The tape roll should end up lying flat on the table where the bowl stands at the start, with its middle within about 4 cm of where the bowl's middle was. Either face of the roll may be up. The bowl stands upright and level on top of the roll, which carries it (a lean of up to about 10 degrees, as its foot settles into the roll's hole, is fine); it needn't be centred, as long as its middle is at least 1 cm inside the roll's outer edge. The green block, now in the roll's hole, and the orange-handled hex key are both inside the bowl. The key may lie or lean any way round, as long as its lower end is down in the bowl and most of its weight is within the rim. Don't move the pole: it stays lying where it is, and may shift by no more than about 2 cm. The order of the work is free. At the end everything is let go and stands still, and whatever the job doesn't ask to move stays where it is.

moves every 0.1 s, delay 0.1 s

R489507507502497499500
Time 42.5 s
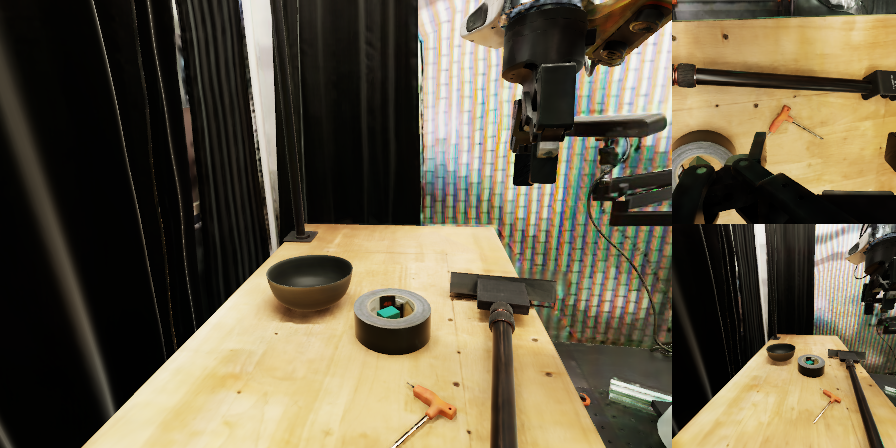C518 R550525345493597478473477407081e670468331

R478515515505494499500
R476516515505495499500
R477514514504495499488
R479512515505494499488
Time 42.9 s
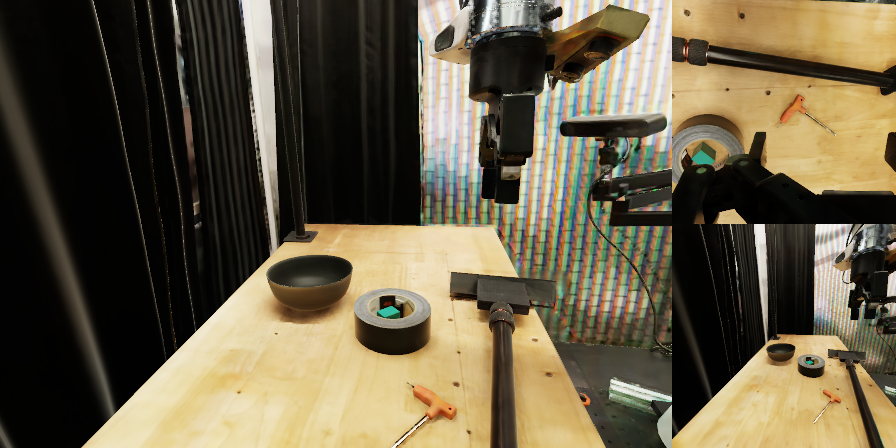C518 R542531350495598483479482404080e662462333

R473518518506493499490
R480514512504495499500
R482510511504496500500
R481511514505494500500
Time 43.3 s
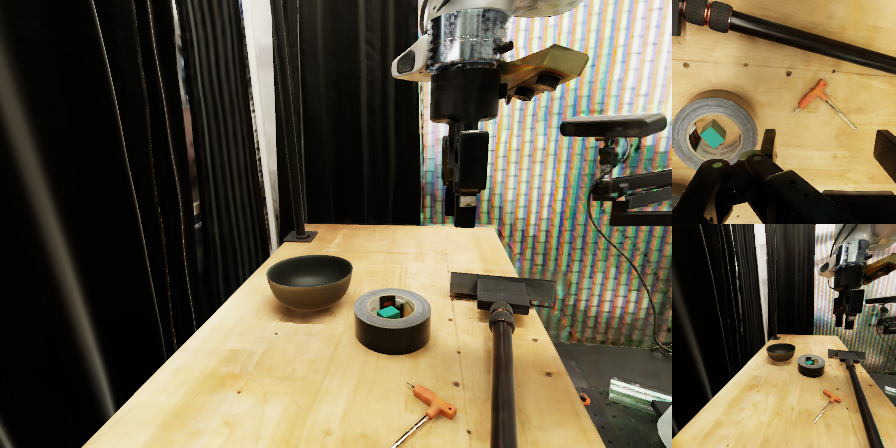C518 R534537356498599489487489402069e651457336

R472519518506493499500
R480515512503496499500
R481509512503496500486
R481510515505494501486
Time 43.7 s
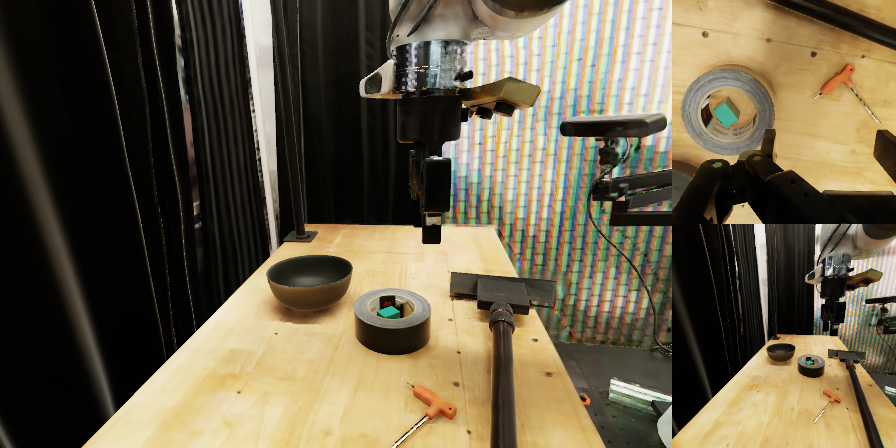C518 R526542361500600495494495400068e640453338

R472519519506493500489
R480515512504496499500
R482510512504496500500
R480510515505494501500
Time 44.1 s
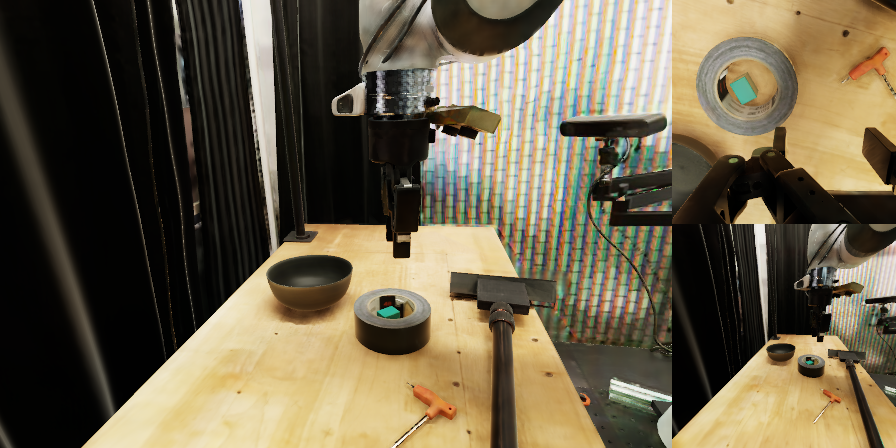C518 R517548367500600501502501400055e630452340

R472519519506493501500
R480515513504496500500
R482511512504496500486
R480511514505494501486
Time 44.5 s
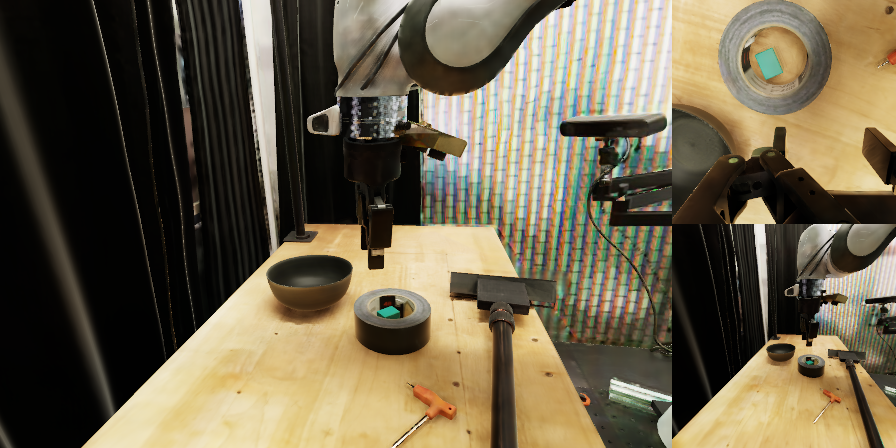C518 R509554373499600508510508401054e620451342

R471519519506493501488
R480515513503495500500
R482510512503496500500
R481509513504495501500
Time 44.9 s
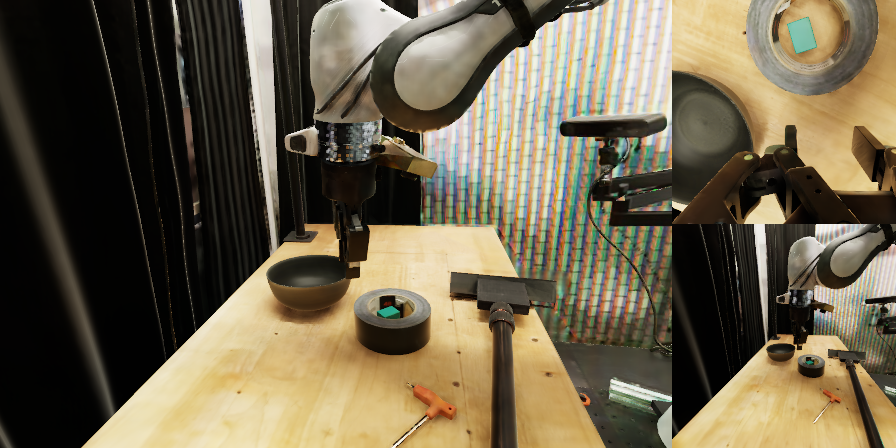C518 R501560379497599513518514403041e610452344

R477516516505494501500
R480515513504495501500
R490504507502498501500
R493502505502498501488
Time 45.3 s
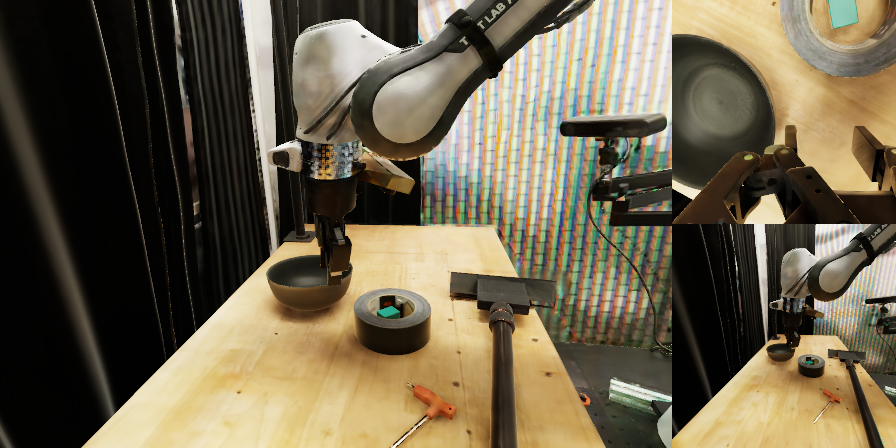C518 R493565384495598518524519405041e603454346

R492505506502498500488
R490508507502498500490
R491506507502498500500
R493503505
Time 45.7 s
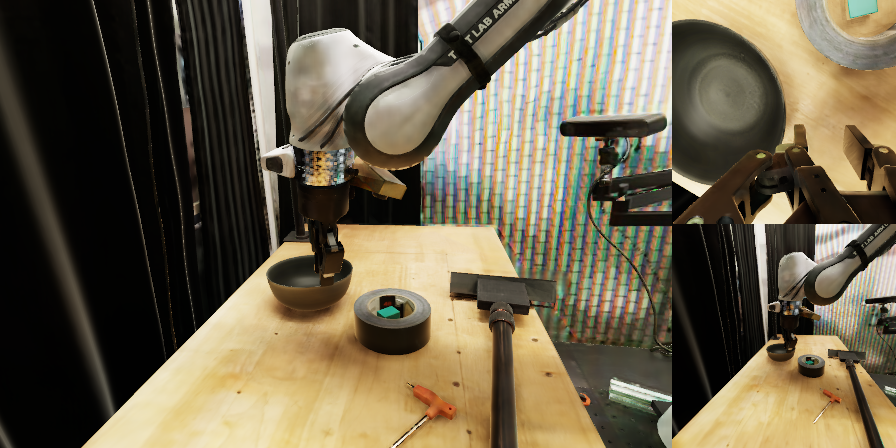C518 R490567386495598521527521406029e600454347

R495503505501498501500
R494504505
R493505505502499501500
R494503503
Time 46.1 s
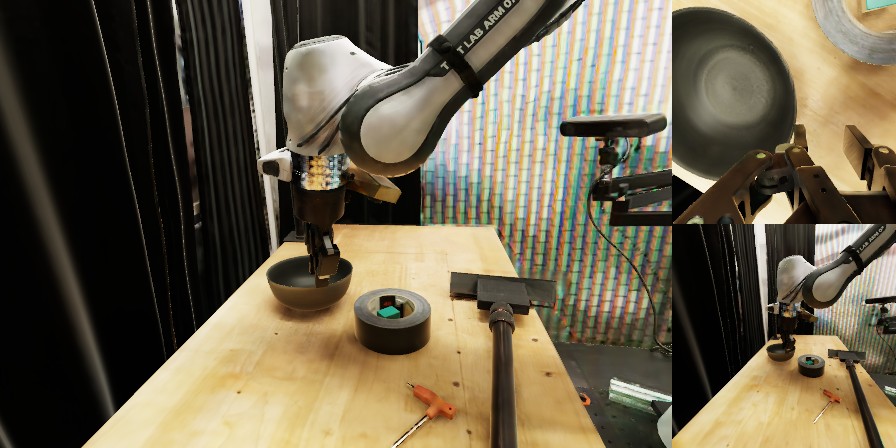C518 R488568388493597522529523407029e598455348

R497501501
hold
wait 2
R501512508
R502525515499499500500
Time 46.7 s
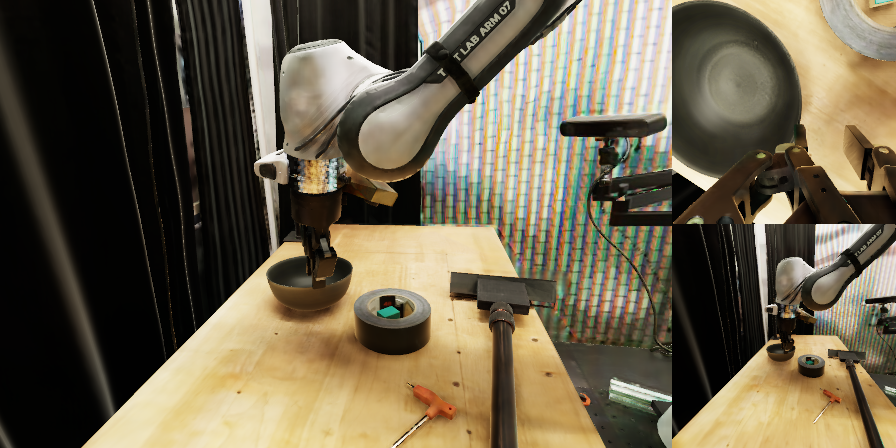C518 R487569389493597523529524407029e596456348

R500522513
R499518510
R500513506
R502515507
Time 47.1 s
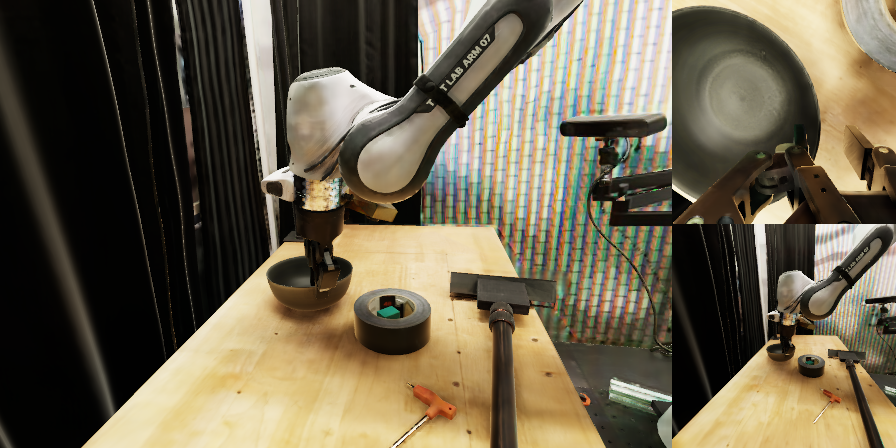C518 R488577393493597522529523407029e593457350

R499512505
R499506501
R499503500500500499471
R499503501500500500471
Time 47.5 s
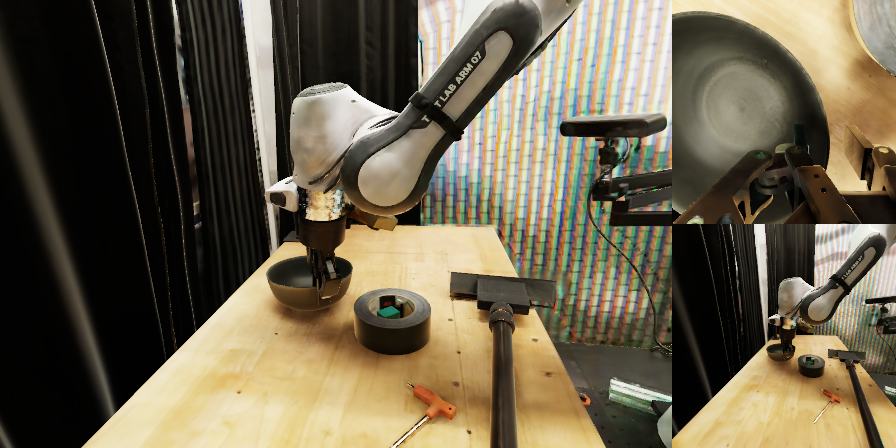C518 R488581395493597522529523407028e591458351

R499501501500500500474
R500500500500500500484
R500495500500500500493
R500489500
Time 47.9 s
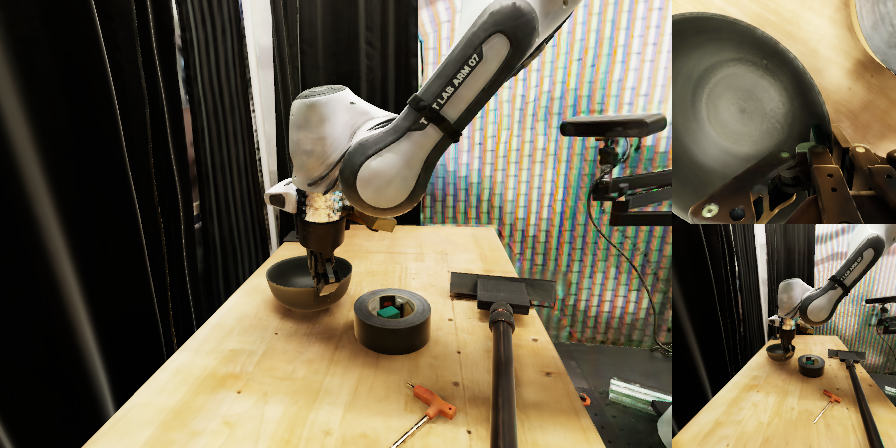C518 R488581395493597522529523407005e591458351

R500481500
R500478499
R500487498
R500497499
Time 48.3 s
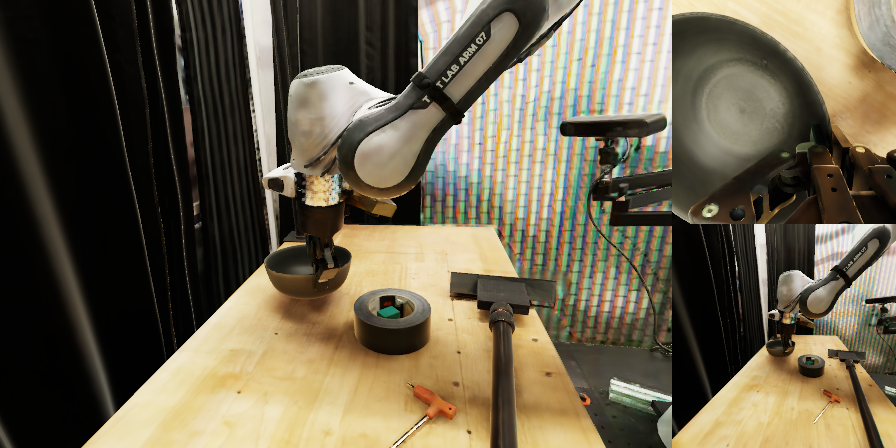C518 R488574396493597522529523407005e593457350

R500502499
hold
hold
hold
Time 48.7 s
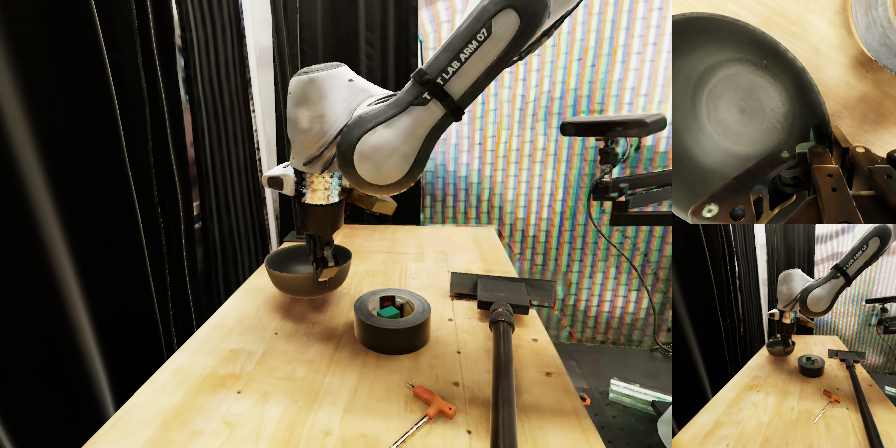C518 R488574395493597522529523407005e594457350

R511501510
R523502519
R521502518
R519501515
R521502515
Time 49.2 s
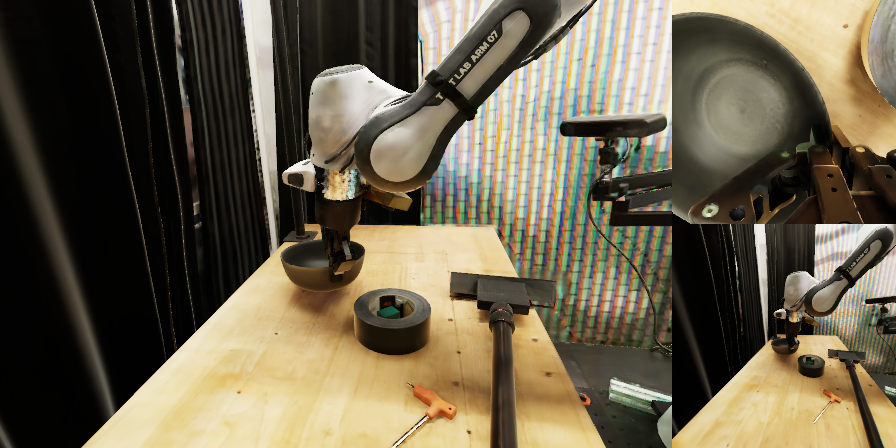C518 R495575401493597522529523407005e598455351

R528503523
R528502523
R526503520
R526503520
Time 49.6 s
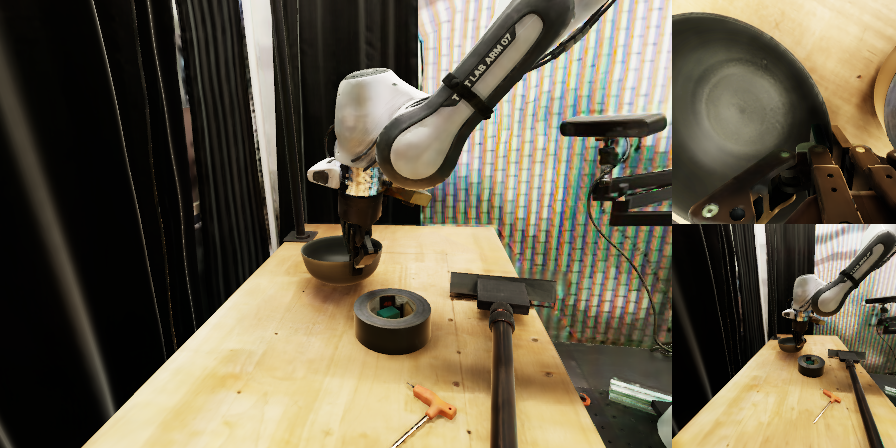C518 R506576410493597522529523407005e602454351

R525503520
R521503517
R518503514
R515502512
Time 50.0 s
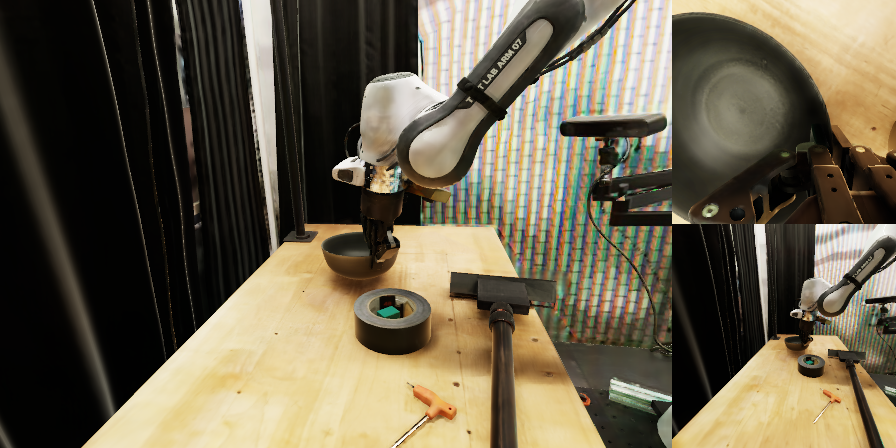C518 R516577418493597522529523407005e606453352

R510502507
R507504506
R506505504
R506506505
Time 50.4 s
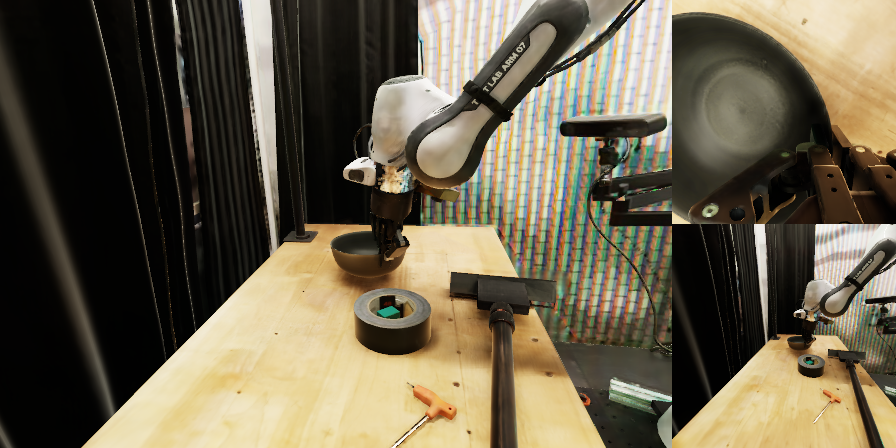C518 R520578421493597522529523407005e608453352

R505506505
R504505504
R504505504
R504504504
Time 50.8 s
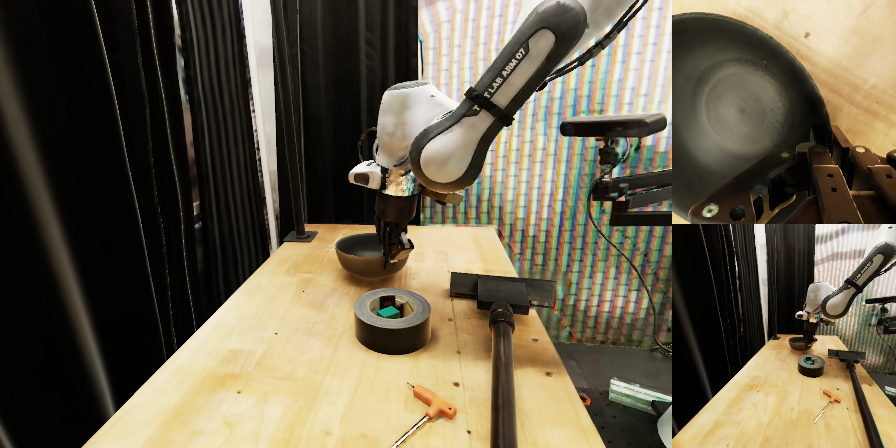C518 R522580422493597522529523407005e607453353

R502504503500500500522
R500502501500500500522
R499501499500500500520
R499501499500500500511
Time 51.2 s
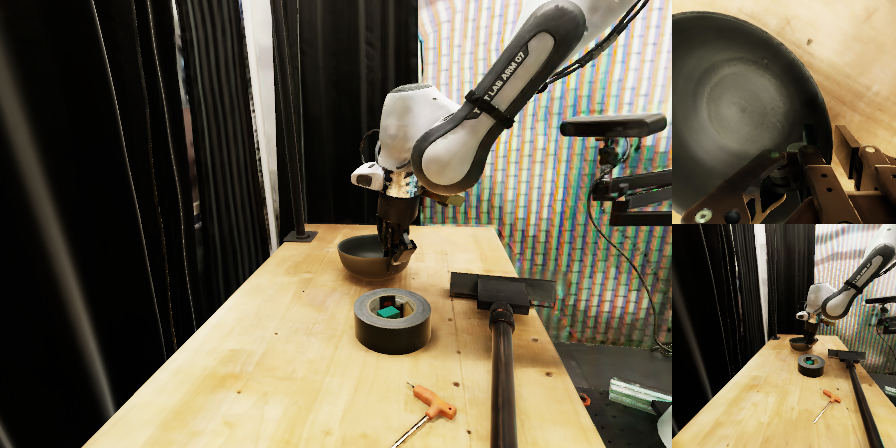C518 R523581423493597522529523407020e607453353

hold
hold
hold
R501483496
R503465492
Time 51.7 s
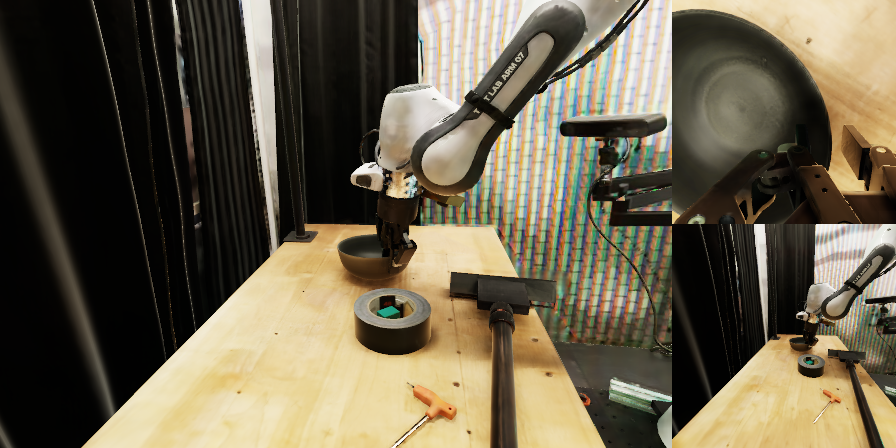C518 R522581423493597522529523407027e609453352

R506450480498499499500
R508452470496497498500
R504477464495495498500
R503496464494495497500
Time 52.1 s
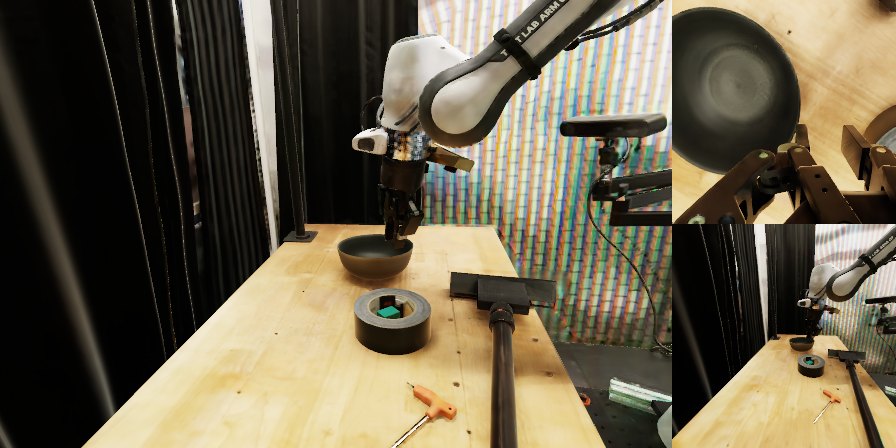C518 R524563414493598519532520407027e620451346

R503508464494495497500
R502503478497497499500
R502505479497497499500
R503513474497497498500
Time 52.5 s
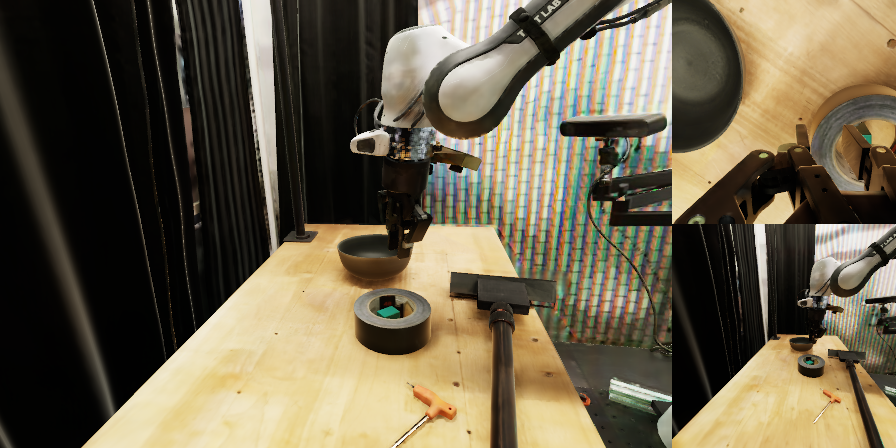C518 R524564402495599512538513408027e624451344

R501517465496496498500
R500510478498497499500
R502510480497497499500
R502511476497497499500
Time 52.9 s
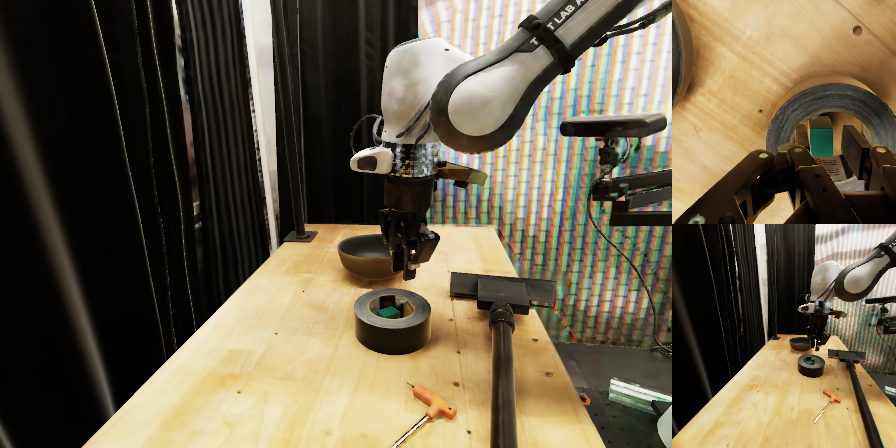C518 R524570391497600508543508410027e624451344

R501514470496497499500
R500511477497498499500
R501505490
R500504492499499499515
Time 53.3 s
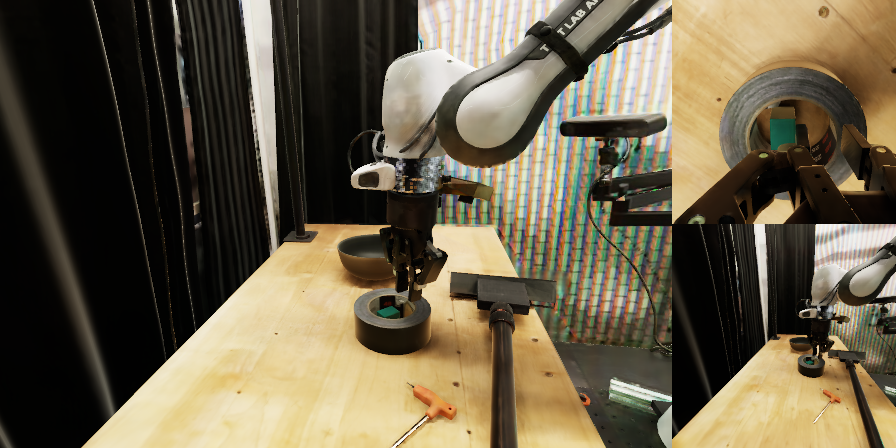C518 R524574382498600503546504411027e623451344

R500505490499498499515
R501506487499498499513
R501505490
R501503493499499500500
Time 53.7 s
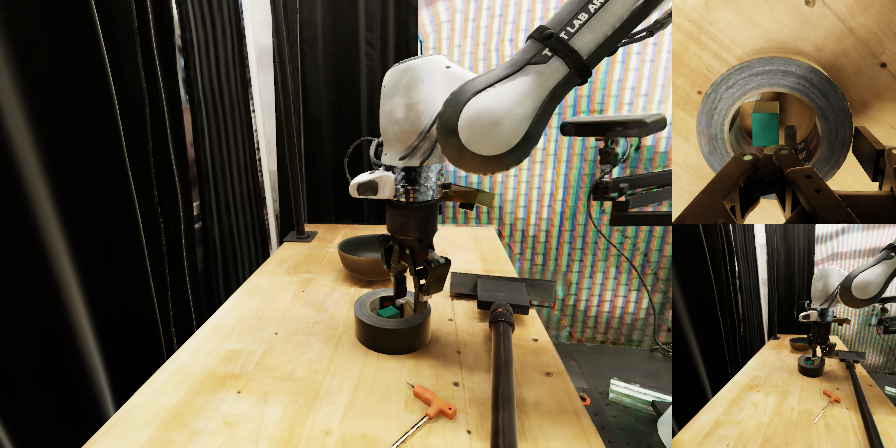C518 R524576378499600502548502412042e622451344

R500503493
R500503493
R500504494499499500500
R501504494
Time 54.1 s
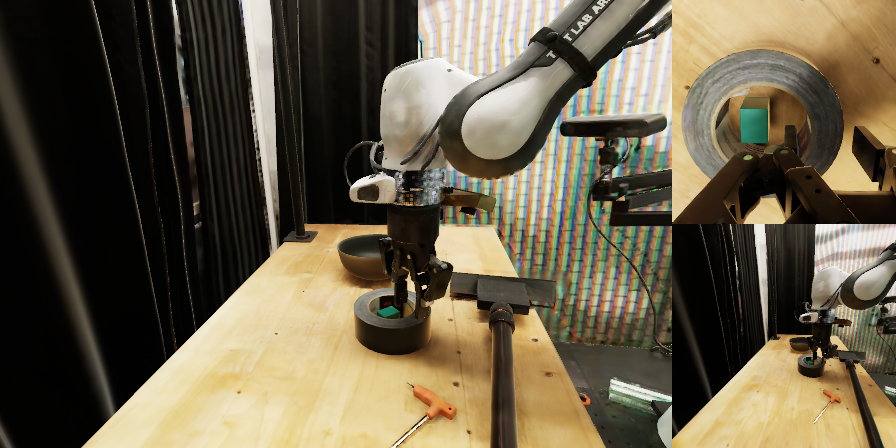C518 R524578375500600501549501413042e622451343

R500502497
hold
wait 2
R500509499
R500518499
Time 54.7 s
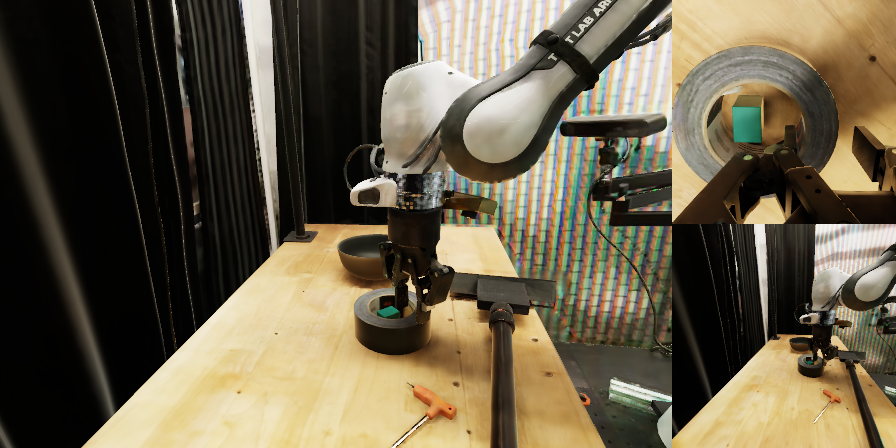C518 R524579374499600500549501413042e621451344

R500523500
R499519500
R499511500
R500508500
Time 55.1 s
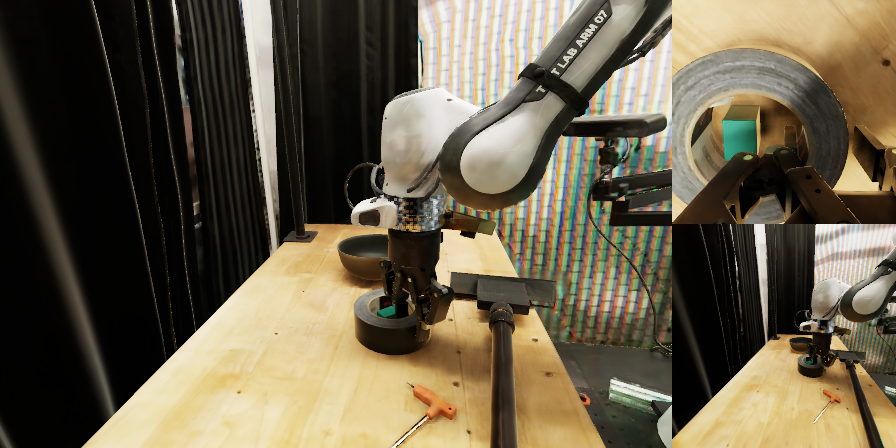C518 R524586374500600501549501413042e616451345

R500504500500500500460
R500502500500500500460
R500500500500500500461
R500500500500500500471
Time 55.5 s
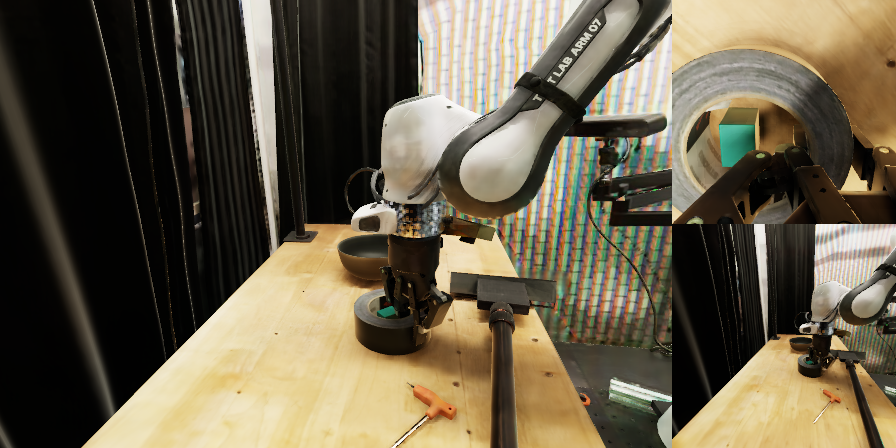C518 R524588374500600501549501413029e615452345

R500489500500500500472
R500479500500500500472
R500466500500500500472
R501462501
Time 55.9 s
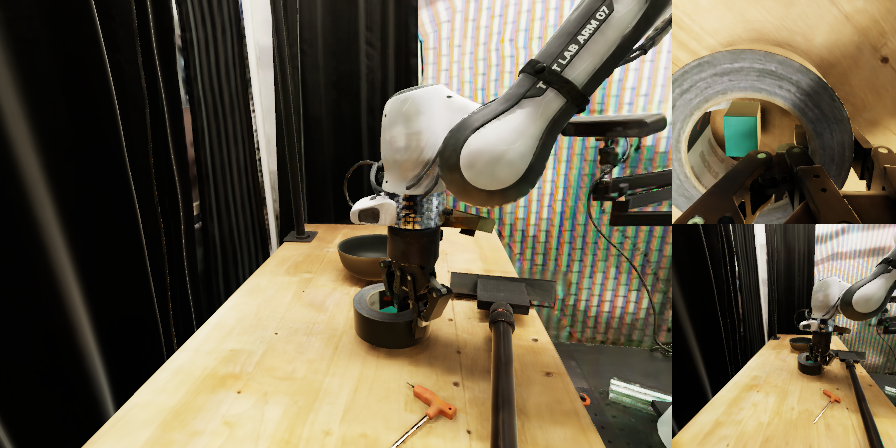C518 R524583374499600500549501413028e617451344

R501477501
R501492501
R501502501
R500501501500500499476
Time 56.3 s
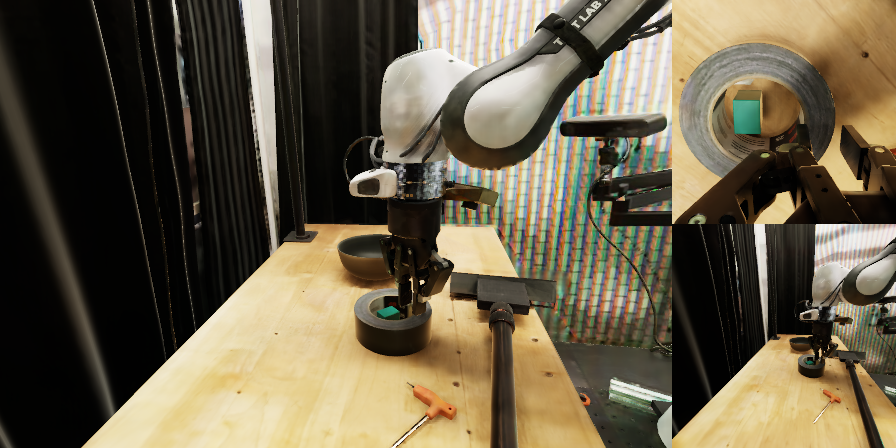C518 R524575373499600500549500413022e624451343

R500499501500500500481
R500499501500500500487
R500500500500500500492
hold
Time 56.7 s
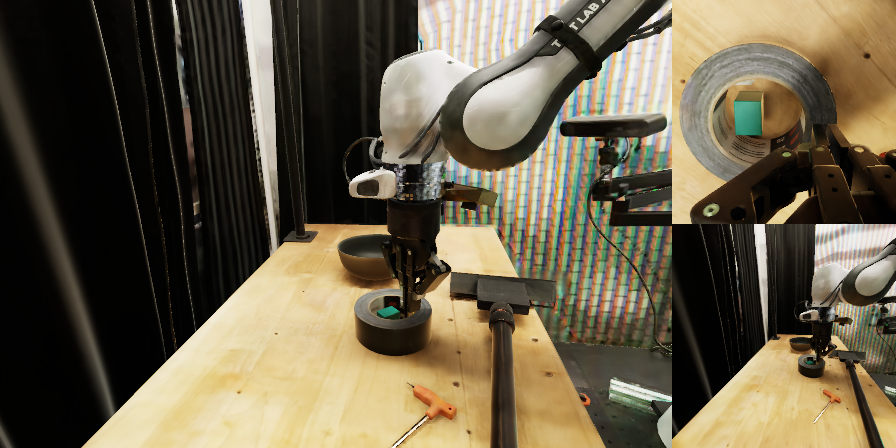C518 R524575374500600500549500413002e623451343

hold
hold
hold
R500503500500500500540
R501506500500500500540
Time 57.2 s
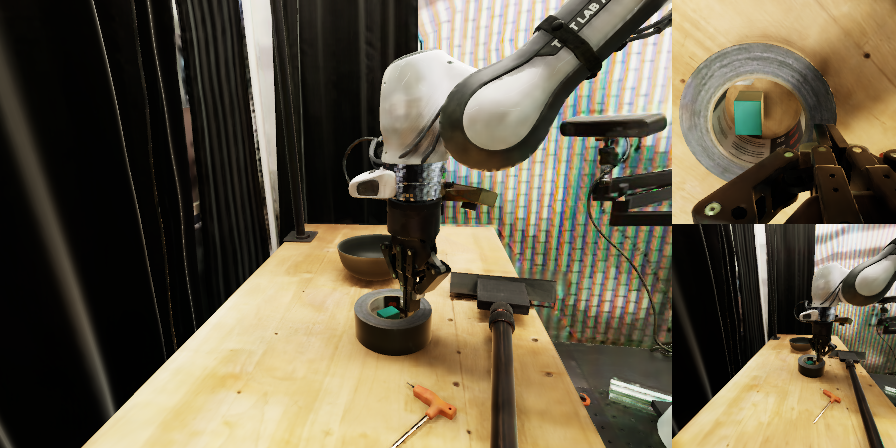C518 R524575374500600500549500413002e623451343

R501508499500500500538
R500507500500500500529
R499503500500500500521
R499501500500500500512
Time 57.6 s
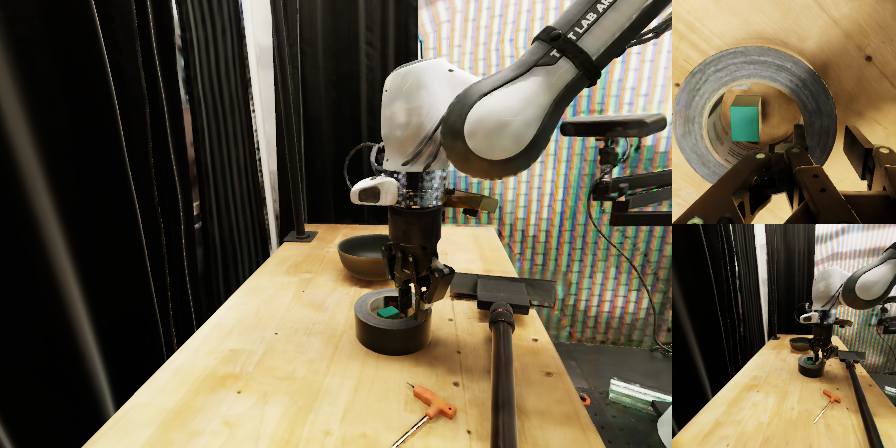C518 R525578374500600500549500413034e622451343

hold
hold
hold
R500512500
R500524499
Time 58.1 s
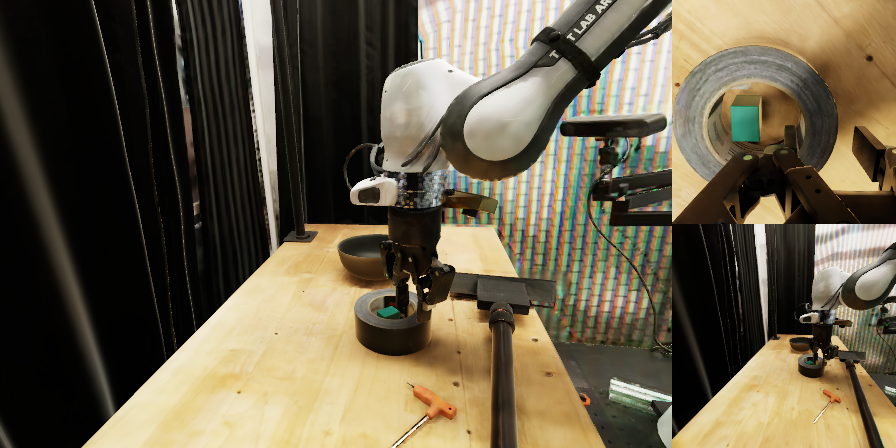C518 R524578374500600500549500413042e621451344

R499530499
R499525499
R499514500
R500509500
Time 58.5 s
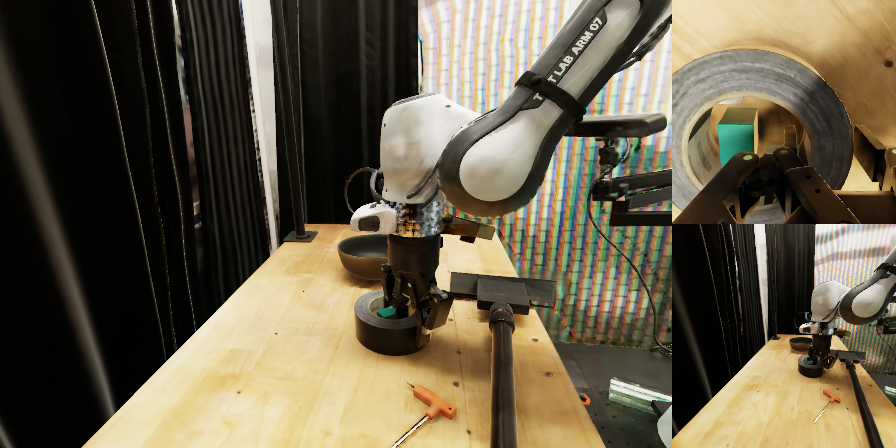C518 R524588374500600501549500413042e614452345

R500504500499500500460
R500502499499500500460
R500500499500500500461
R500500499500500500471
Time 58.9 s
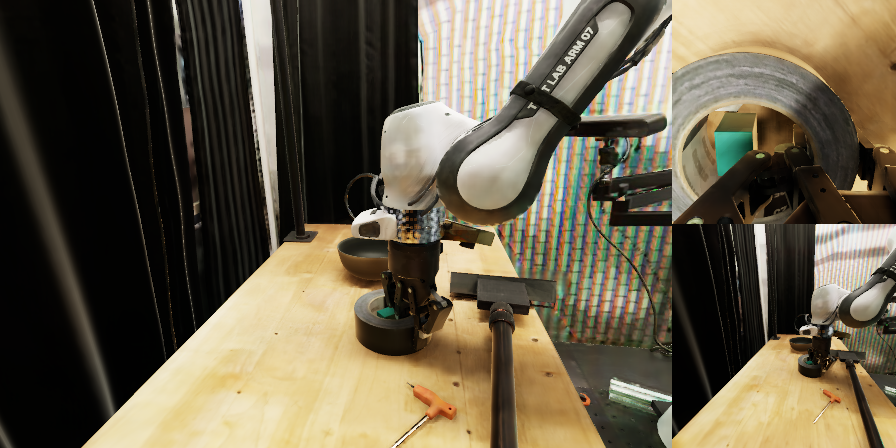C518 R524590374500600500549500413029e613452345

R500490500500500500473
R500479500500500500473
R500466500500500501473
R501461500
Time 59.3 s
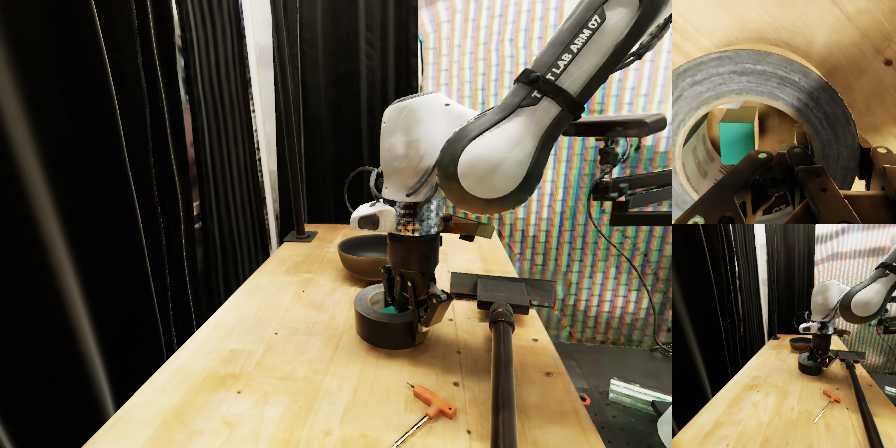C518 R524585373500600500549500413028e616452345

R501477500
R501492501
R500502501
hold
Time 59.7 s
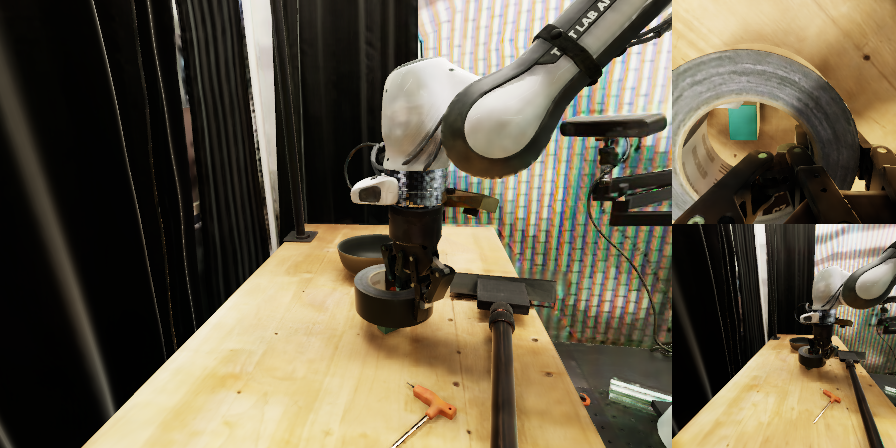C518 R525578373500600500549500413028e623451343

R499498501
R499498501
hold
hold
hold
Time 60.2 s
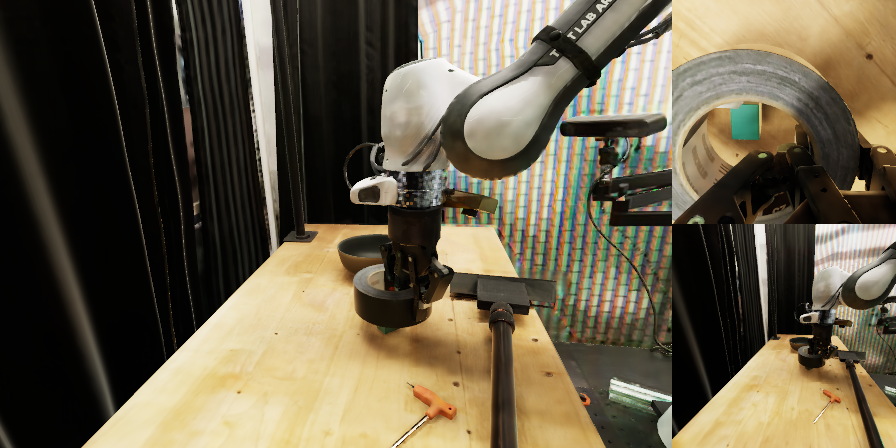C518 R524578374499600500549500413028e622451344

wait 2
R489495509
R478490517
R479492516
R480502515
R477508516
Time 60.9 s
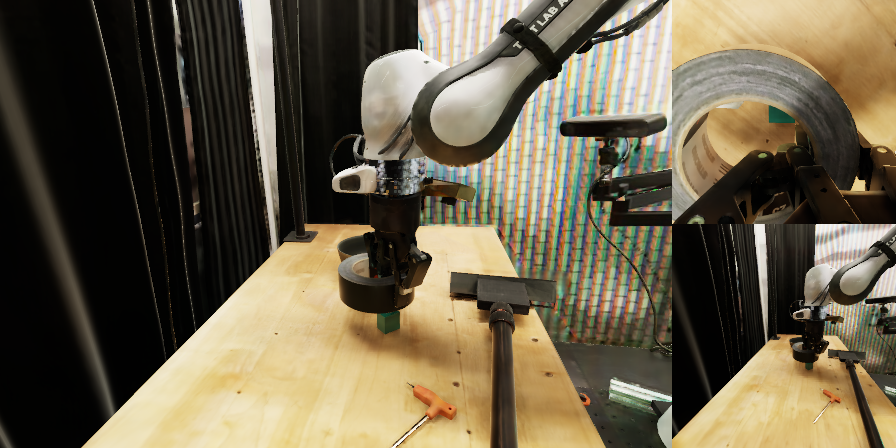C518 R518575379500600501549501413027e616452345

R469508523
R477507517
R479506514
R477506516
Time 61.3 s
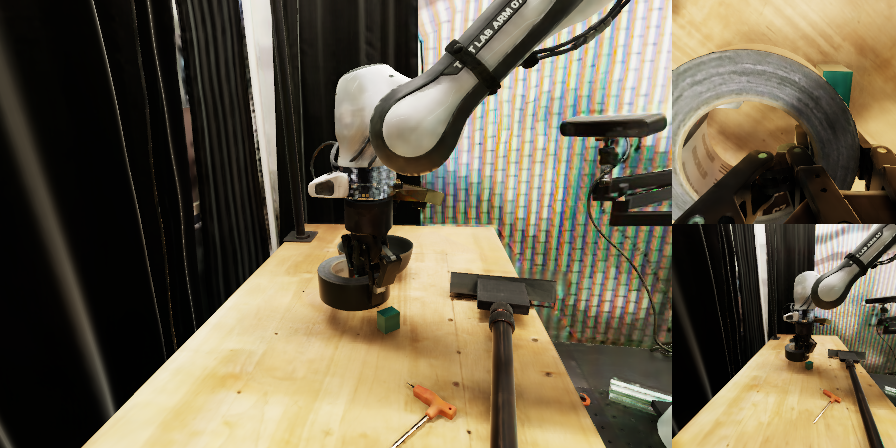C518 R509577387500600501549501413027e604454348

R469509523
R478509516
R480508514
R480508514
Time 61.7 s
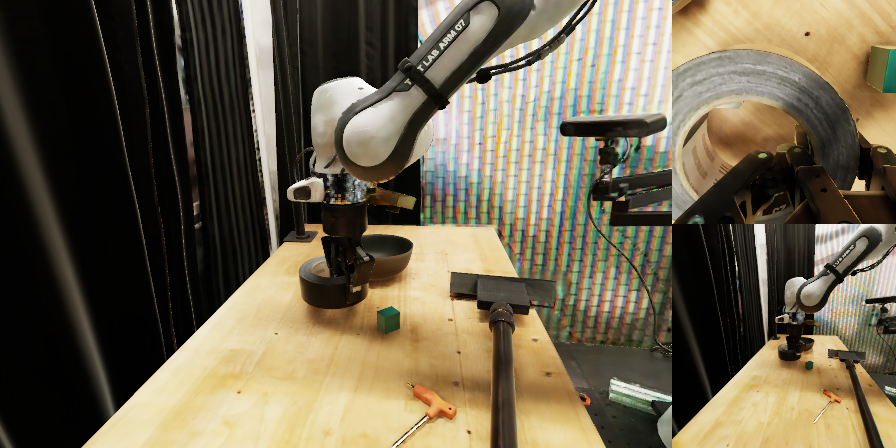C518 R499580394499600501549501413027e594457352

R476511518
R480512514
R488505507
R493505505
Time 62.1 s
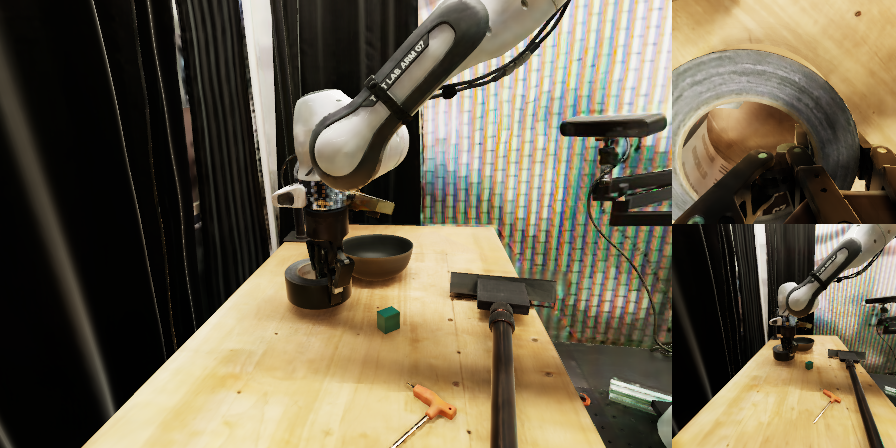C518 R492584400499600501549501413027e586461354

R494509504
R494512504
R494510503
R495507503
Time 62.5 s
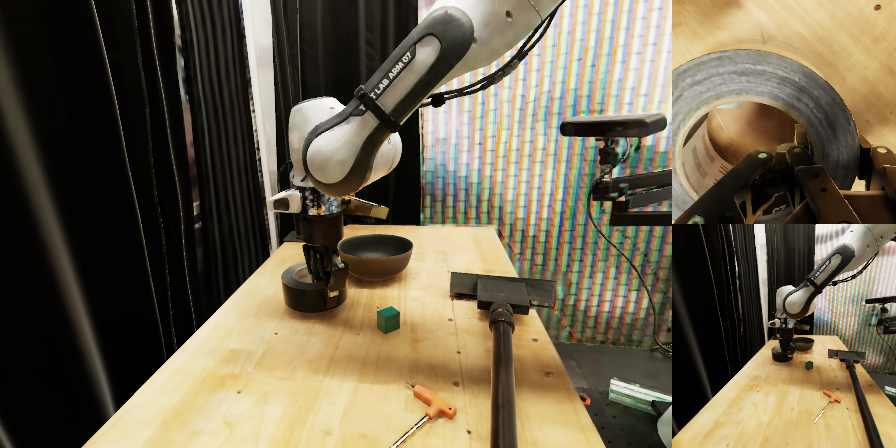C518 R490587402500600500549500413027e583463355

R495506503
R495508503
R495508502
R496505501500500500515
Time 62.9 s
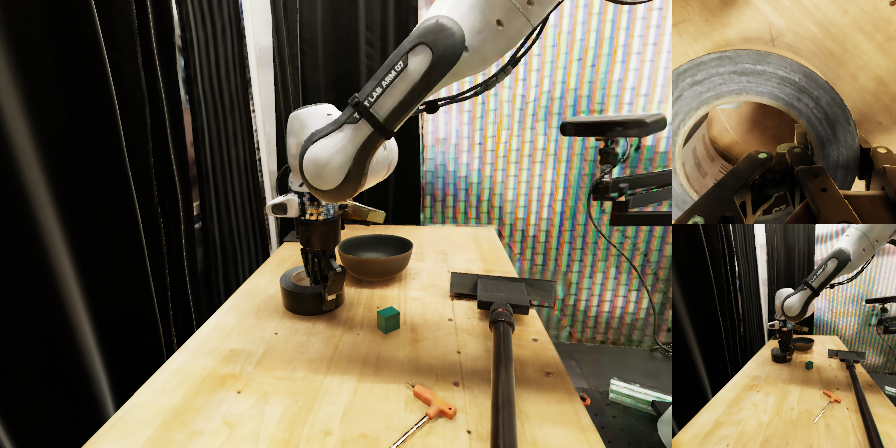C518 R489589403500600500549500413027e581464356

R498502500500500500515
R499501500500500500515
R500502499499500500508
R501503499
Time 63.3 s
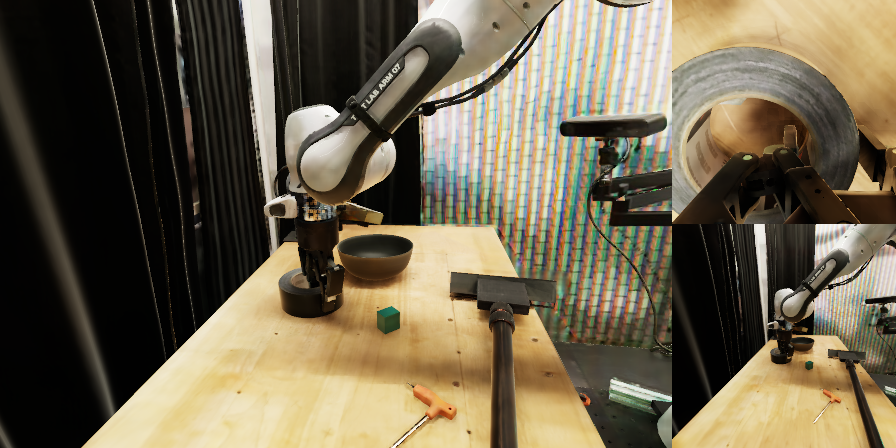C518 R488589403499600501549501413043e580464356

R501503499
R500503500
hold
hold
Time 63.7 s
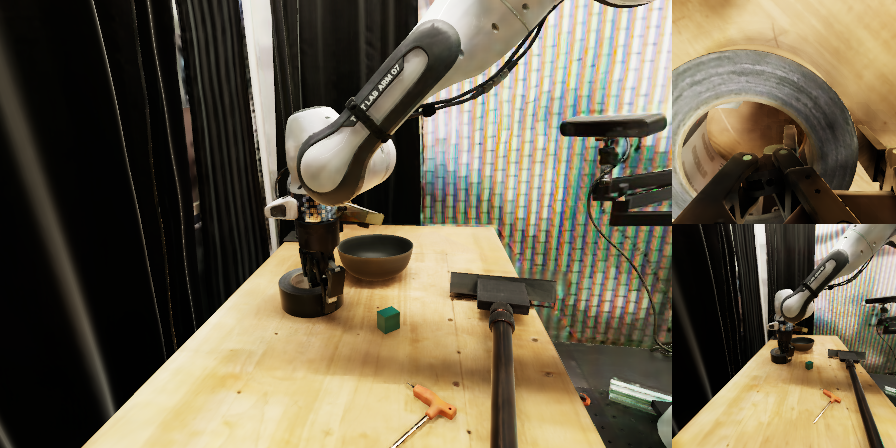C518 R488590403500600500549500413043e580465357

hold
hold
R500483500
R500465500
R508448502501500500500
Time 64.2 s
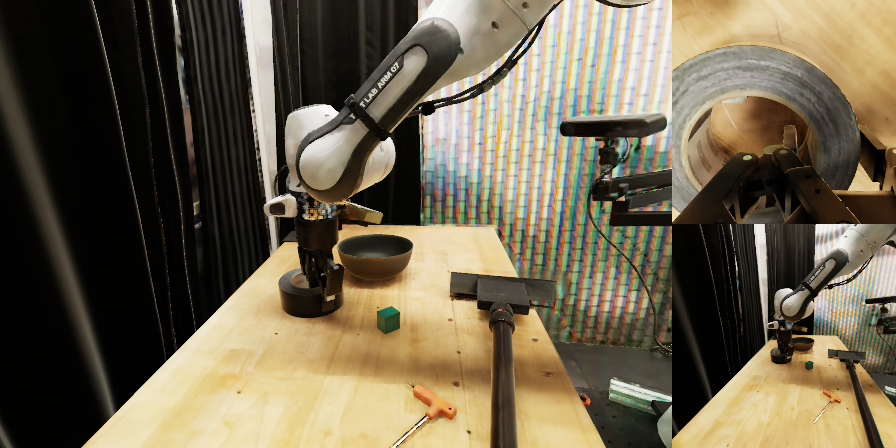C518 R487587403499600500549500413043e582464356

R516446506503500500500
R526466512505500501500
R531483514505501502500
R533493515506501503500
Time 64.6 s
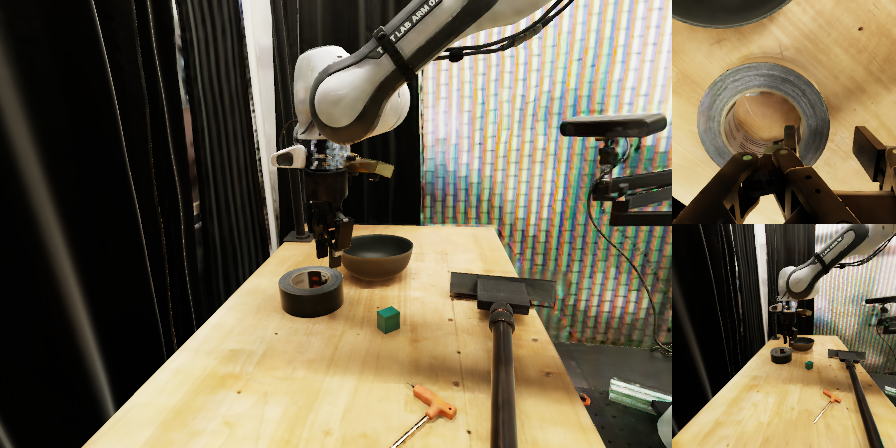C518 R494568406497600504549504413043e594457353

R532496515506500503500
R533499514505500502500
R534505517504500502500
R521503511503500502500
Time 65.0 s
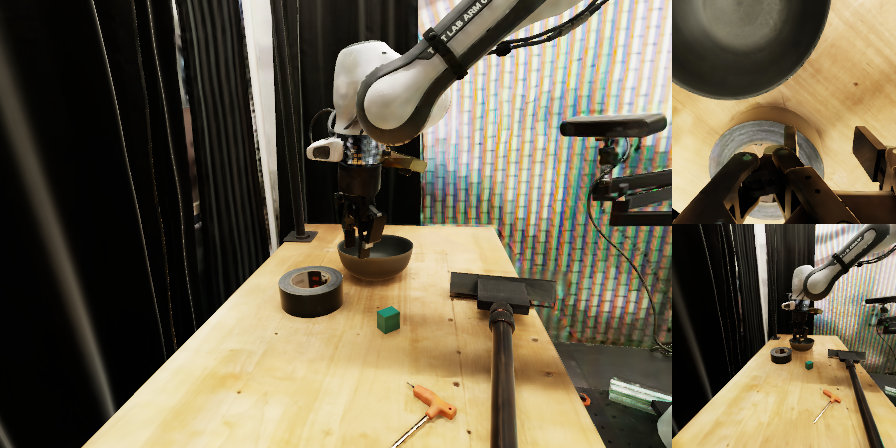C518 R507567413494599511549512413043e605454351

R521502509503500502500
R523502510503500502500
R529504514504500502500
R524502510503500502500
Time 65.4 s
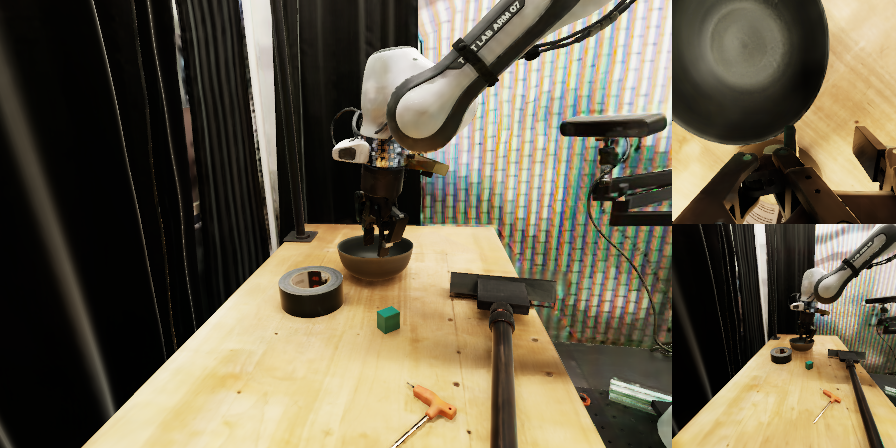C518 R516569417491599515548517414043e611452350

R511501503
R509501504501500500487
R510501505502499500487
R512502505502500501490
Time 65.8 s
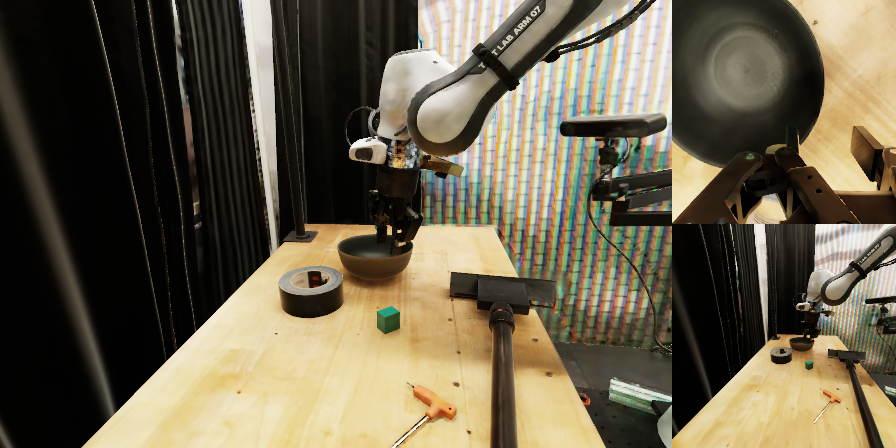C518 R522569420490598517548520415035e615452350

R511501503
R508501503
R507500504
R508500503501500500500
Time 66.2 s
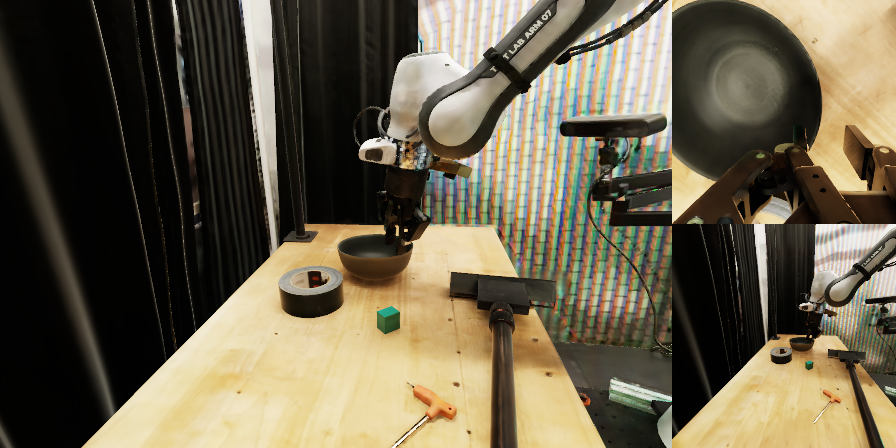C518 R525570422489598518548521415030e618452349

R508501502502500501500
R507501501
R504501501
hold
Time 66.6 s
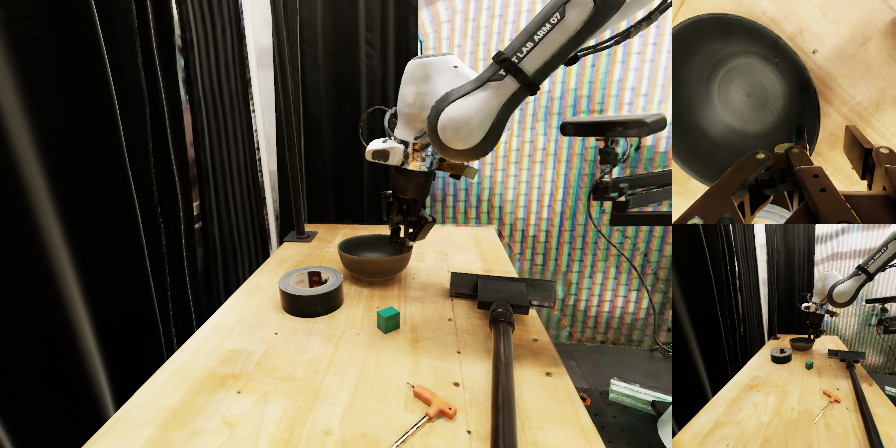C518 R528570422488597520548523415030e619452349

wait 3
R500511502
R498521503
R496526505
R495523505
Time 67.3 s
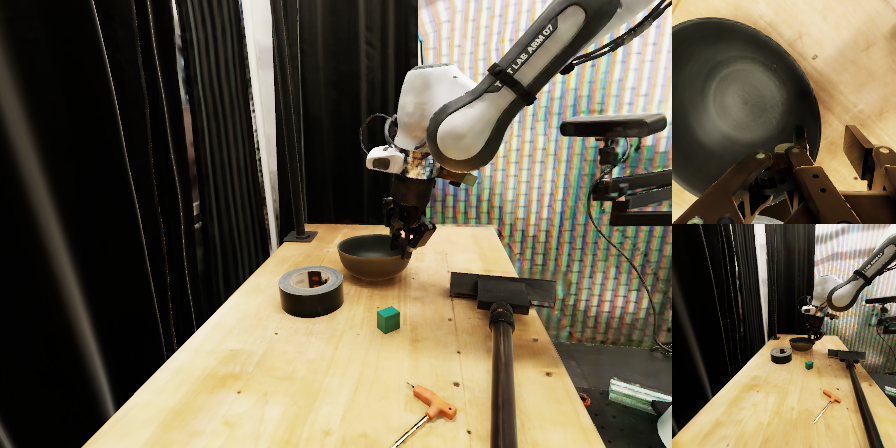C518 R528575423489597520547523415030e616452350

R497513503
R497508502
R498503501499500500471
R499502501499500500471
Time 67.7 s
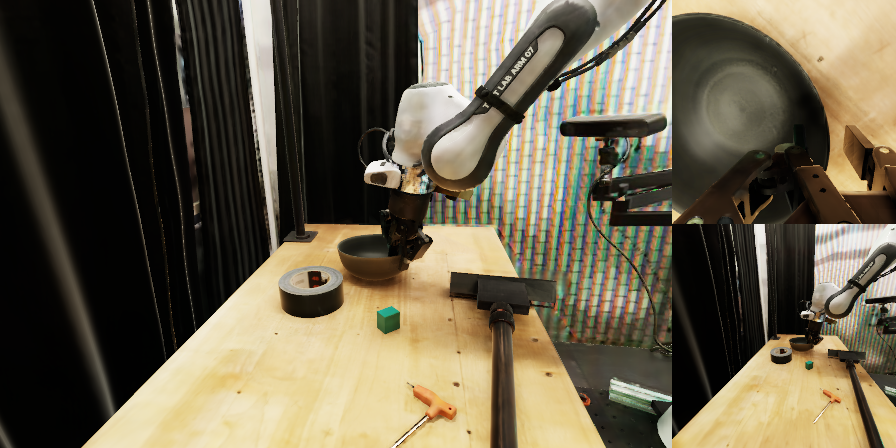C518 R527580425489597520547523415029e611453352

R499501500500499500474
R499501499500499500483
R499487500500500500492
R500472500
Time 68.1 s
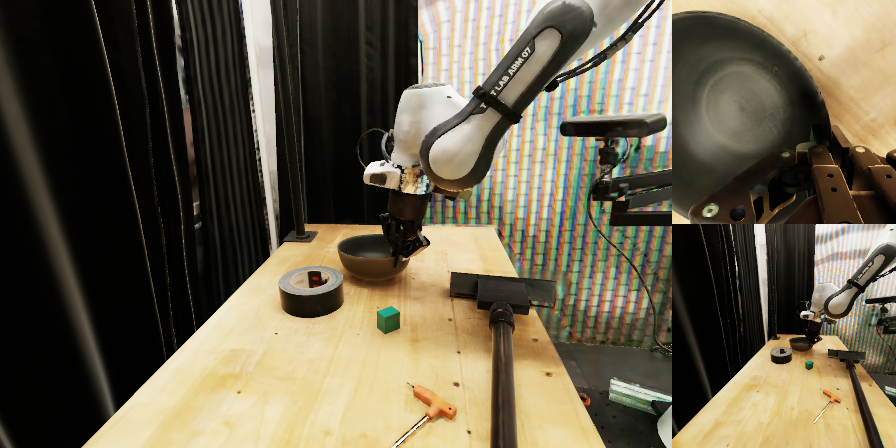C518 R527580425489597520548523415004e612453352

R500456500
R501452499
R500473499
R500493499
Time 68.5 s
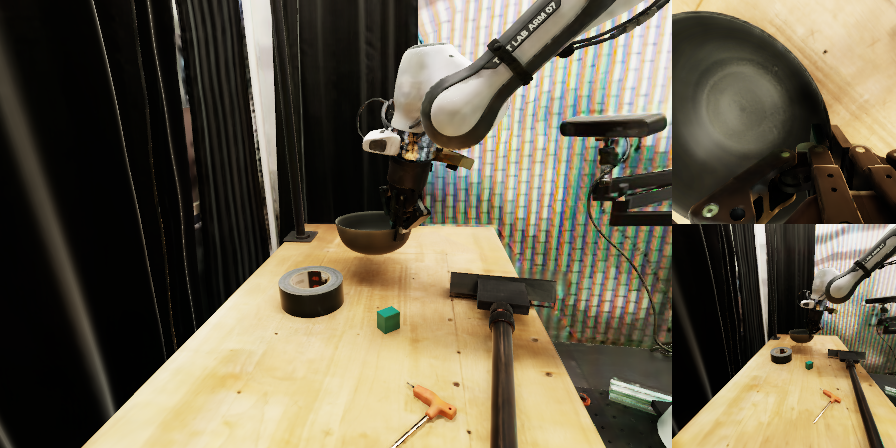C518 R527564425489597519548523415004e620452349

R500505500
R498501501
R499498501
hold
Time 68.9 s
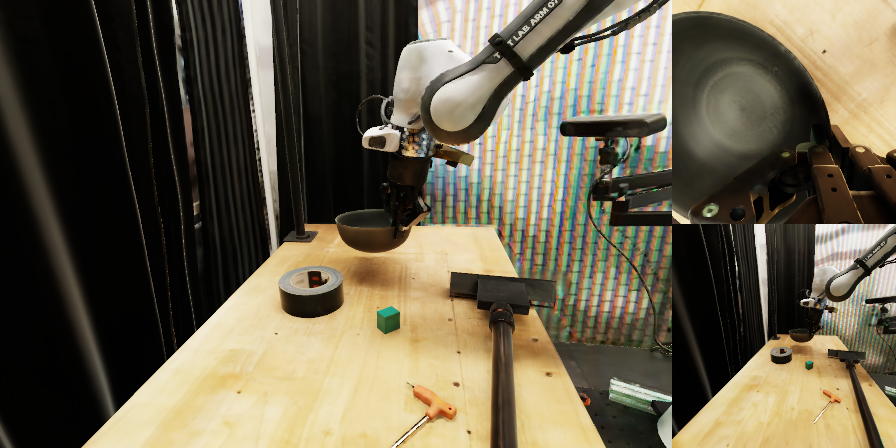C518 R527564425489597519548522415004e620452348

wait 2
R489499490
R477498481
R478499482
R479500486
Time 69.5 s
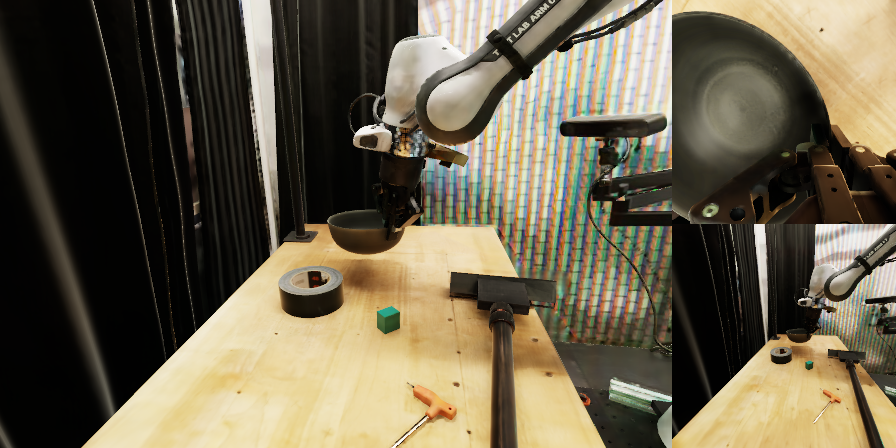C518 R521564420489597520548523415004e619452348

R478500485
R471499477
R471501477
R473500480
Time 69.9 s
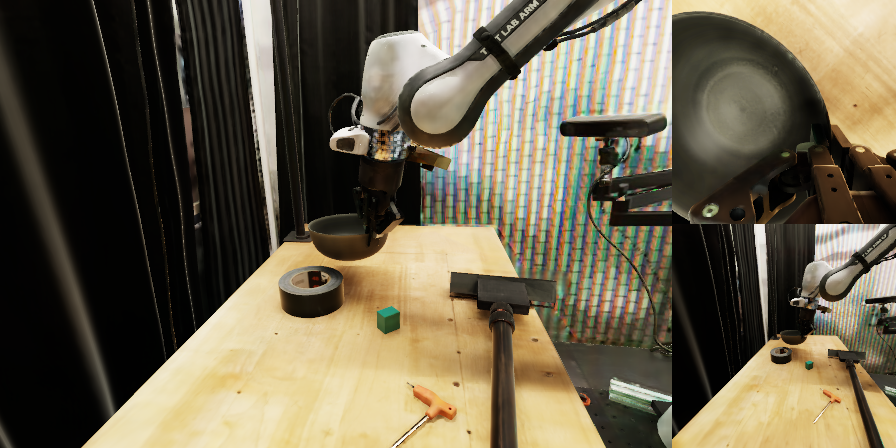C518 R511563412489597520548523415004e614452348

R472499479
R473501478
R477503483
R480504485
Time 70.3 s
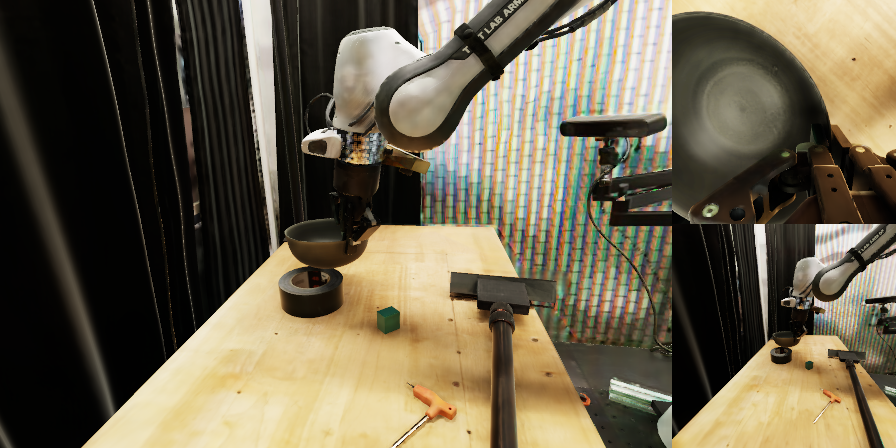C518 R501563404489597520548523415004e608453348

R483503488
R488502492
R492505495
R494508496
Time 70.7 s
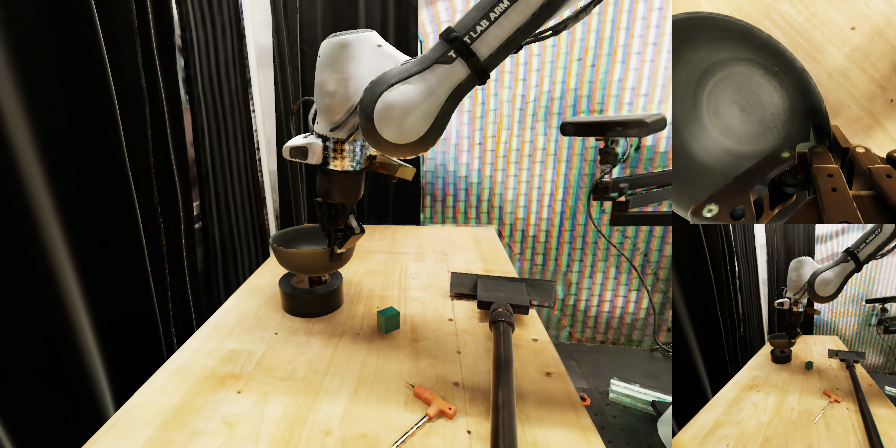C518 R495564400489597520548523415004e604454348

R494509496
R494508497
R495506498
R495506497
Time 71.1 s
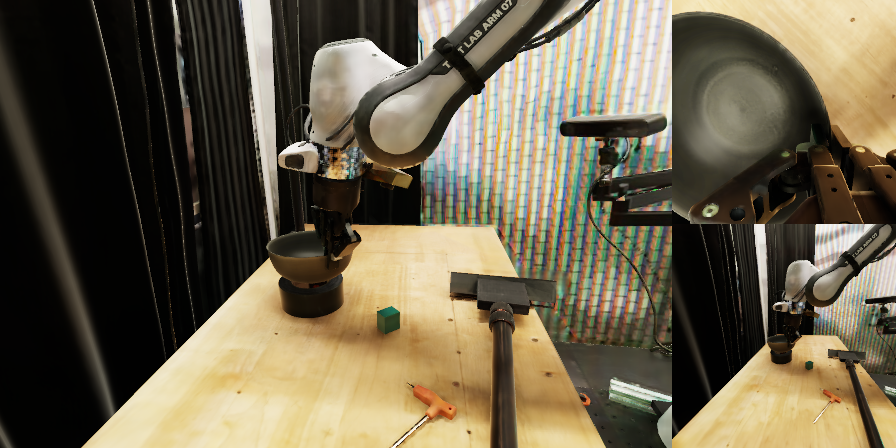C518 R493567398489597520548523415004e602454349

R495506497
R496505498500500500522
R497502500500500500522
R498501500500500500521
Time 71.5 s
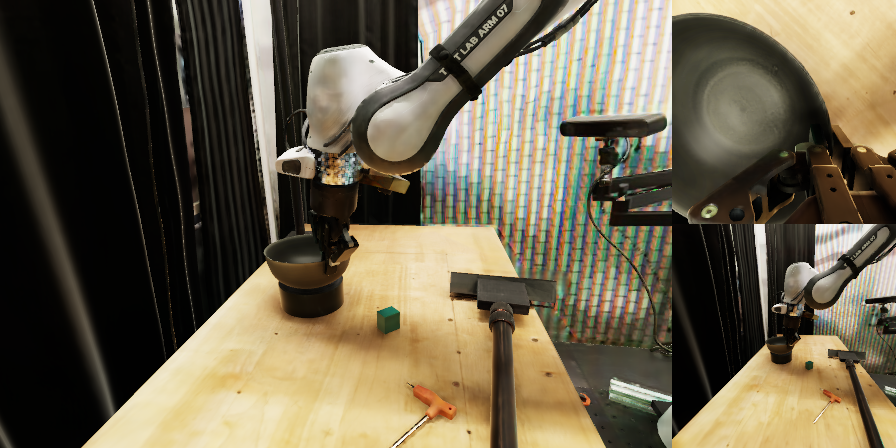C518 R492569397489597520548522415011e600455349

R499502500500500500512
R500502500
R500502500
hold
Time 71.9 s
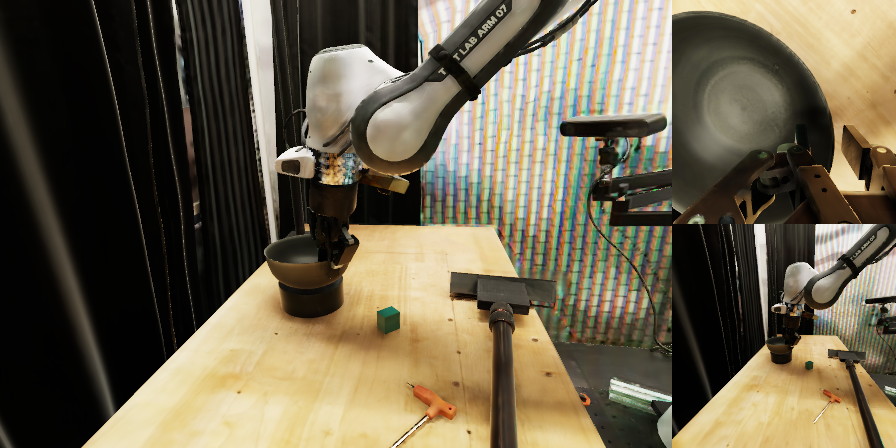C518 R492569397489597520548522415027e601454349

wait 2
R502483497
R504464493
R517455486497500498500
R528461482494500496500
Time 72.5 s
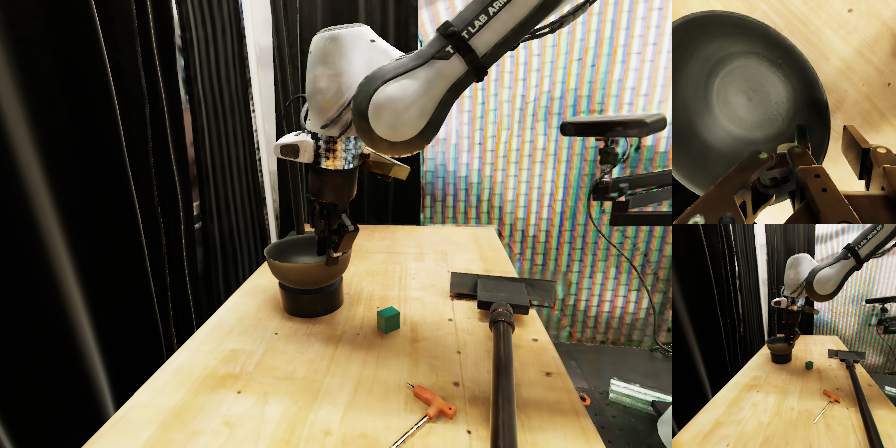C518 R493560396489597520548523415027e604453348

R528495486493500496509
R524519491493500497509
R522535494494499497507
R513519496496499499500
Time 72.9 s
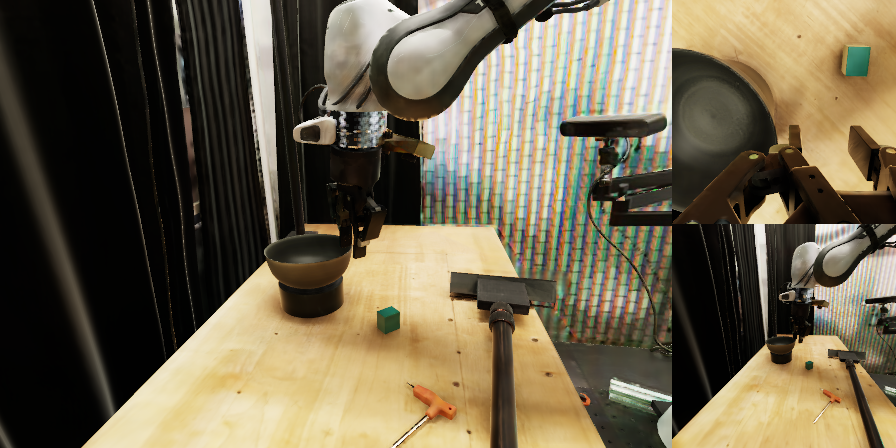C518 R504560390494599511548512413036e613452346

R513515495497500499500
R515520495496500498500
R518527495496500498500
R512521498497499499500
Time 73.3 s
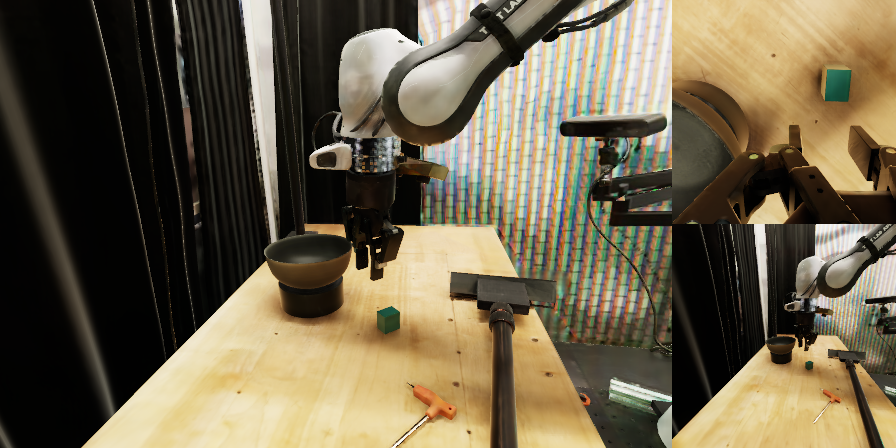C518 R510568389497600506548507413036e613452346

R506510498
R505508498498500500509
R505509498498500500509
R507511498498500499507
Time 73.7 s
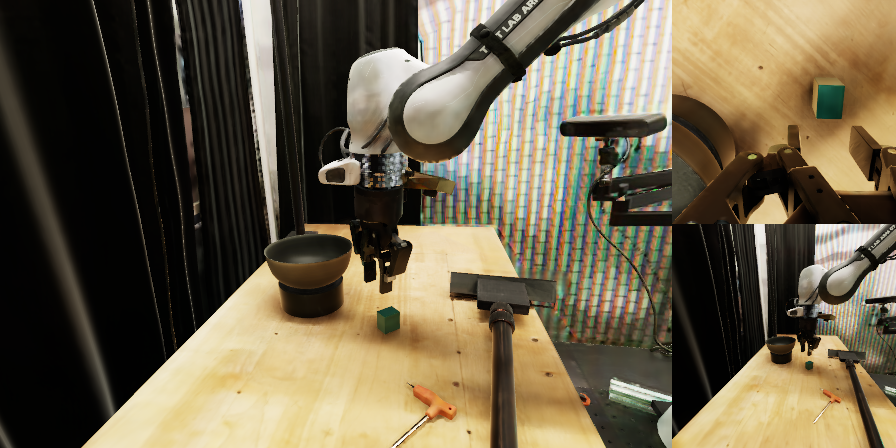C518 R513574388498600504549504413042e612452347

R505509499
R503506499498500500500
R504506499
R504506499
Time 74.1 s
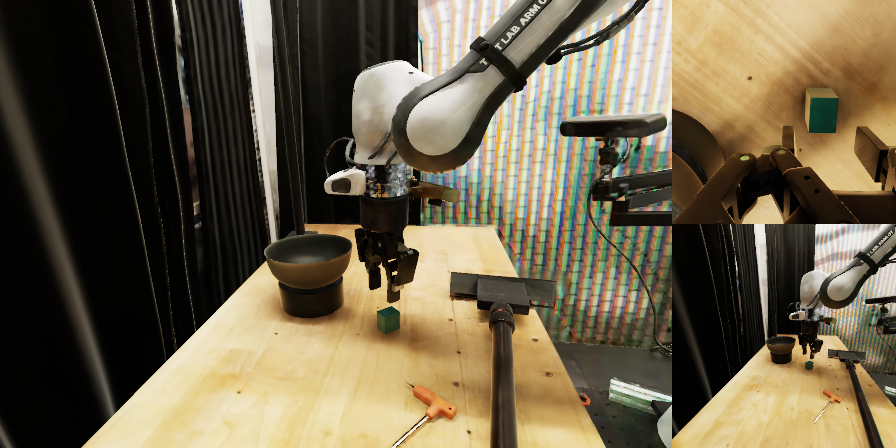C518 R515577387499600502549502413045e611452347

R504506498499499499500
R503505498
R501503499
hold
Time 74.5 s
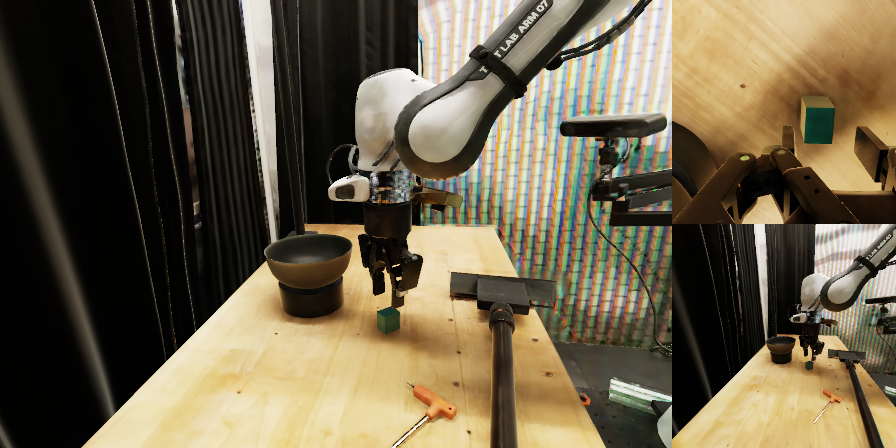C518 R517579387500600501549501413045e611452347

hold
hold
R500508499499503501500
R500517499499506500500
R500521500500506500500
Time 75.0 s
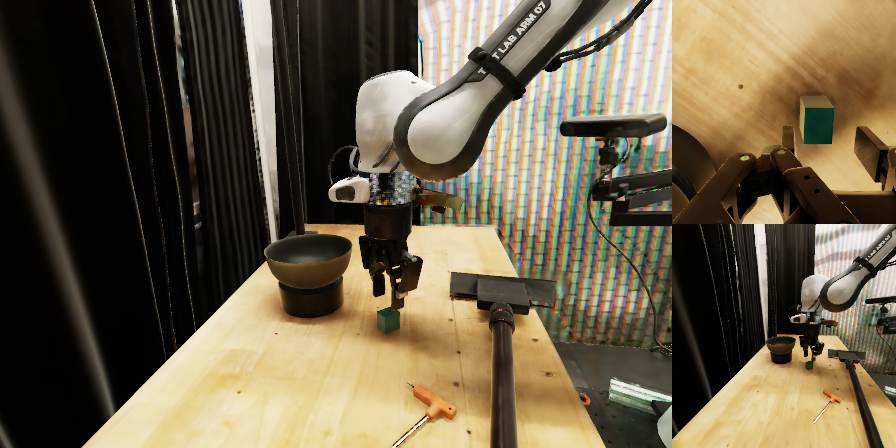C518 R517581387500600500547500412045e610452348

R499517500500504500500
R500510499
R501508499
R500504500500500500460
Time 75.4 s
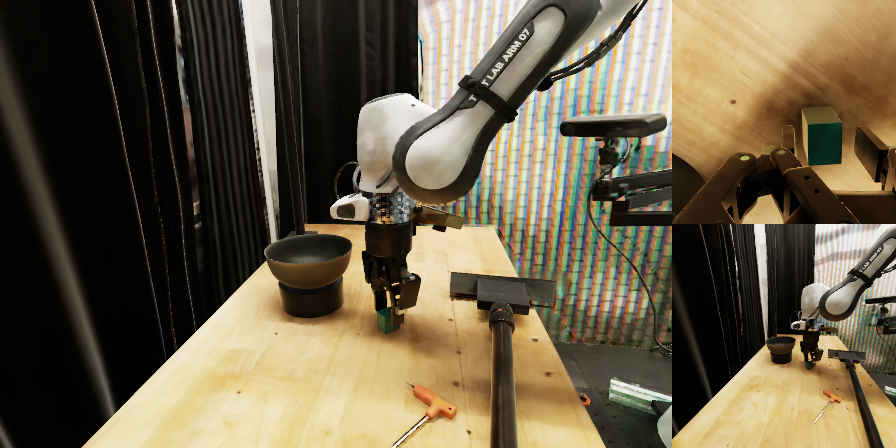C518 R517587387500600500542500409045e605453349

R499502499500500500460
R499499499500500500460
R500500499500500500468
R500489500500500500476
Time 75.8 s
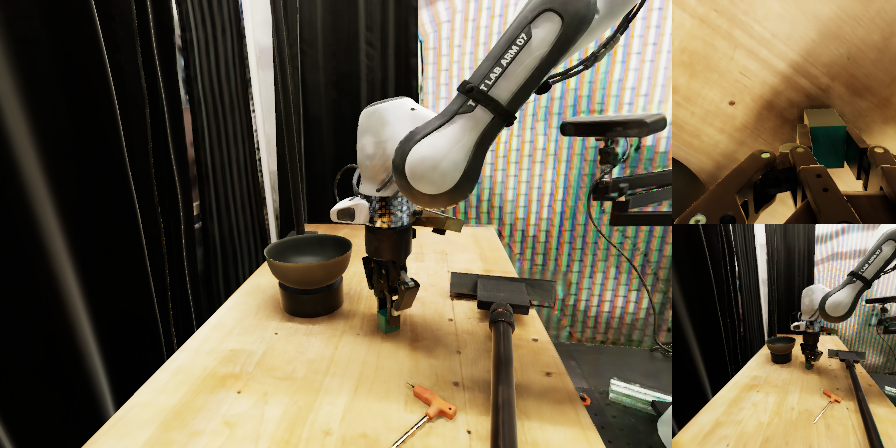C518 R517588387500600500542500409024e605453349

R500479500500501500476
R501462500500501500476
R502454500
R502451500
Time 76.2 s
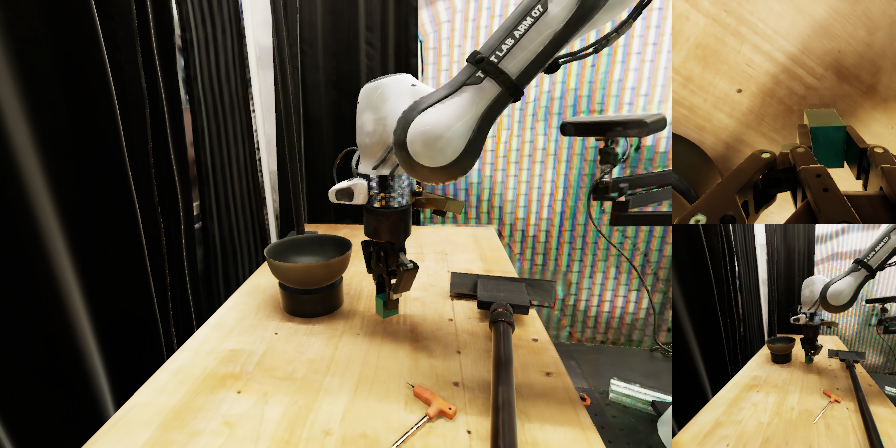C518 R516578387499600500542501409024e611452347

R502452500
R502457500
R502461500
R502479500
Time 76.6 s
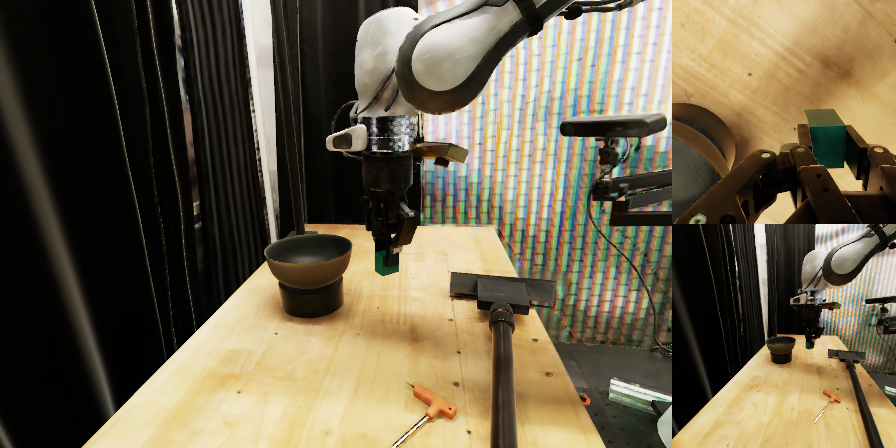C518 R517559387499600500542500409024e621451345

R501494500
R501503501
hold
hold
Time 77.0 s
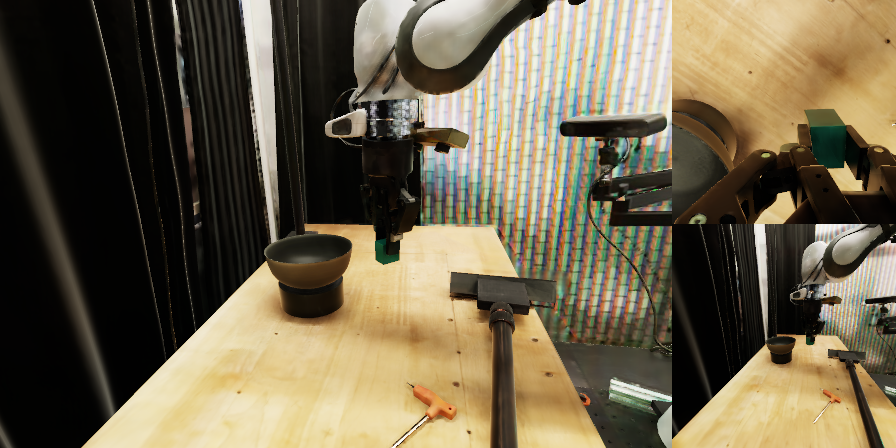C518 R517556386500600500542500409024e622451344

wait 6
R487498508500498500490
R475497515500497500490
R472498517
R473499516499497499490
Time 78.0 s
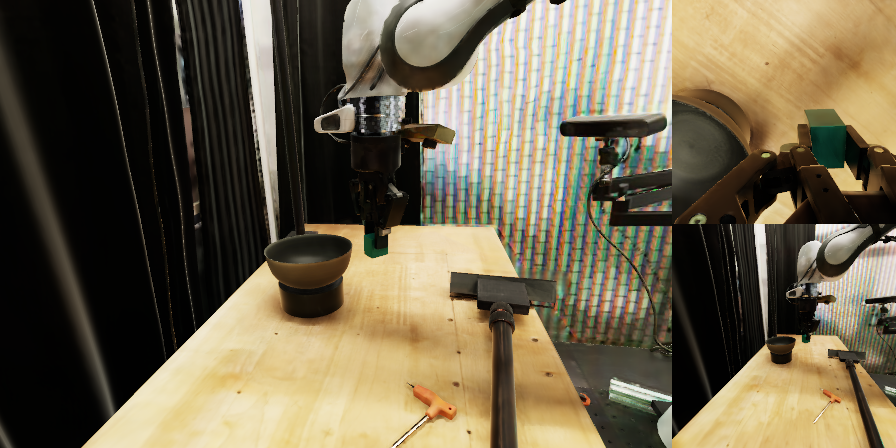C518 R511555391500600501544501410024e617452346

R472495516499496500490
R467495519499497500490
R477499513
R478498512499498500490
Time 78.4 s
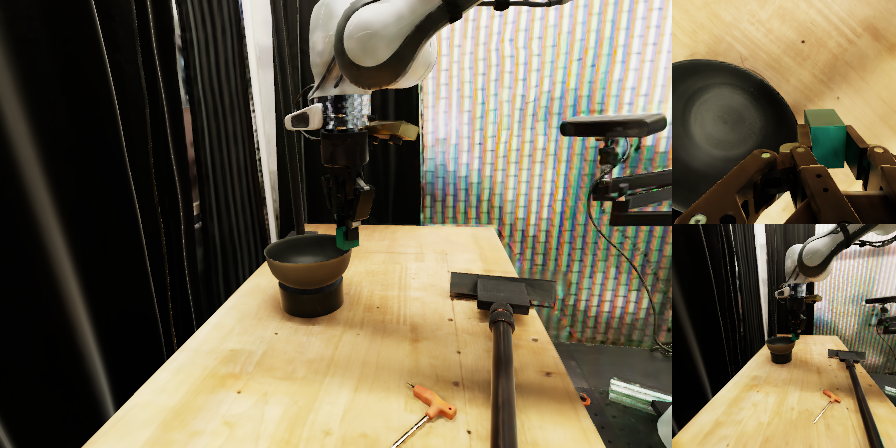C518 R500553398500600501547501412024e605453349

R475496514499497500490
R466496520499496500490
R476501514
R478505512500497500490
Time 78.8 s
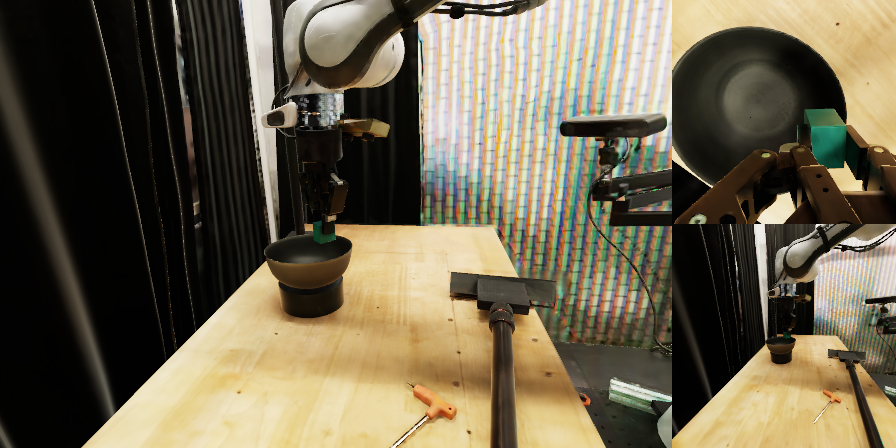C518 R490553404500600500551500414024e595457353

R477509514500496500490
R468515519500496500490
R478512513
R489516505
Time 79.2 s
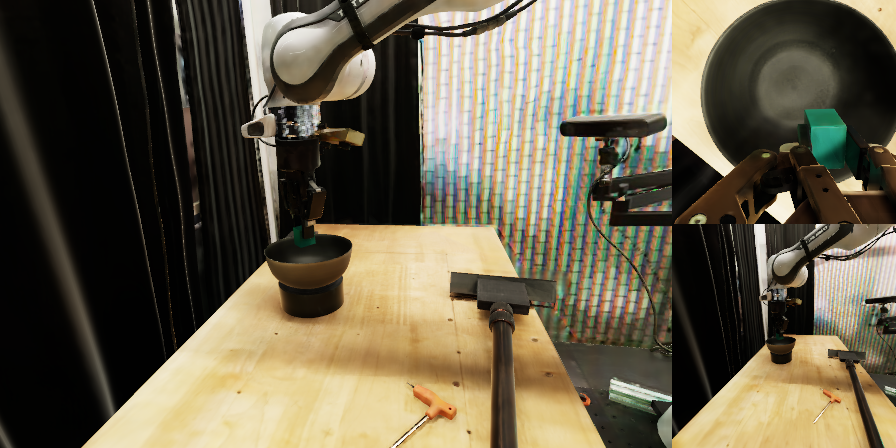C518 R481557410500600501554501416024e585462356

R495522501499498500490
R492531504
R491527505
R494512502
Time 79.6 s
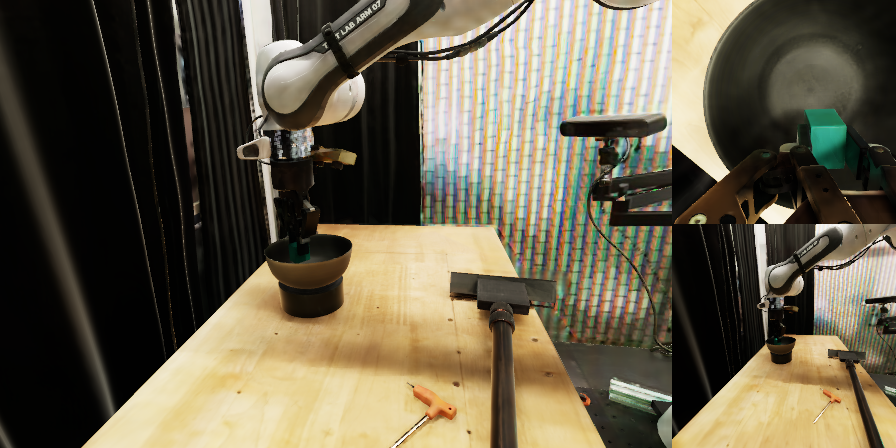C518 R478566412501600500556500417024e579465358

R498508500
R498511500
R498515500
R498512500
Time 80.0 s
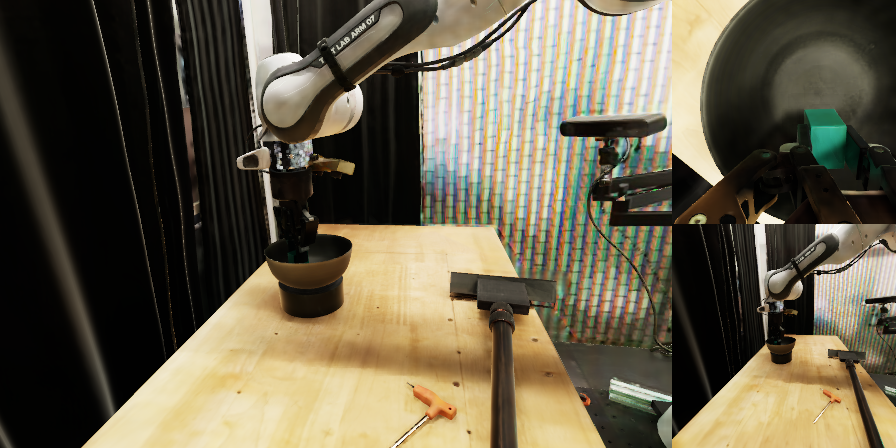C518 R477570412501600500556500417024e578467359

R499508500
R499507500
R499509500
R498510500
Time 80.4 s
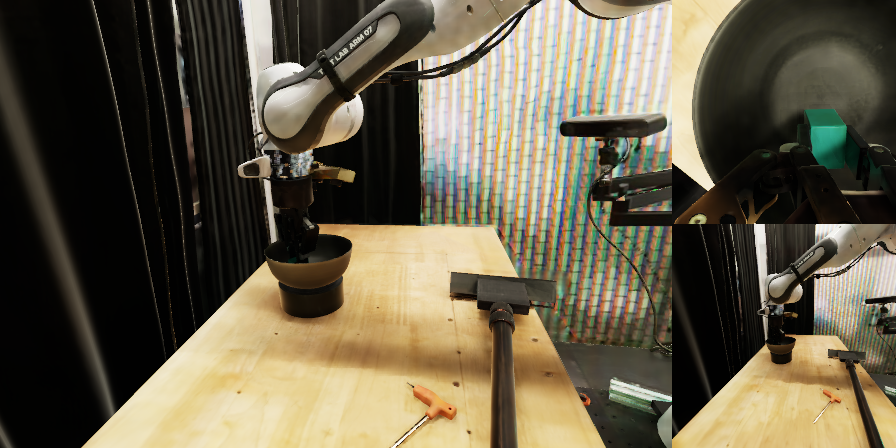C518 R477573412501600500556500417024e577467359

R498506500
R498503500500500501514
R499501500500500501510
R499502500500500501510
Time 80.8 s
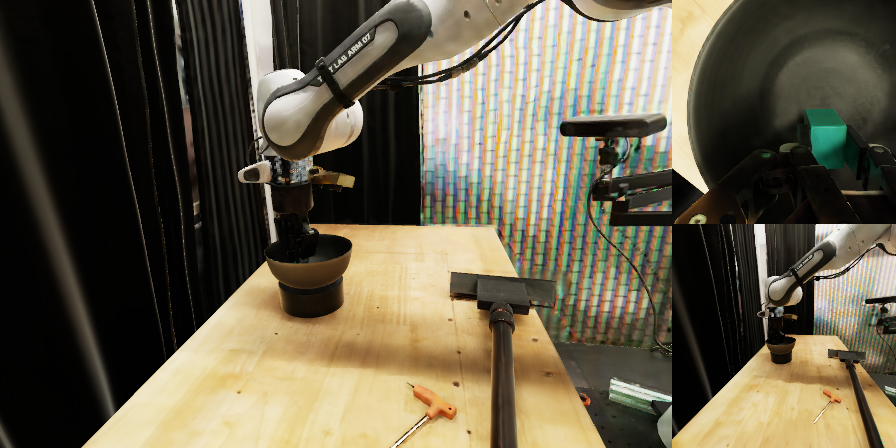C518 R477575412500600501556500417027e576468359

R500501499
hold
hold
hold
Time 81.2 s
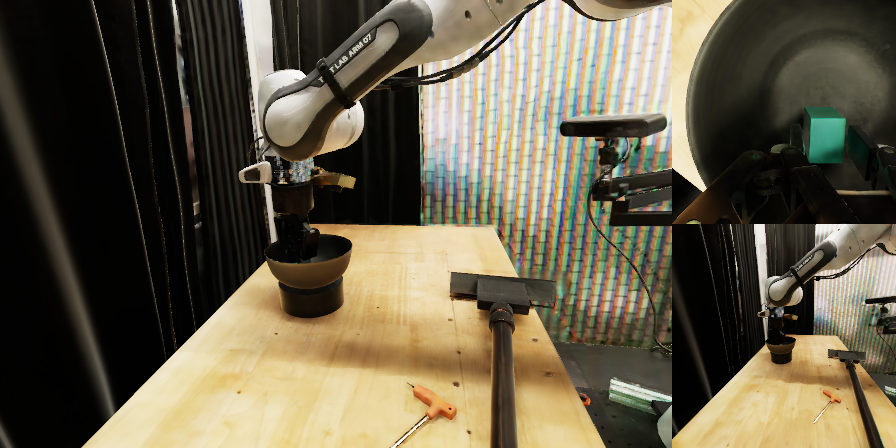C518 R477575412500600501556501417034e576467359

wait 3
R500483500
R500465500
R505449493
R511448487
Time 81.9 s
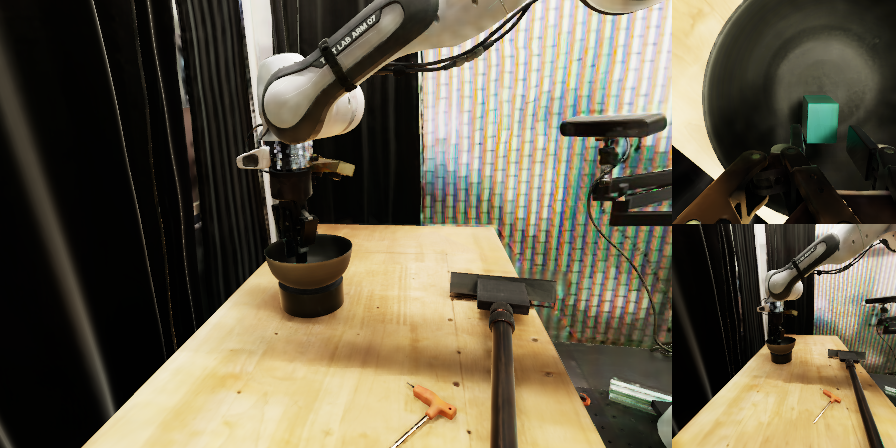C518 R477566412499600500556501417034e579465358

R516470477500499499500
R520488472
R521500471
R519502472
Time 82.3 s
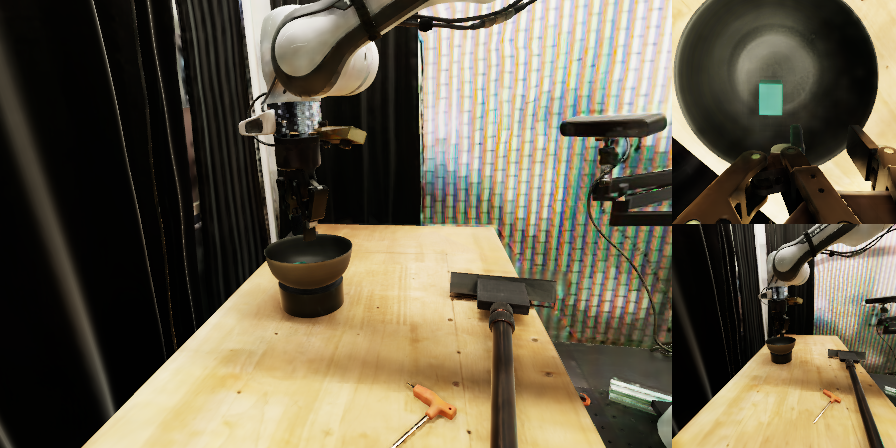C518 R483555402500600499557500418034e589459354

R520505471
R520511471
R513507483
R513505483
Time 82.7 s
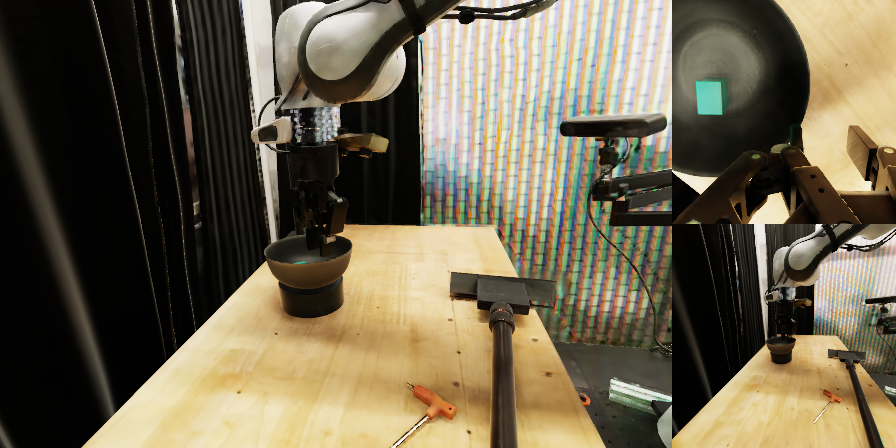C518 R490557390499600499557500418034e597455350

R516506479
R520510469501499500500
R513505481
R513505484
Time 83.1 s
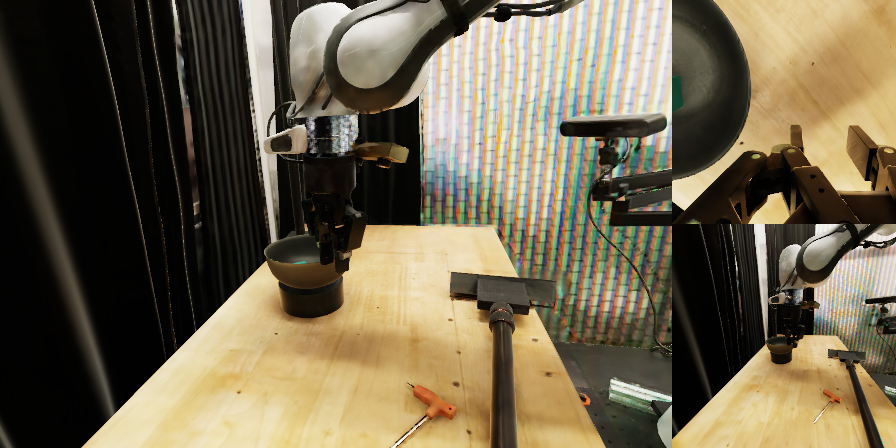C518 R496560380499600500558500418034e604453347

R515507480
R520510469
R513505480
R512505484
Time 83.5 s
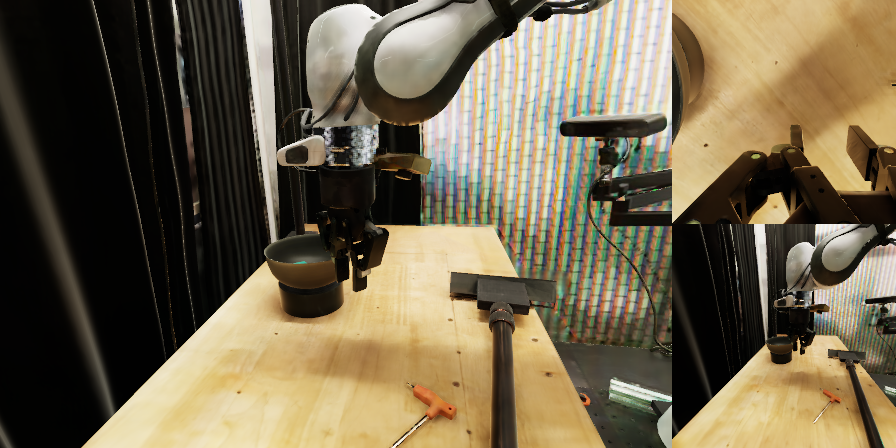C518 R502563370499600500558500419034e610452345

R514507480
R520509469500499500500
R513505480
R512505483
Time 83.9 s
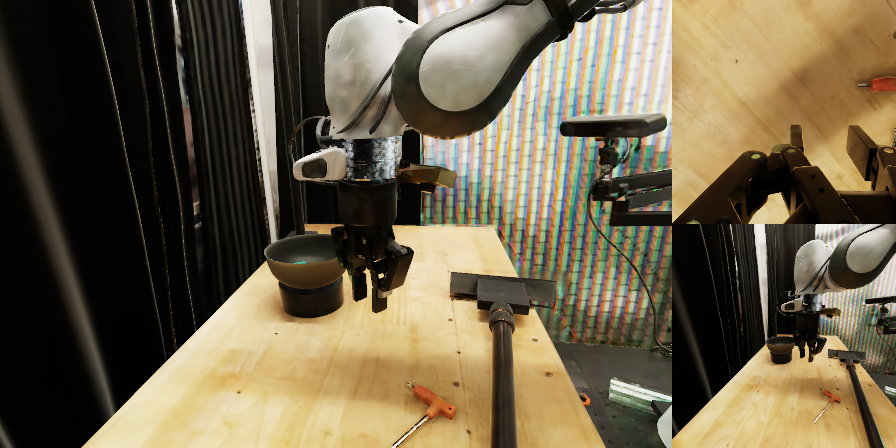C518 R508566361499600500559500419034e616451343

R514507479
R520509468
R513504480
R512506483
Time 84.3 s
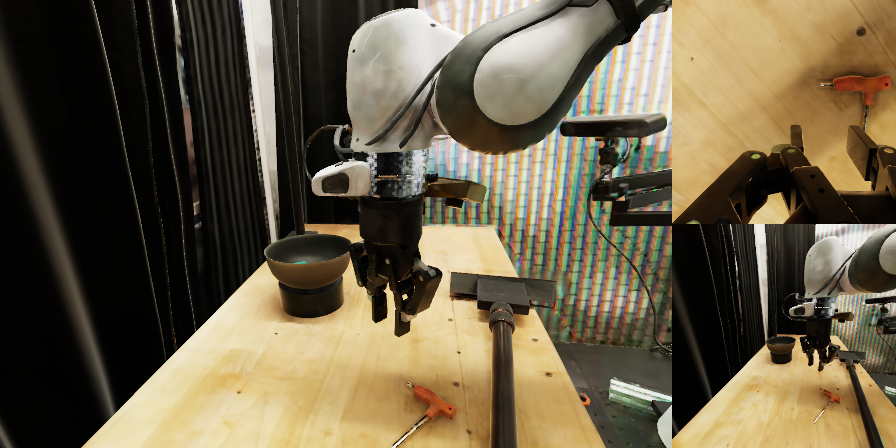C518 R514569351499600500559500419034e621451341

R512509481
R515510476
R511506481
R506503491
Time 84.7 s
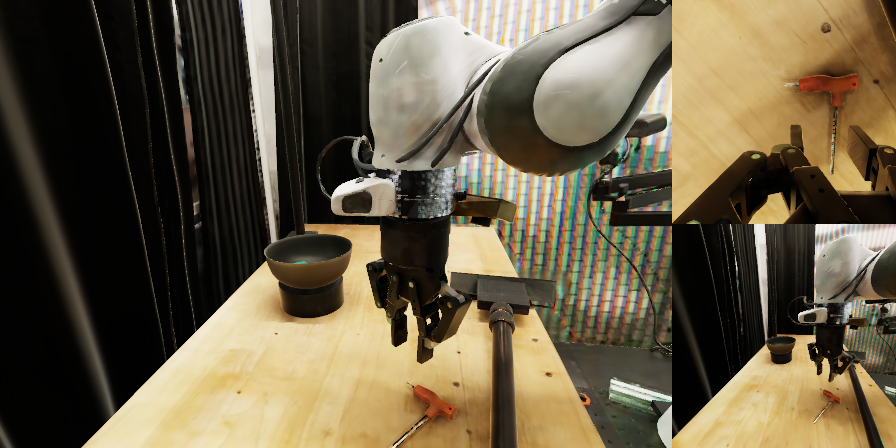C518 R519572343499600500559500419034e624451340

R504506493
R504508494501500500500
R504508494
R502506495
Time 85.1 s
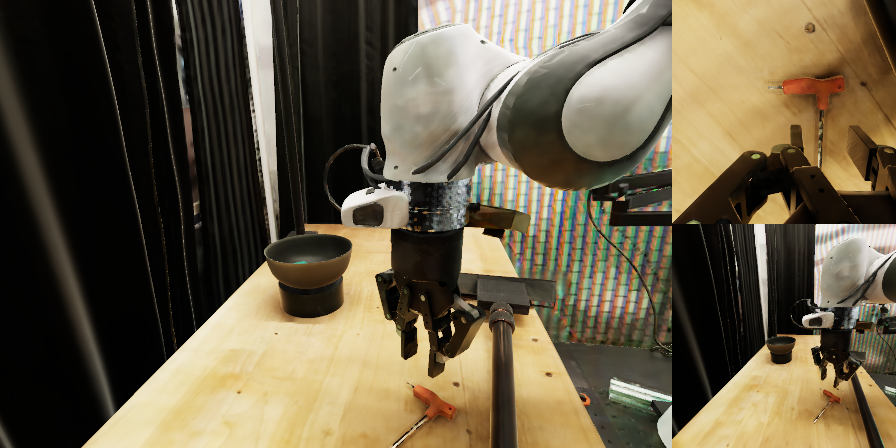C518 R521575340499600500559500419034e625451340

R501505497
R501506496
R502506495
R502506496
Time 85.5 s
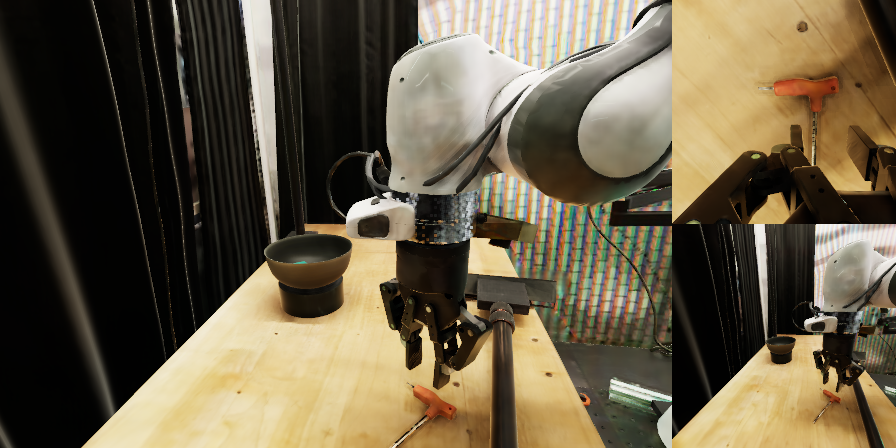C518 R522577339499600500559501419034e625451339

R501503498
hold
hold
hold
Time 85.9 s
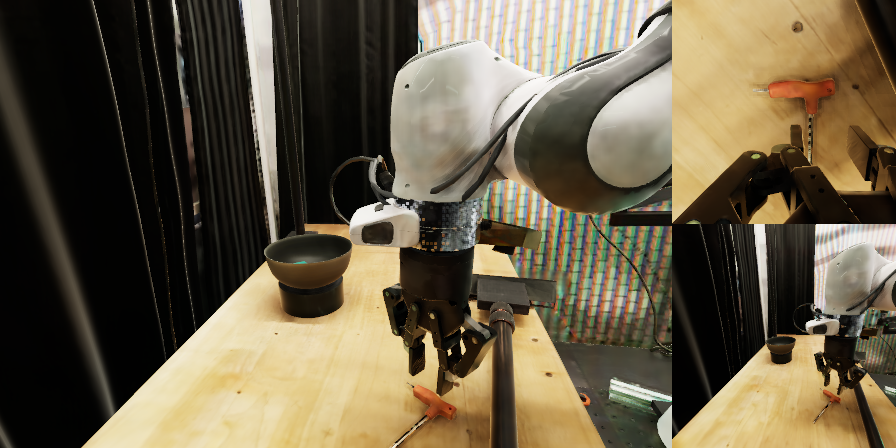C518 R522578338499600500559501419034e624451339

R498513499
R498525500
R498532500
R498527501
R499516501
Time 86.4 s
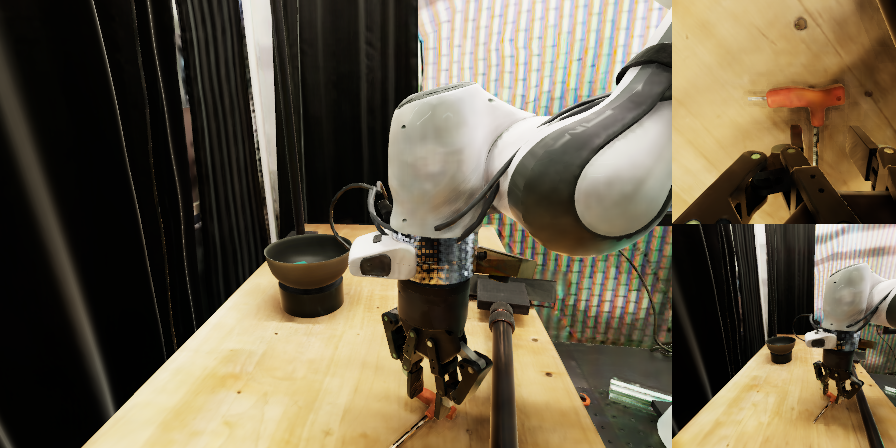C518 R522587338500600500559500419034e617451340

R500511501
R500506501
R500504501
R499503501500499500466
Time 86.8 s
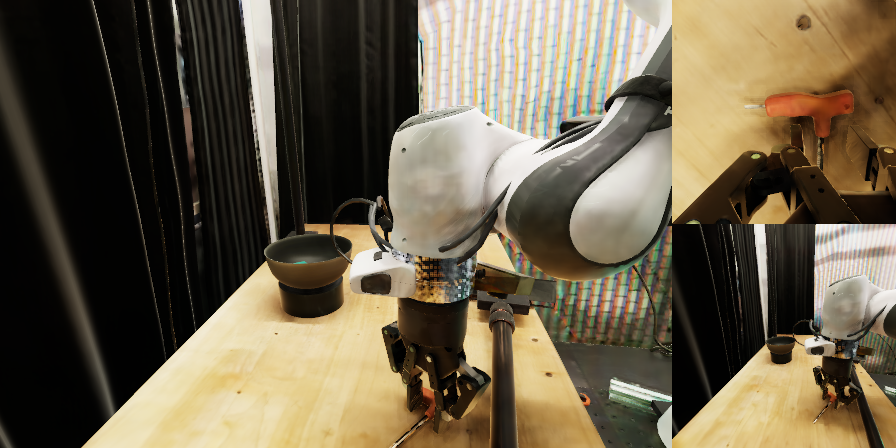C518 R522591338500600500559500419034e613452340

R499502501500499500466
R500501501500499500469
R500500500500500500479
R500485500500500500488
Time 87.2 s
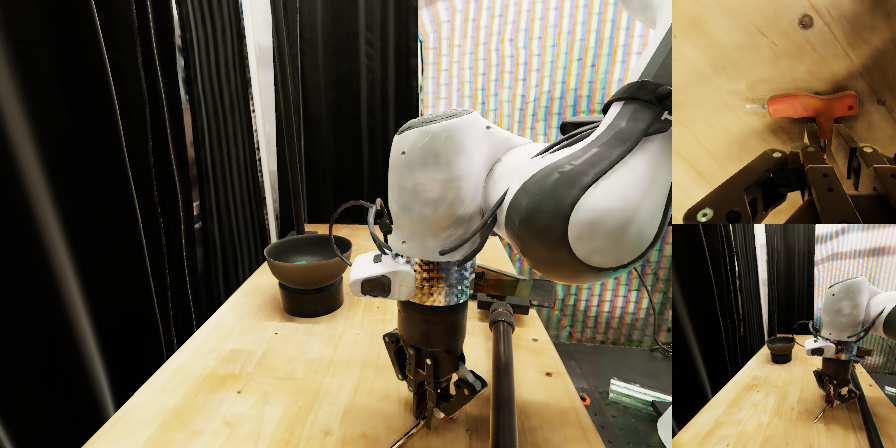C518 R522592338499600500559500420013e614452340

R500470500500500500489
R501454500500500499489
R502450500
R501472501
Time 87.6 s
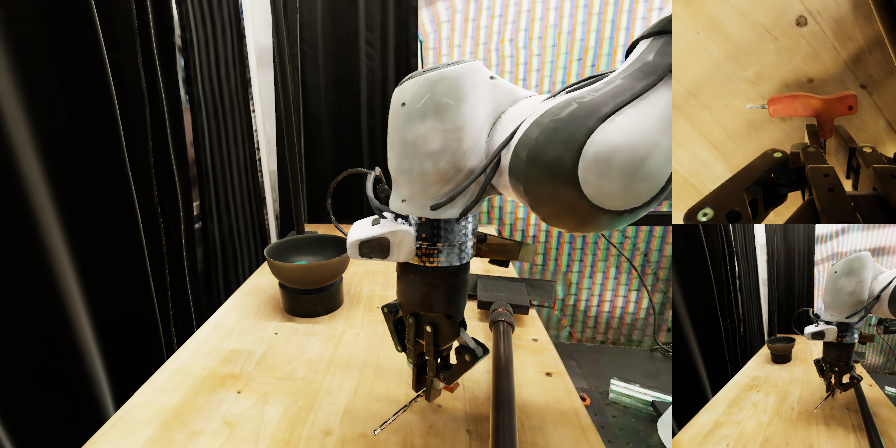C518 R521579338499600500559501419012e622451339

R502492501
R501506500
hold
hold
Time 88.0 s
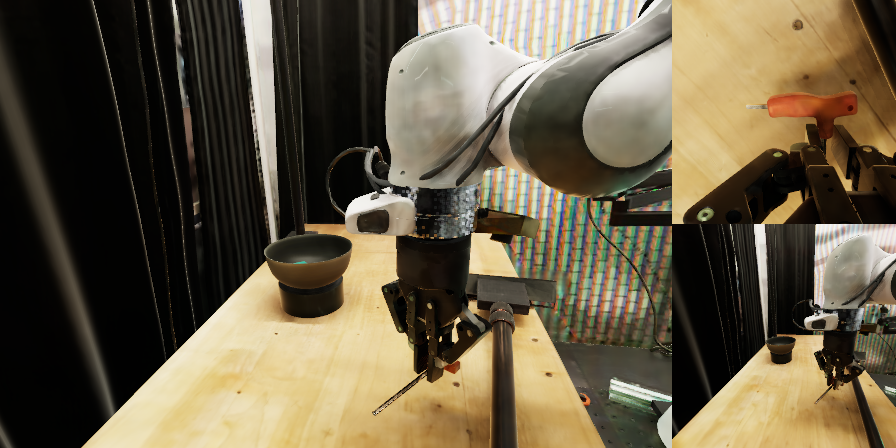C518 R522575338500600500559500419012e626451339

hold
hold
R496488510499500501490
R491477520499500502490
R487477531498500502490
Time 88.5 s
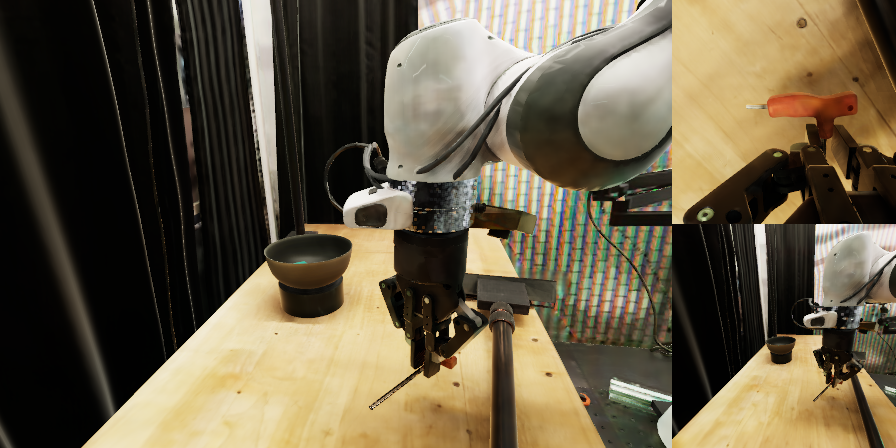C518 R520572340499600500559501419012e626451340

R486487531
R484494532499500501490
R490496519
R491494519
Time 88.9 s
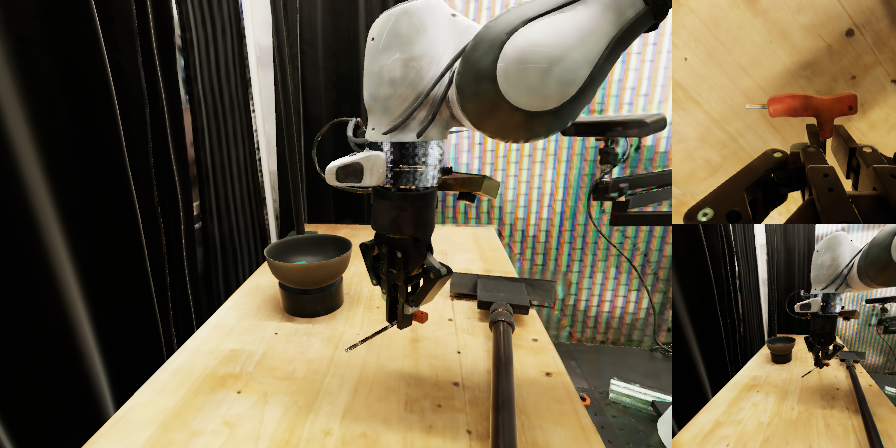C518 R515566352496600498559500419012e625451341

R489494523499499501490
R483492535
R490497523
R489496517499500501490
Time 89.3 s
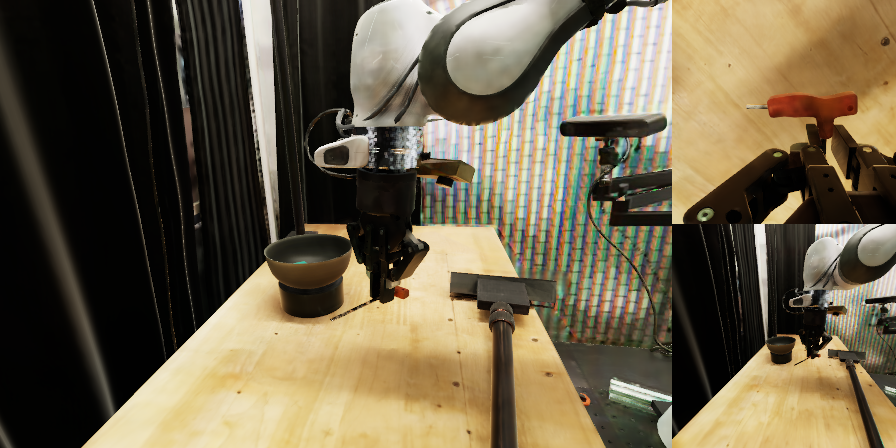C518 R511563363495600496559500420012e622451343

R487494522
R484492535498500502490
R490497521
R489496518499500501490
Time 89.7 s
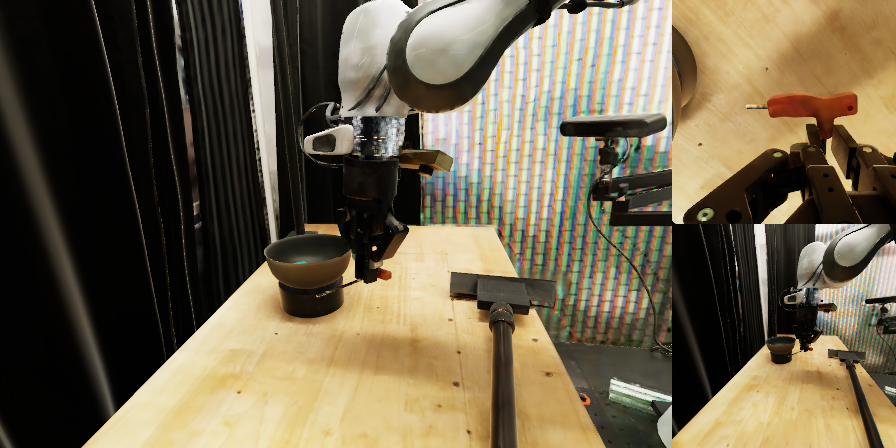C518 R506561373493600495559500419012e618451345

R488494523500500502490
R483492535499500502490
R490498521
R489496518499500500490
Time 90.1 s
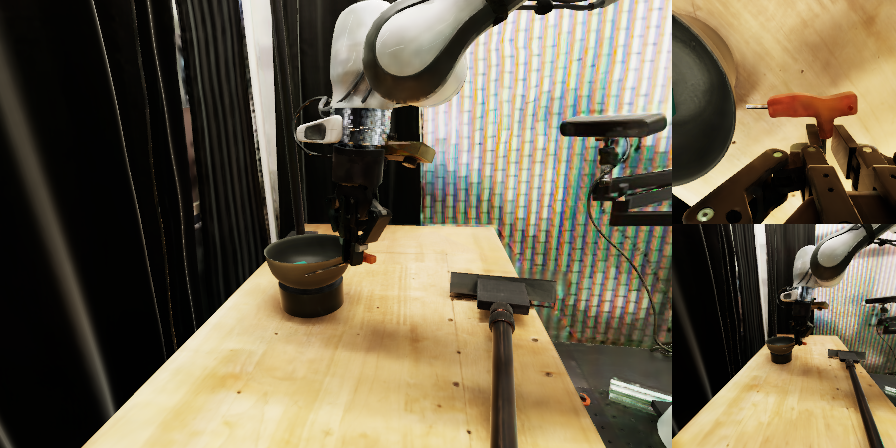C518 R502558383491599494559501419012e613452347

R487494523499500502490
R483492535
R490497522
R489497518499500500490
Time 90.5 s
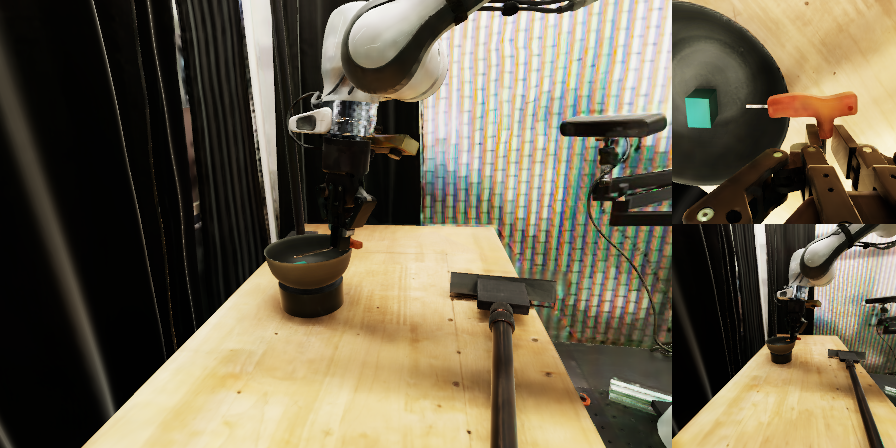C518 R497556393489599493559501419012e607453349

R488495524498500502490
R484494536498500502490
R490498521
R489506516499500501490
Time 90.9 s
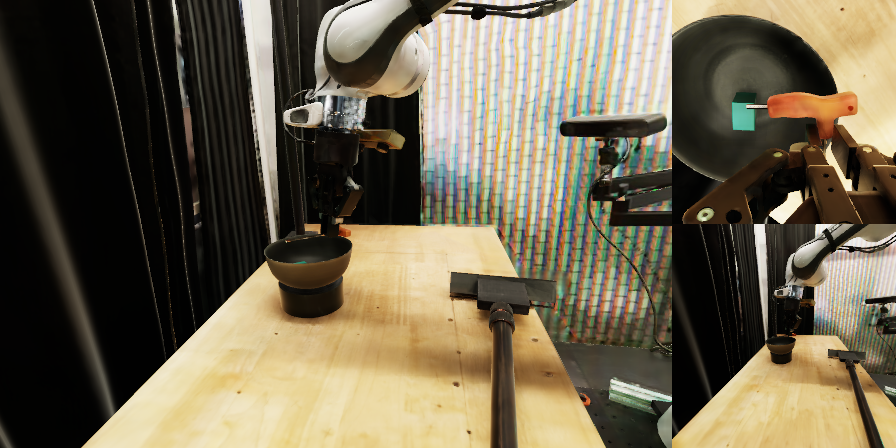C518 R493554403487599491559500419012e601455352

R488512521498500502490
R485516533498500503490
R489524522
R494527508
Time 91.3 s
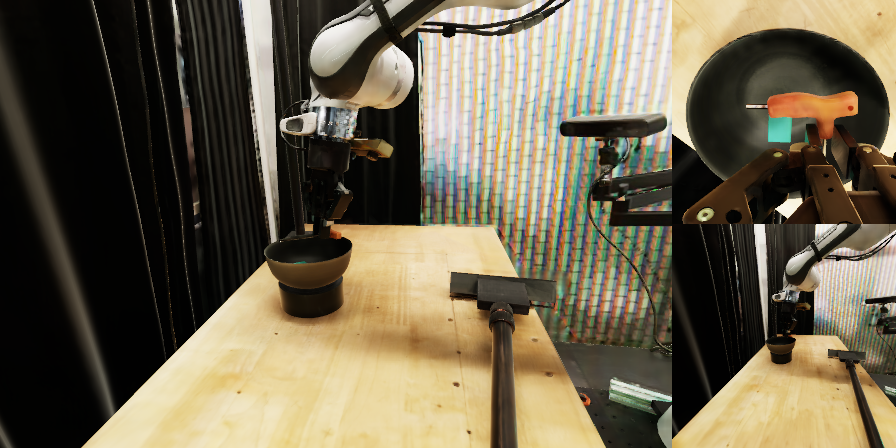C518 R488559412484598488559500419012e593458355

R497527504
R497522505
R498513504
R499511502
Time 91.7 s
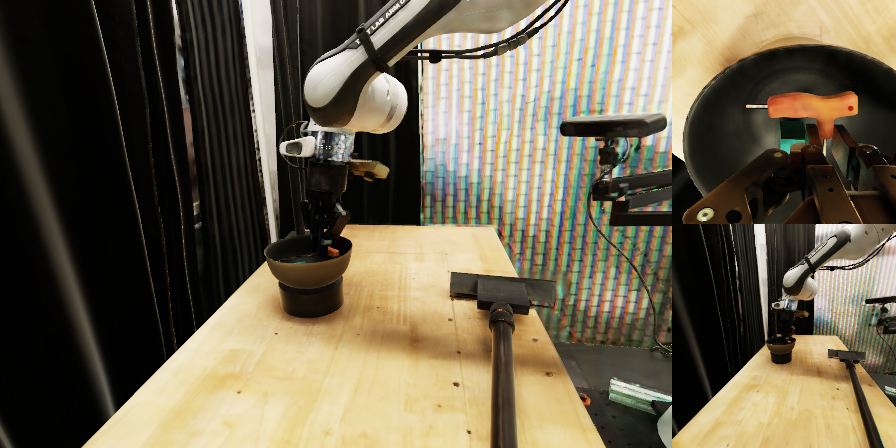C518 R487568414484598488559500419012e588460357

R499511501
R499512501
R499510501
R500508501
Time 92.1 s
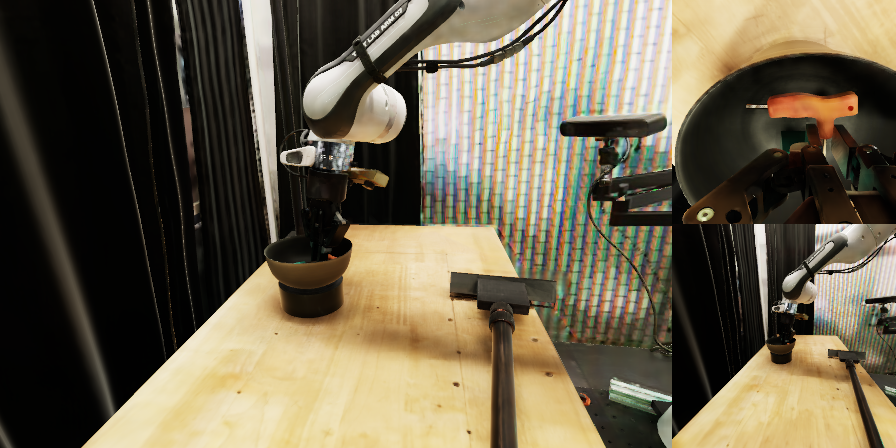C518 R487572414484598488559500419012e587461358

R500508501
R499509502
R499507501
R500504501500500500514
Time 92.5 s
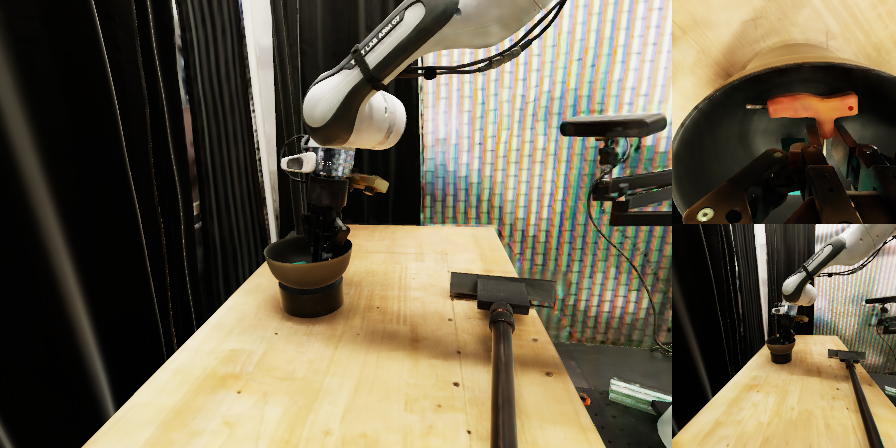C518 R487575414484598488559500419012e586462358

R500502501500500501512
R500502501500500501512
hold
hold
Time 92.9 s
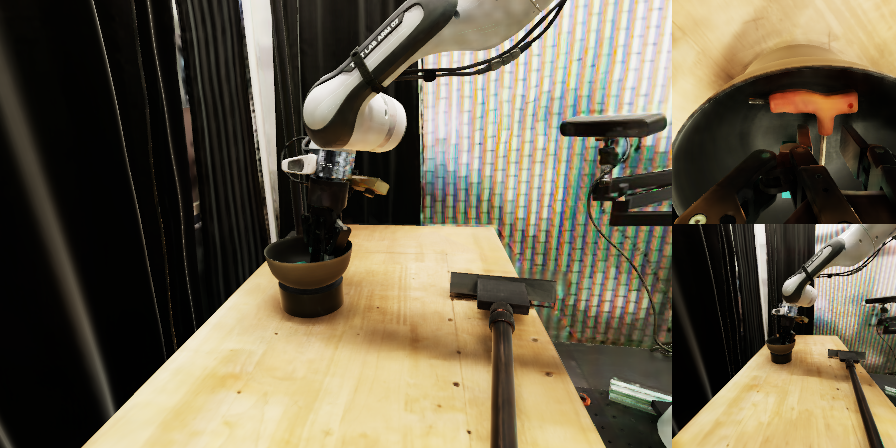C518 R487575414484598488559500419025e586462358

hold
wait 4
R500482500
R500464500
R501447500500500499526
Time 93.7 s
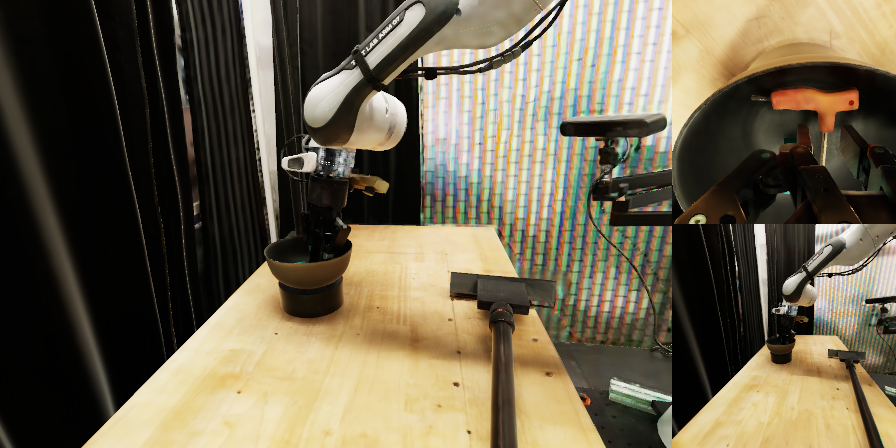C518 R487572414483598489559501420024e587461358

R503445500500500498526
R501452501500500498540
R501455500500500499540
R501475501500501499537
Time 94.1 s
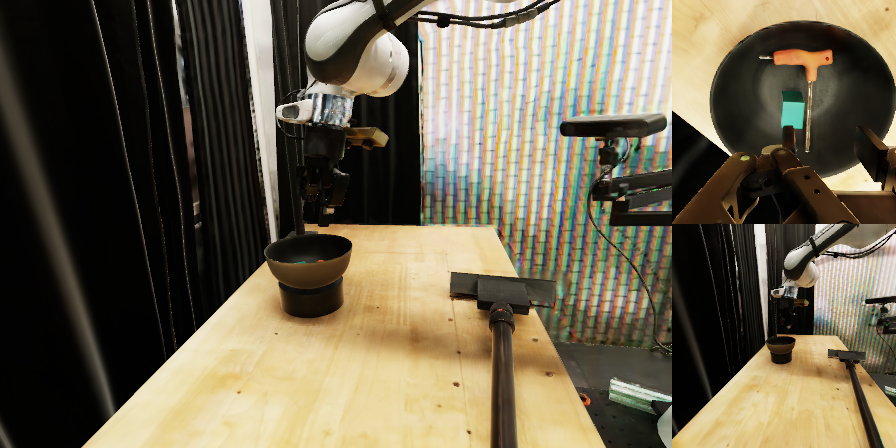C518 R487550414483598488560501420049e593458356

R502493501500501499528
R501505501500500499519
R500503502500500500511
R500499501
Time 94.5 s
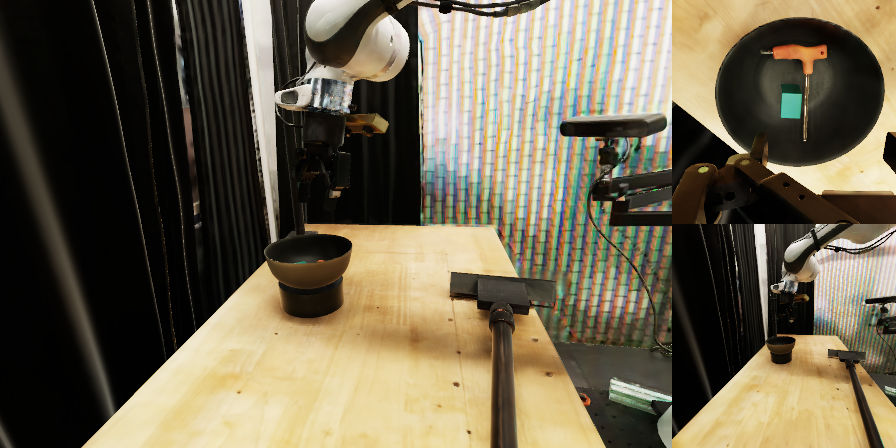C518 R487547414484598488559500419081e595457356

hold
hold
hold
hold
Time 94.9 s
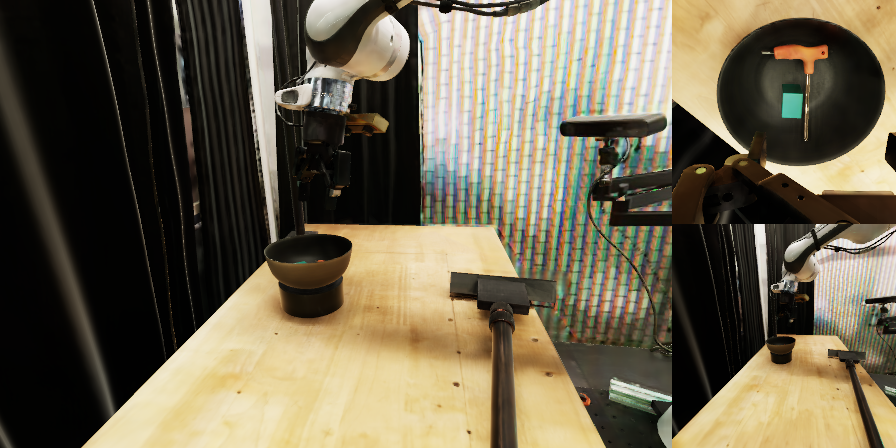C518 R487546414483598488559500419082e595457356

hold
hold
hold
hold
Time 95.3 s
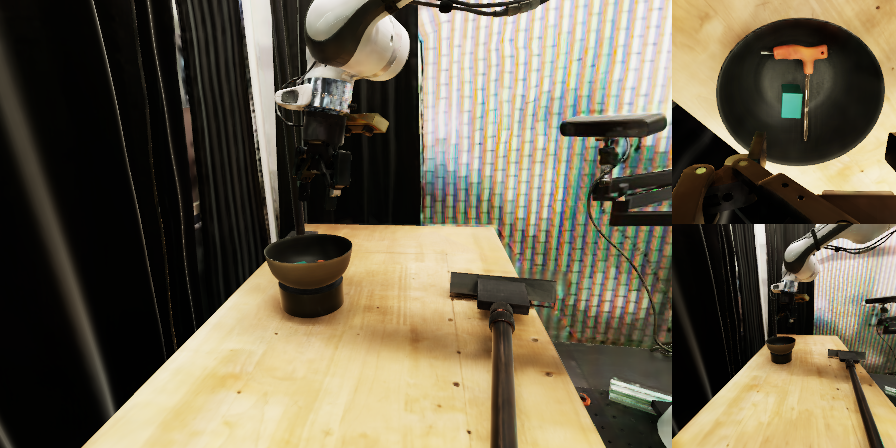C518 R487546414483598488559500419082e595457356

hold
hold
hold
hold
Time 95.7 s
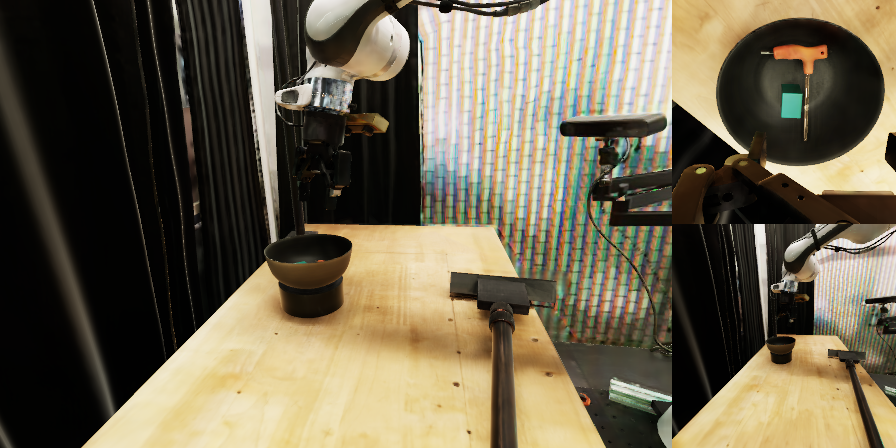C518 R487546414483598488559500419082e595457356

hold
hold
hold
hold
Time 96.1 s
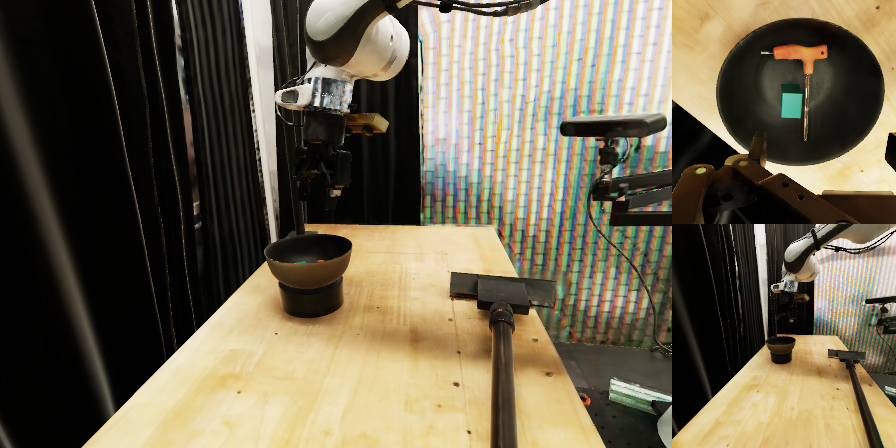C518 R487546414483598488559500419082e595457356

done
